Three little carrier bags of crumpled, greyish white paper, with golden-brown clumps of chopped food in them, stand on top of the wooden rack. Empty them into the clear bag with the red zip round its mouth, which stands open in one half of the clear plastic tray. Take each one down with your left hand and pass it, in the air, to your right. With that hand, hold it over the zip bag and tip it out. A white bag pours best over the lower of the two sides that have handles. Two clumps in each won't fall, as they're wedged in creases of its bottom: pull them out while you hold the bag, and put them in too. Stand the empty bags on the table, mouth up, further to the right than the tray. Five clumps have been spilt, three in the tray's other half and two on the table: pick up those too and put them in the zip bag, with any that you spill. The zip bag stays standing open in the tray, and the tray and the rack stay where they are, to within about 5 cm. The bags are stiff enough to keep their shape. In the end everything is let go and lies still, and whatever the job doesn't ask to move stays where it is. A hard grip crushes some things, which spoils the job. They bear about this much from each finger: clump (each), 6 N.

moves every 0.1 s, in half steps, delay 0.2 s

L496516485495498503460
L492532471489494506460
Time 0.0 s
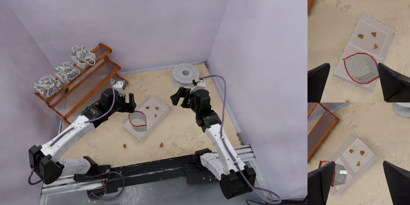C558 R532688377465536587588544517088 L461693373533556576594484471089

L483554453482490509460
L477564440478486511485
L471564437478482511491
L468560434478480511500
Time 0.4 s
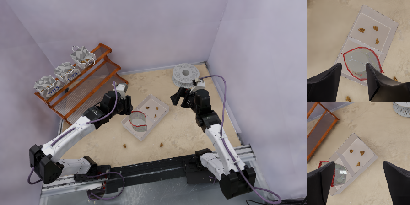C558 R532688377465536587588544517088 L461701368530563572595486472037

L468558434478478511500
L466564434478476513500
L469546453484480510500
L469546451484480510500
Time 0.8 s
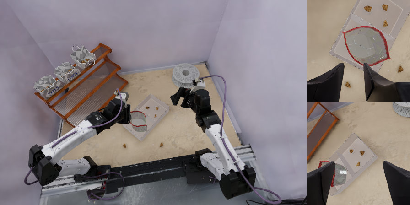C558 R532688377465536587588544517088 L458711358522573565597489479037

L467548448482478509500
L467558438480478513500
L471546451484482512500
L468546455484482512500
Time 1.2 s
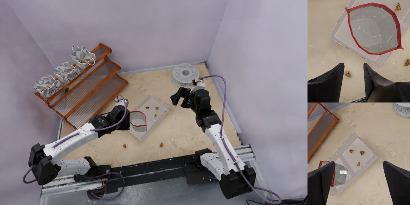C558 R532688377465536587588544517088 L456719350515580558599492486037

L470544459486482512500
L470548457486482512500
L474544460486484512500
L475538468488486512500
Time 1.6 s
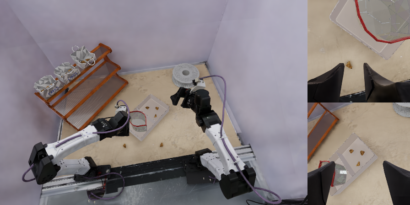C558 R532688377465536587588544517088 L454726343509585552600495492037

L476532474490486511500
L477528478492488511500
L479524481495490509500
L481522481495492509500
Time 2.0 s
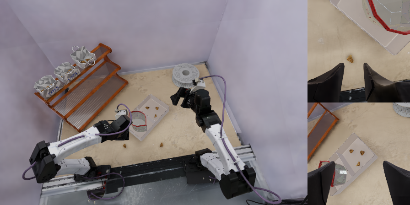C558 R532688377465536587588544517088 L452730339505588547600497496037

L481522481494492511500
L480522483494492511500
L480520485494492511500
L479516489497494510500
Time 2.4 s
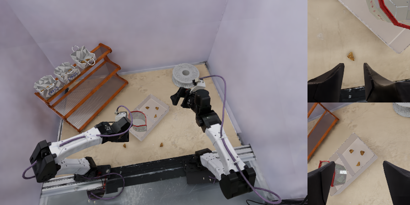C558 R532688377465536587588544517088 L452732337503589545600498498037

L481512491499494508500
L483510493499496508500
L483508493499496508500
L484506496501496508500
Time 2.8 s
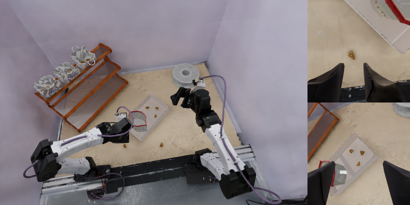C558 R532688377465536587588544517088 L451733336501590544600499499037

L484506496501496508500
L484506496501496506500
L486504498501498506500
L490502500
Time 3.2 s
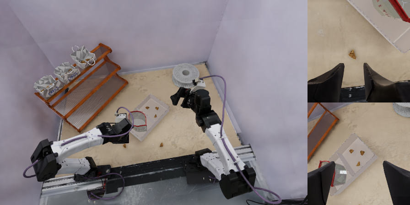C558 R532688377465536587588544517088 L450734335500590544600500500037

L496498501
hold
hold
hold
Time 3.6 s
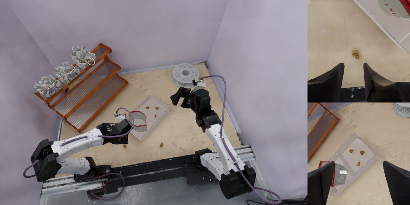C558 R532688377465536587588544517088 L449734335497590544600503501037

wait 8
L507516497500498498500
L511532496
L511550494
L512554500500496498500
L511544506501494496500
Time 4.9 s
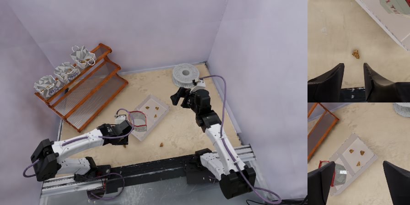C558 R532688377465536587588544517088 L449737333497590543600503500037

L513536510503494494500
L515530510505496495500
L511530510503496496500
L509526509
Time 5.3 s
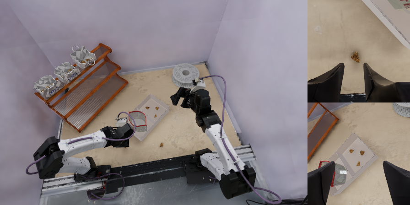C558 R532688377465536587588544517088 L449743333497590543600503501037

L509522509
L507522507
L505522507
L503522507
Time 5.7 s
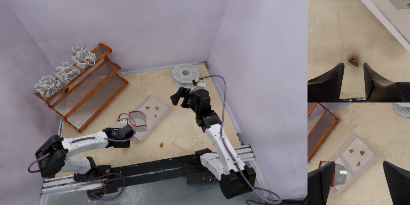C558 R532688377465536587588544517088 L450746333497590543600503502037

L505520507
L505514507
L503510507
L503508507
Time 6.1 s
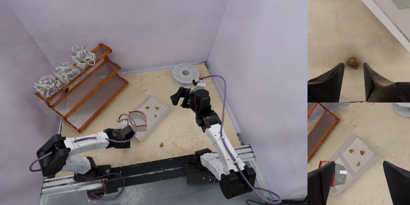C558 R532688377465536587588544517088 L450749333497590543600503502037

L501508504
L501508504
L500506502
L500504502
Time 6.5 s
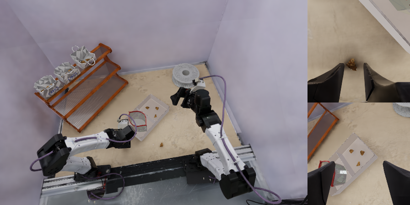C558 R532688377465536587588544517088 L450749334497590543600502502037

hold
hold
hold
hold
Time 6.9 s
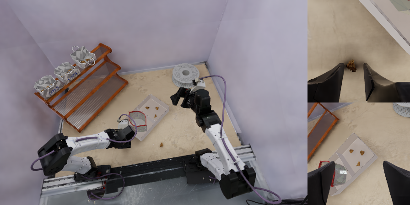C558 R532688377465536587588544517088 L451750334497590544600502503037

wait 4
L498502500
L496506499
L498504500
hold
hold
hold
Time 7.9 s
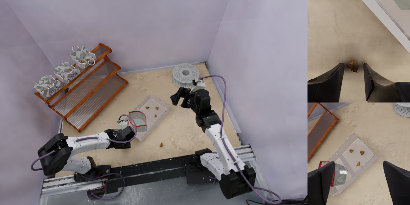C558 R532688377465536587588544517088 L450750333497590543600502503037

hold
L502500502502502498492
L502500502500502498492
L500500500500502500485
L500498500500500500490
L500498500500500500493
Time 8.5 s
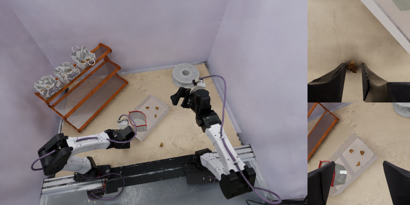C558 R532688377465536587588544517088 L450750334497590544600502503026

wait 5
L500478500
L500456500
L500418500
L504384503
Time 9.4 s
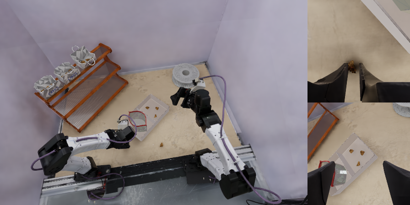C558 R532688377465536587588544517088 L450750333496590543600503503021

L500364502
L492360497
L493376509495502509500
L499388522492502511500
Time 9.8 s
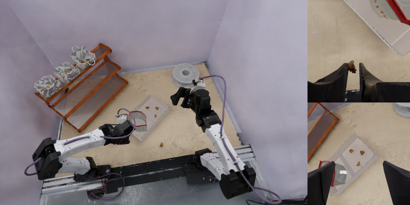C558 R532688377465536587588544517088 L454730336501588547600497503021

L508420542490502511500
L518452553490502511500
L524474556489502508500
L533488560489504504500
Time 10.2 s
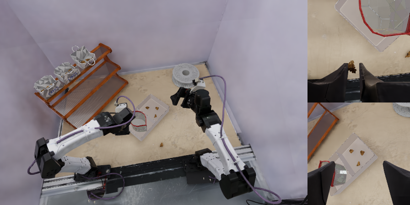C558 R532688377465536587588544517088 L456714344499588547600499504021

L542492567492506501500
L548496570492506499500
L537498546494506497500
L539508548495506495500
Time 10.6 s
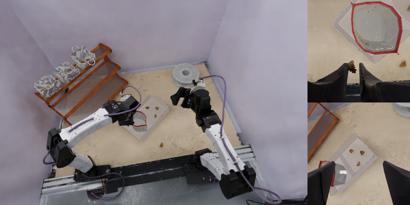C558 R532688377465536587588544517088 L461713355495589545600503505021

L541520551495504495500
L549524564497504493500
L547546560497504493500
L542556545499504492500
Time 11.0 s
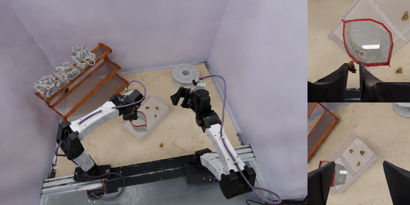C558 R532688377465536587588544517088 L465716363493590542600505504021

L534544531502504490500
L527548520502504490500
L519552511499502492500
L515554506497502491500
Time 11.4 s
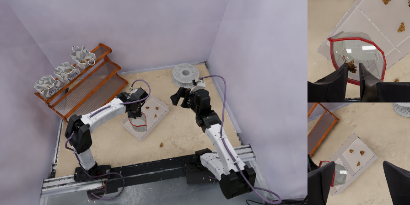C558 R532688377465536587588544517088 L468723368494590543600505503021

L515548506497502493500
L517540507499502492500
L517532507499502492500
L514532504499502494500
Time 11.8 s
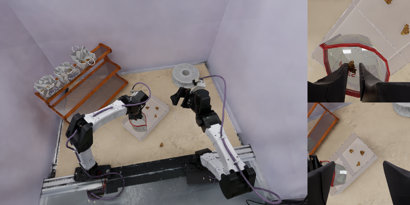C558 R532688377465536587588544517088 L469729369494590543600505503021

L514530502497502493500
L512530502497502493500
L512530500497502495500
L510526500497502495500
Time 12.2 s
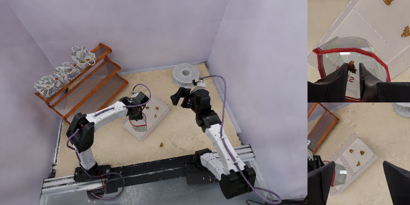C558 R532688377465536587588544517088 L469732369495590544600504503021

L510520502497502495500
L510516500497502495500
L510514500497502495500
L508514499497502495500
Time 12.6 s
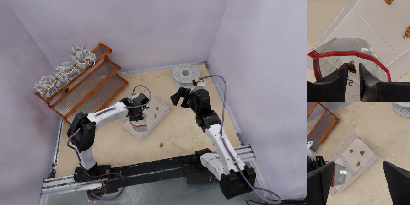C558 R532688377465536587588544517088 L469734369495590544600504503021

L509514497497502495500
L507512497
L504506499
hold
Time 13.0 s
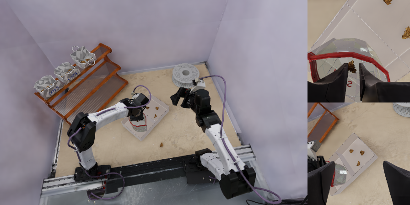C558 R532688377465536587588544517088 L470735369497590543600503502021

hold
hold
hold
hold
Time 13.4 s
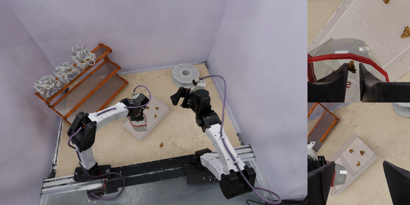C558 R532688377465536587588544517088 L470736369498590543600501502021

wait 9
R507506495497496491500
R512510490493492483500
R519516483488484472500 L500500500500500502505
R524514477487480464500 L500500500500500502505
R526510476488476460500 L500480500
R525512471486474457500 L500458500
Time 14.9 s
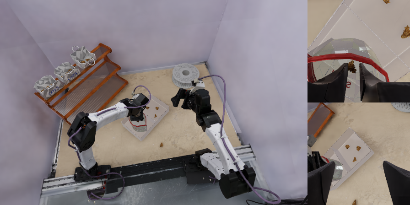C558 R534691376466544583591537518088 L470736369498591542600501502025

R525514471486474459500 L502430498
R524516473486474459500 L506404501
R520512477489478468500 L505410497
R520510477489478468500 L516416476500508500500
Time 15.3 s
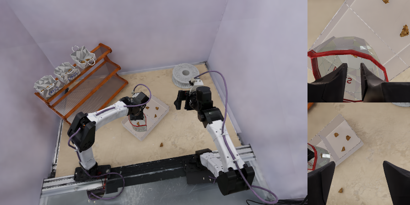C558 R538693373467556576594521525088 L471730370497591542600502502025

R519508479491480468500 L527422458500514500500
R519504481490480470500 L534424453500516500500
R521502483492484472500 L549436443502522498511
R521502485494486475500 L554450437502524498511
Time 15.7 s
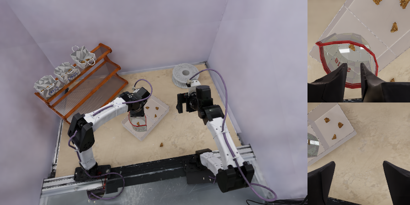C558 R540696370469565570594510533088 L474721367499591541600503497025

R520502487494486475500 L559464430502526498508
R516498490497490481500 L565478429505526497500
R509492495498492488500 L567488435505526495500
R506490499501494492500 L566500439505526495500
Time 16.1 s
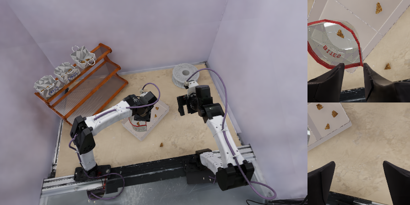C558 R542698367472571565593502538088 L483718357504591541599503484036

R504486503503496494500 L565516447505524495500
R504486503 L564534449505524497500
R502486502 L564550451505522497500
R502488502 L564556455504522499500
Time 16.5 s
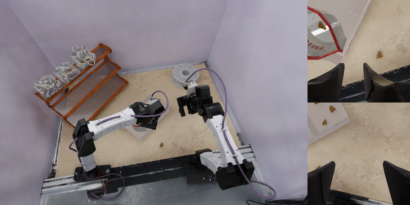C558 R543698367473572564592500539088 L492719347511591541596502471036

R500492502 L558554462504518499500
L551544471505516497500
L543534480505512495500
L535528485505510497500
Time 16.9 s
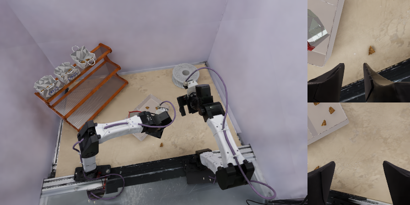C558 R543696367473571565592498539088 L500728340514591539592503461036

L532524487505508497500
L528522486503508496500
L524520488502508498500
L522518489502506498500
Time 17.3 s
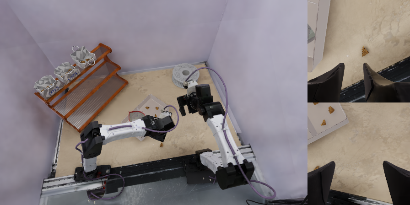C558 R543696367474572565592498539088 L503731337517590539590502457036

L522518487502506498500
L520518487502506498500
L518516487502506498500
L513514492
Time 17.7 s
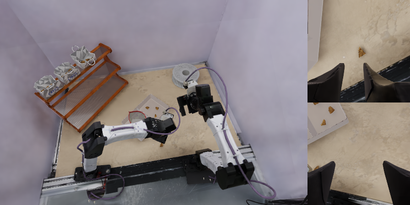C558 R543696367474572565592498539088 L505733336518590539589502455036

L511510494
L511508496
L509508495
L509508495
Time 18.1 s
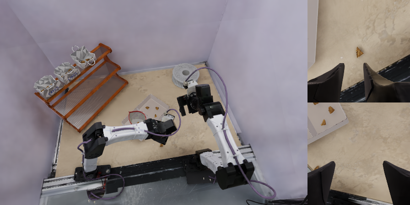C558 R543696367474572565592498539088 L506734336519590539589501454036

L509508495
L507506497
L504504499
hold
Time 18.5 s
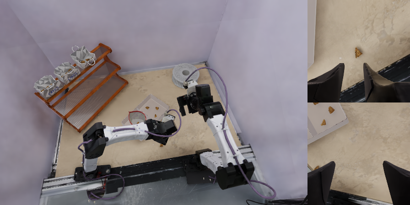C558 R543696367474572565592498539088 L507734335519590539588501453036

hold
hold
hold
hold
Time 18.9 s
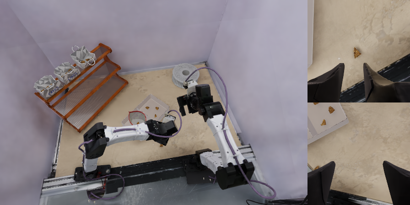C558 R543696367473572565592498540088 L507734335520590539588501453036

L500518500497496493500
L502534498492494487500
L502548498492492485500
L512540498493494483500
L524520502495494481500
L526512504495494483500
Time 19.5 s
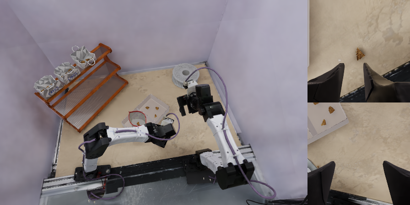C558 R543696367473572565592498540088 L504743333519591538588501453036

L519514505494494485500
L514520502494494489500
L508520501493496493500
L508518501493496493500
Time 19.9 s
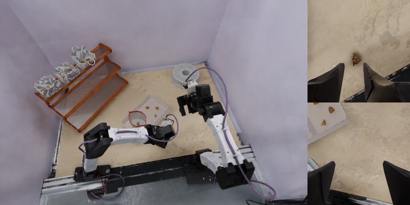C558 R543696367473572565592498540088 L506745334523589539589497454036

L508516501493496493500
L506514501493496493500
L506514501493496493500
L506512501493496493500
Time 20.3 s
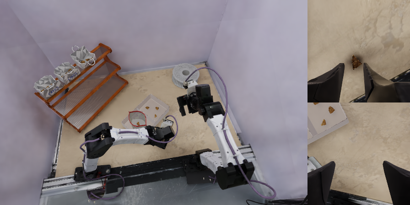C558 R543696367473572565592498540088 L507748334523589539589497454036

L508506501493496495500
L508502501493496495500
L506500501493496495500
L508496501493496493500
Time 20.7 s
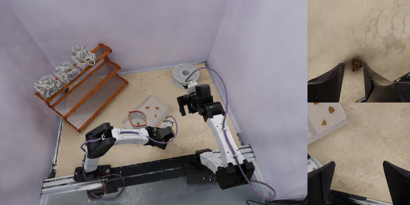C558 R543696367473572565592498540088 L506750334523589539589497454036

L508494501493496493500
L508494501495496493500
L506494499497498495500
L506494499
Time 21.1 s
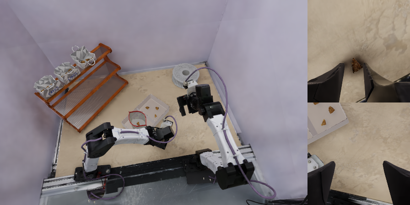C558 R543696367473572565592498540088 L507750334524590537589495455036

L506494499
L506494499
L504494501
L504494501
L504494501
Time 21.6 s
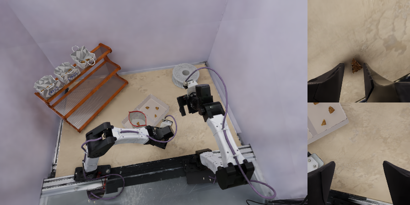C558 R543696367473572565592498540088 L507750334524590537590494456036

L504496501
L504496501
L502496502
L502496502
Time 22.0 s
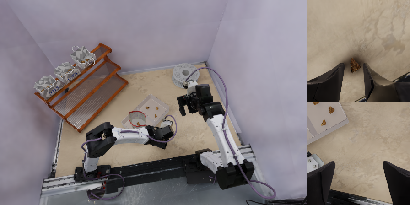C558 R543696367473572565592498540088 L507750334524590536589494456036

L502496502
L502496502
L502496502
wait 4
L498500500500500500492
L498500500500500500492
L498500500500500500485
L498500500500500500490
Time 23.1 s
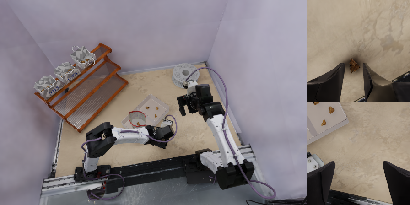C558 R543696367473571565592498540088 L508750334525590536589493456029

L498500500500500500493
hold
hold
hold
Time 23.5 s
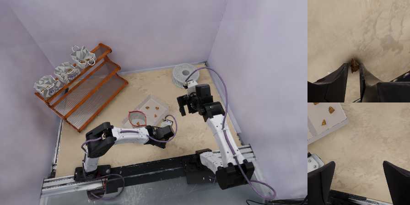C558 R543696367473571565592498540088 L508750334525590536589493456021

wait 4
L498478500
L498456500
L498416500
L500378500
L495354503
L481348503497498506500
L444372520492490515500
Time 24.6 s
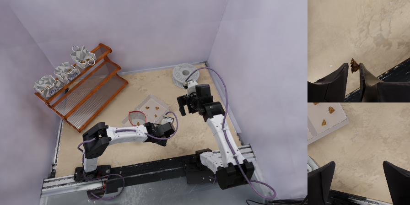C558 R543696367473571565592498540088 L510735335529588538589490456021

L413396537487484520500
L391440548482480526500
L388468548482480526500
L397482539481484521500
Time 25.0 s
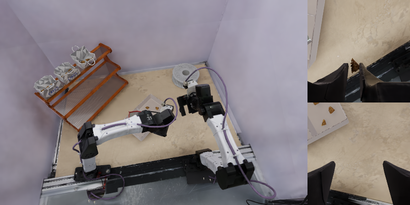C558 R543696367473571565592498540088 L505715343525589539592490463021

L429490517485492516500
L436492521486492512500
L437492527486492510500
L429494540486488510500
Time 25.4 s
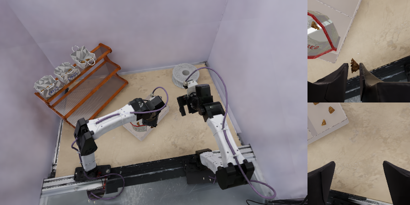C558 R543696367473571565592498540088 L492714350514593535596496473021

L442494534489490508500
L445506530489490508500
L445518526487492508500
L441528531486490510500
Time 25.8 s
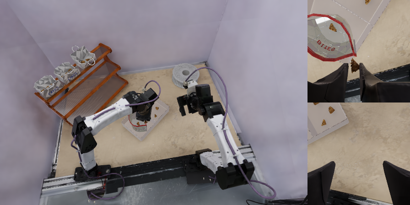C558 R543696367473571565592498540088 L482713358508594533598498482021

L441554531486490510500
L450576521484494512500
L471576506486500510500
L491570503491502505500
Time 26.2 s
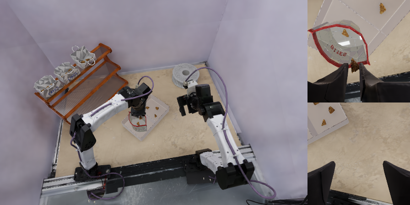C558 R543696367473571565592498540088 L474718364503595530599500490021

L502568502493504503500
L502570498493504503500
L502562498493502503500
L502556500493502503500
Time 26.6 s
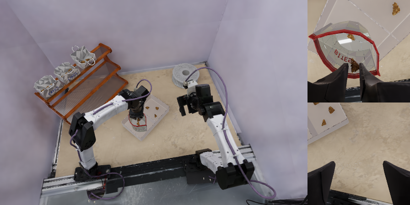C558 R543696367473571565592498540088 L472725364502596528599501490021

L502552500493502503500
L500552498493502503500
L499552496491502505500
L499552496491502505500
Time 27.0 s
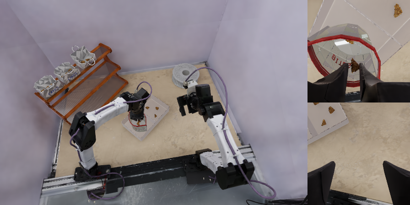C558 R543696367473571565592498540088 L473728365503595530599500490021

L499550496491502505500
L497546493491502505500
L495542493491502505500
L495536493491502505500
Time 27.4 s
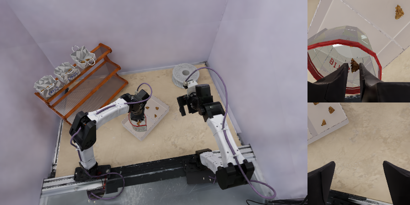C558 R543696367473571565592498540088 L473731365503595530599500490021

L495532493491502507500
L495530491489502506500
L495530491489502506500
L495526491491502505500
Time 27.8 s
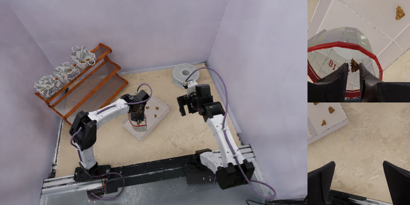C558 R543696367473571565592498540088 L473733365504595530599500490021

L495514493493502503500
L497504495
L497502495
L497502495
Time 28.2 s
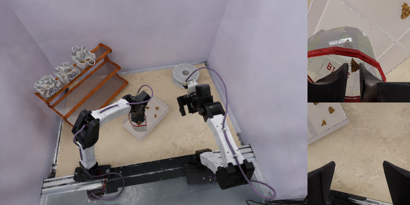C558 R543696367473571565592498540088 L473736364502596526599501489021

L497502495
L496500497
L496502497
hold
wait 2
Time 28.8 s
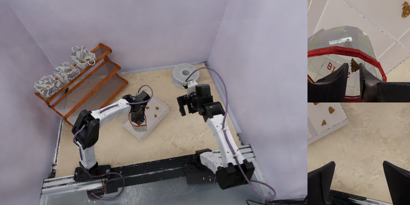C558 R543696367473571565592498540088 L473736364502597526599501488021

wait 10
L500500500500500500506
L500500500500500500506
L500476500500500500505
L500452500
L505414505502502500500
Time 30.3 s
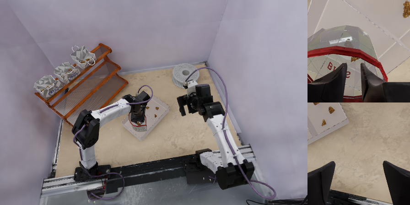C558 R543696367473571565592498540088 L472736364502597525599501489026

L512380512507506497500
L524380526509520493500
L530400531509534493500
L535434534509546495510
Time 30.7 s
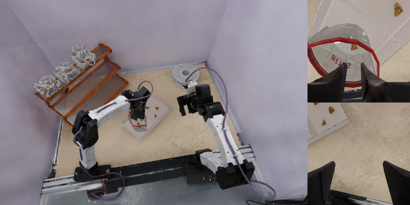C558 R543696367473571565592498540088 L474723367504596528599500487026

L540462541509552495510
L544480543511554494507
L549482550514556490500
L554486555516558486500
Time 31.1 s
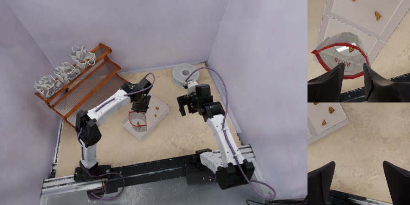C558 R543696367473571565592498540088 L479716372511595530594499466036

L563488564521558483500
L569500567521558481500
L570508569523560479500
L574516570524560477500
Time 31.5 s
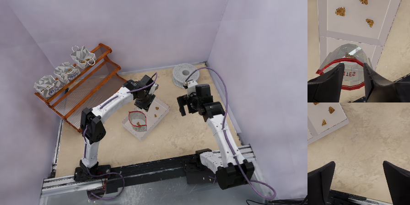C558 R543696367473571565592498540088 L484718378521594528582499443036

L574520570524558477500
L564506556521544479500
L563502554521540479500
L559496550519536479500
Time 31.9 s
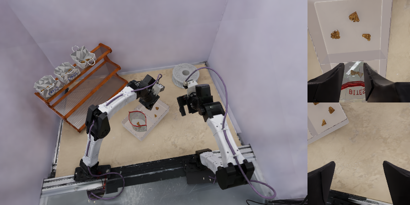C558 R543696367473571565592498540088 L491727385531592525566498424036

L557494549520534477500
L552496546517530478500
L547492539517526480500
L545488535515524482500
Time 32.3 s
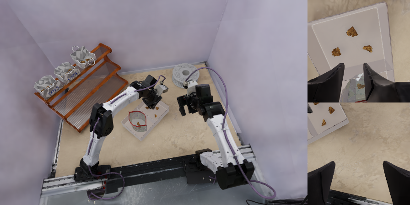C558 R543696367473571565592498540088 L495731390539589523554498416036

L544484531515520482500
L542482531513518484500
L538480530513516484500
L538482530513516484500
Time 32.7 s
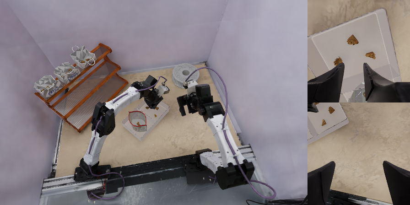C558 R543696367473571565592498540088 L497734392543588521546499411036

L535482526513514484500
L533478523510510485500
L531474521510508485500
L530474519508506487500
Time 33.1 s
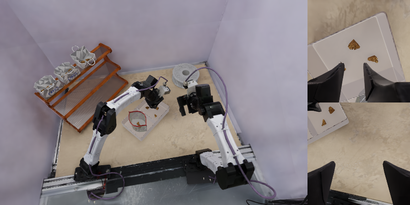C558 R543696367473571565592498540088 L499735393545587520542500409036

L526472516508504487500
L526472516508504487500
L524472514508504487500
L522474515508504489500
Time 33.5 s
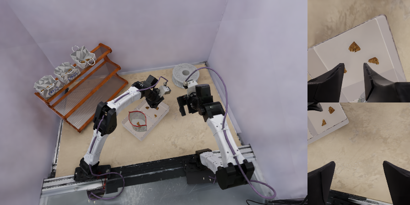C558 R543696367473571565592498540088 L499735394546587520541500409036

L516478513507502491500
L511486508505502495500
L504496503
hold
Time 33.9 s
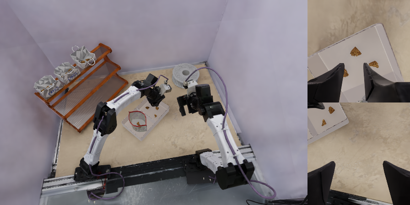C558 R543696367473571565592498540088 L502732396550583523539501408036

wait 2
L504518499500496500500
L508536499500494500500
L508552499498494500500
L505564495497494504500
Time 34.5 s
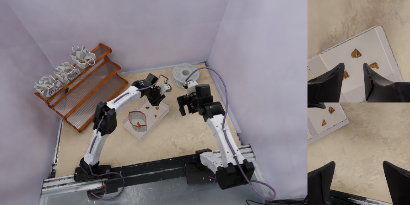C558 R543696367473571565592498540088 L503732397552582524539502408036

L503556496497494504500
L503556494497494504500
L499552496497494504500
L497550495497494504500
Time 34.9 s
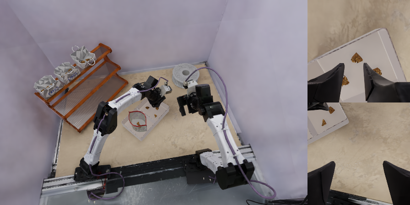C558 R543696367473571565592498540088 L504738397552582524539502408036

L497544495495494503500
L497544493495494505500
L497542491495494505500
L496542489495494505500
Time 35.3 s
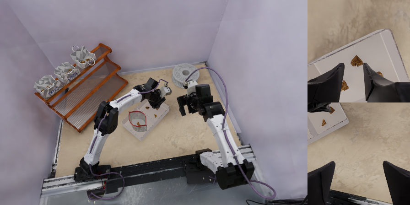C558 R543696367473571565592498540088 L504741398552582524540502408036

L494542489495494505500
L493540491495494505500
L493536491495496505500
L495532491495496505500
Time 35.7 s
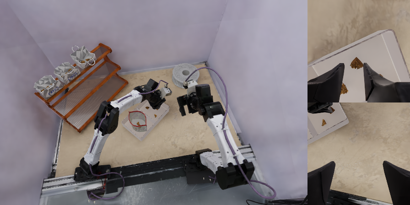C558 R543696367473571565592498540088 L504743398552582524540502408036

L494530489495496505500
L494528487495496505500
L494528487495496505500
L494526487495496507500
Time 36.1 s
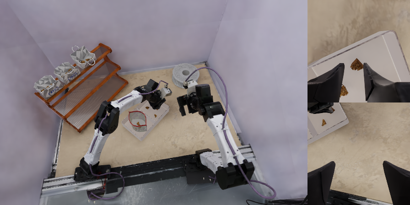C558 R543696367473571565592498540088 L504744398553581525540502408036

L493522491495496505500
L492514497497496504500
L494510497
L496504497
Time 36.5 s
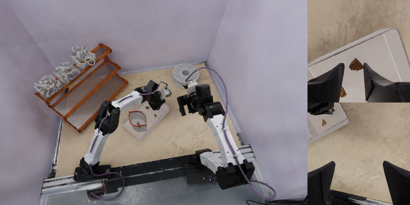C558 R543696367473571565592498540088 L503747397551583524541501409036

hold
hold
hold
L502496500
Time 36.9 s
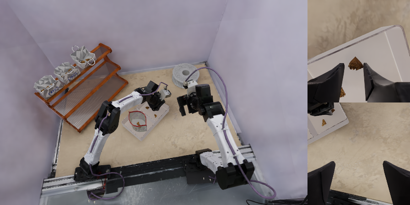C558 R543696367473571565592498540088 L503748397550583524542501409036

L502496500
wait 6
L502498500500500500492
L502498500500500500492
L502498500500500500485
L502498500500500500490
L500498502500500500493
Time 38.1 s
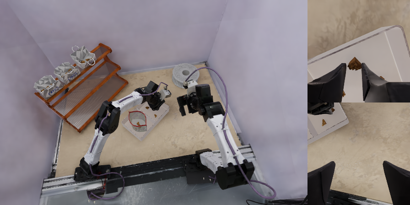C558 R543696367473571565592498540088 L503748397550583524542501409026

hold
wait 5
L500476502
L500456502
L498418500
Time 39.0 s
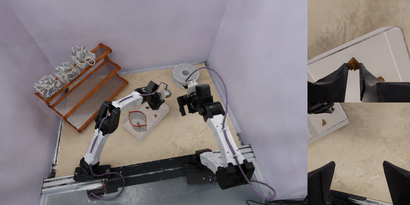C558 R543696367473571565592498540088 L503747397550583524542501409021

L496390497
L488372488497500504500
L479366479497502506500
L449384450492508515500
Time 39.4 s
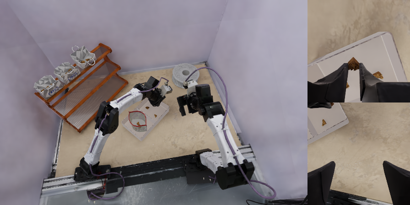C558 R543696367473571565592498540088 L505733399552582526542502409021

L424402426488512523500
L406432413486516528500
L402438412490518527500
L403442418494520523500
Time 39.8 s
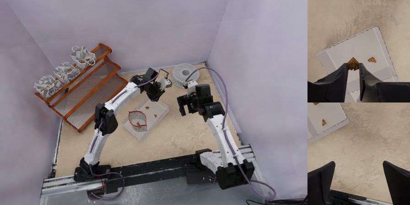C558 R543696367473571565592498540088 L499720393547586521539501408021

L425462436495516517500
L427480438495516517500
L424494440495516519500
L415500434495518521500
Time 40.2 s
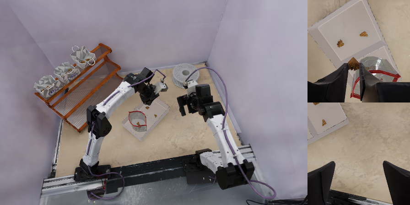C558 R543696367473571565592498540088 L490713384541590515531501405021

L411498434497518522500
L412500438499518520500
L419504445499516518500
L428528455498514516500
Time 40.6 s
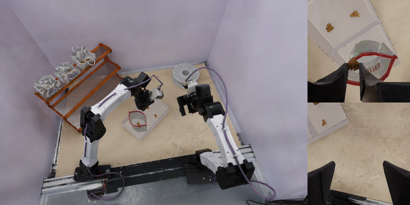C558 R543696367473571565592498540088 L479716373532594508523500403021

L439544464498512512500
L453544475501508508500
L471542492504506503500
L485532504508504499500
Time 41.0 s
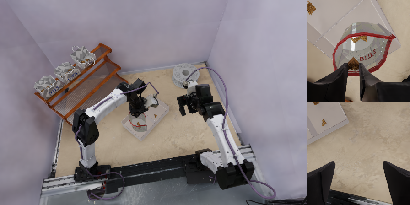C558 R543696367473571565592498540088 L470723366524597501518497402021

L491530507509504497500
L489524506509502497500
L491520507509502497500
L491514505507500497500
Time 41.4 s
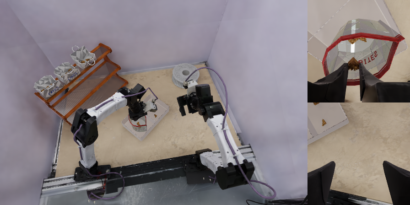C558 R543696367473571565592498540088 L469730365524597502517497401021

L489510504507500497500
L490510502
L488512500
L488510500
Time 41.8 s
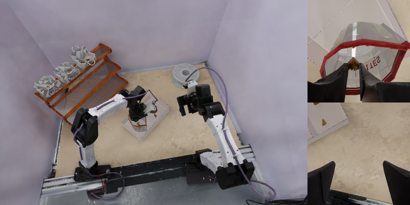C558 R543696367473571565592498540088 L470733366525597503516499401021

L488506500
L488502500
L486498500
L486498498
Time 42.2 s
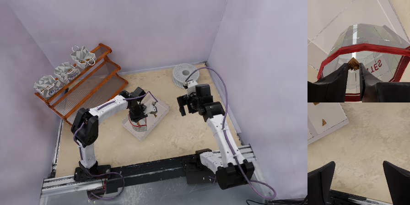C558 R543696367473571565592498540088 L470735366525597504516499401021

L484498498
L484498498
L486494498
L492490501
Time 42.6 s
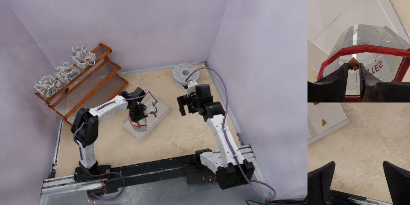C558 R543696367473571565592498540088 L469736366525597503517499401021

L498492500
hold
hold
L500504498
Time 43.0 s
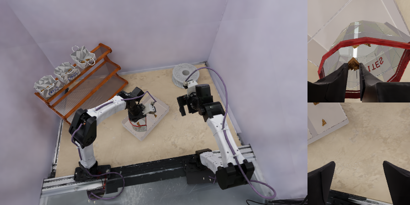C558 R543696367473571565592498540088 L468734366526596505517501401021

L500504498
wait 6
L500502498498500502505
L500504498498500502505
L500480498
L500456500
L500426502500498500500
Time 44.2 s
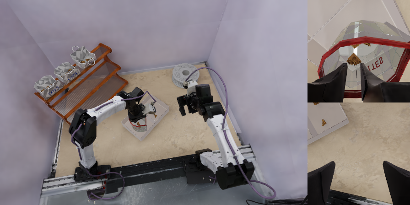C558 R543696367473571565592498540088 L468735366526597505516501401025

L499406506502496498500
L494410501
L478410509508486499500
L469408518514476498500
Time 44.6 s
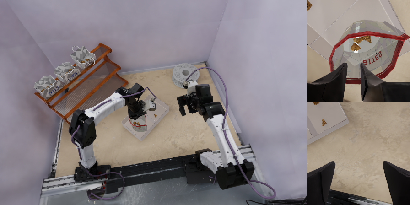C558 R543696367473571565592498540088 L469724368527596507517502401025

L467422519514474498500
R491506505500494500460 L465420533521466495537
R482512511500490500460 L463422541528460492537
R465520519498482500460 L460424551532454491526
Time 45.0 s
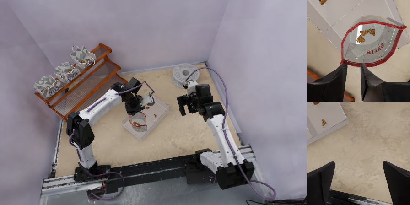C558 R543696367473571565592498540077 L466715371526595515525508403036

R454530525498474500485 L461420559538452488500
R443538530498466500490 L464420565541450486500
R438540533500462500500 L463424567541450486500
R432542534500458498500 L463428569541450486500
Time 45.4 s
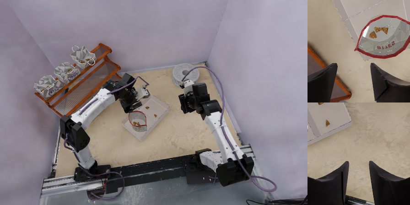C558 R537699371468572561588499547036 L460706377524592532543520412062

R428546534500458498500 L461428569541448486500
R428546534500456498500 L461424569543448486500
R430542534502456500500 L461420569545448487500
R430540534502456500500 L461416571545448485500
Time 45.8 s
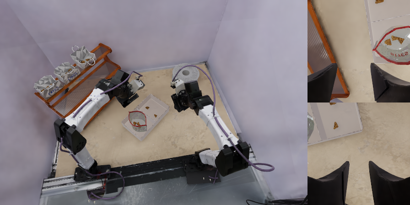C558 R527705376458574553578499563036 L455699385518585550561530427062

R428532535504456501500 L459412573547448485500
R426526537506456503500 L458406575549448483500
R423518541508454503500 L458398575551448484500
R423518541507454505500 L458394575553446482500
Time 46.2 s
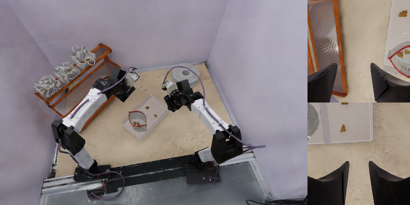C558 R518713380450576542564500577036 L449694393507576564575538446062

R423520539506454503500 L456392574553446482500
R424524535505454505500 L454398574551446484500
R426524533504454503500 L453402572551446484500
R426526531503454505500 L454412574549446485500
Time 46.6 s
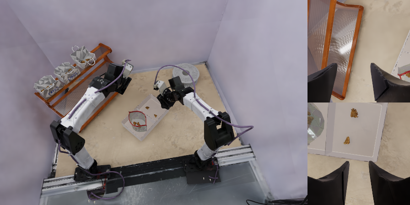C558 R508718387443576532548500588036 L443683401495562578586542471062

R426526531503454505500 L454422574547446485500
R428530523500454502500 L454426574545446487500
R431532518498454502500 L453424570545446487500
R451524505496464501500 L464436553538458488500
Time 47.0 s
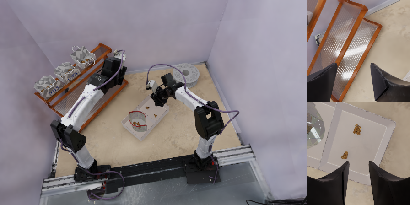C558 R497723394437575522531498595036 L438673410480548585591542498062

R462522498496468501500 L465440545536462487500
R471518493494472501500 L468446540532464489500
R468514497496474501500 L469446542532466489500
R471516493494478501500 L472454538528470490500
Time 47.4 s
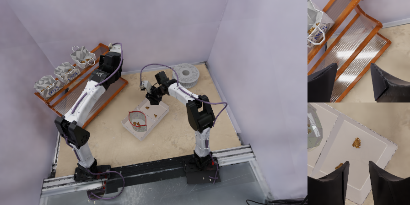C558 R490726397435575513517497599036 L433667416467538586591538518062

R478520486492480501500 L473462528526474492500
R482514487492482501500 L478464525524476491500
R483512489492484501500 L480464525524478491500
R484512487492484501500 L482464526522480491500
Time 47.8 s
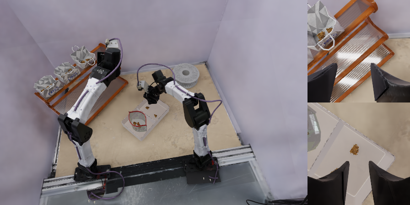C558 R486728399434575509509496599036 L430663420459532585589535530062

R484512485492486501500 L480468523519480493500
R482514485492486501500 L480468523519480493500
R486512484492488501500 L483474518517484495500
R490510484491490503500 L486482514513486494500
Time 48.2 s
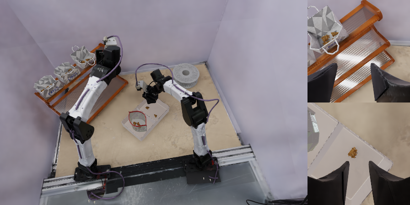C558 R484729400434575506505496600036 L429660422455528585587532537062

R495508483491492503500 L488486510511490494500
R495506483491492503500 L490486511511490494500
R496506483492492501500 L490488511511492496500
R496506483492494501500 L491488509511492496500
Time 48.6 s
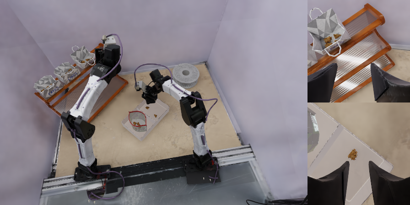C558 R484729400434575505504496600036 L428659423453527584587531539062

R498506486492494501500 L493488509509492495500
R498504488494496501500 L497492508507494497500
R497502493 L499496506
hold
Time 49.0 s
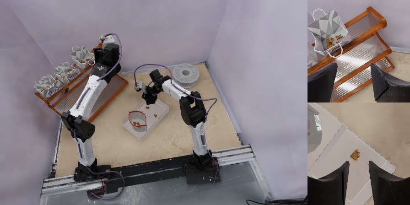C558 R483730399434575501501500600036 L427657424450524583586527543062

hold
hold
hold
hold
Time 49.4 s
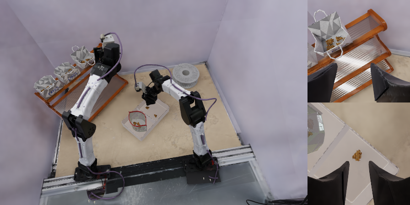C558 R483730398433575500500500600036 L427657424450523583586527544062

R496518499500506500500
R492534497500510500500
R490552497500512500500
R497562493498512498500
R500550502500510498500
R505544509502510498500
R507544509503508496500
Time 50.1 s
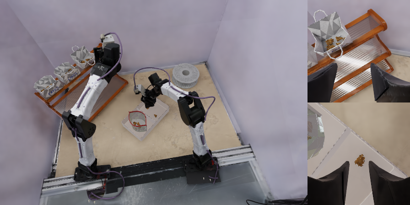C558 R481736396433574500502501600036 L427657424450524583586527544062

R510544503501508496500
R512540504501508494500
R512538502499508494500
R512538502499508494500
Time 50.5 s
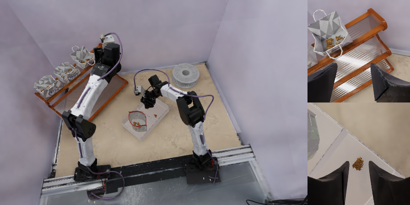C558 R480739397432573502502500600036 L427658424450524583585527544062

R512538500499508494500
R512538498499508494500
R512534498499508494500
R512528500499506494500
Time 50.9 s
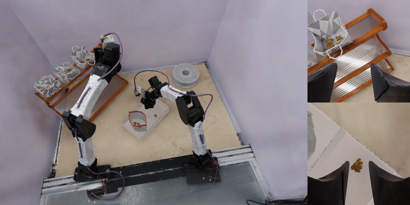C558 R480742398432573502503500600036 L427658424450524583585527544062

R512526498499506494500
R512524498499506494500
R512522498499506494500
R512520498499506494500
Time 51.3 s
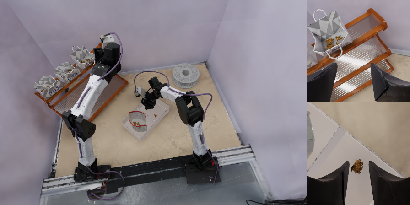C558 R480743398432573502503500600036 L427658424450524583585527544062

R512520498499506494500
R512518498499506496500
R508512499
R504504501
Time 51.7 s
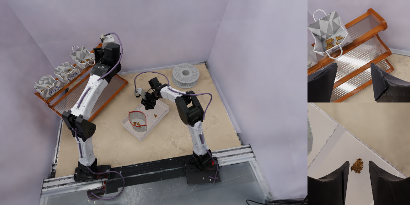C558 R481745397433574503504500600036 L427658424450524583585527544062

R501498504
hold
hold
hold
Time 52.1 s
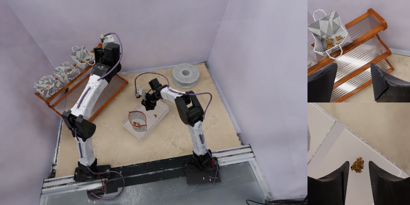C558 R482746397434575504506500600036 L427658424450524583585527544062

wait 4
R500498498500500500492
R498498498500500500492
R500498498500500500485
R500496500500500500490
R500498500500500500493
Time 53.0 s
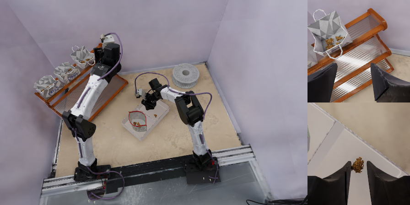C558 R482746397434575504506500600025 L427658424450524583586527544062

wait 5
R500476500
R500454500
R500410500
R500368502
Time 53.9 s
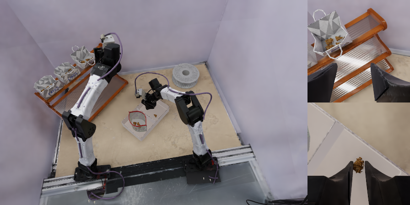C558 R482746397434575503506500600021 L427658424450524583586527544062

R492328499506498503500
R492356499508498503500
R493360483504496501500
R480392442499490494500
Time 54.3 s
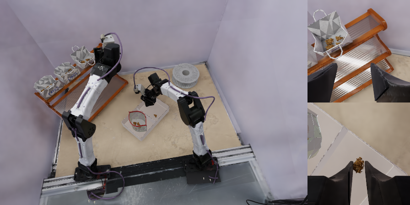C558 R481728398433574504506499600021 L427658424450524583586527544062

R465400410498482490500
R456422392500478488500
R458436392502480490500
R466452406503482490500
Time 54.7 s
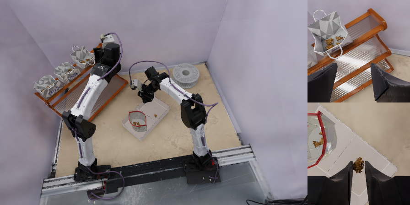C558 R476716388436577498498501600021 L427658424450524583586527544062

R481464440505490495500
R482484443503490492500
R479500440503490492500
R473510425503488492500
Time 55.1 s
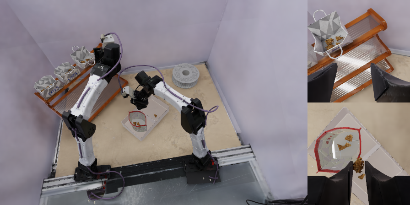C558 R470712376439579492489501599021 L427658424450524583586527544062

R471530425503486492500
R472540443507488497500
R478534472508494501500
R483534495510498503500
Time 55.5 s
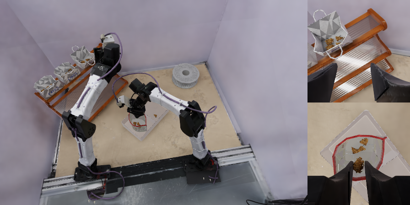C558 R467718362446583485480505598021 L427658424450524583586527544062

R483528507511500508500
R484526510511500508500
R485522508509500507500
R482514509509500507500
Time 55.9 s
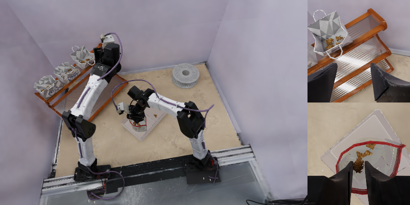C558 R467727360448584485480505598021 L427658424450524583586527544062

R482510509509500507500
R485510508507500507500
R487512506505500505500
R487512504505500505500
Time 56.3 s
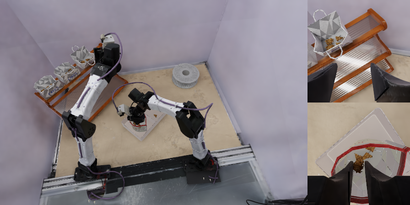C558 R466730361446583486480503598021 L427658424450524583586527544062

R487512504505500505500
R490514502
R489508504
R489502504
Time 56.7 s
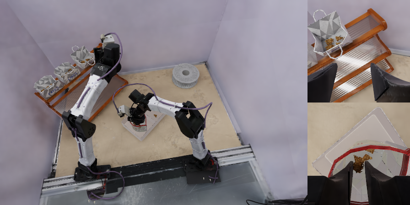C558 R466732361446583487480502598021 L427658424450524583586527544062

R489500504
R491500503
R491500503
R492502501
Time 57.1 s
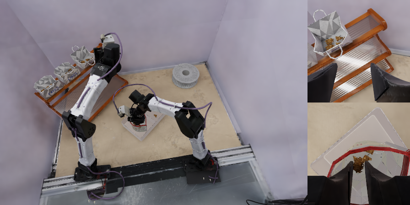C558 R466732361445583488480501598021 L427658424450524583586527544062

R494502501
R496502501
hold
hold
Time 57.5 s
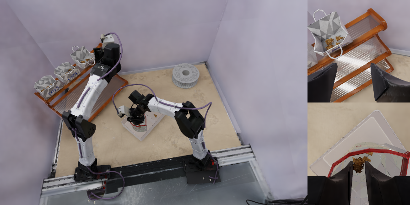C558 R465732361444582488480500598021 L427658424450524583586527544062

hold
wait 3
R500502500500500500506 L494494499502498500500
R500500500500500500506 L490490498504496499500
R500480500500500500505 L484484498506492499500
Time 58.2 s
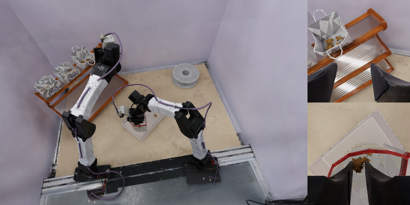C558 R465732362444582489480500598021 L427658424450524583586527544062

R500460500 L478480497509490497500
R504430499 L474476496510488498500
R504400503500500500500 L471470493512486498500
R504400503 L475470494512486498500
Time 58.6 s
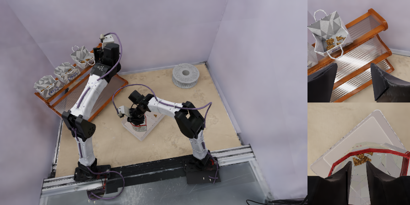C558 R465731361445583488480501598026 L426657424449524583585527545062

R532406501497506493500 L473466494515484496500
R563418499494512487500 L472466496517484496500
R577424500492514485500 L472464498517484495500
R591436512491520482510 L470460497519482493500
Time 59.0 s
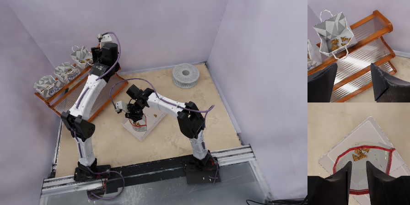C558 R466721362447584487480502598026 L424656423446522581583527548062

R600452521491522480510 L470458495519482493500
R600468521489522478507 L472456496521482493500
R590494532489520478500 L474460498519482493500
R577508540491520480500 L476464498519484495500
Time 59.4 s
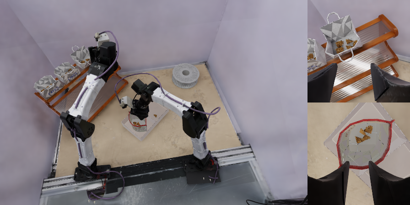C558 R478716365454588488491509599035 L420653423442520579581524553062

R565524550493518481500 L476464498519484493500
R553542553491516480500 L478474501515486494500
R541550551491514480500 L480476501513486494500
R534544544492510485500 L482474501515488494500
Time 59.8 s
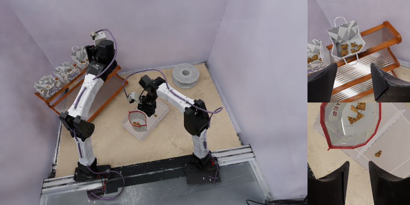C558 R488719372460591489503513599035 L418650423439517577579522558062

R527530536496508489500 L484480502513488496500
R523518532497506491500 L487494504509490497500
R518510529499504494500 L489494504509490497500
R516508525499504494500 L489492504509490497500
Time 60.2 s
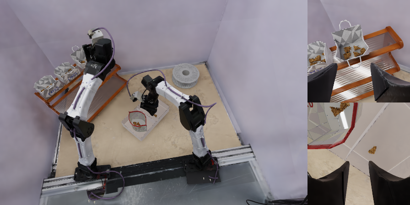C558 R492727377466593487509516598035 L416647422437515576578518560062

R515508521497504495500 L487492504509490497500
R515508521497502495500 L487490504509490497500
R515508521499502496500 L487488506511490496500
R515508519497502495500 L489488506511490496500
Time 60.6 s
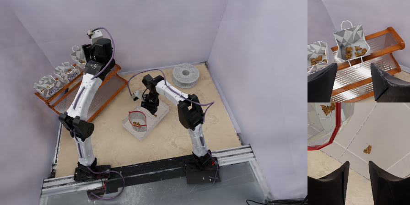C558 R492729380467594488511516598035 L415647422436515575577518561062

R516506515 L489488506511490496500
R512502512 L491490507511490496500
R511498508 L493494507509492497500
R511494508 L495496509509492497500
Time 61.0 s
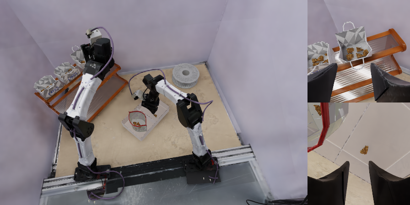C558 R493731381468594487512517598035 L414646421435514575576517563062

R509494507 L497496510509492497500
R509494507 L497498510507494497500
R509496505 L498502510505496497500
R508498501 L500510510
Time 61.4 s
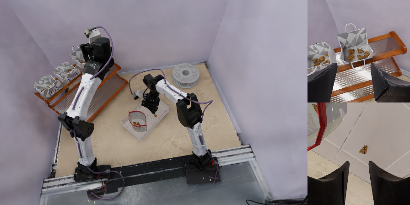C558 R494731382468594488512517598035 L414644421433512574574514565062

R505500497 L503514509
L503510505
L502504500
hold
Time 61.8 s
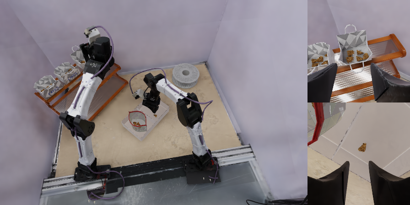C558 R495731382469594487512518598035 L413645423432512573574513566062

hold
hold
hold
hold
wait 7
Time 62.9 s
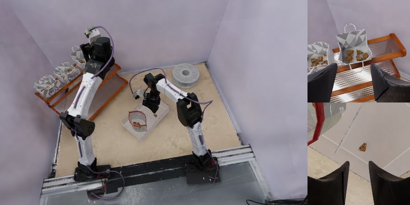C558 R495731382469594487512518598035 L413646423432512573574514566062

L500496498
L500496498
L500496498
R502502500501514496500 L500496498
R502502500501526494500 L500496498
R504504501500542490500 L500496498
R504506501500552488500 L500496498
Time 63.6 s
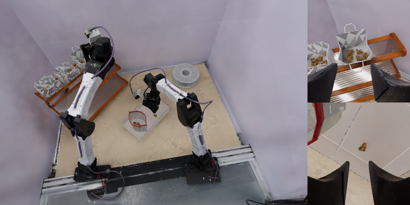C558 R495731383470594488515518597035 L414646423432512573574514566062

R504504499500556488500 L500496498
R502502498500560488500 L500496498
R501498496502560488500 L502496498
R500494498502562486500
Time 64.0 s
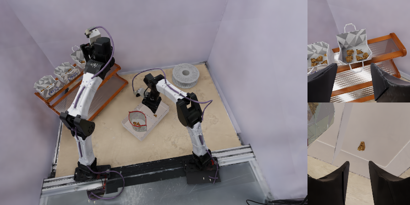C558 R496733383474596493539517591035 L414646423432512573574514566062

R500492498504562486500 L500496498
R500490498504562486500
R500498500504560488500
R502504498504558488500 L500496498
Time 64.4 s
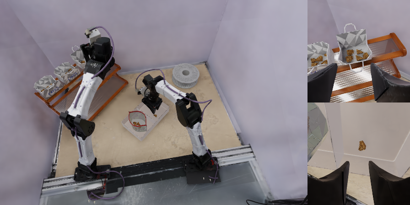C558 R497734383480598499563513576035 L413646423432513573574514566062

R500516498505542493500 L500496498
R501526496505528495500 L500496498
R498532498505516497500 L498496498
R496530501506510501500 L498496498
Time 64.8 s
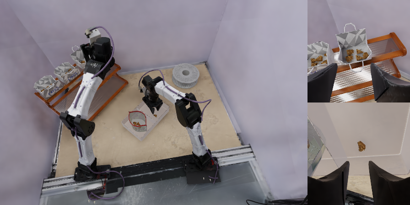C558 R497736383486599503578509561035 L414646423433513573574514566062

R495530503506506501500 L498496498
R498532502 L500496498
R498526502 L500496498
R498524502
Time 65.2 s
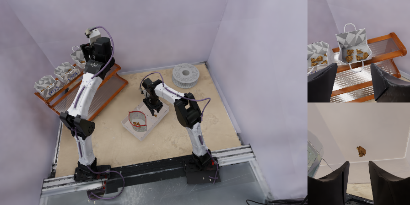C558 R497741383486599504580509559035 L414646423433513573574514566062

R498526498
R500528498
R501526496
R501526496
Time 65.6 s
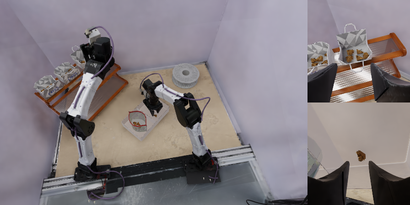C558 R497743383485599506580509559035 L413646422433513573574514566062

R501528496
R503526494
R503522492
R503518492
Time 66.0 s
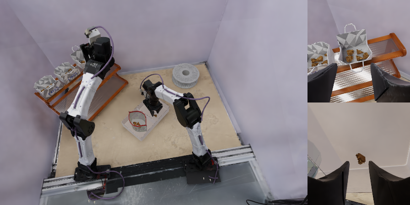C558 R496744384484599506580509559035 L413646422433512573574514566062

R503516494
R503516492
R503516492
R503514492
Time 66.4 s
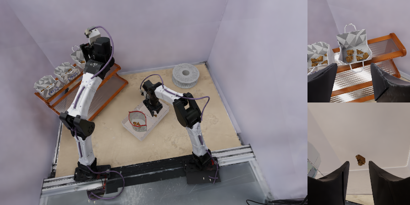C558 R497745384484599506580509559035 L413645422433512573574514566062

R501508496
hold
hold
hold
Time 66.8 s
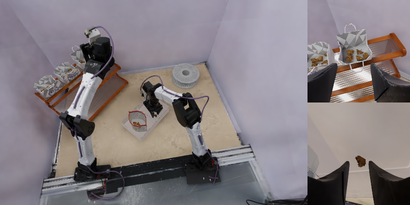C558 R497746383486599506581508558035 L413645422433512573574514566062

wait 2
R500500500498500500493
R500500500498500500493
R500500500500500500485
R500496500500500500490
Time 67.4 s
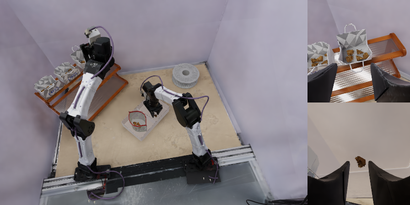C558 R497747383486599506581508558029 L413645422433512573574514566062

R500494500500500500493
R498494500
R500494500
R498494502
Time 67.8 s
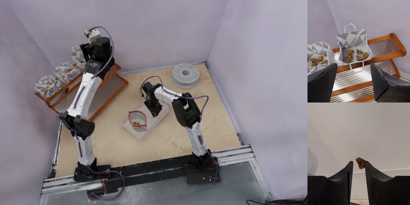C558 R497747382486599505581508558021 L413645422433512573574514566062

R498494502
R498494502
R497494504
R497494504
R495496505
R497496504
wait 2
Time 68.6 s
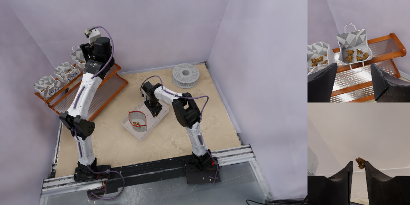C558 R497747383486599505581508558021 L413645422433512573574514566062

hold
R500480500
R500458500
R500418502
R500384500
R497360491
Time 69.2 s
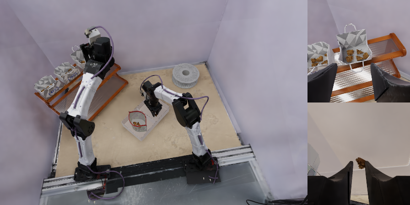C558 R497743383486599505581508558021 L413645422433512573574514566062

R499348482500500500500
R478358456502500498500
R459372437505498497500
R445414425507498495500
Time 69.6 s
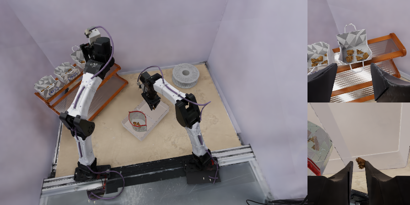C558 R493723385484598509581508558021 L413645422433512573574514566062

R439448426509500495500
R443476435509504493500
R467484465509506495500
R465498476510508500500
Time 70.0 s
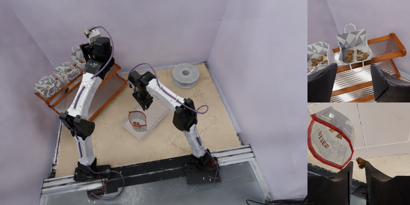C558 R481713373485598511578505562021 L413645422433512573574514566062

R459520480512506500500
R455532477512506500500
R457558479512504500500
R466570487510504502500
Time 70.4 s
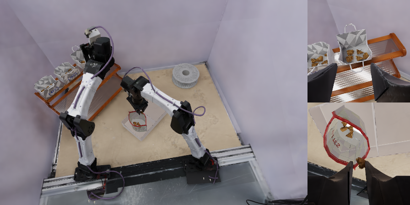C558 R475714368486598516579501562021 L413645422433512573574514566062

R481560503510506503500
R488546514509506505500
R489534521511504508500
R493534517509502507500
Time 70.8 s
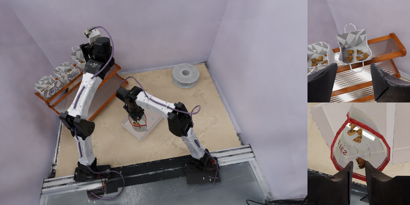C558 R471725364489598516579499562021 L413645422433512573574514566062

R498532514507502505500
R498524512507502505500
R496516514507502505500
R498514512507502505500
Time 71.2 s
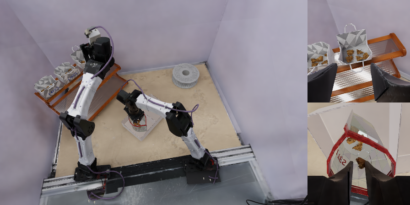C558 R470731365488598517579499561021 L413645422433512573574514566062

R500514510507502505500
R503518509506502503500
R503516509506502503500
R503508509506502503500
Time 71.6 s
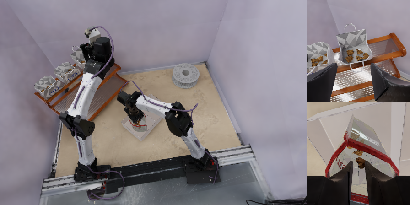C558 R470735365487598517579499561021 L413645422433512573574514566062

R503506509506502503500
R505502507
R505500507
R505498505
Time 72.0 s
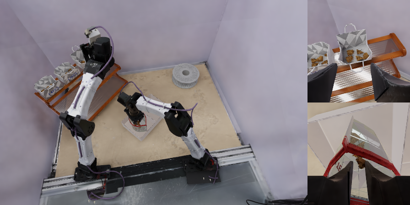C558 R469736365486597518579500561021 L413645422433512573574514566062

R507498505
R505496505
R503490507
R499486506
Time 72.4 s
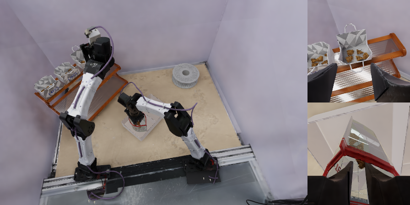C558 R470737365487597519579499561021 L413645422433512573574514566062

R499490504
hold
hold
R502506498
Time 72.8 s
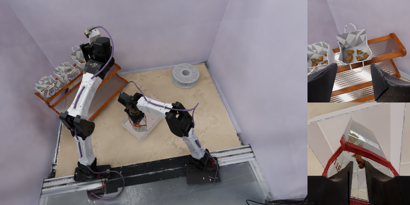C558 R470735366485597521579499561021 L413645422433512573574514566062

R502506498
R502504498
R502504498
R500504498
R500504498
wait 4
R502504500498500500506
R502504500498500500506
R500482498498500500505
R500460498
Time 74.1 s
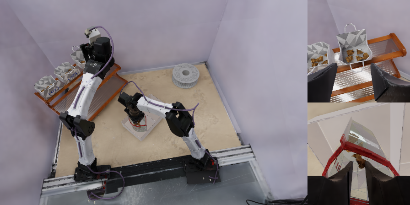C558 R470735366485597521579499561026 L413645422433512573574514566062

R500430500
R495404503501500504500
R500408502
R516412502505496509500
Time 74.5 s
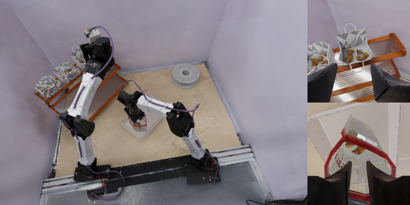C558 R469728366485597521579499561027 L413645422433512573574514566062

R528412504510492516500
R527416506511492520500
R532410515518488529495
R527418522523484538495
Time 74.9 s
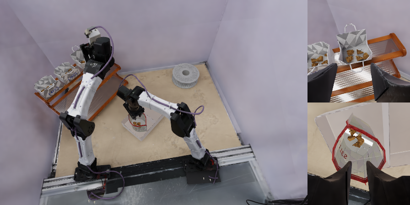C558 R472718366482596523579501561027 L413645422433512573574514566062

R527430524528482545500
R523432532531480549500
R513426536534478554500 L500502500
R506422539536476556500
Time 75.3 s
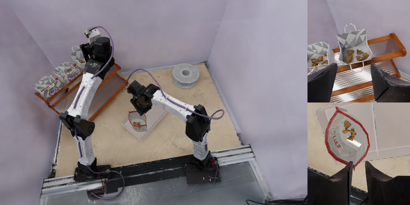C558 R481709367467590530577507564022 L413645422433512573574514566062

R504424539538474554500 L502514500502496500500
R504424537538474554500 L506524499504492499500
R505422535540472555500 L510538500508488499500
R505420533540472555500 L512540498513486496500
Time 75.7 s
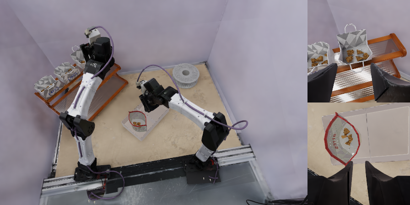C558 R488702371447576538571515569022 L413647422431512572573514567062

R494432525534476542500 L511524496515488496500
R491432521533476537500 L509512495517488493500
R489438519529476535500 L505506493517488493500
R496446516527478533500 L505510493517490495500
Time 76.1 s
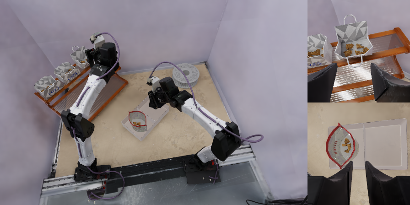C558 R492695375432559543564519575022 L415654423427511568569514571062

R500448516526482528500 L507516493513492496500
R494448511524482526500 L507514495511494496500
R493450507525482524500 L507508497509494495500
R497456508523484522500 L505508495509494495500
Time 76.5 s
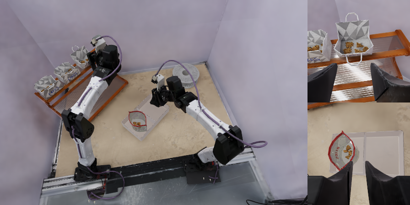C558 R494692377424548543558521579022 L415656422425508565566509575062

R499458508521486519500 L507514497507494497500
R499456508521486519500 L509520497507494497500
R497460508520488517500 L509518497504496499500
R493468503518488513500 L506516499
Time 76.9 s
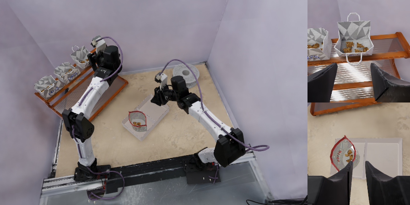C558 R495689378419541543554522581022 L415656422423507563563505577062

R491472503515490510500 L506512499
R490476500513490508500 L504510501
R492478501513492506500 L504510499
R494480501511494506500 L504512499
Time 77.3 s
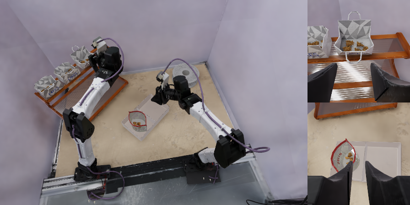C558 R495688378417537543552521583022 L416657422422506562562503578062

R495482503511494506500 L504510499
R498486502508496503500 L504504499
R500492502506498501500
L500496500
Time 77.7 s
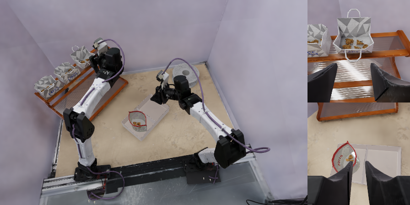C558 R494685378415533542549519585022 L416659422422506562562505578062

L498496500
L498496500
L498496500
hold
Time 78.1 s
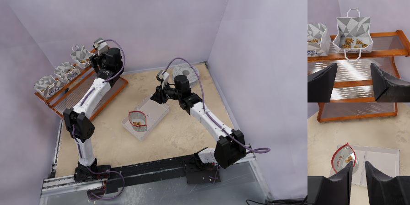C558 R494685378415532542549518585022 L416659422422506562563504578062

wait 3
L490514502
L479528507502500500500
L481528507
L475522516
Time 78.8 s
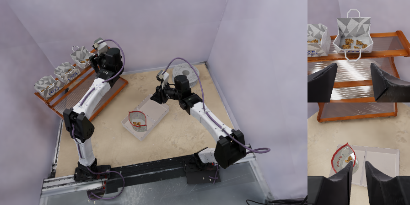C558 R494685378415532542549518585022 L416660421422506562563503578062

L472512524
L472512526
L478516523
L484520524495504503500
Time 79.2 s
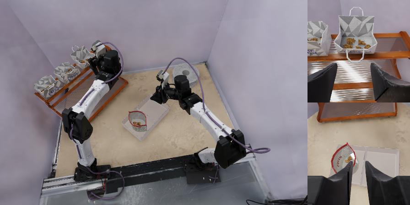C558 R494685379415532542549518585022 L412661422421505561561500579062

L488522524493506503500
L486524526493506505500
L484526528491504505500
L486528528491504505500
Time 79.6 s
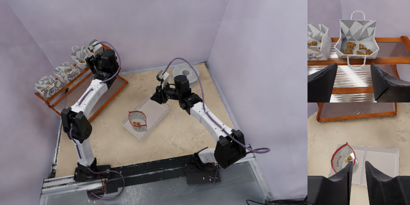C558 R494685379415532542549518585022 L410661423421504561561499579062

L490530527491504505500
L496530526491506505488
L500530524491506505488
L501532522489506504491
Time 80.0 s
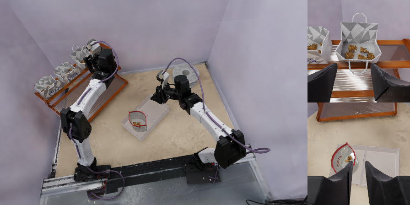C558 R494685379415532542549518585022 L407660424421504561561498580059

L501534522489504504500
L501534520489504504500
L501532520489504504500
L502528516491504505500
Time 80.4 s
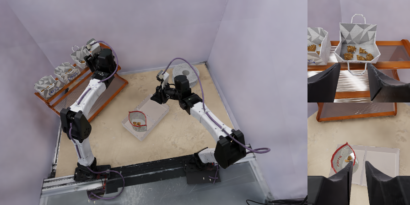C558 R494685379415532542549518585022 L407661425421504561561499579050

L503516509493502503500
L502506502498500502460
L500498498500500500460
L500498498502498498462
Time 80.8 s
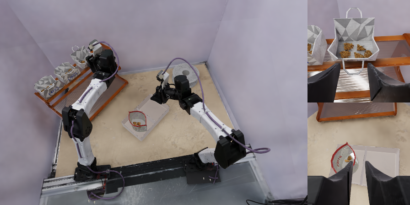C558 R494685379415532542549518585022 L408665427422505563563503578039

L500498498502498498464
L500498498502498498464
L500498498502498498464
hold
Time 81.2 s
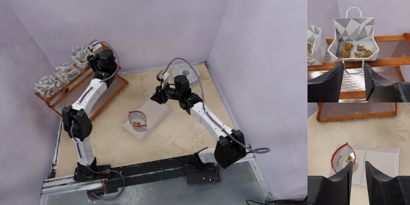C558 R494685379415532542549518585022 L408665427422505563563504578037

hold
L502478498
L505460497
L516438490502502498490
L523424481502506498490
L544438464502512500490
L566460453500520500490
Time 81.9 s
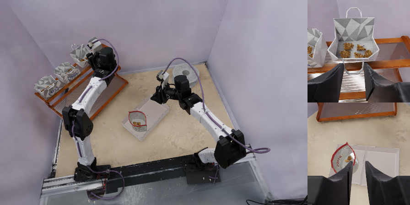C558 R494685379415532542549518585022 L408659427422505563563503578037

L571476448498522502490
L572468438502526500490
L565456431509526497490
L559454434511524496490
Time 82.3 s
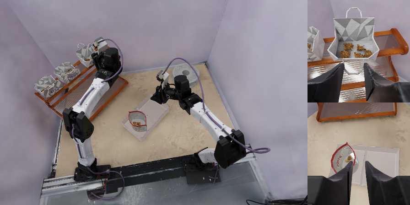C558 R494685379415532542549518585022 L420660424429507570570507571037

L562460437511528494490
L564472439511532494490
L557484442509532495490
L555496442511534496490
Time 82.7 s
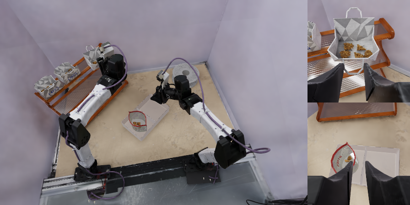C558 R494685379415532542549518585022 L430660415438508578579508561037

L555498444511538494490
L544496452511532494490
L546496452513534492490
L550500453514536490490
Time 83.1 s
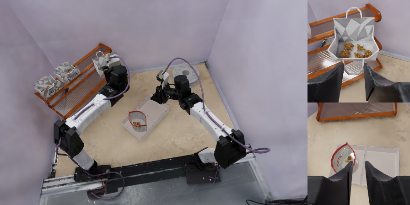C558 R494685379415532542549518585022 L438667407452510587588510547037

L546506450511536492490
L552504449511540492490
L554504450514540490490
L552504453514538490490
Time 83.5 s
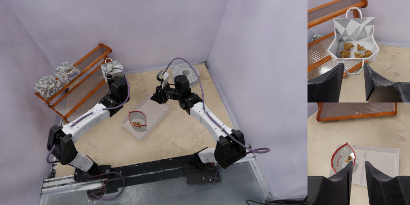C558 R494685379415532542549518585022 L445675400467512594594510532037

L556506452514540490490
L558506452514542490490
L554504454514540490490
L558504452514540490490
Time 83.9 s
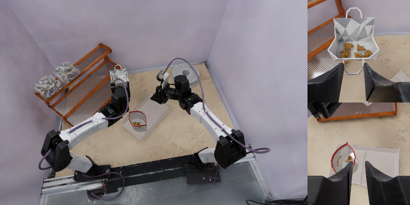C558 R494685379415532542549518585022 L452684393484513598598510514037

L560502453514540488490
L558500454514538488490
R499492518501494506500 L553498456512538488490
R499484536504488511500 L551492459514536486490
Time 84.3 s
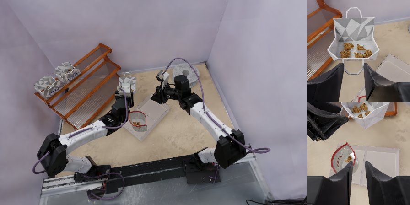C558 R494685379415532542549518585022 L460692386502515599599510496037

R497472562507478517500 L537478471514526486490
R494462582513472522500 L527464482514518486490
R489454569515472521500 L517452493514510488490
R486448565519468523500 L511450496514506488490
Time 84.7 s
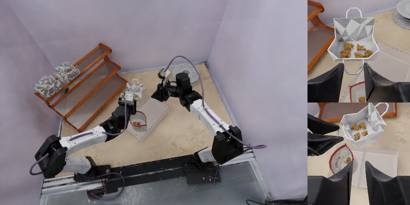C558 R496685386412529538545522587022 L465698381515516598598509483037

R482444562520466525500 L507452495514504488490
R484446564521466523500 L507452497514504488490
R477466557515472521500 L507456497514504490490
R470476540512476516500 L504470499509502493490
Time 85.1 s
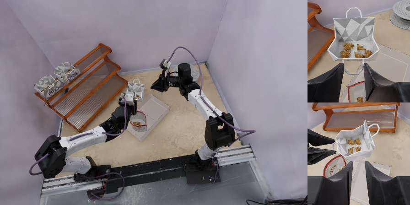C558 R494680398406517529532520593022 L466695381517513598598507482037

R465480529510480514500 L504488499
R468480525508484511500
R471486520507490507500 L500506500
R470492510505492505500 L498506502
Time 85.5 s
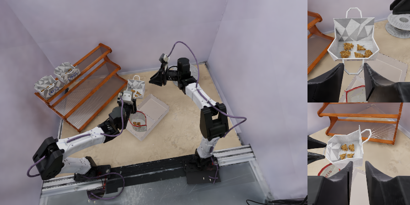C558 R491678404403510522524518595022 L466691380518508598598505481037

R469496503504494503500 L498506502
R471498506504494503500 L498506502
R472502510 L498506502
R474504512 L498506502
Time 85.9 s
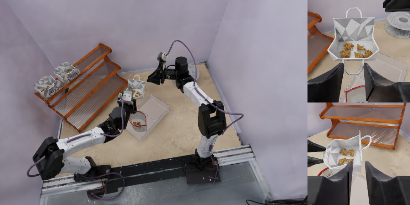C558 R488678404402508519521517596022 L466691380518508598598505481037

R478504511 L500506500
R484500512 L500506500
R490498513 L500506500
R492496513 L500506500
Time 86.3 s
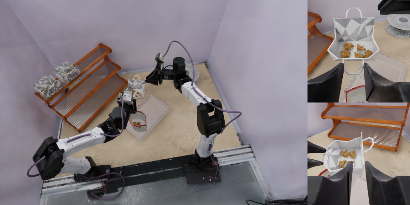C558 R485679404402508518519517597022 L466691380518508598598505481037

R492498513 L500506500
R492498513 L500506500
R493500509 L500504500
R495502505 L500506500
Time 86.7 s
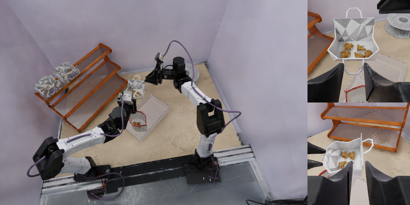C558 R485678405402507518519516597022 L466691380518508598598505481037

L500506500
L498504500
L500504500
L500504500
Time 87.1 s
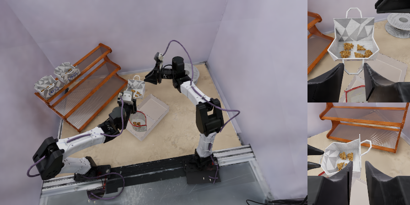C558 R484679406402507519520516597022 L466691380518508598598505481037

hold
hold
hold
hold
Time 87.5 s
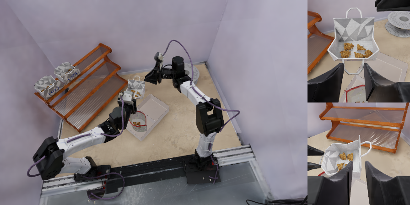C558 R484679406402507519520516597022 L466691380518509598598505481037

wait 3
R492510499497498504500
R486520500495496505500
R480530501493496505500
R478538499493496505500
R485534494493496503500
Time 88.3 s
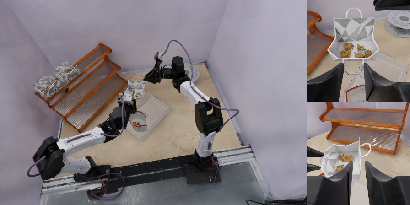C558 R483679407402505518519517597022 L466691380518509598598505481037

R489534494
R491534495
R491538495
R493538493494500497500
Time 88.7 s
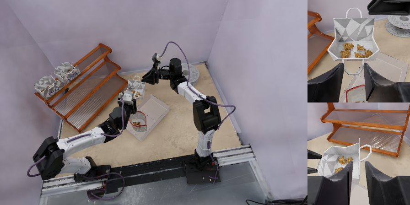C558 R480681407401503517517517597022 L466691380518509598598505481037

R495538493492500497500
R495538495494500497500
R494542497494502497500
R494542497494502497500
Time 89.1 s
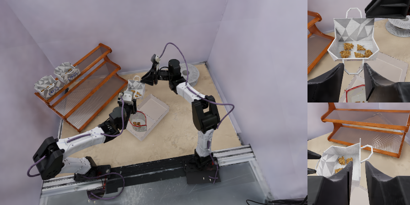C558 R479682407401503516516517597022 L466691380518509598598505481037

R497538495492502497500
R499530496494502497500
R503526496494502497500
R503526494494500497500
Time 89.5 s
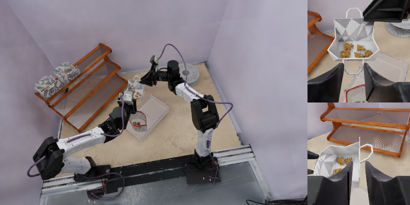C558 R478684407401503516516517597022 L466691380518509598598505481037

R503526494494500497500
R503524494
R501516496496500499477
R500506498498500500477
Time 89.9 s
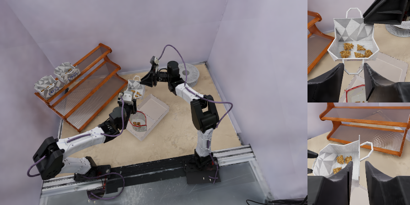C558 R478687407401505516517519597022 L466691380518509598598505481037

R500500500500500500487
hold
hold
hold
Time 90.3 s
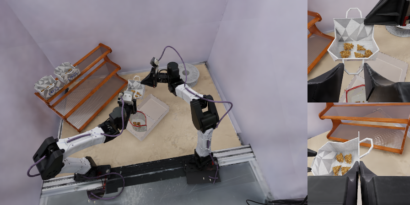C558 R478688407402505517517520596001 L466691380518509598598505481037

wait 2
L500500500500500500514
L500500500500500500510
L500500500500500500510
hold
L495498479
R500496500 L492496458
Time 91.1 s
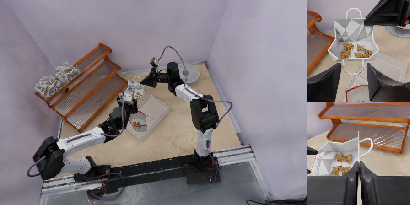C558 R478688407402505517517520596001 L466691380518509598598505481047

L484494431499506504500
L475496413497510508500
L467504422491520519500
L469516437486528528500
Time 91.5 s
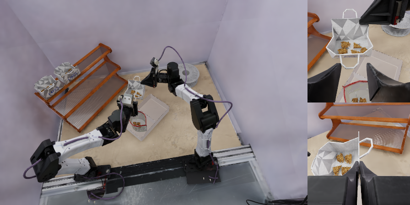C558 R478688407402505517517520596001 L467688372523506597597504476047

R502496488512500498499 L474532447480536539500
R502496476525500496499 L481544451477544545500
R504496460540502492499 L487544453477542543500
R508484451552502492499 L493532456480542537500
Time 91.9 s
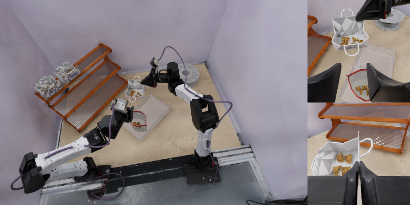C558 R478690406402506516517518597001 L463686364535512593593511464047

R510462447564504492499 L496522457483540532482
R512454451570504492499 L496518459485538530482
R513460455572506493499 L494514459486536528487
R511470457570506492499 L494512459486536526500
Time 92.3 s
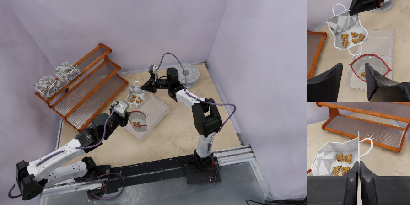C558 R478691398402508517516496599001 L462689359547525585583520448030

R512474461568506492499 L490510460486536524500
R512472461570506492499 L490510458488536524500
R512466461572506493499 L491510456488536524500
R510464461572506493499 L493508454488536524500
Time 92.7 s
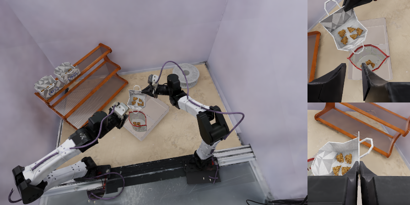C558 R479691390402509519515469594001 L461689355556534576572525436030

R508462461572506493499 L491508456486536524500
R506464462572506493499 L489508456486536522500
R504466462572506493499 L487510455486536522500
R501466464572504493499 L489514454486536524500
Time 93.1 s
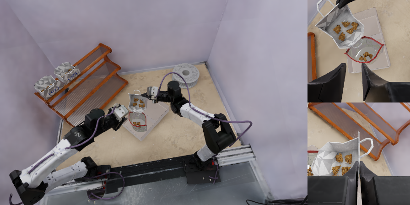C558 R479689381403509521512443581001 L460689351562542566560528425030

R500468464572504495499 L491514452484538524500
R500468464572506495499 L491514452484538524500
R498472461572506495499 L489516454484536524500
R498474459572506495499 L487516452484536524500
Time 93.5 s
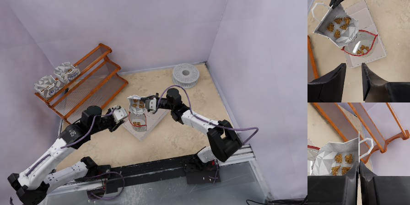C558 R478689373403508521507422562001 L458688346567551554545530416030

R500476462571506497499 L487514450484536524500
R502478462571506497499 L487514450484536524500
R501482464571508499499 L486514449482536524500
R501482464573508499499 L484514449482536524500
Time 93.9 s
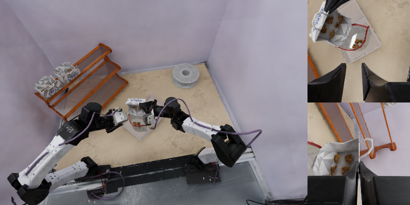C558 R476691365403509521500408538001 L457688342568560542530530409030

R501482464575508499499 L484514449483536522500
R503478468573506501499 L484512447483536522500
R507468483560508505499 L485512455485528516500
R506464485554508506499 L486512457486526514500
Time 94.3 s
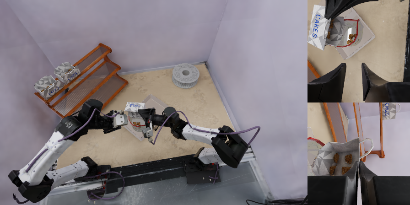C558 R474696357403509521493401511001 L456689337567568530513528405030

R506468487549508508499 L486512461486522512500
R505478483545506507499 L489508464486520512500
R506484485538506506499 L491506468486516510500
R505488491532506503499 L491506468487516508500
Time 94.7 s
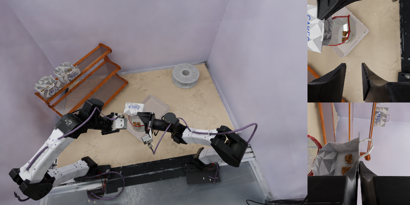C558 R474695353403505522493401490001 L455689335565573522503526404030

R505488491528506502499 L491506466487516508500
R505492491528506502499 L491506466487516508500
R504498488526504502499 L493504467487516506500
R505500493522504501499 L493506467487514506500
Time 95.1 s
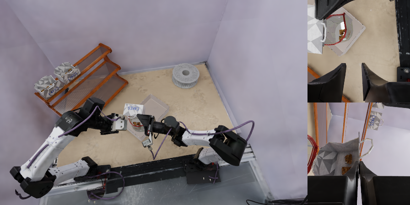C558 R473695350403503522492403477001 L454689333563576518497525403030

R507494497517504505499 L494506471487512504500
R508486501513506506499 L496504473490510502500
R508486501509506507499 L498504475490508502500
R506488501505504505499 L498502475490506500500
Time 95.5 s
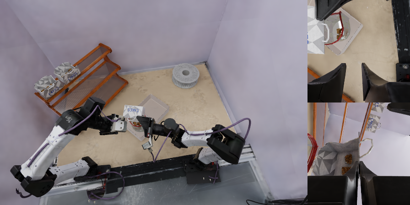C558 R473696349403502522491405470001 L453690332562577515493524403030

R508490503505504505499 L497502477490506500500
R506492503503504505499 L497502481490504500500
R506494503 L500502486494504501500
R504496503 L501502492
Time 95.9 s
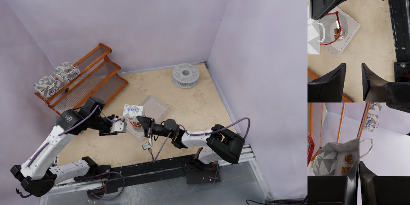C558 R474695349403500524492405468001 L453690330562578511491521403030

L501502496
hold
hold
R498504500
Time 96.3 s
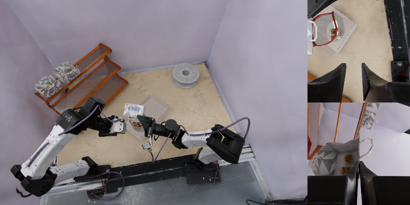C558 R474694349403498525493406467001 L453690329561578509491519402030

R498504500
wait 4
R502494510488500502499
R505488523475500504499
R506480537461500506499
R509462548450498511499
R506448552447498516499
R505450547443496518499
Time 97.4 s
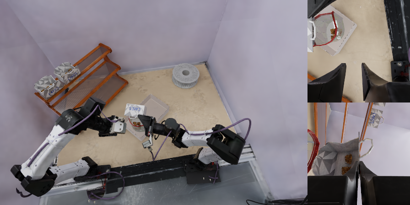C558 R475695353404502527492402481001 L453690329561578509491519402030

R504464543439494515499
R504470541437492513499
R506470541437492515499
R506472541437492515499
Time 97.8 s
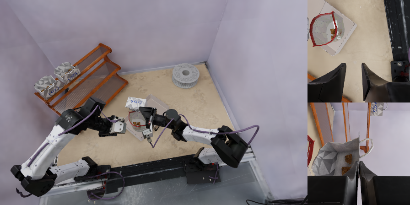C558 R477690362404502528500400506001 L453690329561578509491519402029

R504478541435492514499
R502486541433492512499
R501492533433494512499
R503492521435494512499
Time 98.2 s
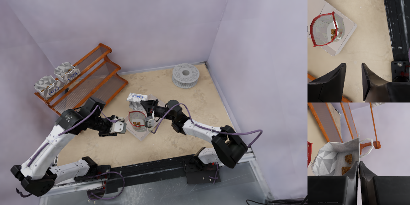C558 R478686370404502527507406533001 L453690329562578510491519402029

R500494500435496514499
R500494488435498514499
R495494467435500514499
R496490449437502515499
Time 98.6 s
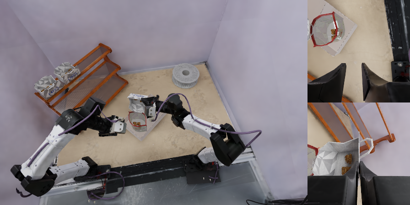C558 R479687373404505527512420558001 L453690329562578510491519402029

R494482432441506517499
R494484418441508517499
R499506417437510515499
R502530421434512510499
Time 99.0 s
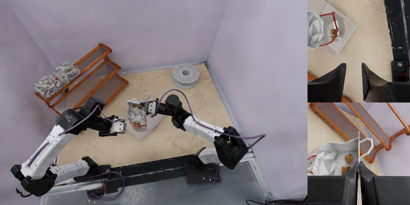C558 R477685364403504525517439577001 L453690329562578510491519402029

R503544426432514508499
R501548427434516508499
R501548427434516508499
R503548430436518510499
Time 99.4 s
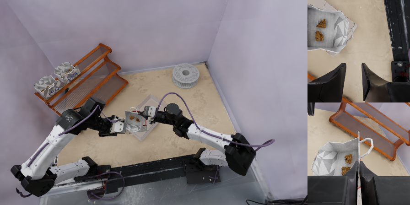C558 R476690350404508526522463591001 L453690329561578510491519402029

R502548432438518511499
R502550432437520513499
R504530458454516511499
R503522466458516512499
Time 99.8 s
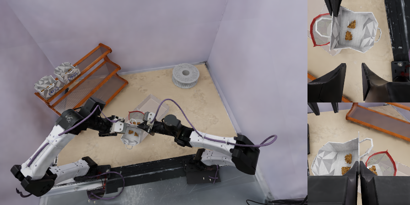C558 R475699337405514527526491596001 L453690329561578510491519402029

R501512470461516514499
R500504476472514514499 L505508493497508506500
R500496484482508511499 L510516485496516512500
R502482502490510511499 L518528476493526521500
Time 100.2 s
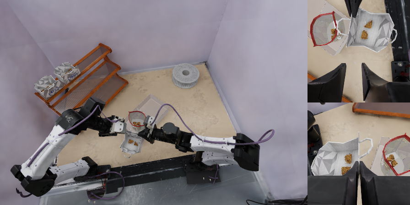C558 R475706330406518529531509595001 L453690329561578510490519402029

R501478506494508511499 L519538470492530527500
R501478504497504510499 L518546474492526527500
R500480502499502508499 L511542481495520521500
R500484500499500508499 L506538487496512516500
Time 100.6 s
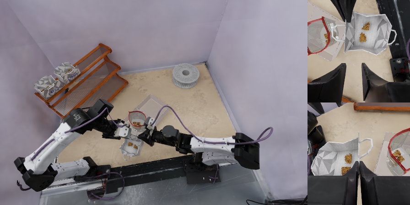C558 R475706330407518532534513593001 L458695325554584499474515405029

R500490500 L505538493496508514500
R500496502 L507532497497506510500
L510528502499504506500
L510524503
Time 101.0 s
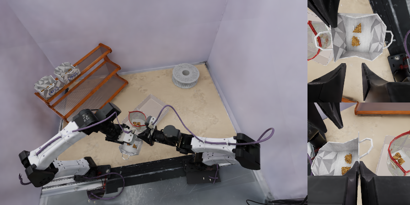C558 R475703330406514532534515593001 L458700322549587494468512406029

R502504500 L510524503
L510522503
L508520503
L506514503
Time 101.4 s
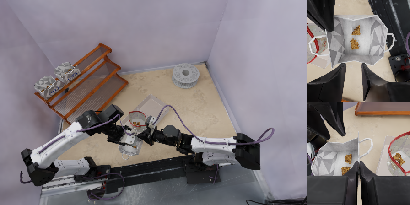C558 R475703330406514532534515593001 L459703322548588494466512407029

L504508503
L504504503
hold
hold
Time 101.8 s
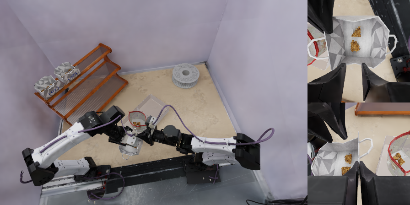C558 R475704330406514532534515593001 L460704323548588494466512407029

hold
hold
hold
hold
hold
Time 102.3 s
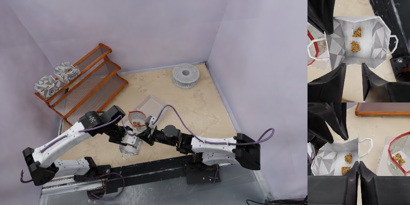C558 R475703330406514532534515593001 L460705323547588494466511406029

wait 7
L509514497
L519526497502498498500
L527540496504498499500
L530542501507496497500
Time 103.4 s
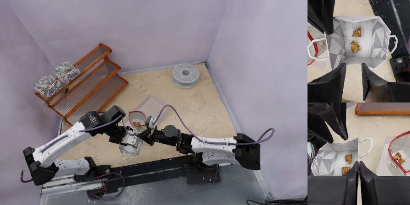C558 R475704330406515532534515593001 L461706322547588493466511407029

L527530506507496495500
L525524510507494495500
L521520511507496495500
L515520508505496497500
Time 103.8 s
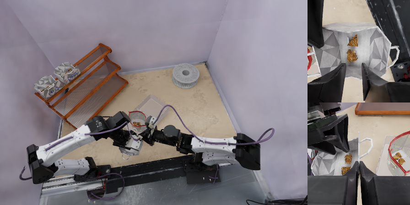C558 R475704330406515532534515593001 L464713321546588494466512407029

L511518508
L509518507
L507516505
L505516505
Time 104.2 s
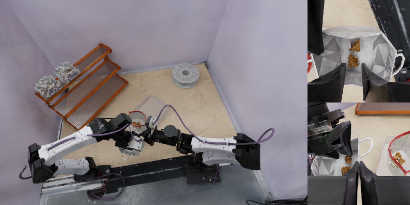C558 R475704330406515532534515593001 L465715321547588496467513406029

L505514505
L505510505
L505510505
L503506505
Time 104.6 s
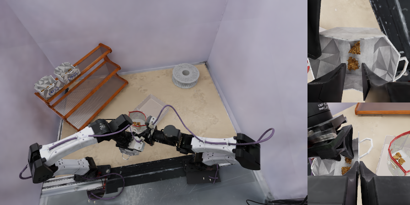C558 R475704330406515532534515593001 L466718322547588496467513406029

L504504503
L504504503
L502504502
L502504502
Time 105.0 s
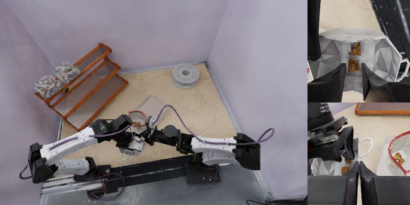C558 R475704330406515532534515593001 L466718322547588496468514406029

hold
hold
hold
hold
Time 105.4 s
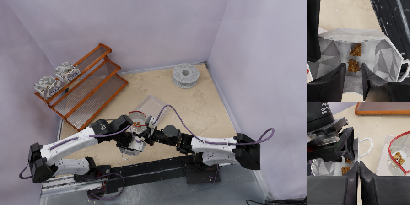C558 R475704330406515532534515593001 L466718322548588497468514406029

L500500500500500500491
L500500500500500500491
L500500500500500500486
L500500500500500500491
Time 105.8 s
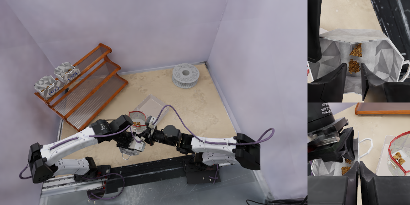C558 R475704330406515532534515593001 L466719322548588497468514406021

L500500500500500500494
hold
hold
hold
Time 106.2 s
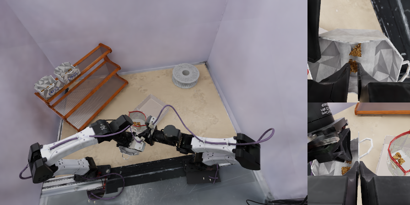C558 R475704330406515532534515593001 L466719322548588497468514406014

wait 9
L498494500
L498488500
L498476500
L496466499
L484438502
L471416502
L457396516498498498500
L441388527496496499500
L449412545492492499500
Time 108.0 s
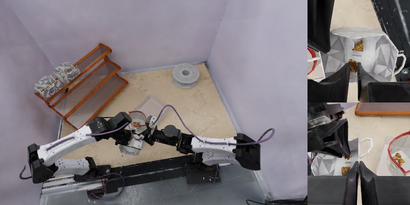C558 R475703330406514532534515593001 L465709324549587499469516406014

L466442551486492498500
L481474556482492499500
L491486535484496498500
L513496534487494492500
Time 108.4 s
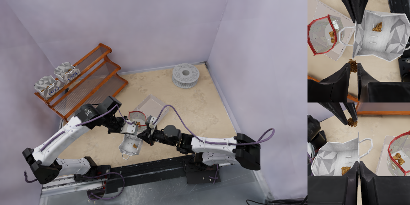C558 R475703330406514532534515593001 L459698336549587503480515403014

L529506537490492488500
L542516553488486486500
L542510555492486487500
L550510556495482483500
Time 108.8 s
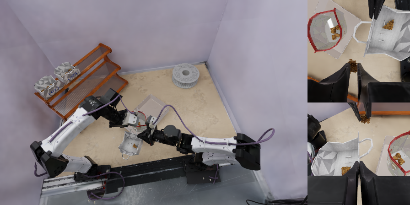C558 R475703330406514532534515593001 L460701342548588500485508401014

L558510557497482481500
L563518564497478481500
L554516555496482483500
L556520557496480483500
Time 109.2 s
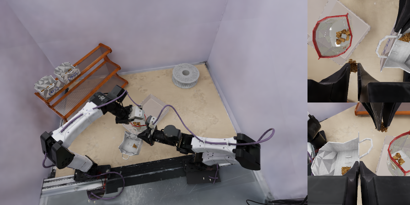C558 R475703330406514532534515593001 L466707350549587502494505400014

L556520557496480483500
L561530564495478483500
L549520552496482485500
L544526545498486484500
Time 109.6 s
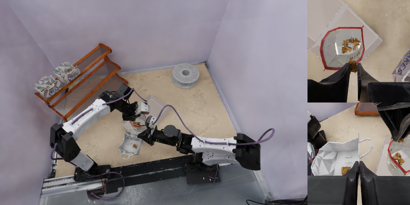C558 R475704330406514532534515593001 L472714358551586504504502400014

L538530540502488484500
L533534533502490486500
L523552522498492490500
L516550513497496491500
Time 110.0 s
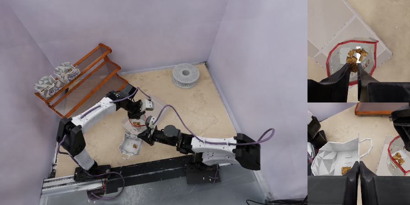C558 R475704330406514532534515593001 L477720364554584507510502401014

L513544510499498492500
L511532510502498490500
L511526510502498490500
L509520507501500492500
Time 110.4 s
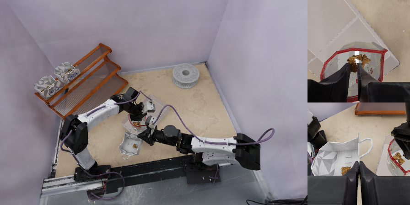C558 R475704330406514532534515593001 L478729364554584507512501401014

L509516507501500492500
L507516507499500494500
L505516505499500494500
L506516503497500493500
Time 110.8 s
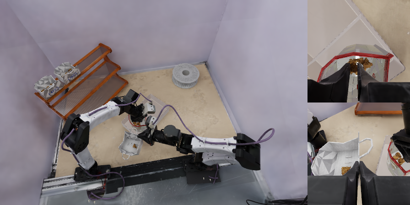C558 R475704330406514532534515593001 L478732365555583508512502401014

L504516503499500494500
L506510503497500493500
L506504503497500493500
L506500503
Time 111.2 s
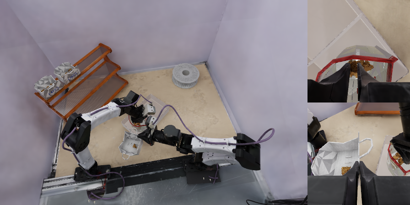C558 R475704330406514532534515593001 L478735365555583509512502401014

L504498503497500493500
L504496503
L504498501
L504498499
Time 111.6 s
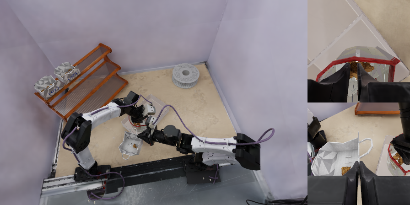C558 R475704330406514532534515593001 L479735365556583509513502401014

L505498497
hold
hold
hold
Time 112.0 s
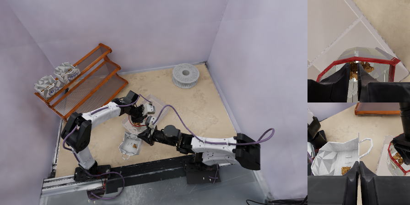C558 R475704330406514532534515593001 L479735365557582507512500401014

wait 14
L500500502502500502505
L500500502502500502505
L498476502502500502505
L500452502
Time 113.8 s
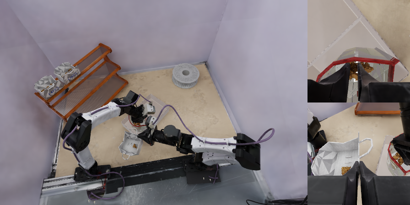C558 R475704330406514532534515593001 L479735365557582507512500401018

L496412497
L493384493502502500500
L475368466503508496500
L458360441503516492500
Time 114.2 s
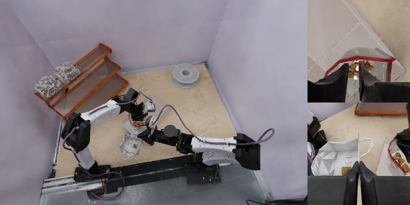C558 R475704330406514532534515593001 L480727367557582508512501401019

L439366408504526488510
L430374392502534484510
L425386379503540482507
L427394371503544482500
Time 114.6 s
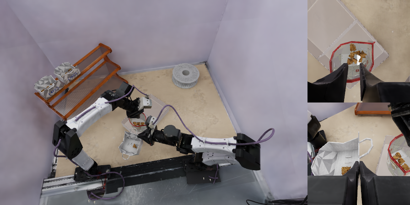C558 R475704330406514532534515593001 L474707359562578507506505400029

L440422374502542486500
L454442378502540490500
L463458385501538492500
L473476409499532496500
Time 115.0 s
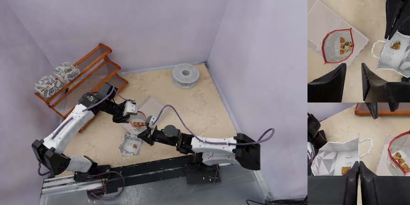C558 R475704330406514532534515593001 L464692344568573500490509401029

L489508413500528502500
L503538415500526510500
L512560407502524514500
L507546440504514513500
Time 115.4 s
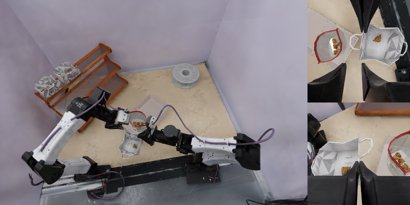C558 R475704330406514532534515593001 L462691331568573492477510403029

L513548466508506511500
L523556479511500510500
L521556483509500509500
L526550490507498505500
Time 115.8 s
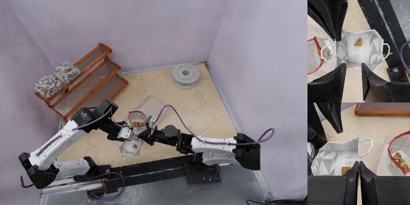C558 R475704330406514532534515593001 L464699321562577486467509406029

L532540505508494499500
L535546507506492499500
L538546502506496499500
L532534505504496499500
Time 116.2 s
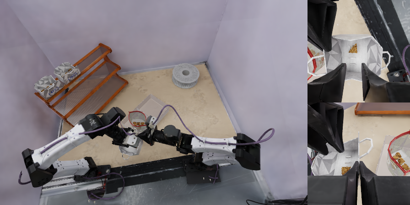C558 R475704330406514532534515593001 L468707318559579486466509407029

L527534508504496499500
L521532509504496499500
L516534504
L512532504
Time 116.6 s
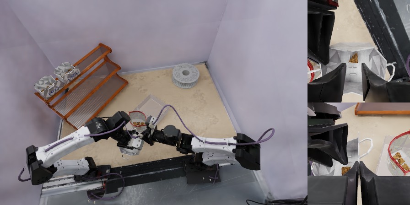C558 R475704330406514532534515593001 L472711318560579487466511406029

L509530505
L505528505
L503526505
L503524505
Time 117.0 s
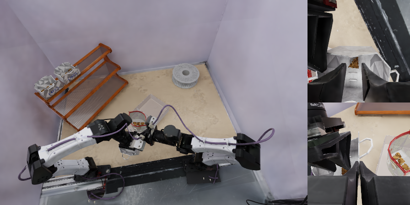C558 R475704330406514532534515593001 L473714318561578488467511406029

L502522502
L502522502
L500518502
L500516502
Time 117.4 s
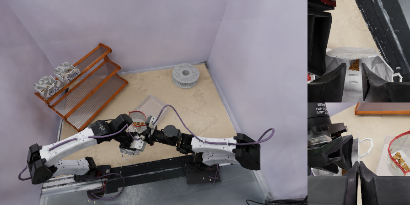C558 R475704330406514532534515593001 L474716318561578488467511406029

L500514502
L500514502
L498514500
L498514500
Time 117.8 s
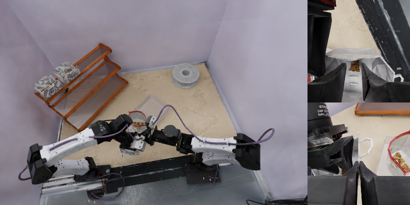C558 R475704330406514532534515593001 L474716319561578488467512406029

L498512500
L500506502
hold
hold
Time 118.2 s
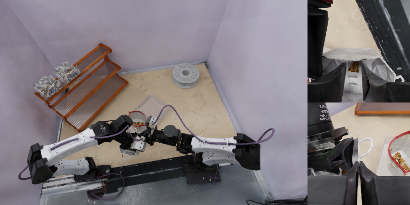C558 R475704330406514532534515593001 L473718319560579489467512406029

hold
hold
L500500498500500500491
L500500498500500500491
L500500498500500500486
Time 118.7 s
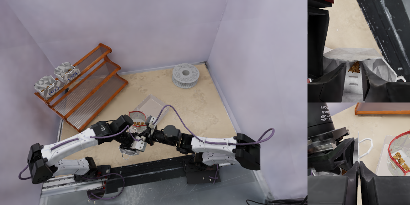C558 R475704330406514532534515593001 L474718319560579489467512406027

L500500500500500500491
L500500500500500500494
hold
hold
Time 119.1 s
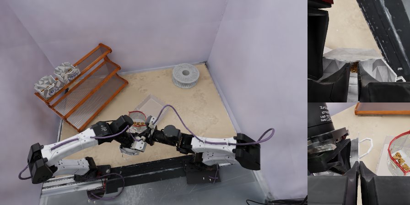C558 R475704330406514532534515593001 L474718319560579489467512406014

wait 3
L498494500
L498490500
L498480500
L496472499
L484450502
L473430504
L454410509
L435398514498500498500
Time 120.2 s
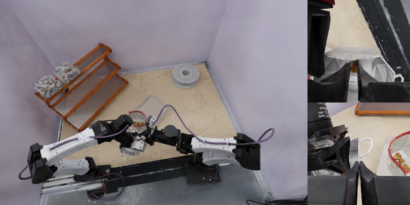C558 R475704330406514532534515593001 L473714319560580489467511406014

L440398537493500493500
L451404557488502488500
L474428565484506487500
L491452561482510487500
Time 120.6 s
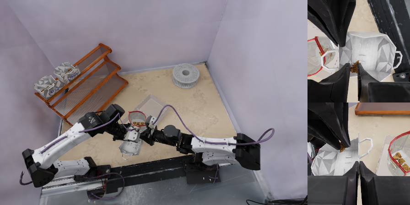C558 R475704330406514532534515593001 L465699328563578495475514404014

L502462553482512485500
L515480549486508488500
L529498551489506490500
L539516550488504496500
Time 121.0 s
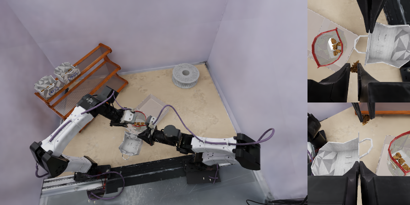C558 R475704330406514532534515593001 L464695343565576491478508403014

L545532549492502499500
L551536552498500500500
L551542548502498502500
L539526536
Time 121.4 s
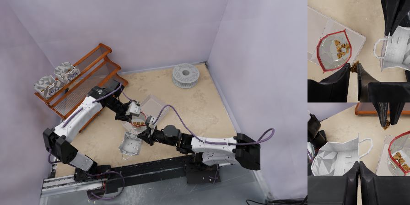C558 R475704330406514532534515593001 L469702350562577486477501403014

L537534536503494505500
L534540540505494507500
L536548542505494509500
L533566537503494509500
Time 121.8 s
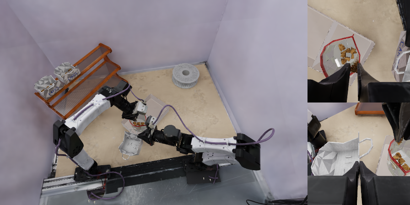C558 R475704330406514532534515593001 L475709355560579487478500402014

L525570532503494507500
L516554525504494503500
L510550516
L506544511
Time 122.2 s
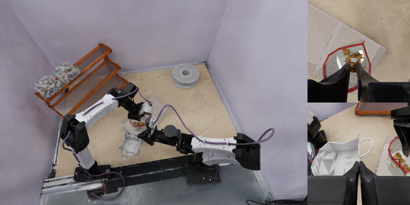C558 R475704330406514532534515593001 L479721359556582488480499402014

L505542507
L505538507
L505530507
L505526505
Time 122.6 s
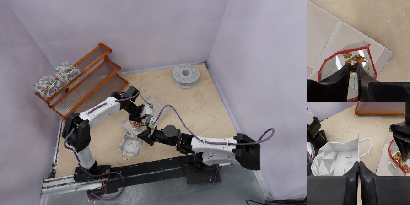C558 R475704330406514532534515593001 L479728360556582489481500402014

L504522503
L504520503
L502520502
L502520500
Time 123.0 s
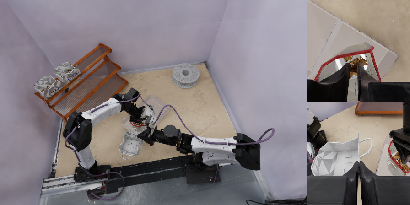C558 R475704330406514532534515593001 L479731360557582490481501402014

L500518500
L500512500
L500506500
hold
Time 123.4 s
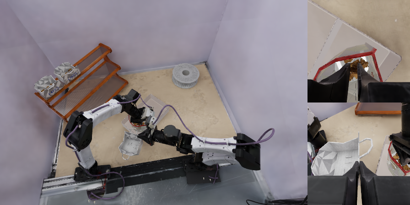C558 R475704330406514532534515593001 L479734360557582490481501402014

hold
L498504498
hold
hold
hold
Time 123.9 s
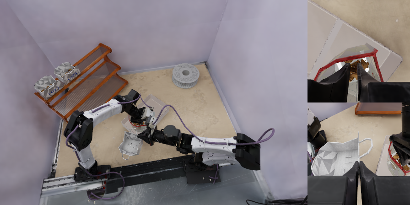C558 R475704330406514532534515593001 L480734360557582490481501402014

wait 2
L498500498500502500505
L498500498500502500505
L500476498500502500505
L500454498
L498424502500498500500
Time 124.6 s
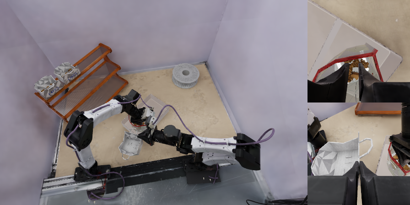C558 R475704330406514532534515593001 L479734360556582490481500402019

L499398506504496499500
L495396505505494497500
L477394505509482497500
L460392508511470496500
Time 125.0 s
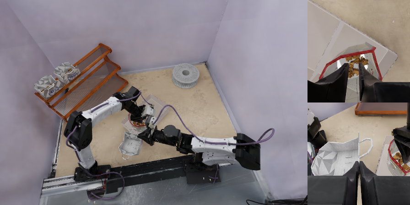C558 R475704330406514532534515593001 L480726361556582490482500402019

L465408507513472496500
L459414518515464494540
L452426525517456493540
R515498506500502500499 L443432530519450493530
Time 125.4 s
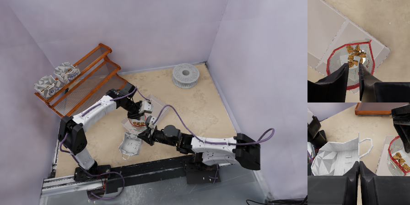C558 R475704330406514532534515593001 L477715361558581499492504400031

R530496513500504500499 L440432533522444491505
R557492523500508500499 L448432539524446491500
R577490528500508500499 L452436539524448489500
R572502521498506498499 L460448536520456491500
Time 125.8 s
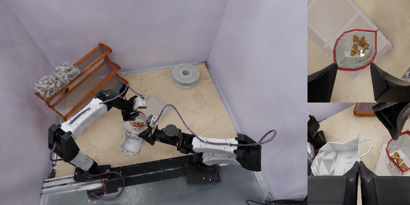C558 R478702333407513534536515592001 L468708364558580517515510402062

R572512517497504493499 L458448534522456491500
R573522515496502489499 L458444536522456491500
R565526512496500489499 L463448533522460491500
R567522512495500491499 L456440538524456491500
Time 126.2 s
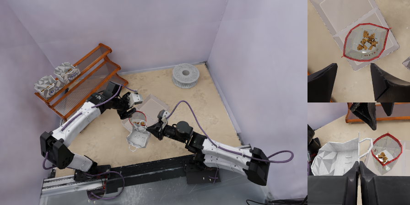C558 R490697338409509542542516589001 L463704366554578532533515407062

R568522508495498491499 L450436539526452490500
R571522513493498491499 L443432540528446490500
R569520511493498491499 L437428541530442488500
R562516503493494493499 L437424543530440488500
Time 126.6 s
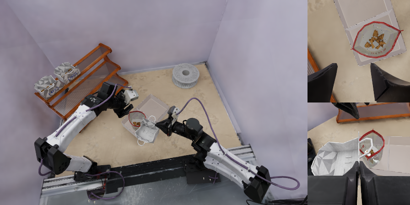C558 R503695344413508549549515586001 L457699370548574547551520416062

R557510501495492495499 L437426543530440488500
R555502500496490497499 L434426545530438488500
R550494502498490500499 L435424543530438488500
R550490506500490500499 L431420542530438488500
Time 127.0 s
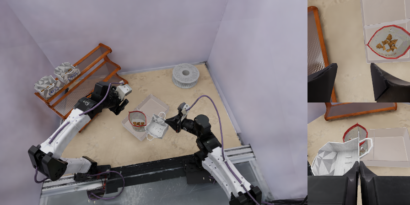C558 R515698349417512554555516582001 L449693373537568563570525433062

R549486510502490502499 L429416542532438489500
R552492520502490502499 L431410540534438487500
R554498529502490502499 L433400540536440487500
R537494520506488501499 L444406534534450487500
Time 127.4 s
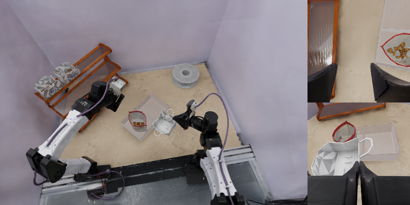C558 R526699354420513558559518578001 L441689377519565574584528454062

R534492527510490500499 L445406532534454489500
R537492534514492500499 L445414530534454489500
R540492541514494500499 L447416528532456489500
R546502554512498500499 L445412530534452489500
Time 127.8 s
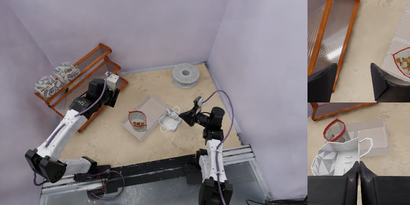C558 R533701360420513558560521577001 L435684380506559581592529473062

R542504557512498498499 L441410529534450489500
R533498552515498496499 L447416528532454491500
R534502558515500496499 L443422530530452490500
R535508562515502496499 L439426529530450490500
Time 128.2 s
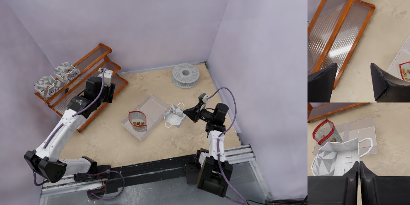C558 R541707369422513561562525574001 L429677383492551585596528492062

R530500553517502496499 L445432526528456492500
R536504558514504498499 L444430524528454492500
R537504564515504496499 L442428521528452492500
R535506562510504498499 L444430520525454494500
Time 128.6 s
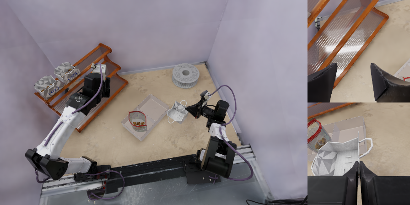C558 R545711376423512563564523574001 L424672386479546586596526510062

R538512567508506499499 L441434515525454494500
R542512569510508498499 L440438511523452495500
R544512569509510497499 L440442509521454495500
R545516574508512499499 L440440509521454495500
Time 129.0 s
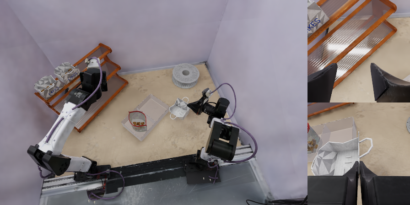C558 R550716385424511564565522573001 L418666389465540585593522528062

R547518574508512499499 L438442507521454495500
R547520574508512499499 L439444505521454495500
R547524574506512499499 L437442504521452495500
R542522567506510499499 L437446501521452497500
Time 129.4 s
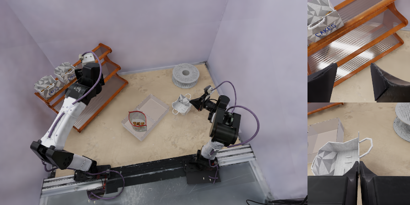C558 R556722396428511568569522569001 L413661392452536580588517545062

R539520561506510499499 L441448499519454497500
R530512543504508501499 L451458492516464498500
R522512528504506501499 L451458492516464498500
R515512519 L451458492514464500500
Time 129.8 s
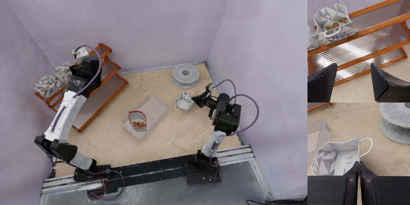C558 R561728404430510571571521567001 L408657395440533573580512559062

R514514516 L450452494516464500500
R514516514 L453458493514466500500
R512506512 L460468486510472502500
R512502512 L462468486510474502500
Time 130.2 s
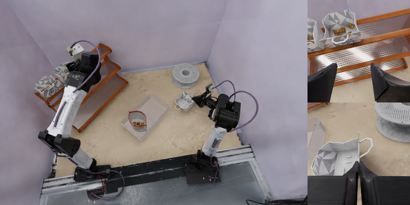C558 R561731405431510571572521567001 L404653397433532567573508568062

R511504510 L464468486510476502500
R511510510 L463468488510474503500
R511516508 L461468488512474504500
R509514507 L463470488510476503500
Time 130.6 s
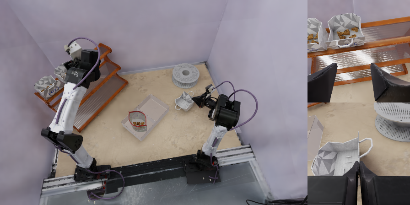C558 R562732406431509572572519567001 L401652397429531563568506573062

R509506507 L466474485510480503500
R509506505 L470472483508482503500
R509506505 L474476482507486505500
R510506503 L476474484507486505500
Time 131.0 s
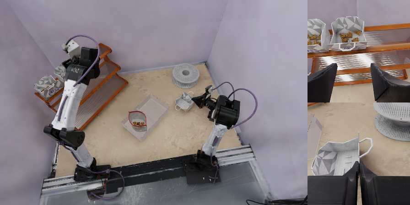C558 R562733406431509572572518567001 L400651398426531560564504577062

R508506503496504501529 L478478485507488505500
R508506503496502501529 L478478485507488505500
R506506503496502501524 L480480487505490505500
L486482488506492503500
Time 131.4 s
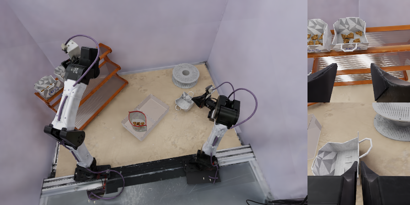C558 R563734407431509572572519566028 L399650397424530558562504578062

L491484491504496501500
L497488493
L499494496
hold
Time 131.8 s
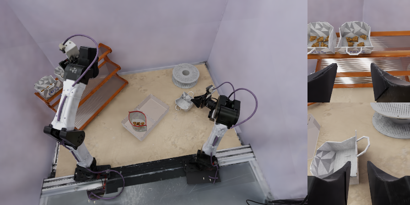C558 R563735407432510572573521566029 L397648396422527556559503581062

hold
R500496500
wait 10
L493514507
L484526512500500498500
L475532520
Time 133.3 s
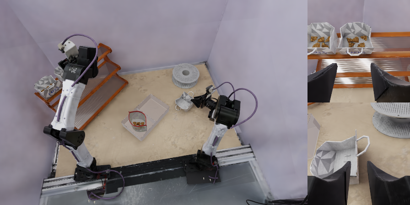C558 R563735407432510572573521566029 L396648395422528556559504581062

L471524528509500497500
L481510530510502498500
L485500530512504500500
L489494531510504500500
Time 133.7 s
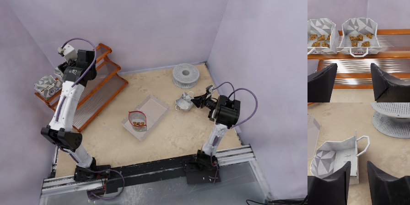C558 R563735407432510572573521566029 L391656396421530553557507582062

L488494528508504499500
L488492524508502499500
L490496523506502499500
L492502523
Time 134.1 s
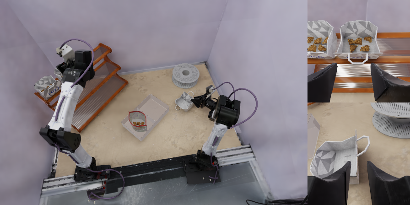C558 R563735407432510572573521566029 L388656399421529554558504582062

L492504523
L490508523
L492506523
L497502520504504501488
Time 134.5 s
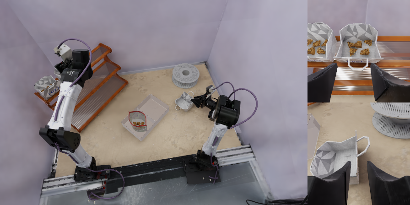C558 R563734407432510572573520566029 L386657400421529554557503582062

L501498518504504501488
L504498515504504501491
L504494513
L502494510
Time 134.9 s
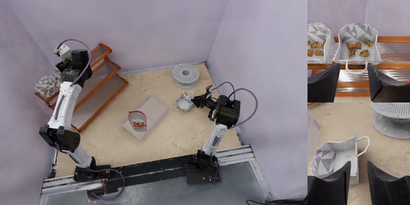C558 R563734407432510572573520566029 L386658401422529555558503581051

L502494510
L503494509
L503498507
L501500504500500502460
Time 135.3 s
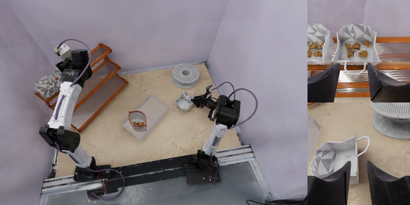C558 R563734407432510572573520566029 L386657402422528556559502581051

L502502502500500502460
L502502502498500502462
L502502500500500500463
L500502500498500500463
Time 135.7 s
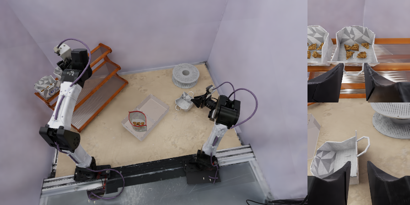C558 R563734407432510572573520566029 L386657403422527556559502581038

L502502500498500500463
hold
hold
hold
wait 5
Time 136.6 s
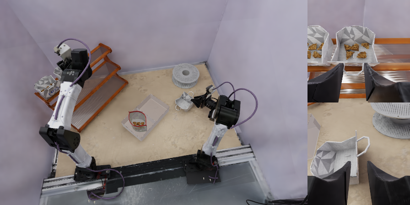C558 R563734407432510572573520566029 L386657402422528556559502581038

hold
hold
hold
hold
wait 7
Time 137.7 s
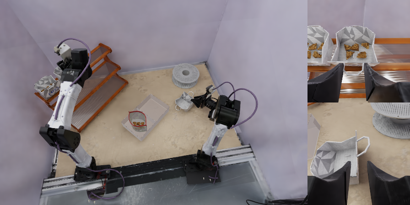C558 R563734407432510572573520566029 L386657403422528556559502581038

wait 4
L502482498
L505462497
L511442492
L515426480504502501490
R505486497 L539434459506510501490
R511472494 L557454442504516501490
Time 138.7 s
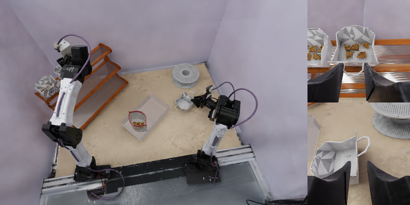C558 R563734407432510572573520566029 L387652404422529556559504580038

R515464492 L560472440502518500490
R520454491 L561468430506520499490
R520452489 L558460426512520498490
R520454489 L557462430512520498490
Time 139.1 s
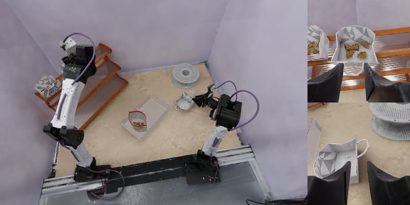C558 R565729406432509573573519565029 L398651400429531563568508573038

R495452483500494500492 L562472437515524496490
R469454475500490500492 L563484443513526496490
R454458471502486500494 L559494448513526496490
R434466466502484498500 L559494460515526494490
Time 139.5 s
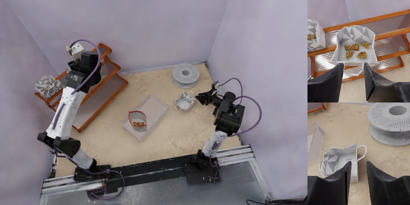C558 R568720405432508573573517566022 L410652392438531572578509563038

R417476459500480500500 L555496468517528493490
R406484455498480500500 L555502474517528493490
R430494465496486501500 L537492481517522493490
R434494468496488499500 L541492484518524491490
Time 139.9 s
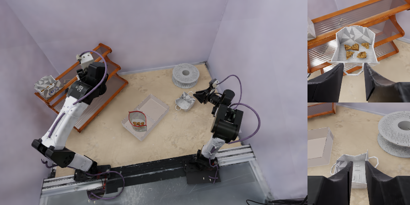C558 R558711401426506567568511573022 L419657386449532580586509551038

R432494469496488499500 L545496485518526491490
R419490463496486499500 L556510480516532490490
R436496470498490500500 L547498483516528490490
R441494473498492500500 L548494487516528490490
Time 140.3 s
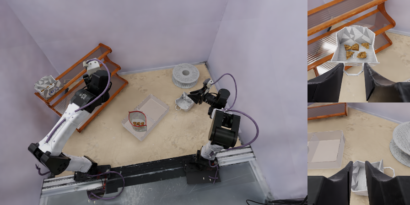C558 R547706396421505561561507579022 L427664383459532585591509540038

R439498475496492499500 L550494487518530489490
R426492470496490497500 L562508481516534490490
R439496475496492497500 L549498485516528490490
R443498475496492497500 L550494487516528488490
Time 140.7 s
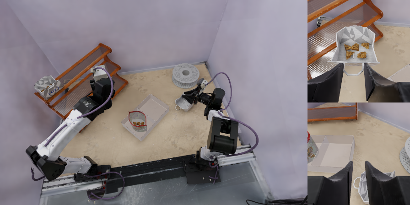C558 R537700392416504554554503584022 L434670381472533590596509527038

R443500477494494497500 L554494488516530486490
R427496473494490497500 L562506481516534488490
R443498479496494497500 L553494486516530488490
R446492482499494496500 L552492488516530486490
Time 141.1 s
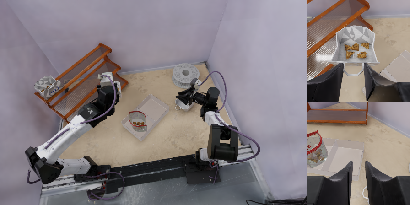C558 R527696387412504548548500588022 L442677379485534593599509513038

R444488485499496496500 L556492488516530486490
R428480481501492494500 L565502484516536486490
R443478487503494496500 L555492486514530486490
R447474492505494497500 L546484491514526486490
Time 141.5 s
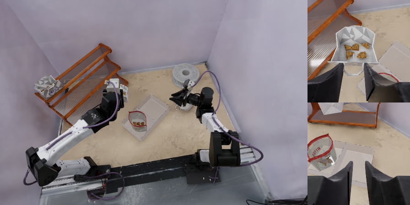C558 R517693382409505541541498591022 L450683376498534594600509499038

R445478492503496494500 L542474492517522484490
R429472485503492494500 L544480489517524484490
R443476487503494494500 L536478489514520486490
R447476490505496495500 L525468496514514486490
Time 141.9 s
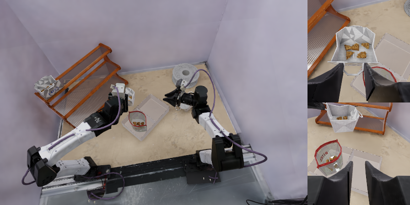C558 R508687378406505535535494594022 L456688374508535593599509488038

R443478491503496494500 L514456500517508484490
R427472485505492493500 L510454502517506484490
R443478489505494495500 L508456499516504486490
R444482494505496495500 L506458499514504486490
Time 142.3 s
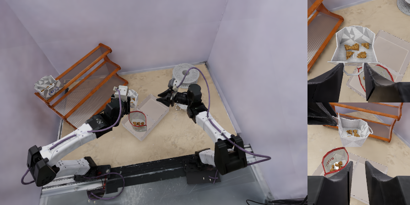C558 R498682374404505528528490595022 L458689374512535593598508484038

R440488495503496492500 L506462499514504488490
R427482491503492492500 L504472501509502491490
R442490497503496494500 L504486503505502495490
R448506508499500494500 L504498503
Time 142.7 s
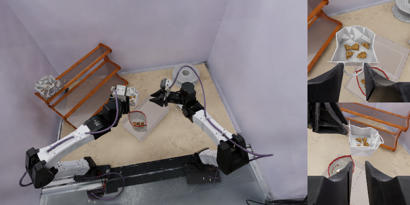C558 R489675370403505522521485597022 L458684374515528595599504483038

R452520513497504493500 L502504500
R445516514499502494500 L500506500
R448514512 L500506500
R465510515 L500506500
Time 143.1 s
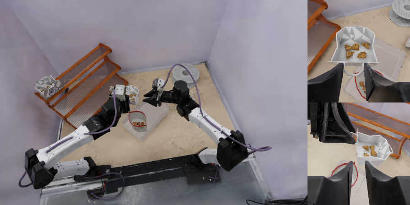C558 R481675369402506519518484597022 L459683374516527595598503482038

R471512518 L500504502
R473512518 L500506500
R471514518 L500504500
R469512518 L500504500
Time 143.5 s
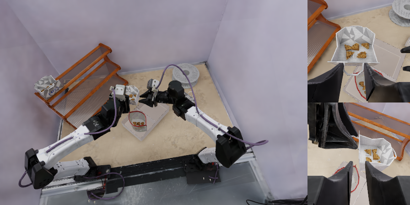C558 R478676369402508520518484597022 L459683374516527595598503482038

R469508518 L500504500
R469504518 L500504502
R473502516 L500504500
R478500515 L500504500
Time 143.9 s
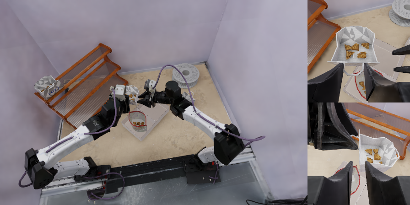C558 R475678370402509520518485597022 L459683374516527595598503482038

R482498513
R484496512
R484496512
R486496512
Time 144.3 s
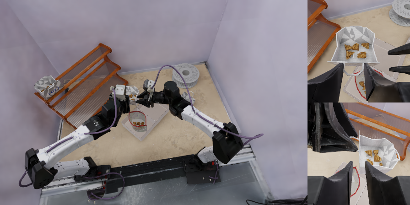C558 R474679370402509520519485597022 L459683374516528595598503482038

R488498510
R493500507
R497498504
hold
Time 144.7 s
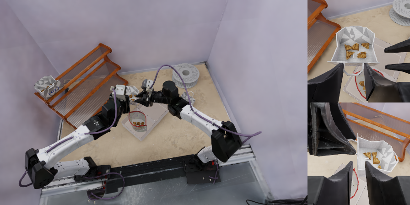C558 R472679371403508521520484597022 L459684374516528595598503482038

hold
hold
hold
hold
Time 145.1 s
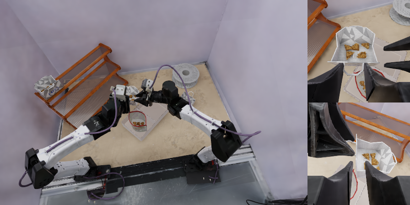C558 R472678372403508521520483596022 L459684374516528595598503482038

R494512501499496504500
R488522502499496508500
R483532504499496508500
R482542497495496505500
R487540492494496501500
R489538490492496501500
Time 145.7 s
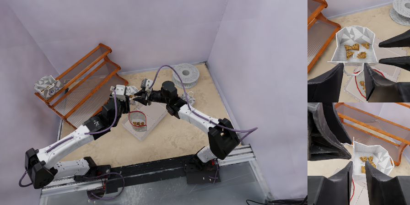C558 R470679374402504521520480596022 L459684374516528595598503482038

R493536493492498499500
R493542493490500498500
R495542491490500497500
R495544491490500497500
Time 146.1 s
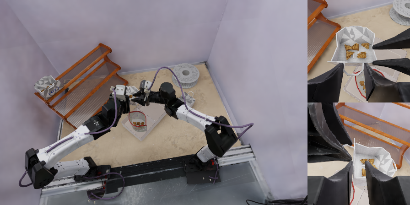C558 R468680374402502520519480596022 L459684374516528595598503482038

R497544495490500497500
R497546495490500497500
R497546495488500496500
R501542494488500496500
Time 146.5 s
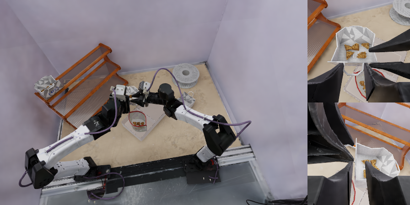C558 R466682374402502519518479596022 L459684374516528595598503482038

R503534492490502497500
R505532493490502497500
R505532493490502497500
R505530493490500497500
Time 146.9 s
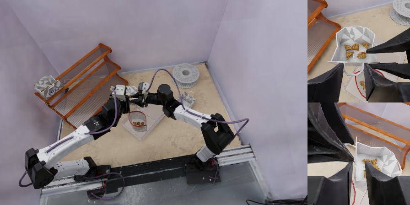C558 R466683374402502519519480596022 L459684374516528595598503482038

R503526492490500497500
R503514494494500499478
R501508496496500499478
R500504498498500500487
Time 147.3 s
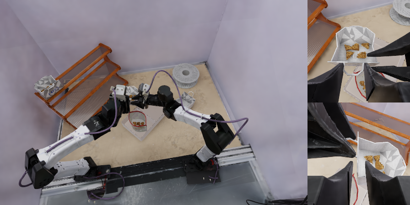C558 R466687373402504519519483597013 L459684374516528595598503482038

hold
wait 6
L500498502500500500514
L500498502500500500510
L500498500500500500510
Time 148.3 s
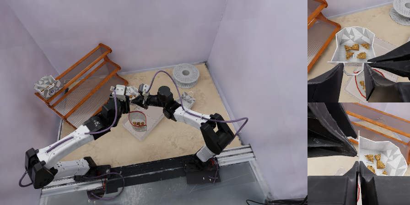C558 R466687373402504519519484597001 L459684374516528595598503482038

hold
R500494502 L495496479
R500492502 L492490458
R500492502 L480488432497504504500
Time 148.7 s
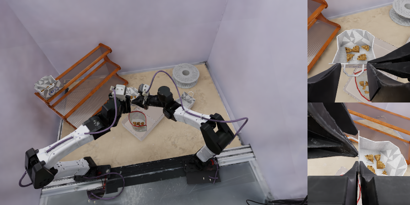C558 R466688373402505519518485597001 L459683374516528595598503482048

R500492502 L462490415495508505500
R500492502 L458500431493504507500
R500492502 L445526437486514514500
R500492502 L438554440476524523500
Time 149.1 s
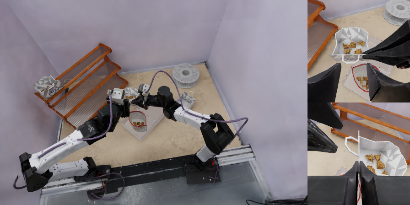C558 R466688373402505519518485597001 L458676363522524595597500477048

R500494502 L449562448476526525500
R504492486491500505499 L452566442473534528500
R507492471479500505499 L461572439471542530500
R513492451464500509499 L470578445471544532500
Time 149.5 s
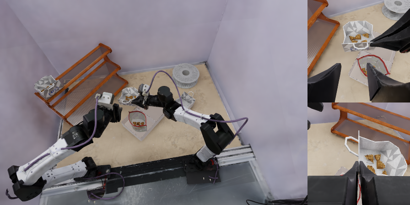C558 R466688373402505519518485597001 L449676357527528592596501471048

R516488436454500509499 L478570448473542528500
R517484426448500512499 L491566450476540525482
R518484424444500512499 L495562455476538523481
R519494426440500509499 L494556459477536519487
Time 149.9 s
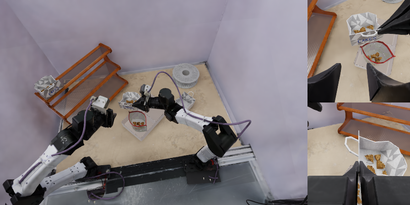C558 R468688366402505519519503598001 L444681351537538585590507458042

R519500428436500508499 L494548461479534517500
R519502428436500508499 L496542459479534515500
R519502428436500508499 L498536459481536515500
R518500436436500506499 L498530459482536513500
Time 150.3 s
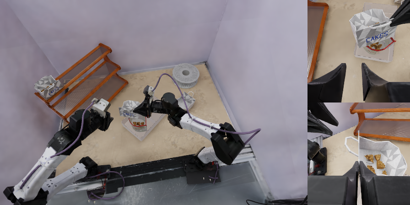C558 R471687356402504517518529594001 L442686348543547577584509447029

R517498444436500506499 L498528459484536512500
R515498468436502508499 L500528460482536511500
R514502486434502508499 L502530458482538511500
R513502510434500508499 L502528458482538511500
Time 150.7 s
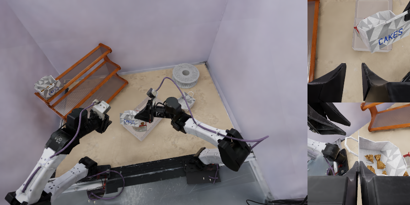C558 R473686348401504516516553583001 L440688345548553569578510438029

R514498528436500508499 L504528458482538509500
R512500540436498510499 L504532458480538511500
R508492542439496513499 L504532458478538511500
R506480539443494518499 L504530458478538509500
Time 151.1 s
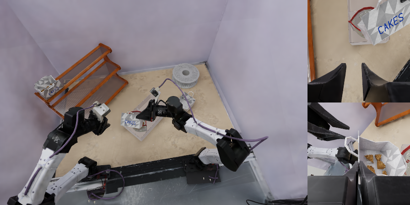C558 R475689352402507518517577562001 L439689342553559561569511429029

R506470539446494520499 L502530458478538509500
R506472539448494520499 L503530456479536507500
R506476541448494520499 L503528454479538507500
R506484541446494520499 L503526452479536505500
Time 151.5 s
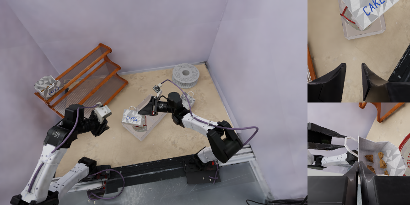C558 R477691359402507517513592537001 L438692339556565550559510420029

R508488542447494518499 L503524452479536505500
R508490542447494518499 L503524452479536505500
R508488542449494518499 L503522452479536505500
R506482529463496515499 L504518458482528501500
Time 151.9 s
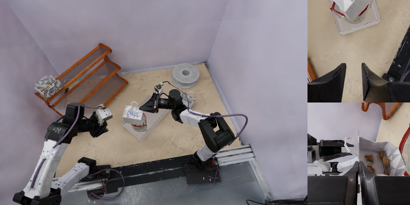C558 R478695366401505516507599510001 L437694337558571539548509413029

R506484525468496513499 L504516460482524499500
R505484521470496512499 L506514460482522497500
R504490525470496512499 L506512462484520498500
R504498525472496508499 L507510465484518496500
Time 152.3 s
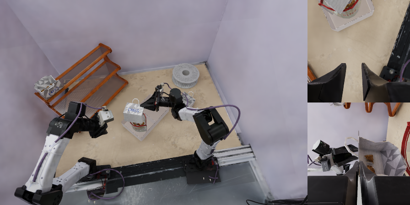C558 R479695370401502515501600493001 L437697335558575530540506408029

R505498521477498507499 L507510465484516496500
R505494521479498507499 L507510467483514495500
R505492521481498507499 L507510467483514495500
R505496523479498507499 L507510467483516495500
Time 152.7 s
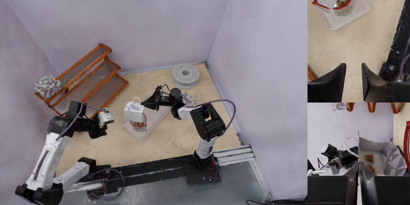C558 R479697373401501515498598480001 L436698333558577526535505406029

R503498519481498505499 L507508467484514496500
R502494512487498504499 L507506467485512494500
R501492508491498503499 L509504469487508494500
R501490508 L508504471487508492500
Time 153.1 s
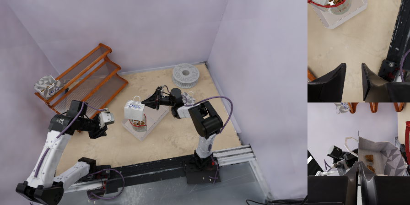C558 R479698375401500515496596472001 L436698333558578523531504405029

R501492508 L508504471487506492500
R501492508 L508504471487506492500
R501496506 L508504475487506494500
R501500504 L507502481491504495500
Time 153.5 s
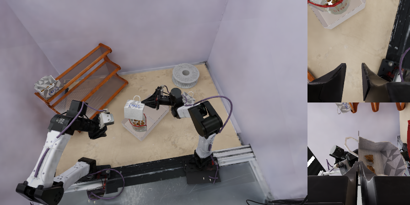C558 R479696375401499514495596471001 L436698331559578520530502405029

R502504502 L506502489494502497500
R500504502 L503502496
R500504502
hold
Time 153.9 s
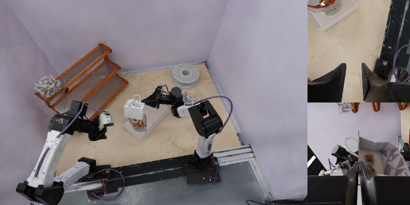C558 R480696376401499514495596471001 L437698329561578516528498404029

hold
hold
hold
hold
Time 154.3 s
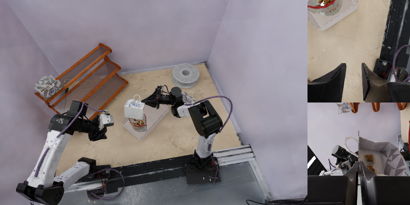C558 R480696376401500514495595470001 L437698329561578516528498404029

hold
R498494488512500498499
R495486477525500496499
R494478463540500492499
R491466450552500490499
R489460440560500491499
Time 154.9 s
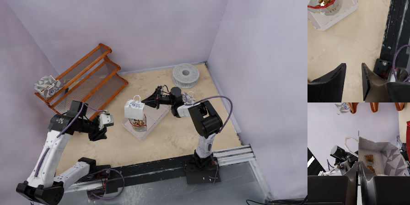C558 R480697376401501514497597474001 L437698329561578516528498404029

R489470438562500489499
R491488440559502487499
R491502442555504484499
R491506442555504484499
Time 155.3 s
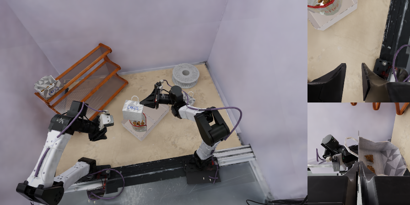C558 R478688368401500513500600503001 L437699329561578516528498404029

R491506442557504484499
R492508444559504485499
R494512446559504485499
R494514446559504485499
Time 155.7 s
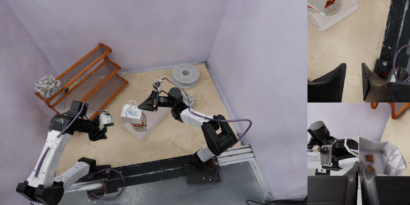C558 R476685360401501513505596529001 L437699329561578516528498404029

R494518446559502487499
R494520445559500487499
R494524445558498489499
R492526444558498489499
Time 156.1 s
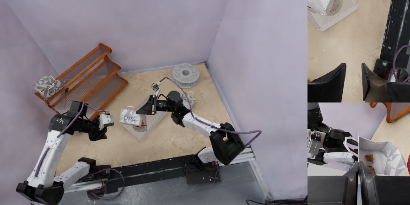C558 R474684352401503512509584554001 L437699329561578516528498404029

R492526444560496491499
R492526444560494491499
R492526446560492493499
R492526446560490493499
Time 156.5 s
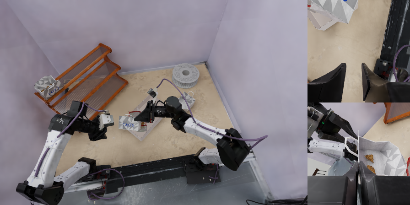C558 R472685343400504508508567574001 L437699329561578516528498404029

R492528446562490493499
R492532444562488493499
R494532445562488493499
R494538446562488493499
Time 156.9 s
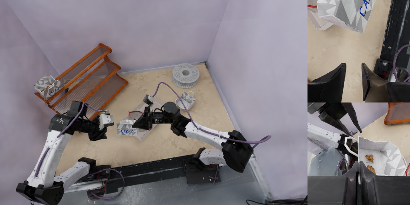C558 R470687335400505501503545589001 L437699329561578516528498404029

R494542446561490495499
R494552446561490495499
R496560449561490495499
R495570455559490497499
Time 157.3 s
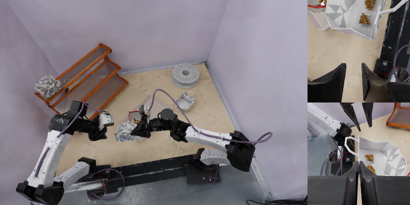C558 R467691325400508494496521598001 L437699329561578516528498404029

R496578461557492499499
R496564473548494503499
R493558479544496505499
R493550483542496506499
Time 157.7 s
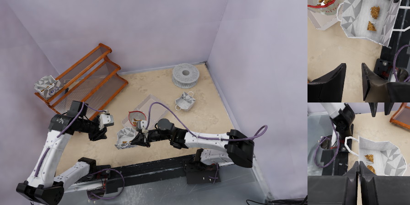C558 R467703317402515489488499599001 L437699329561578516528498404029

R496530487533496509499 L515504492493508503500
R499514494523498510499 L532508487489516508500
R502496500515500510499 L552514478481524515500
R500490500513500510499 L560516479477526519500
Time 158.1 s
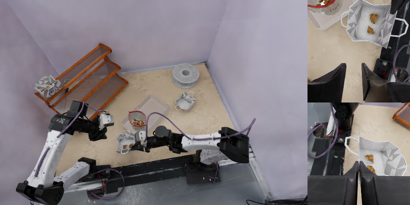C558 R466710315402518488486487598001 L439699328560579513525497403029

R502496498509500507499 L541508494486514514500
R505498497507500505499 L534510503492506511500
R503500496505500505499 L526514504497500506500
R503500496 L530516501497504506500
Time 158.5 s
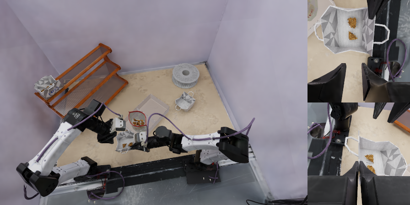C558 R465709315402515489486483598001 L446703324554584495512486402029

R500496498 L528522500495504505500
R500494498 L518520503495502505500
L514520504
L509518505
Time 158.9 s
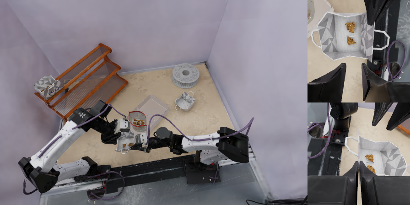C558 R466709315402514489487481597001 L450706323552585492509485402029

L512520504
L510520503
L512520504
L512520504
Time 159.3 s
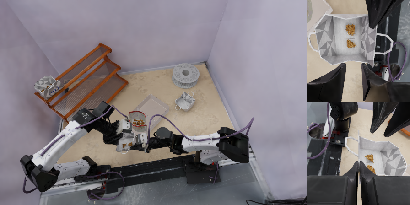C558 R466708315402514489487481597001 L451708323551585492510485402029

R502504500 L509514505
R502504500 L507506505
R502504500 L505502505
R502504500 L503502505
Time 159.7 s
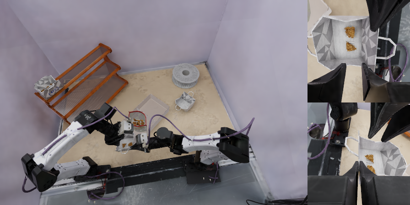C558 R466708315402513489487481597001 L452710323551585492510485402029

R500504500 L502502502
R500504500 L502502502
R500504500
R502504500
R500504500
hold
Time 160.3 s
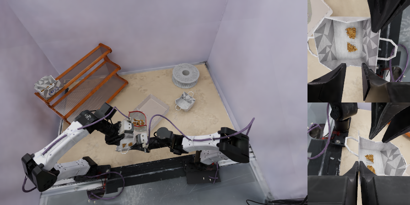C558 R466708315402514489487481597001 L452711323551586492510485402029

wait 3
L510512500
L520526499499500496500
L528538500
L530542503499498496500
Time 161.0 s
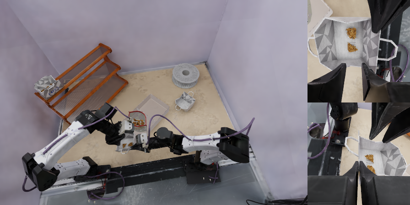C558 R466709315402514489487481597001 L454712323551585492509485402029

L528530504499498494500
L523524506501496492500
L517520507501496494500
L514518504
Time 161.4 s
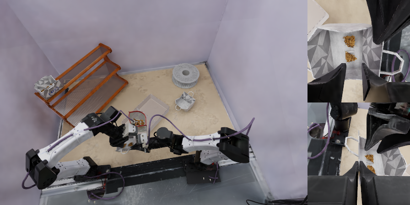C558 R466709315402514489487481597001 L457718323552585491509484402029

L512516502
L510516503
L506516501
L504514501
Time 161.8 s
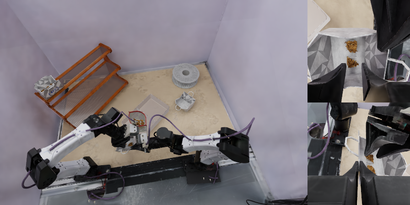C558 R466709315402514489487481597001 L458720323553584492510484402029

L504514501
L504512501
L502510498
L502506498
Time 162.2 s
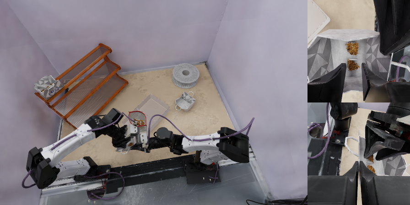C558 R466709315402514489487481597001 L459722323553584492510484402029

L502504498
hold
hold
hold
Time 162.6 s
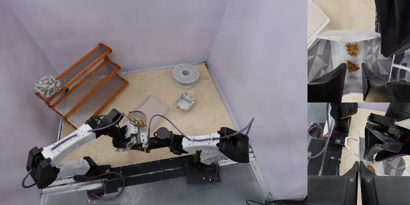C558 R466709315402514489487481597001 L459723323553584492510484402029

hold
hold
hold
hold
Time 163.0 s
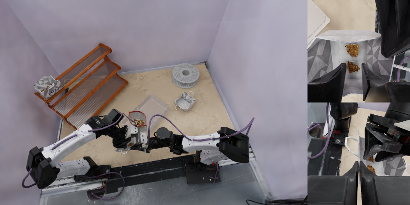C558 R466709315402514489487481597001 L459723323553584492510484402029

L500500498500502498491
L500500500500502498491
L500500500500502500485
L500498500500500498491
L500498500500500498494
hold
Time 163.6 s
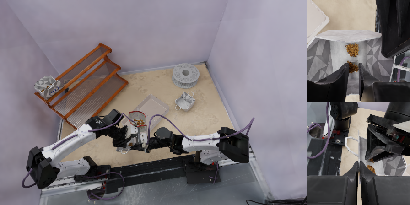C558 R466709315402514489487481597001 L459724323553584492510484402014

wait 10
L500492498
L500488498
L500478498
L498470500
L488448502
L475428504
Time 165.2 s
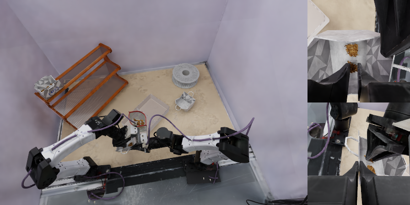C558 R466708315402514489487481597001 L459723323554584491510484402014

R502504500 L475410529504496501500
L475406545504492503500
L495426560503490505500
L512454567501488506500
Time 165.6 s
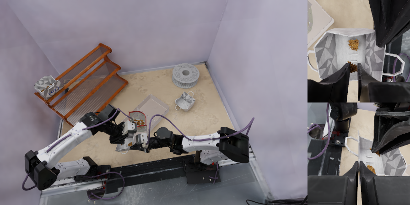C558 R465708315401513489487481597001 L457710327557582496511487401014

R502504500 L526474569501486508500
L518486553501486508500
L521490564505482507500
L525496575509478507500
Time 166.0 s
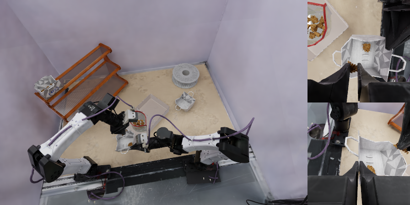C558 R466708315402514489487481597001 L461704336557582498514487402014

L534498596513474508500
L528498583513478506500
L527510585515476506500
L529518587516476504500
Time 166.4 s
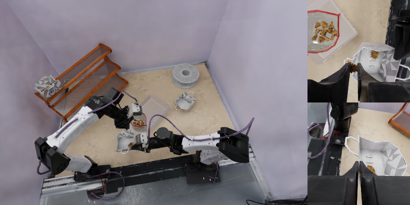C558 R466709315402514489487481597001 L466704344556583502521489403014

L537528601517474505500
L531522588516478504500
L529526585518478503500
L531528588518478501500
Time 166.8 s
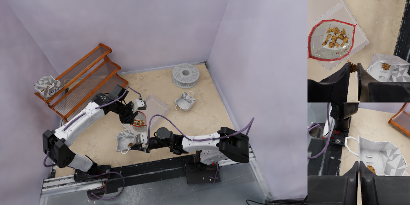C558 R466709315402514489487481597001 L470709353555583508527491404014

L534536592518476501500
L531560586516478504500
L525572575514480504500
L515562559514482504500
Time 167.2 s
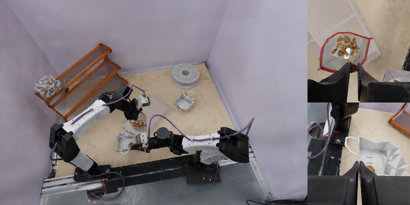C558 R466709315402514489486481597001 L475714362555582515533495406014

L507562544512486504500
L505554535512488504500
L503552531510488503500
L502546529507488505500
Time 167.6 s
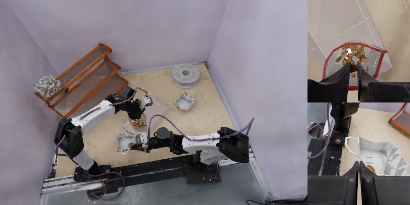C558 R466709315402514489486481597001 L476723366555582518536497407014

L502540527507490505500
L500534524507490505500
L499534522505490505500
L499534522505490505500
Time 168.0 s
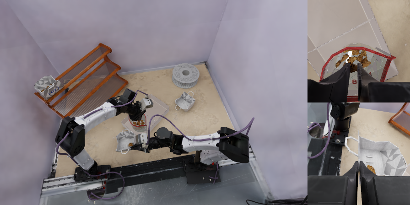C558 R466709315402514489486481597001 L477728367555581520536498407014

L497534520505490507500
L497534520505490507500
L497528518505490507500
L497522518505492507500
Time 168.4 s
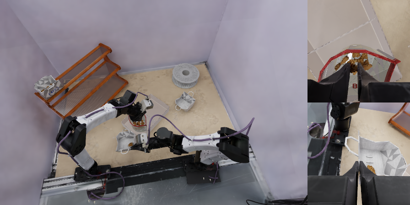C558 R466709315402514489487481597001 L477731367555581520537498407014

L495518517503492507500
L495516517503492507500
L495516517503492507500
L495514517503492507500
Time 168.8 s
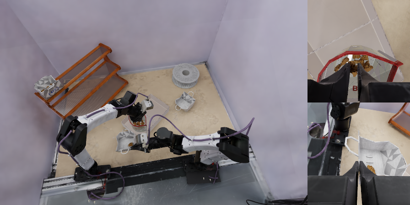C558 R466709315402514489487481597001 L477732367555581520537499407014

L496512516503492505500
L496506512503494505500
L499500508
L499498504
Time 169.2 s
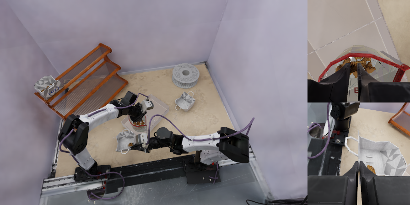C558 R466709315402514489487481597001 L476734369552582523539500408014

hold
hold
hold
hold
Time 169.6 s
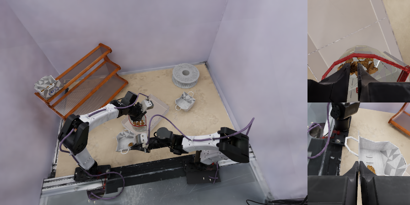C558 R466709315402514489487481597001 L476734369551582524540501408014

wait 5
L502498500500500498506
L502498500500500498506
L500476500500500498505
L500452500
L499416496
L492390487498502498500
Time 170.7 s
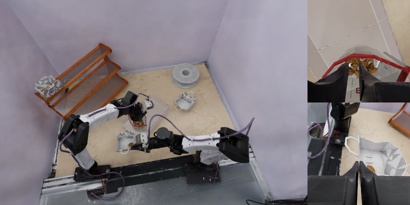C558 R466709315402514489487481597001 L477733370552582524540502408020

L466380456494508497500
L442380426491514493500
L427406406489518492510
L424430403487520492510
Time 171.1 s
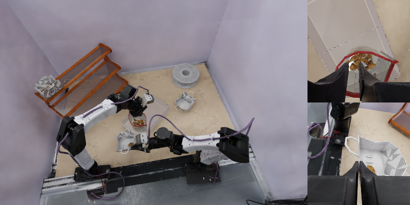C558 R466709315402514489487481597001 L476717369554581524539502408020

L427452406487522492507
L445482421484520496500
L446492415483520495500
L447490411485522494500
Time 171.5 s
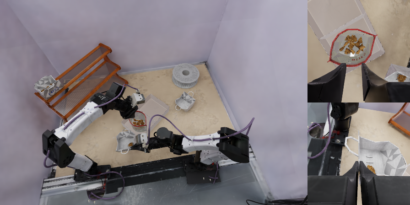C558 R466709315402514489487481597001 L467705359560578520533499405029

L440484400485524492500
L452482414489520492500
L464494407487522490500
L471512396485524490500
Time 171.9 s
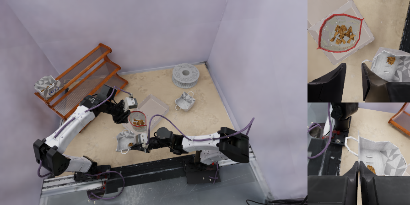C558 R466709315402514489487481597001 L460701350563576513526495404029

L469524384483524489500
L476514407487520490500
L494524418489516490500
L512544423487516490500
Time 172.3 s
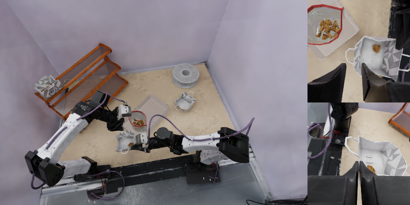C558 R466709315402514489487481597001 L456702337567574505517491402029

L518560420487514492500
L532554438491512491500
L542544464496506489500
L547542483497500491500
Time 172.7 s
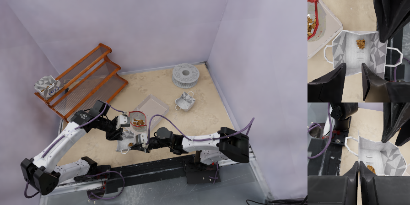C558 R466709315402514489487481597001 L457709327567574497510486401029

L544544493497498493500
L533534499499496496500
L523534506500494498500
L515534506500494500500
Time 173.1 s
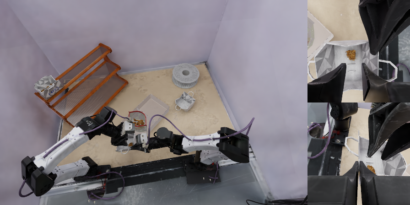C558 R466709315402514489487481597001 L464714324570571494506485401029

L510536503
L504536503
L502534500
L498532500
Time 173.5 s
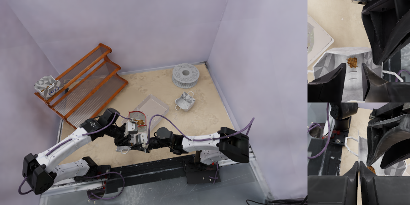C558 R466709315402514489487481597001 L466717324571570495508485401029

L498532498
L496530497
L496530497
L494528497
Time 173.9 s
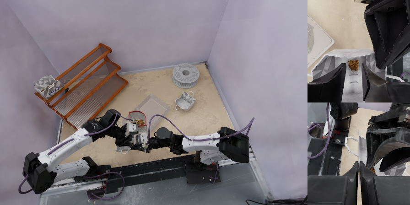C558 R466709315402514489487481597001 L467719325571570496508486401029

L494524497
L495522495
L495520495
L493520495
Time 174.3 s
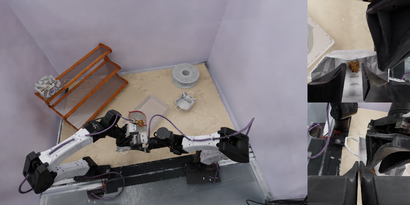C558 R466709315402514489487481597001 L467720325571570496508486401029

L493520495
L493516495
L496510499
L498504500
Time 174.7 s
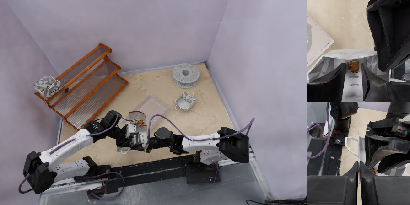C558 R466709315402514489487481597001 L466722324570571495509485401029

hold
hold
hold
L500498500500500500491
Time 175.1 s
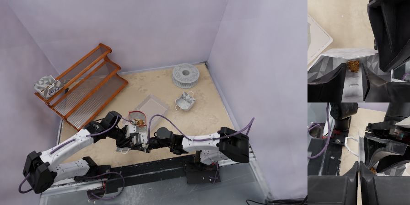C558 R466709315402514489487481597001 L466723324570571496509485402029

L500498500500500500491
L500498500500500500485
L500498500500500500491
L500498500500500500494
hold
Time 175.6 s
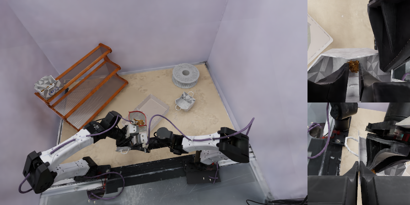C558 R466709315402514489487481597001 L466723324570571496509485402015

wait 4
L500492500
L498488500
L498478500
L496470499
L482450501
L465434501
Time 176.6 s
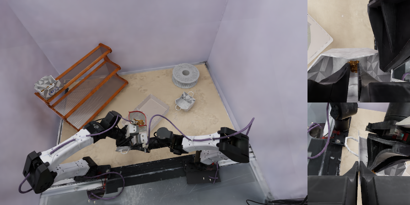C558 R466708315401513489487481597001 L466722324570572495509485402015

R500506500 L456414511502500498500
R500506500 L451402517502500498500
R500506500 L477414529502498498500
R500506500 L504434537500496498500
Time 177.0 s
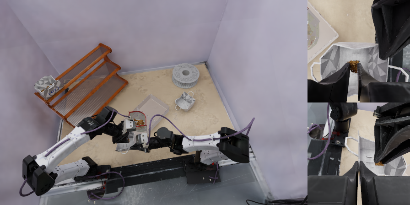C558 R466708315401513489487481597001 L461711329569572501514488402015

R500506500 L528456545500494500500
R500506500 L523476534
L528488545502490500500
L533500560506484501500
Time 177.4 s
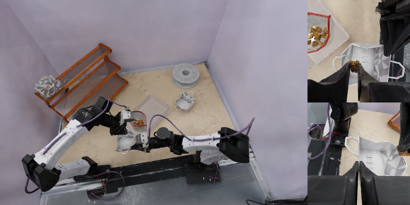C558 R466708315401513489487481597001 L463702336570572504517489402015

L546508582510482500500
L539502573512484498500
L541504577517482496500
L542504581519482495500
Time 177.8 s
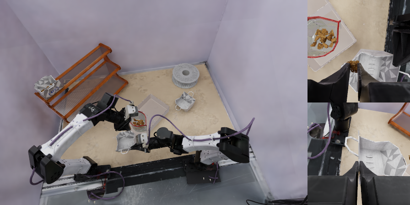C558 R466709315402514489487481597001 L467706343567574507524488404015

L551512591519480497500
L541510577517484496500
L542510579517482496500
L544508582519482495500
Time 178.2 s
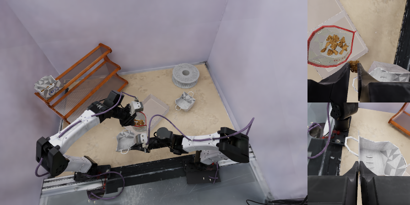C558 R466709315402514489487481597001 L472711352565575515531492405015

L549516588519480495500
L546536584517482495500
L539542575517484495500
L531534559517488493500
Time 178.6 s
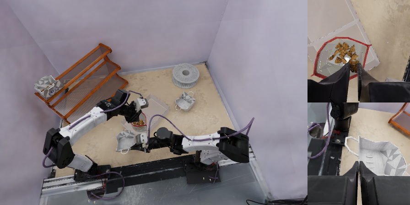C558 R466709315402514489487481597001 L477717361563575522538495408015

L520542540513492494500
L514542526511496496500
L511540520509496495500
L509534518509498497500
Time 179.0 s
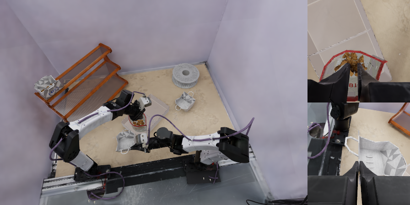C558 R466709315402514489487481597001 L479724367562573528542498409015

L510528516509498497500
L508522513509498497500
L508520511507498497500
L507520509507500497500
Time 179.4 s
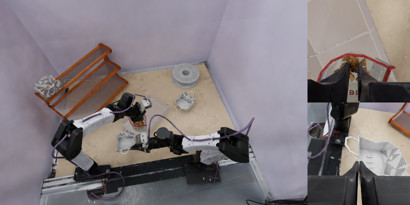C558 R466709315402514489487481597001 L480729368562572529543499410015

L507520509
L505520509
L505516509
L505510509
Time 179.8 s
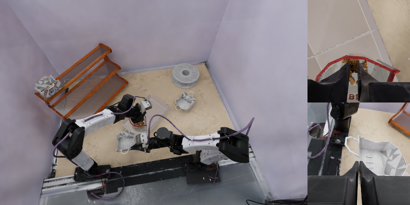C558 R466709315402514489487481597001 L480732368563572530543500410015

L505506509
L503504507
L503504507
L501504504
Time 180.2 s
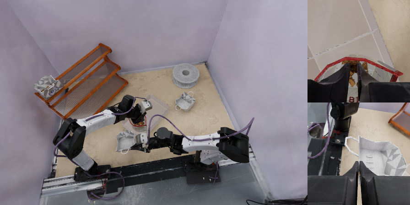C558 R466709315402514489487481597001 L480733368563571530543500410014

L503504505
L501504504
L501504504
hold
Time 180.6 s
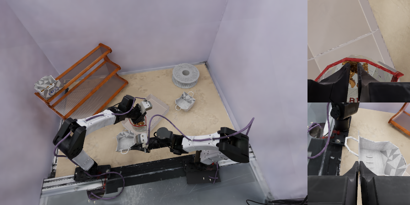C558 R466709315402514489487481597001 L480733368563571531543501410014

hold
hold
hold
hold
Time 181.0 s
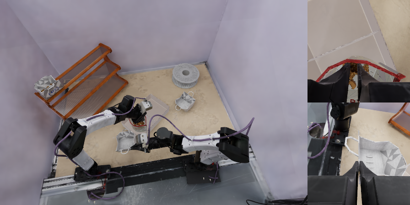C558 R466709315402514489487481597001 L481734369564571531543501410014

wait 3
L500500498500500502505
L500500498500500502506
L500476498500500500505
L498454498
L494424499500498500500
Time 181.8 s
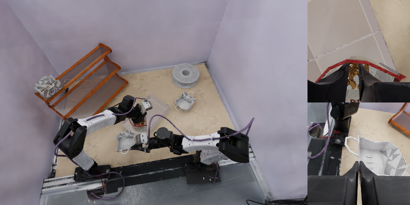C558 R466709315402514489487481597001 L481734369563571531543502410020

L493392503502496498500
L493382505505494497500
L473384502507484497500
L452398497506474499500
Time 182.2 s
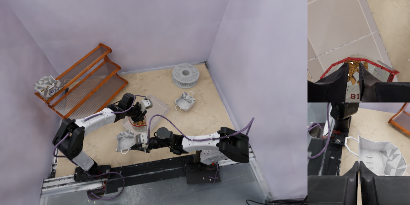C558 R466709315402514489487481597001 L481725370563571532543502410020

L442416493504470499500
L432418496507462497540
L421422502511454496540
L430440506507458497530
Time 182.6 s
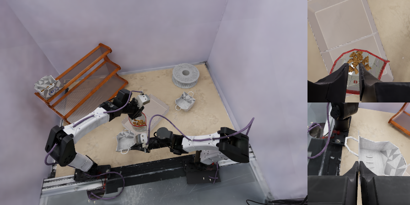C558 R466709315402514489487481597001 L476713368560569540551506414032

L423448502507456497500
L417454501506452499500
L427466501504458499500
L421456500506456499500
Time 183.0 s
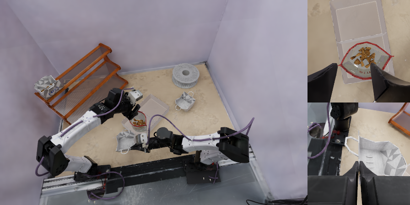C558 R466709315402514489487481597001 L467705370553566554565510425061

L417452501509452497500
L425462501506458499500
R512490516500508500499 L419454500509454497500
R523480532500518500499 L413452499509452497500
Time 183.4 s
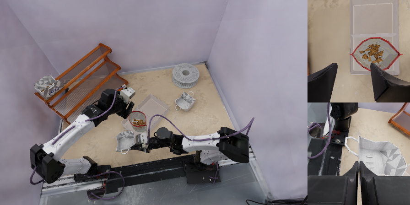C558 R466709315402514489487481597001 L458698370542562566578513438061

R525480532500518500499 L425462499507458497500
R537470546500526500499 L423456498509458495500
R546474558498532498499 L425452499511458496500
R549480562497534495499 L425450501511458496500
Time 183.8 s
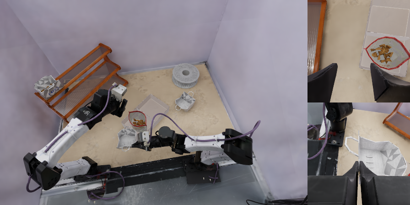C558 R468704318401512496493479598001 L449694371530559575587515453061

R553476567497538495499 L431450500511460496500
R554476569495540493499 L439450501511464496500
R551480566495538493499 L449450500511468494500
R552474569495540495499 L449450500511470494500
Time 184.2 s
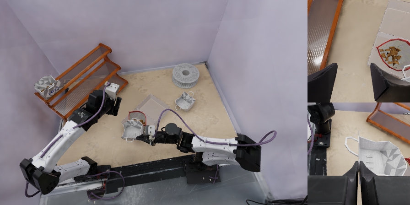C558 R475699327401511513510479597001 L440691371518557580593517467061

R554474569495540495499 L447448500513470494500
R553478565495538495499 L450448498513472494500
R554472567495538495499 L450448498513472494500
R556472567495540495499 L448448498513470494500
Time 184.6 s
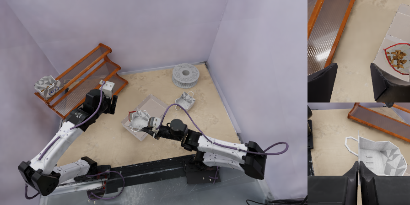C558 R483693338406511532529479593001 L435687371510555583596518477061

R553474565495538495499 L450450498511472494500
R557472565496538497499 L448450498511470494500
R559472566496540497499 L448448496513470494500
R557472563496538497499 L450450494513472494500
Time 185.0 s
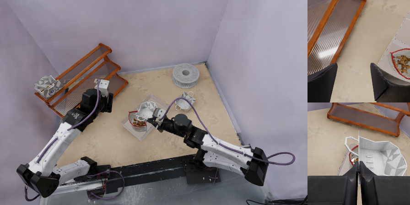C558 R490688347413512548545479587001 L430684372502553585597518486061

R557468563496538499499 L448450494513472494500
R561470564496540499499 L446448494513470494500
R556476557496536499499 L448450494513472494500
R560486558496538499499 L448450494513470496500
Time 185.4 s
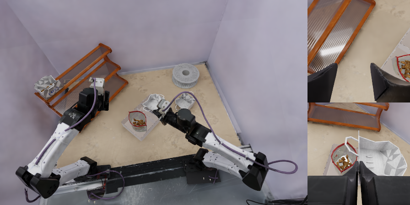C558 R498682357424511564561479576001 L425681372494550586598518496061

R566490561496542499499 L445450492513470496500
R561496552496536499499 L451452492513472496500
R565502552496540499499 L447452492513470494500
R571506551496540499499 L447452492513470496500
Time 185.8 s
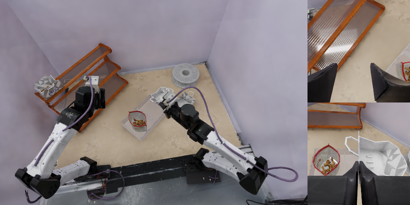C558 R507679366437511577575479563001 L420677372486547587598518507061

R564508544496536499499 L451454490513472496500
R571516541498538502499 L449454492513472496500
R573524538500540502499 L449456492511470496500
R570530535500536502499 L449458490511472496500
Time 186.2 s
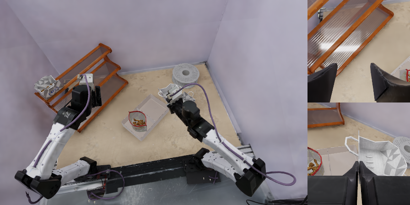C558 R516680373452513587584479550001 L415673373478544587597517516061

R574546532498538502499 L451458490511472496500
R576556530498538502499 L453464493511472496500
R577558528500538502499 L453464493509472495500
R581558527502538502499 L453462493510472498500
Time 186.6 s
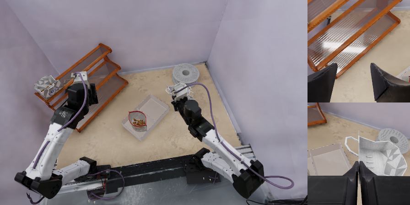C558 R526684378468513594592479534001 L410670372470541586595516526061

R581556527502538502499 L453462493510472498500
R581556527503538505499 L451464490510472498500
R581558527503538505499 L451462492510472498500
R581558527503538505499 L451462492510472498500
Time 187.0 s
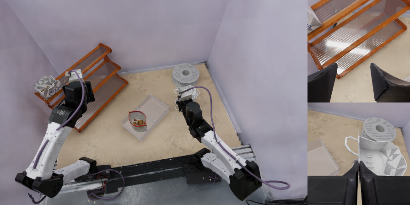C558 R538692382486513598596478516001 L405666373462539584593515535061

R581556525504538503499 L451462490510472498500
R581554525504538503499 L451464490509472497500
R582552523506540503499 L451464488511472496500
R582550523507538505499 L453464489511472496500
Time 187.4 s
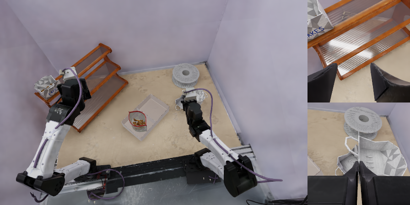C558 R549702386504515599597478499001 L400663373454536581589513544061

R582550521507540505499 L451466487510472498500
R584548519510540503499 L451464488510470498500
R578540518510538503499 L453464487510472498500
R578542516510538503499 L451464487510472498500
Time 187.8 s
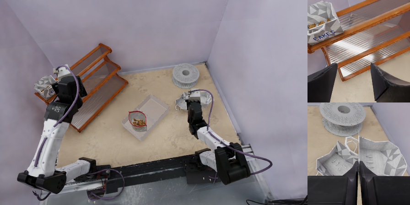C558 R560711390523516596596477481001 L395660373447534578584511553061

R581538514510538503499 L450464486510470498500
R575534511510534503499 L452464485509472497500
R568538508510532503499 L453464487510472498500
R558534507512528502499 L454466485509472497500
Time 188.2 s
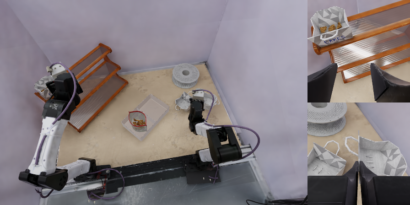C558 R572720394539516590591477465001 L389656373439532573579509561061

R547530507512524502499 L456468483509472497500
R534514503512518502499 L464474484508478499500
R522504499514512502499 L468476483508480499500
R514502500514508502499 L466476483508480499500
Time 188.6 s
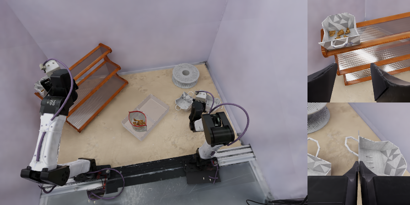C558 R578728395549517586586476455001 L385653374433531568573507568061

R512514498510506502499 L466474483508480499500
R513518494506506503499 L470476485508482499500
R511514492506506503499 L472478484506482499500
R512512490504506503499 L474478484506482499500
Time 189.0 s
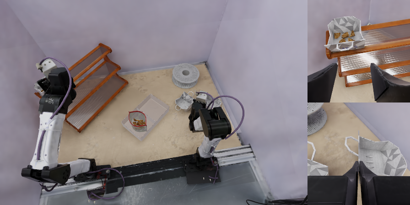C558 R579730397550513585586478453001 L382652373430529565569506572061

R510516489 L472476484506482499500
R510522487 L472478484506482499500
R510522487 L472478482506482499500
R508516487 L476480482506484499500
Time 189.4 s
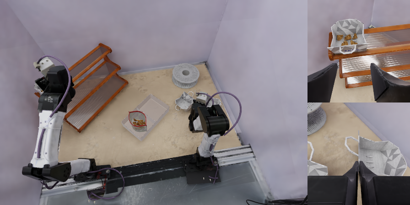C558 R579731397551512585585479452001 L380650373428529563567505574061

R508510485 L480484483506488499500
R508510485 L482486483504490499500
R508510485 L484486483504490499500
R508510485498504500529 L486486484504490499500
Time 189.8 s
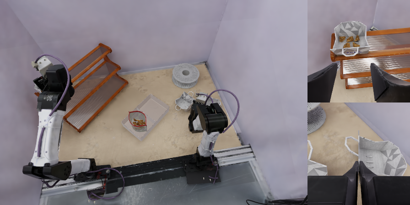C558 R579732397551511585585480452001 L379649373426529561565505576061

R509510483498504500529 L488486484504492499500
R508510485498504500524 L488488486504492499500
R506508489 L492494489502494500500
R503506494 L495496493
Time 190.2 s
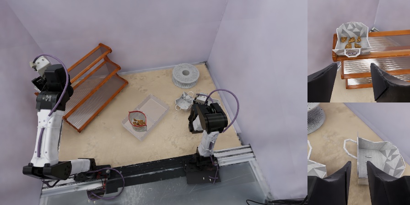C558 R580733396552511585585480451029 L377648372425528560563503578061

hold
hold
hold
hold
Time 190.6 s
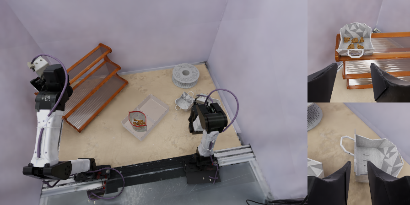C558 R580733395553512584584480450029 L377648371424528558561503579061

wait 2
L493516507502498500500
L485532516502496498500
L485534516
L482532524
L484522528
L481522530504504499500
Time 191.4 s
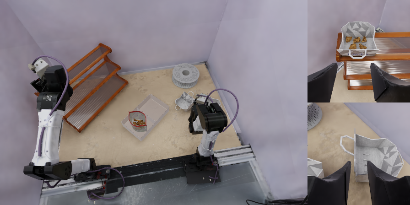C558 R580733395553512584584480450029 L374652372422529555559504581061

L487522530502506498500
L493520531502508500500
L495520532500510500500
L493522529498510500500
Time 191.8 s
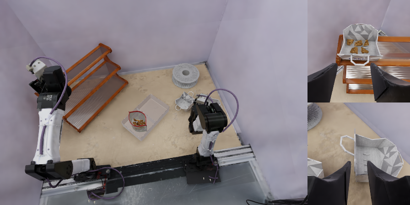C558 R580733395553512584584480450029 L370653373420527554556502583061

L492522529498510500500
L493522531498508500500
L495526532496510499500
L499524530496510499489
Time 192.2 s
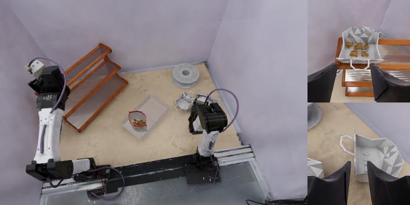C558 R580733395553512584584480450029 L368654375420527554556501583061

L502522525496510499489
L505520523496508499491
L507520521496508499500
L505520521496508499500
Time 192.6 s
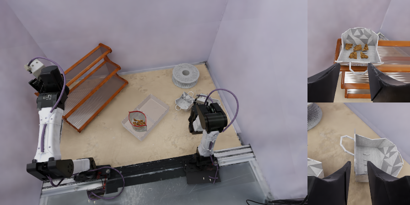C558 R580733395553512584584480450029 L367654376421527555557501582051

L505520519496508499500
L505518519496508499500
L504512513
L501504506500502500460
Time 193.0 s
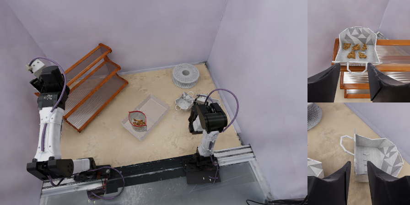C558 R580733395553512584584480450029 L368656377422528556559502581050

L500500500500500500460
L500498498500500500462
L500500498500500500463
L500498498500500500463
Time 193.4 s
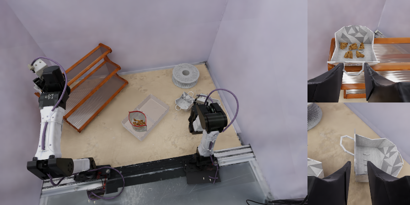C558 R580733395553512584584480450029 L368657379423528557560502580038

L498498498500500500463
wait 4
L503480496
L505460495
L514438490
L521422485502502500490
L545440468502510500490
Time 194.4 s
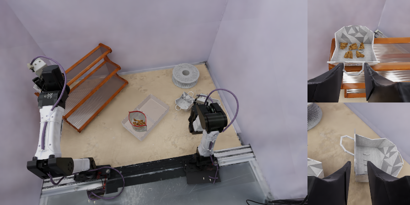C558 R580733395553512584584480450029 L368654379423529557560503580038

L566466453500518500490
L568488450498518500490
R495486495 L570488440500518500490
R491470493 L570490438502518500490
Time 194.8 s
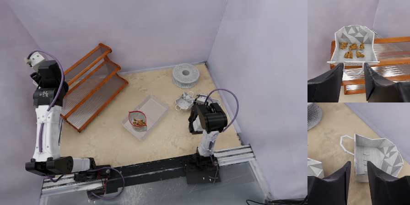C558 R580733395553512584584480450029 L377647376429529564568503574038

R487462490 L565494445502518500490
R484442487 L568506452502520500490
R480442483 L567510456502522500490
R483454481 L563514461502520500490
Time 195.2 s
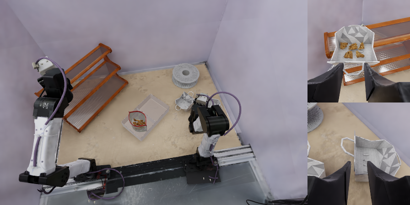C558 R579728395552511585585480450029 L389646369439529574578503563038

R467458481494494501492 L565518470504524499490
R448462482492486501492 L562524477504524499490
R448468486494484499494 L549522483504520499490
R437468488496478499500 L552518492509522497490
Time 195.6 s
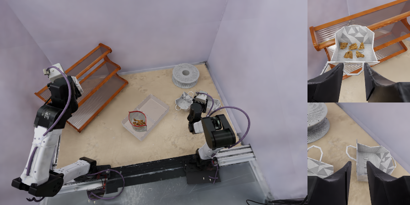C558 R574720393549510587586481453022 L401651365453530583588505548038

R431474489494476499500 L553514496511524496490
R425474490494472499500 L557514499511528496490
R417464487496468499500 L567512500511534494490
R417460487498464500500 L570512503511536494490
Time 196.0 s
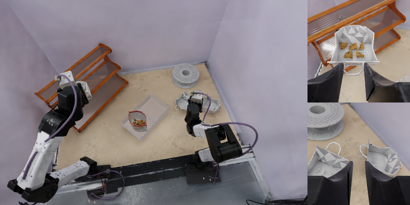C558 R563715391538511592591481464022 L409657363465531588593506535038

R419460488498466500500 L570514505509534493490
R418458483500464498500 L574514503509536493490
R416454479500462498500 L576514504509536493490
R422452480500464498500 L572512503511536494490
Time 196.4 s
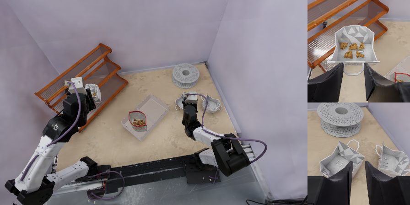C558 R552711388523511597596482480022 L419663363480531593598506519038

R423448474500464498500 L573510501511538494490
R421446472500462498500 L575508501511538492490
R424452470500464498500 L575506501511536492490
R425450464501464496500 L579506502509538491490
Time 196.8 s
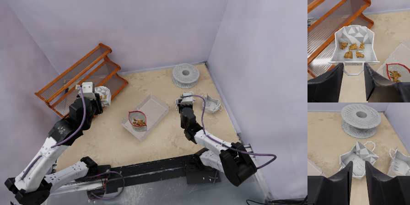C558 R541706383505511599598483497022 L428669362497532595600506501038

R423450460501462496500 L581508502510540489490
R429450461501464496500 L577504502510538489490
R429446459503464496500 L581506500510540489490
R428446457503462496500 L585504499512542490490
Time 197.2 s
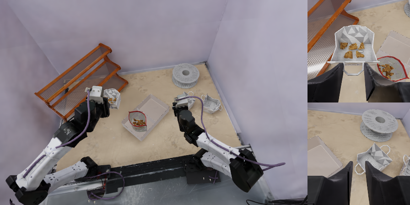C558 R529701377486511598597483515022 L438675362514533593599506484038

R429448459503464496500 L581502498512540490490
R430446457502464498500 L583504499512542490490
R428444455504462499500 L587502497510542487490
R432446455504464499500 L585500499510540487490
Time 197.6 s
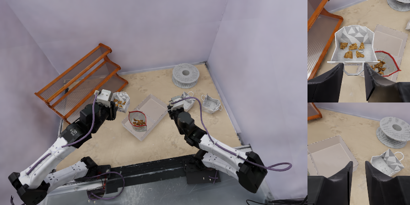C558 R519696371470511595593483532022 L447681362530534589594505467038

R430442453504462499500 L581500498510538489490
R428438453504462499500 L577498498510536489490
R432440455506464501500 L567492498510532489490
R428440453506462501500 L553484498510524489490
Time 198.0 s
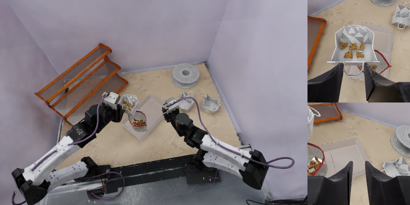C558 R509691365453511588586483548022 L457686361544534583588504452038

R429444451504462499500 L538478500510516489490
R430444453504464499500 L526472500510510489490
R427442450506462501500 L522474501510508489490
R427444450506462501500 L518478501509506491490
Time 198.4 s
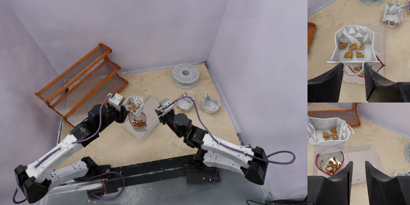C558 R499684358438509578576483562022 L461687361551533580584503445038

R430446453506462501500 L516478500507506491490
R430450465506468501500 L514480500507504493490
R437456478506474503500 L510484500505502495490
R441466487506478503500 L506488499
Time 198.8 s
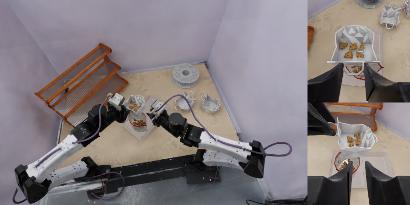C558 R488681352427511567565483574022 L462686361553530579582502443038

R449464490507480505500 L502494500
R465454493509486509500
R470448497510490512500
R473448502510492512500
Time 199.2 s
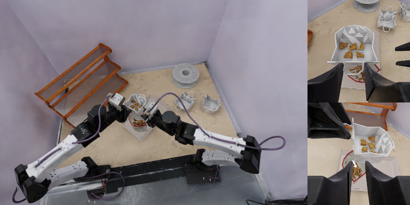C558 R481683351422515561558482579022 L464684361555528579582502442038

R473454506510494512500
R474456508508494511500
R476456509508496511500
R478454509510496512500
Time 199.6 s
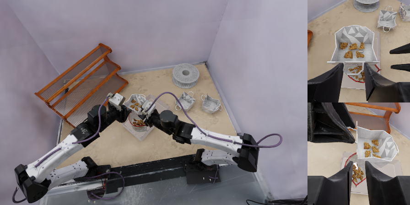C558 R478684352421515559557482580022 L464684361555528579582502442038

R480452509510496512500
R485450508510496512500
R489450506508498511500
R493448505508498511500
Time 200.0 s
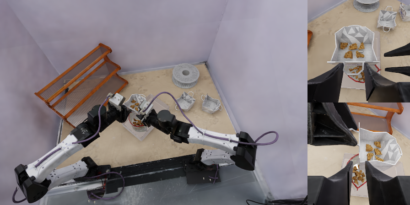C558 R476685352420515558556482581022 L464684361555528579582502442038

R493448505508498511500
R495452505508498511500
R495452505509498509500
R495456505509500509500
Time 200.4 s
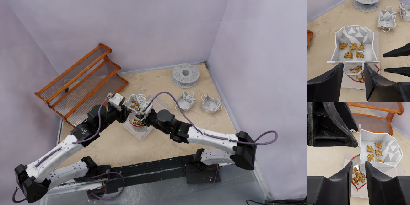C558 R476684353420514558556482581022 L464684361555528579582502442038

R498470502507500505500
R500488500
hold
hold
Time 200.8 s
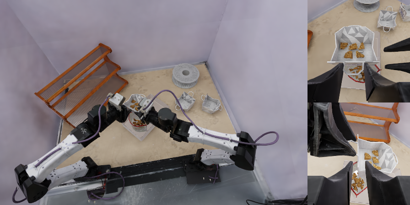C558 R475678353419508558556482581022 L464684361555528579582502443038

hold
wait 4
R495514507499498504500
R488524512499496508500
R486528512499496508500
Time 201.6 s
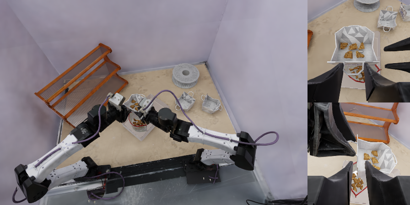C558 R475678353419508558556481580022 L464684361554528579582502443038

R484544512
R483548507
R485544508
R489538506
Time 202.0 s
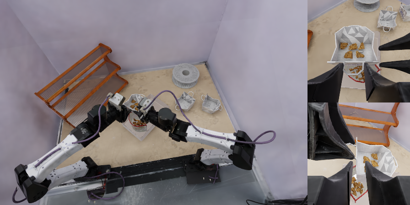C558 R473679355418504558556482581022 L464684361554528579582502443038

R491538507
R491538505
R491544507494500497500
R491550507494500497500
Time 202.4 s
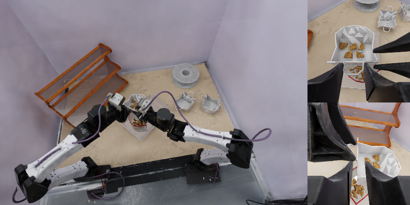C558 R471680356418502558556482581022 L464684361554528579582502443038

R493546505494500497500
R497538504494500497500
R500530502494500497500
R500528502494500497500
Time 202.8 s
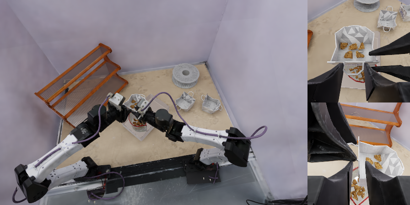C558 R470683357418503558556482581022 L464684361554528579582502443038

R500530502494500497500
R500530502494500497500
R500528500494500497500
R500520500494498497478
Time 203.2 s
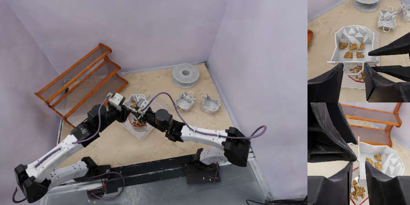C558 R470684357418503558556482581022 L464684361554528579582502443038

R500508500496498499478
R500502500498498500487
hold
hold
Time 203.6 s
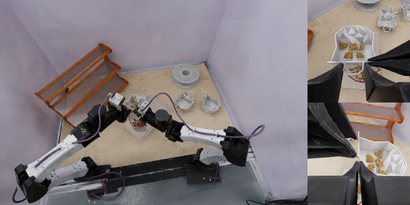C558 R470686357418505558556483581001 L464684361554528579582502443038

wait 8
L500500500500502500514
L500498500500502500510
L500498500500500500510
R502494502
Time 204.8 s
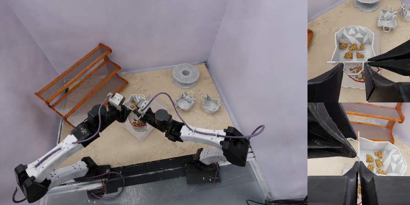C558 R470688357418506556555484582001 L464684361554528579582502443048

R501488504506504503499 L487502482
R501486504506504503499 L473498466
R501486504506504503499 L456496445495504505500
R501486506506504503499 L444504427492510511500
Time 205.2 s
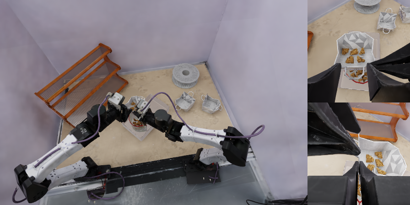C558 R470689356417508556554485583001 L463682360555526580582502443048

R501486506506504503499 L444528431483520522500
R501488504506502503499 L451550436475530529500
R503490496493496507499 L456566445470536536500
R504494488482490509499 L461574439466544537500
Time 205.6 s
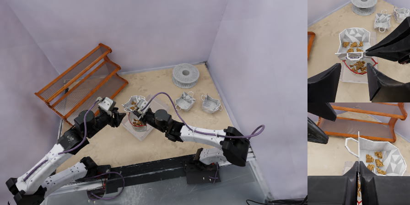C558 R470688357418507557556484582001 L455676352559525577579503439048

R505496479470482514499 L477568442469542532500
R507496471459478516499 L486558447474536524500
R508498463453474519499 L495552453477532519500
R505500456447470518499 L494546459479526517500
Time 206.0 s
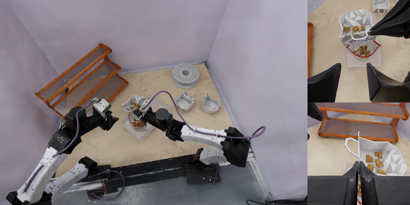C558 R471687357416506554554493584001 L449681347564539567570507429048

R503504454445468518499 L491538466481520515500
R503504452445468518499 L491536468482520513500
R504502450445466518499 L490534470482518513481
R504500448444466520499 L488536472482516511481
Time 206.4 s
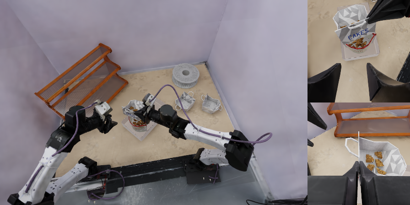C558 R472687354410509544545516588001 L448684344567545559563508423048

R506500448442466520499 L488534470482518511487
R506502448442466520499 L489534468482518511500
R507500455442468520499 L489532468482518511500
R508496461442470520499 L491530468482518509500
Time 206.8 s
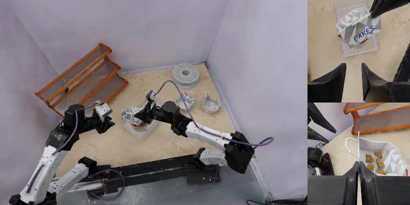C558 R473687350405509531532540586001 L446686342567550554559508420029

R507494481441476517499 L491532468482516509500
R507498497439480515499 L489530466482516509500
R506502511435486512499 L491530466482516509500
R507496521435488512499 L491528466480516509500
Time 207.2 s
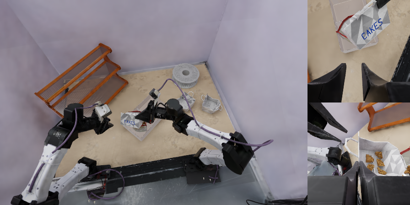C558 R474686349402506521520562576001 L445687341568554550554509416029

R508488526437490515499 L491530466481516507500
R507482531439490517499 L491530466481516507500
R505478533441490517499 L489530466481516507500
R505478535443490518499 L491526464481516507500
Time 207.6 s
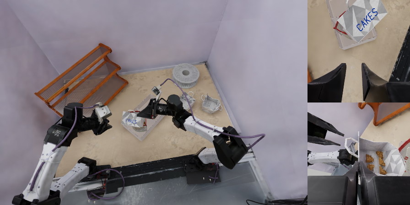C558 R476690355402507519517582555001 L443689339568558545550509414029

R505482535443492518499 L493524465481516507500
R507488535441492517499 L494526463481516507500
R507492535441492517499 L492526462479516505500
R508494538441492517499 L491526464479514505500
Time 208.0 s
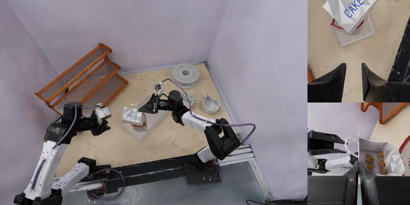C558 R477691362402505518511594532001 L441690338567562541545509411029

R508496540441492517499 L493524465479514503500
R508498538443492516499 L496522463481514503500
R506492525457492514499 L498520463482512501500
R505492521460494510499 L497518465482512501500
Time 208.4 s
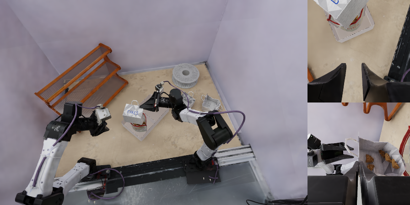C558 R478694369402503517504600505001 L440691337566565536541508409029

R505492519464494511499 L499518467482510501500
R505498523464494509499 L499516467482510499500
R505502523467494507499 L501516468482508499500
R505504521469494505499 L501516468482508499500
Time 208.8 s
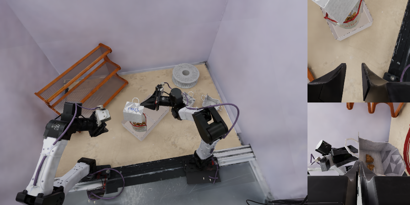C558 R479695372401500516499600491001 L439692336566567534538509408029

R503500519471494504499 L501516468482508499500
R503500519471496504499 L501516470482508499500
R505504519471496504499 L499516469482508499500
R505506517473496502499 L501514470482506497500
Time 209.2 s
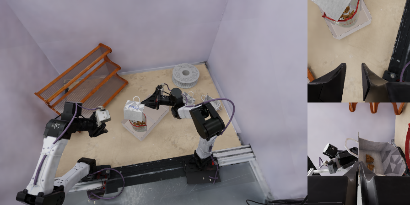C558 R479696374401499515496598481001 L438692335566568532537508407029

R504504513480496501499 L501514470482506497500
R500500510484496500499 L505512470483506495500
R501498506488496500499 L505512470483504495500
R501500506488496498499 L504512472483504495500
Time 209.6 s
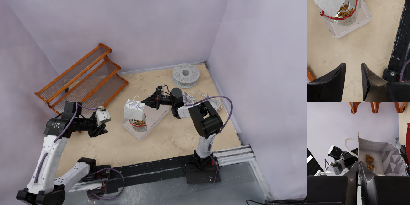C558 R480697376401499515495597475001 L438693335565569531536508407029

R501502506488496498499 L504512472483504495500
R501502506488496498499 L504510474484504496500
R501504506488498498499 L503508480488502498500
R499508504490498497499 L502506486492502499500
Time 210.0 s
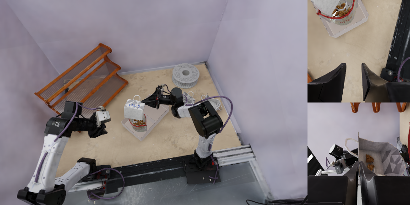C558 R480695376401498515494596474001 L438694333567570527535503406029

R500510502492500497499 L501504494
R500506502
R500504500
hold
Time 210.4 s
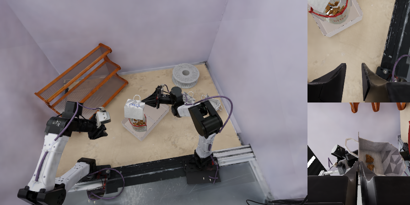C558 R480696376401500514496595470001 L439695331567570523534499406029

hold
hold
hold
hold
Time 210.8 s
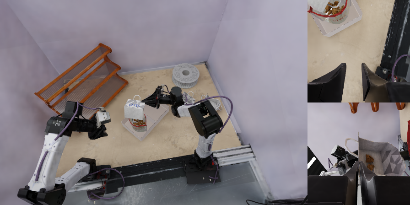C558 R480696376401500514496595469001 L439695331567570523534499406029

hold
hold
hold
hold
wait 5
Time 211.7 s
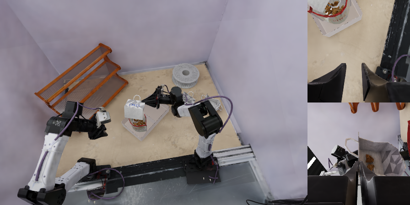C558 R480696376401500514496595469001 L439695331567570523534499406029

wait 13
R498492490512500498499
R495486479523500495499
R493478465537500494499
R491466456548500491499
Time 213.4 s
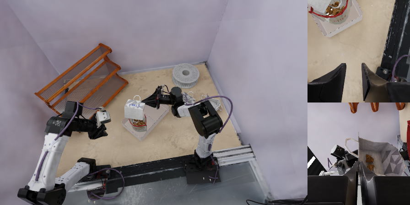C558 R480697376401501514497596472001 L439694332567570524534499406029

R488462448556498490499
R487468450556500488499
R489482452555502486499
R489490454553502486499
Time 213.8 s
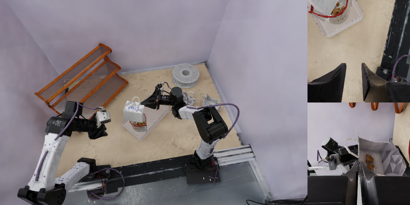C558 R479690369401499513499600497001 L439694332567570524534499406029

R489494454553502484499
R489494454555502484499
R489498454555504484499
R489500454555504484499
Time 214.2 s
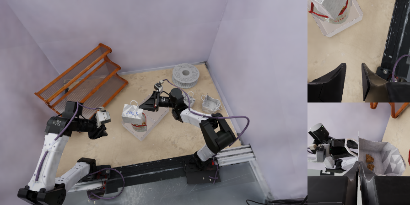C558 R477687362401501513504597523001 L438695332567570524534499406029

R489506454555502486499
R489506454555502486499
R489510454555500486499
R489510452557498486499
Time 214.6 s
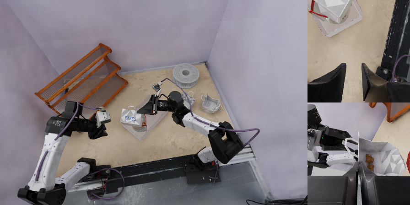C558 R476685353401502513508587548001 L438695332567570524534500406029

R489512452556496488499
R489514452556494490499
R489516452556492490499
R487516450556490492499
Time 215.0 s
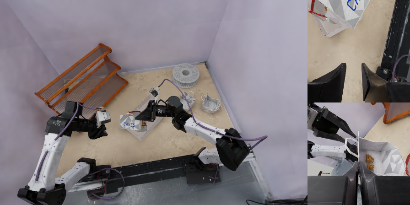C558 R474686345401503510509571570001 L438695332567570524534500406029

R487514450558490493499
R488514448558488493499
R487516450558488493499
R489520452558488493499
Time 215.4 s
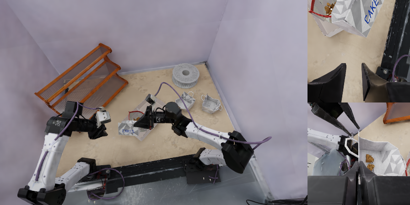C558 R471687336400504504505551586001 L438695332567570524534500406029

R489526452558488493499
R489532450558488493499
R487540450559488495499
R487546452559488495499
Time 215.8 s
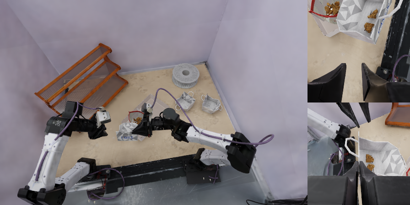C558 R469690327400507497499526596001 L438695332567570524534500406029

R488558458557490497499
R487562464555490498499
R489550476544494503499
R487546482540494504499 L511506494495506505500
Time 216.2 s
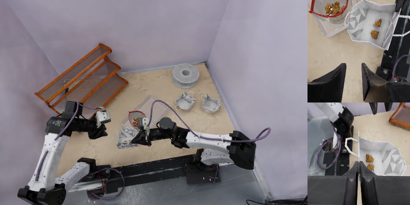C558 R468700318401513490491503600001 L438695332567570524534500406029

R484540483538494506499 L520514487490514511500
R485518490529496508499 L533520481485522518500
R488502496521498509499 L538522479480522523500
R491484505513500510499 L540524480480522527500
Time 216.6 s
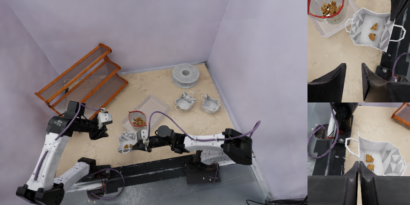C558 R467710314402517488486488598001 L441696329566573517526498403029

R491478503509500509499 L537520481482520528500
R494484501507500507499 L531524484485514522500
R494486499505500505499 L524520489492506515500
R494488499503498505499 L519520495494502511500
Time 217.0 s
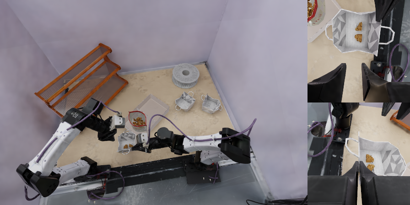C558 R467710315402516490487484598001 L449703325556583496511488401029

R494492497 L518520499497500508500
R496492499 L514522498497500506500
R496494499 L510522502
L508518501
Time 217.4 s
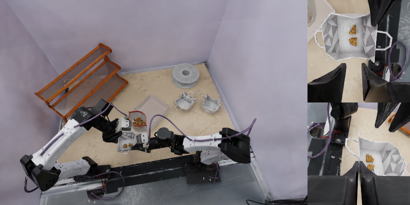C558 R467708315402514490487482597001 L451706324552585492508485401029

L510516503
L510516502
R498496500 L510514502
R498496500 L508508503
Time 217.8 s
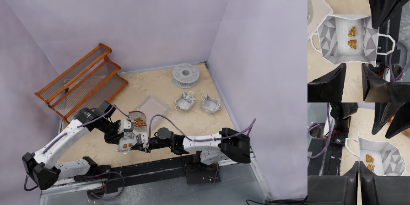C558 R466709315402514490487482597001 L452709324551586491509485402029

R498494500 L506502503
R498494500 L504500503
R498494500
hold
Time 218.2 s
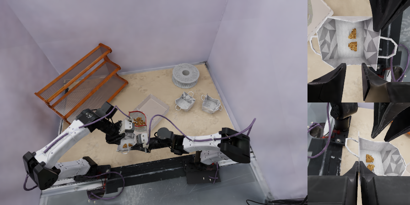C558 R466708315402514490487482597001 L453710324551585492509485402029

hold
hold
hold
hold
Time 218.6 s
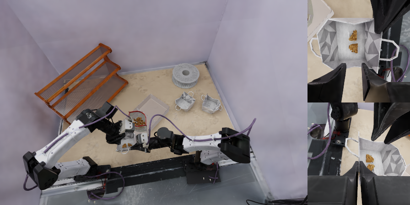C558 R466708314402514489487482597001 L453710324551586492509485402029

L508512499
L516526498498500498500
L525538498
L526538500499498496500
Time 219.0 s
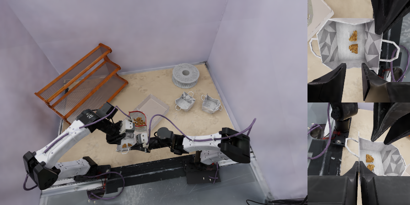C558 R466708314402514489487482597001 L454712324551586491509485402029

L526528504501498494500
L523526508501498494500
L519522509
L515520508
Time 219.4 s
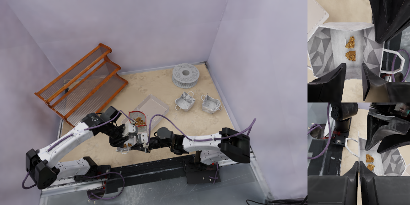C558 R466708314402514489487482597001 L457718323552585491510483402029

L511518506
L509516505
L508514503
L508512503
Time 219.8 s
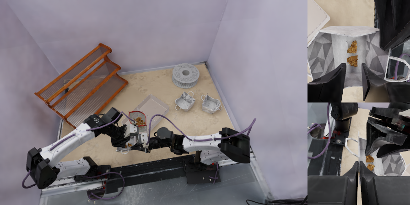C558 R466708314402514489487482597001 L458721323552585491510484402029

L506512503
L506512503
L504512501
L504508501
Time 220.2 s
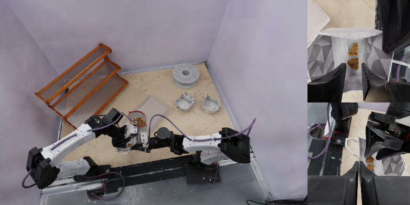C558 R466708314402514489487482597001 L458723323553585492510484402029

L504504501
L504502503
L504502503
hold
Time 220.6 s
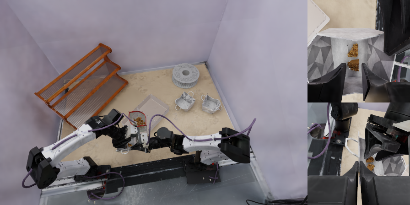C558 R466708314402514489487482597001 L458723323553584492510484402029

hold
hold
hold
L500498500500500500491
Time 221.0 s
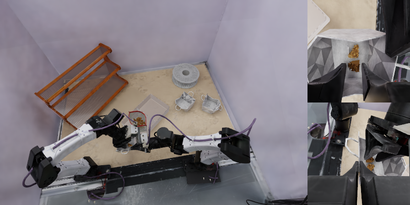C558 R466708314402514489487482597001 L459724323553585491510484402029

L500498500500500500491
L500498500500500500486
L500498500500500500491
L500498500500500500494
hold
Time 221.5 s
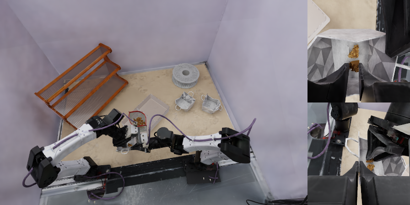C558 R466708315402514490487482597001 L459724323553584491510484402014

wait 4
L500494500
L500488500
L498480500
L498472502
L487452504
R502506500 L477436507
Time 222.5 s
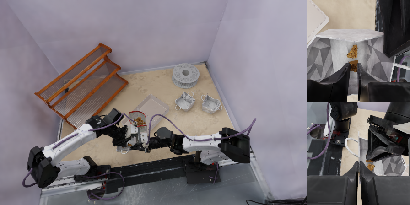C558 R466707314402513489487482597001 L458722323552585491510483402014

R502508500 L477418521503504496500
R502506502 L477412533503508494500
R502508500 L502426543503512490500
R502506502 L526448544502518488500
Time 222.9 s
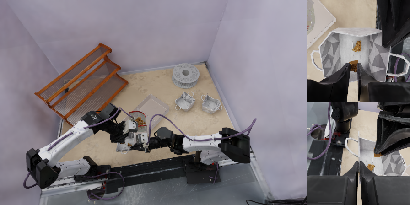C558 R466707314402513489486481597001 L457711328554584496511487401014

R502506502 L544466545500520488500
R502508502 L536478528500516490500
R502506500 L541482537502514486500
R502506500 L544488545505514483500
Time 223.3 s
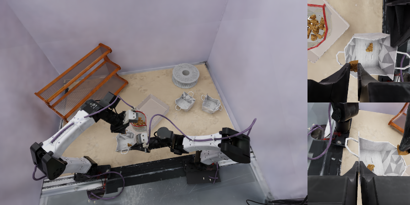C558 R466707314402513489486481597001 L461705337556583494505489401014

R502506502 L557488563507516479500
R502506502 L549490552509512481500
R502506502 L551500552511514479500
R502506500 L553508553512514477500
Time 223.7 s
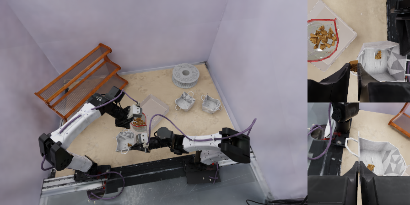C558 R466707314402513489486481597001 L467705345559581492500490401014

R502506500 L563518566512516476500
R502506500 L550514556509512479500
R502506500 L548518556511512479500
R502506500 L548520554514512478500
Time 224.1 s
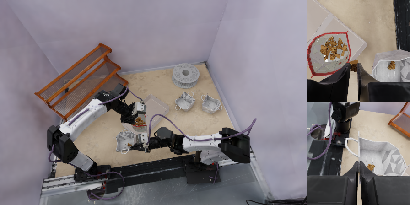C558 R466707314402513489486481597001 L473711352562578491495492400014

R502506498 L552526557514512478500
R502504500 L547548552511510479500
L538558542511510481500
L528548529508508485500
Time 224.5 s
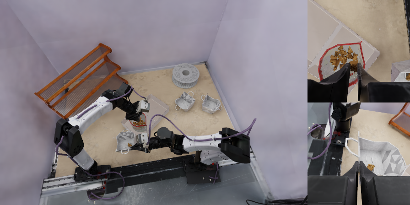C558 R466708314402514489486482597001 L479716359565575492492496400014

L520548517506506487500
L515540510504506488500
L510542503504504488500
L510536503502504490500
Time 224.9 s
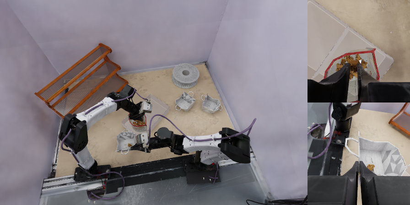C558 R466708314402514489486482597001 L481725362567574493490499401014

L508532503502504490500
L510524503502504490500
L506522501501504492500
L504520499499504492500
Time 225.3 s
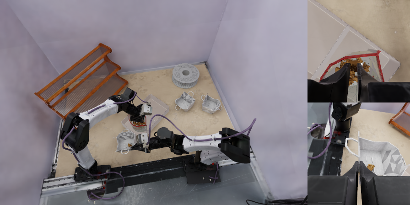C558 R466708314402514489486482597001 L482730362568573493490500401014

L504520499499504492500
L505522497499504494500
L503518496499504494500
L503512496499504494500
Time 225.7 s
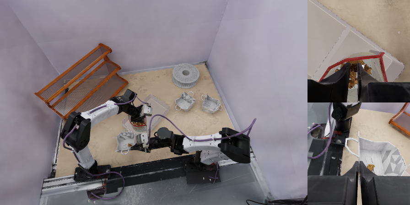C558 R466708314402514489486482597001 L482733363568573494490501401014

L503508496499504494500
L503506496499504494500
L501506494497504493500
L501504494497504495500
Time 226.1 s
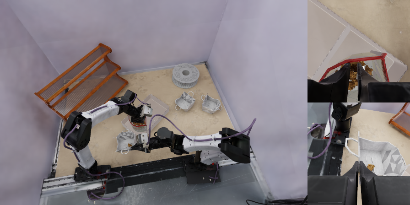C558 R466708314402514489486482597001 L482734363569572494489502401014

L501502496
hold
hold
hold
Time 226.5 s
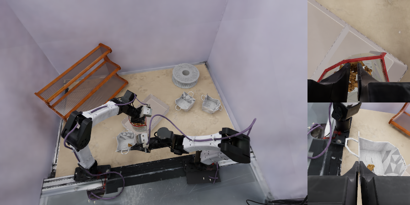C558 R466708314402514489486482597001 L482734362570571492488501401014

hold
hold
L500500500500498500505
L500500500500498500505
L500478500500498500505
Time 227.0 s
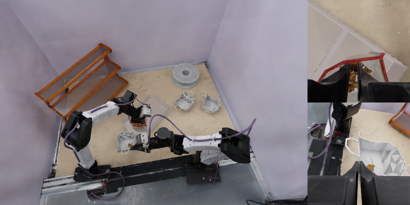C558 R466708314402514489486482597001 L482734362570571492487501401015

L500456500
L498418498
L498382498
L494360473500496500500
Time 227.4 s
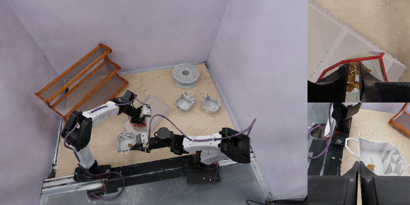C558 R466708314402514489486482597001 L482733362570571491487499401019

L486354443498492500500
L477368401494488501510
L472386376489484504510
L462420375487482506507
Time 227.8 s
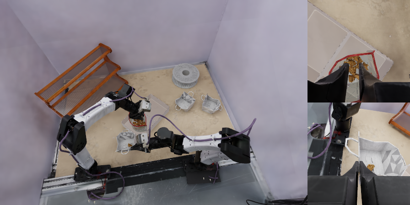C558 R466708314402514489486482597001 L481714359572569494490501401022

L449456387484478512500
L438482405484476514500
L453494438488480514500
L445506447490480513500
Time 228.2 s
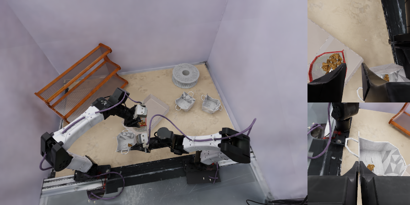C558 R466708314402514489486482597001 L477702341573568494494497400029

L437516448492482511500
L422526442492480511500
L438514456495484507500
L439518464497484508500
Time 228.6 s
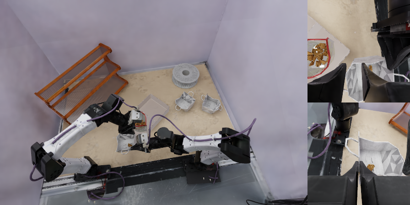C558 R466708314402514489486482597001 L470705332571570494500491400029

L439534464495484507500
L441542461493484509500
L468540469495488507500
L502536484499492504500
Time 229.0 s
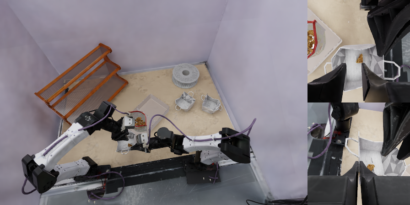C558 R466708314402514489486482597001 L461709326571571497506489401029

L523542495499494504500
L532540505503494505500
L528524514506492503500
L522522517508490501500
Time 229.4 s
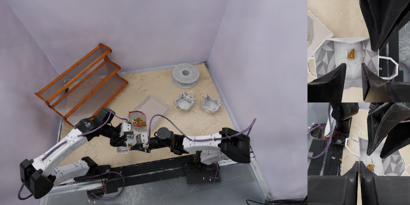C558 R466708314402514489486482597001 L462715322570571494506485401029

L515520519508490501500
L512520514508492503500
L508516513508492503500
L506516513508494503500
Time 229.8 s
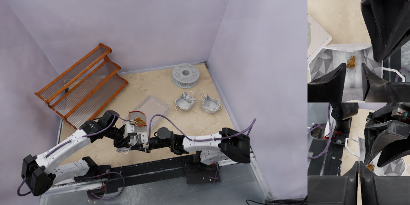C558 R466708314402514489486482597001 L465719323570571495508486401029

L502516512506494503500
L502516512506494503500
L502514512506494503500
L502512510506494503500
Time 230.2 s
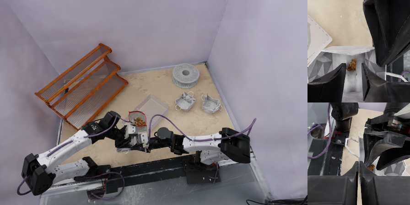C558 R466708314402514489486482597001 L466721323570571496508486401029

L500510510506494503500
L500508510506494503500
L500506510506494503500
L500504510506494503500
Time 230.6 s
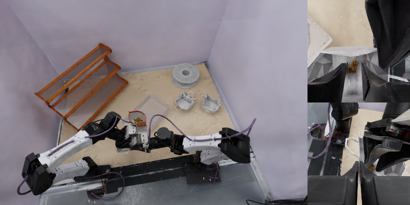C558 R466708314402514489486482597001 L466722323571571496508486401029

L500502510505494505500
L499502508505494505500
L499502508503494505500
L499502508504496503500
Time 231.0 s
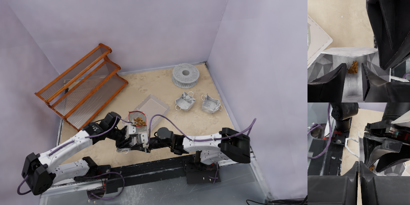C558 R466708314402514489486482597001 L466723324570571497509487401029

L499500508
L499500504
hold
hold
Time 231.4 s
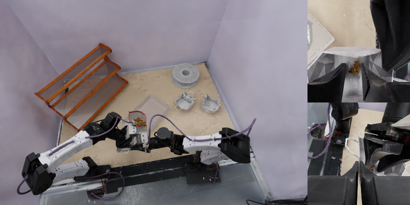C558 R466708314402514489486482597001 L466723325570572499511488401029

hold
hold
L500498498500500500491
L500498498500500500491
L500498498500500500485
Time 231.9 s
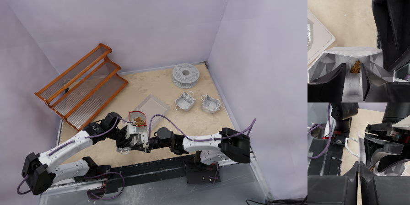C558 R466708314402514489486482597001 L466723325569572499511489401027

L500498500500500500491
L500498500500500500494
hold
hold
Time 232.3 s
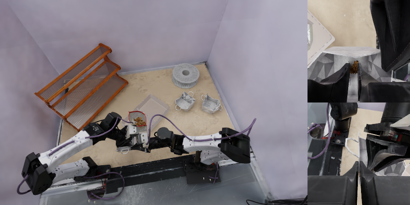C558 R466708314402514489487482597001 L466723324569572499511488401014

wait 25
L500494502
L500488502
L500480502
L500474500
L486460500
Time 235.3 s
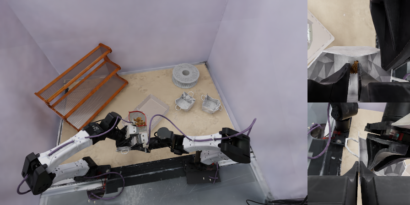C558 R466708314402514489487482597001 L466722324569572499511488401014

L468450499
L450438507499500504500
L442430511
L466444525494504511500
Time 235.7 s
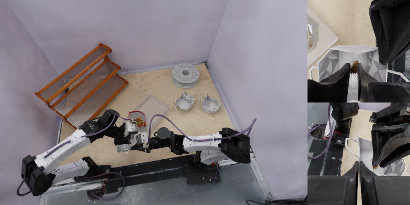C558 R466708314402514489486482597001 L463714327569572503513491401014

L490462537492506515500
L510486538489506519500
L516498551491502521500
L515502559496498524500
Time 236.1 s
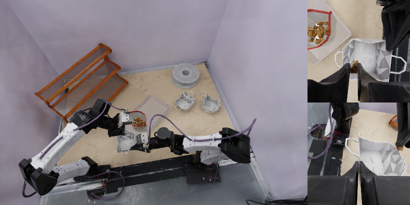C558 R466708314402514489486482597001 L461703335567574505515493401014

L516498565501496522500
L517514571501496522500
L515532571500496524500
L517542575500496526500
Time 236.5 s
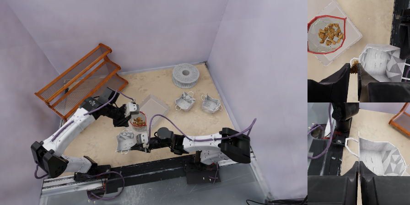C558 R466708314402514489486482597001 L465701346560580506518495402014

L510536552499498520500
L511542550501498518500
L511548550501498518500
L519556564503498519500
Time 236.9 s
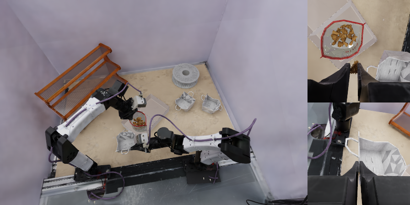C558 R466708314402514489486482597001 L467706357552585507521496402014

L520574566503498519500
L517580559504498515500
L513568545506498511500
L511562532507500507500
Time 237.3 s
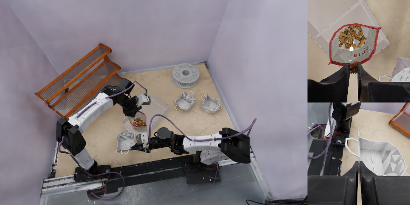C558 R466708314402514489486482597001 L469715365544590507523497403014

L507562519505500505500
L503566509
L501566504
L502560502
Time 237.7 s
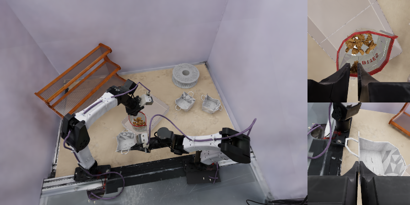C558 R466708314402514489486482597001 L471721369542590511524501403014

L502552502
L500548500
L500546498
L499546496
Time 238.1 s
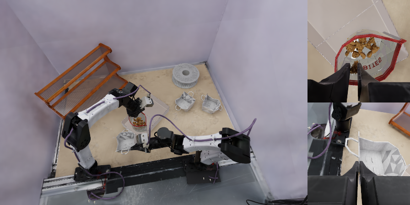C558 R466708314402514489486482597001 L471725370542590511524501403014

L497548495
L497544495
L497538495
L497532495
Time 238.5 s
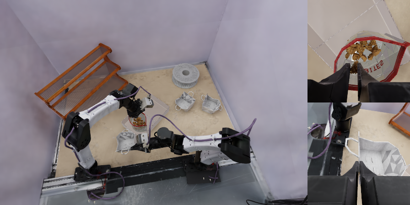C558 R466708314402514489486482597001 L471728370542590512524501403014

L497530493
L495530491
L495526491
L497516495
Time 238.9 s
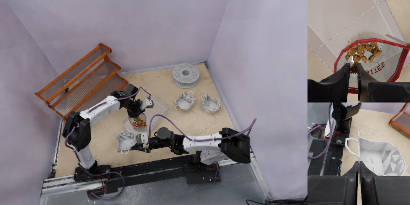C558 R466708314402514489486482597001 L471730370542590511524501403014

L500504500
hold
hold
hold
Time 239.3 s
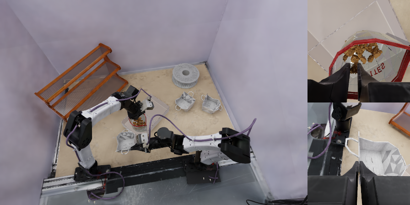C558 R466708314402514489486482597001 L471732369541591510524501403014

hold
L500500498500500500506
L500500498500500500506
L500478498500500500505
L498458500
L498428500500496498500
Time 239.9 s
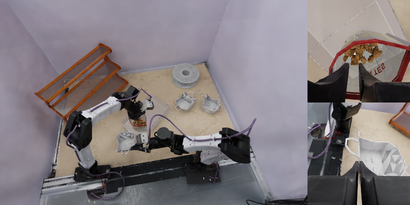C558 R466708314402514489486482597001 L471732369541591510523501403019

L498400502503492496500
L494406499503492496500
L485410492503478494500
L477416488503464490500
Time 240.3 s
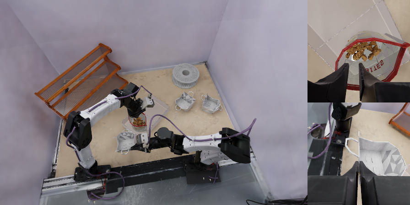C558 R466708314402514489486482597001 L472724371541590512524502403019

L475420490508452487531
L476426496511446483531
L476442496511444483521
L479452503511442481500
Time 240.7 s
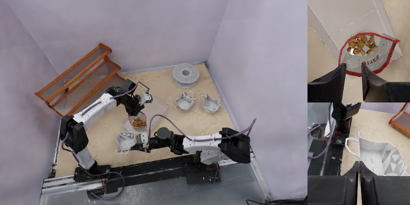C558 R466708314402514489486482597001 L470715369542588521538503408049

L483454507511440481500
L484452512513440480500
L488456514513452482500
L494464511510466485500
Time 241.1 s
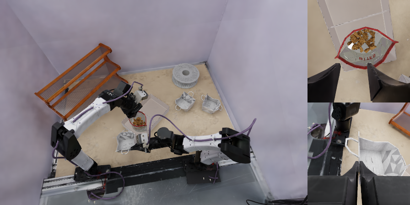C558 R466708314402514489486482597001 L466711369540585534560504420050

L498470510510478489500
L501476508507484491500
R512486512500512500499 L499476506507486493500
R527474524500526500499 L499474504507488491500
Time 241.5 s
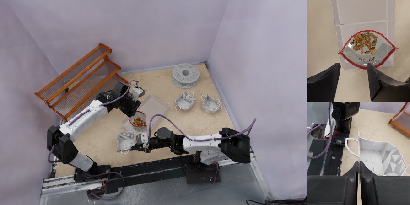C558 R466708314402514489486482597001 L466709369538583540569503427050

R544456541500540500499 L497474504507488491500
R555442549500548500499 L499472504507490491500
R560448556496554497499 L499472504509490491500
R562458560495558493499 L499472506509490491500
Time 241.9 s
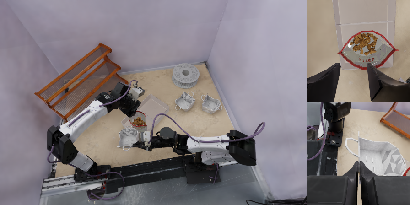C558 R471701318401512503501480598001 L465709369538583541571503430050

R559454564493560493499 L499472506509490491500
R561448564495560493499 L499474506507490493500
R563442564495560495499 L499480504505490495500
R567444565495562495499 L497484504505490495500
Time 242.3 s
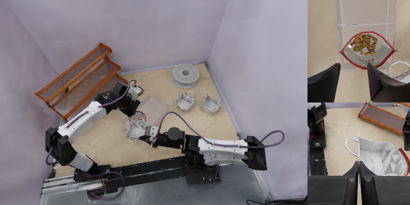C558 R480695326405513529526481595001 L465707370538581544573503432050

R569446563496562497499 L499484504505492495500
R571448564496562497499 L497486504505492495500
R573454562496562497499 L498490502503494496500
R576456560496562499499 L498494502502494498500
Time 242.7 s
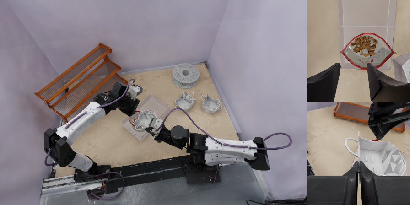C558 R488687334417515553550481584001 L465706370538580547576503435050

R579464555498562500499 L498494502502494498500
R581474551498562500499 L498494500502494498500
R584486549498562500499 L498494500502494498500
R584492547498562502499 L498494500502494498500
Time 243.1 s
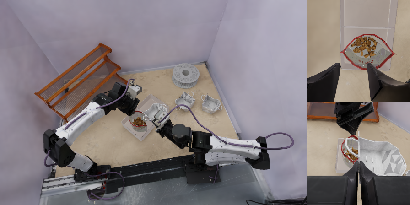C558 R498682342435517574572480567001 L465705370537580548577502437050

R586504544500562502499 L498494502
R589512540499562504499 L498494502
R590528536499562504499 L498496502502496498500
R592546532500562502499 L498496502
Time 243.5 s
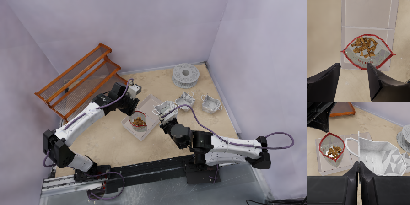C558 R509683347457517589587480545001 L465705370536579549579502438050

R573544525500548500499
R572554521499546496499 L498498500500498498500
R572556519500546498499
R564556516501542496499 L498500500500498498500
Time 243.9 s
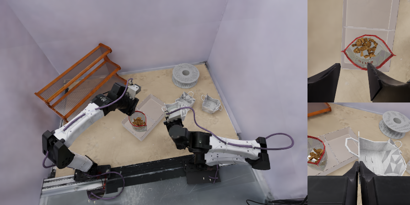C558 R518687351479517596595482525001 L464704370536578551580502440050

R570566517499544494499
R574566517499546496499 L500498502500496500500
R568558517501542496499
R573562515501544494499
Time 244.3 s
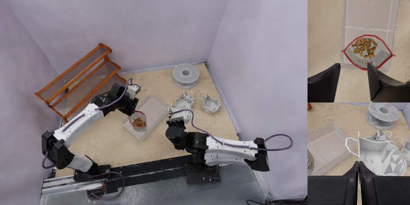C558 R525695353497519598598483506001 L464704370536578551580502440050

R575564513501546494499 L500498500500496500500
R569554513501542494499 L500496500
R575560511501544494499
R577560510503546494499 L500496500502498498500
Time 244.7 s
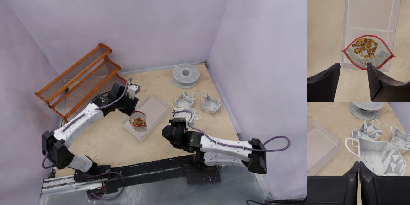C558 R533704356517521596597481487001 L464704370535578552581502442050

R571552509505540495499 L500496500
R576552508505542495499 L500496500
R578556508505542495499 L500496500502498498500
R570544507507538495499
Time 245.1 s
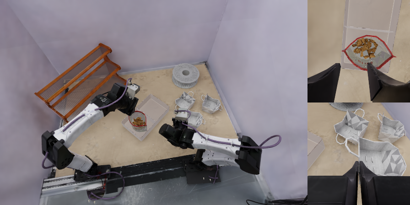C558 R541714358534523591593479470001 L464704370535578552582502443050

R560548503507532493499 L498498500
R546544501507524493499 L498498500500496498500
R542538500507522493499
R534534501509516495499 L498504500
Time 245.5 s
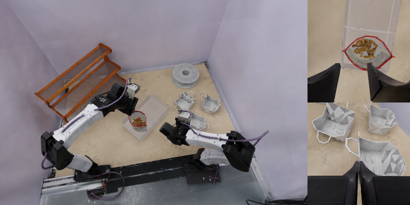C558 R548723360549524584587478456001 L464703370535577553582502443050

R524526500511510496499 L498504500
R520520499511506496499 L498504500
R516510500509506493499 L498504500
R516506500509506493499 L498504500500498500500
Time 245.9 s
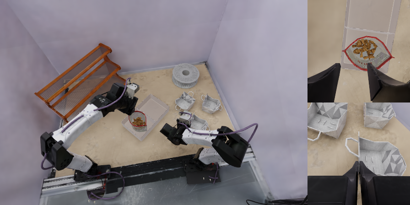C558 R550730360553524582585479451001 L464703370535577554583501444050

R514510498505504493499 L498504500
R517516496503504494499
R517520495501504496499
R515524494 L500496502502498500500
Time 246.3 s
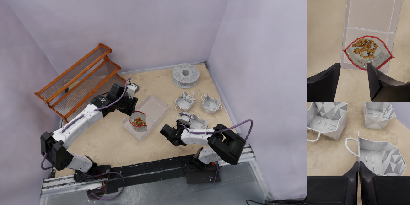C558 R550730360554520582584480450001 L463704370534577554583501445050

R513522492 L500496502
R513520492
R514520490
R514520490494502499499
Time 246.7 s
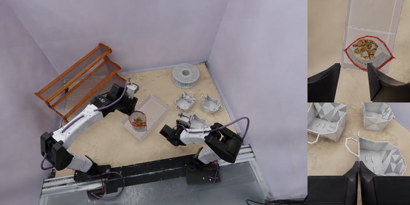C558 R551731361555517582583480448001 L463703371533577554584502446050

R514520490494502499529
R512520490494502499529
R511514492494500499524
R509500497
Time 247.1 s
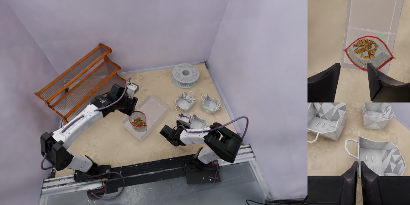C558 R551733360555519581583480449028 L463703370533577554584502446050

R506494499
R502490502
R500490502
R500490502
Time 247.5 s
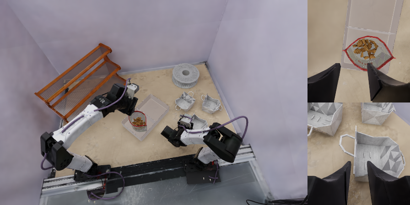C558 R552734359555521581583479449029 L463703370533577554584502446050

R500492502
R500492502
R500494502
R500494502
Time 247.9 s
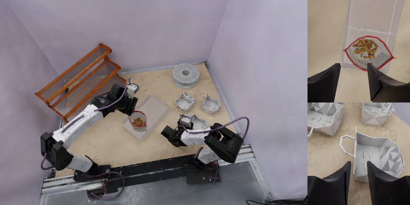C558 R552734359555521581583478449029 L463703370533577554584502446050

R500496502
R500496502
hold
hold
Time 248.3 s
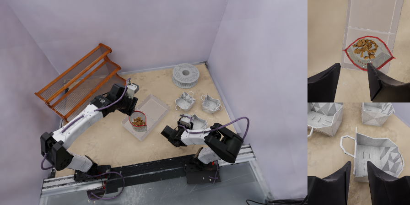C558 R552734359555520581583478449029 L463703370533577554584502446050

hold
hold
hold
hold
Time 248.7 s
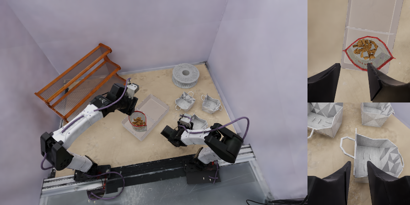C558 R552733360555520581583479449029 L463703371534577555584502446050

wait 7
R496490497
R492480497
R488468496
R485462494
R487458490
R494458487
R496458485
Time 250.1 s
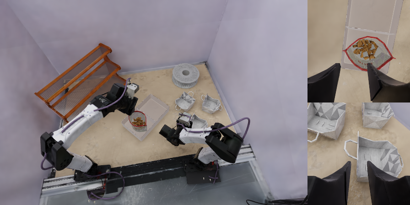C558 R550729360555520581584481449029 L463703371534577555584502446050

R498458486499502494500
R496450485499502494500
R498442486499502494500
R504432488499502494520
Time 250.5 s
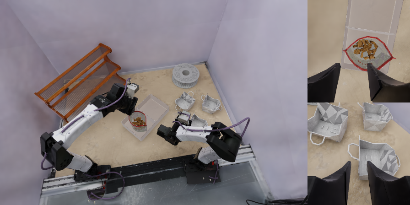C558 R547723359555520581583481448029 L463703371534577555584502446050

R510430489499502494520
R511448492497500493514
R511466492
R509480493
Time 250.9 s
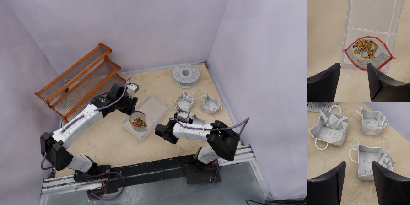C558 R547714358556519581583481447049 L463703371534577555584502446050

R507488495
R505490497
R503490496
R503490496
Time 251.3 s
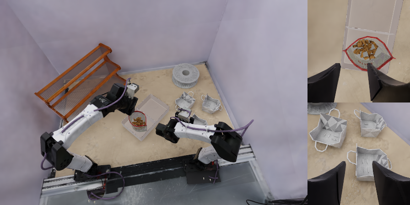C558 R547713358556519581583481447049 L463703371534577555584502446050

R500492498
R500494500
hold
hold
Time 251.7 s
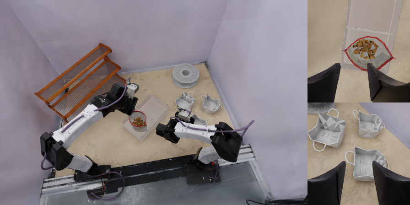C558 R548712357556519581583478448049 L463703371534577555584502446050

hold
hold
hold
hold
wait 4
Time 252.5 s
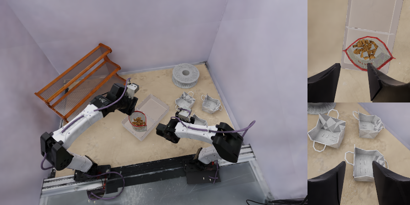C558 R548712357556519581583479448049 L463703371534577555584502446050

hold
hold
hold
hold
hold
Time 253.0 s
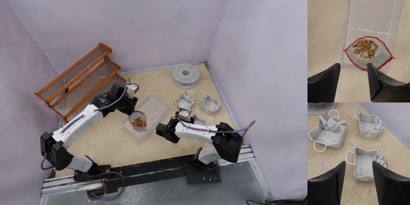C558 R548712357556519581583479448049 L463703371534577555584502446050

done
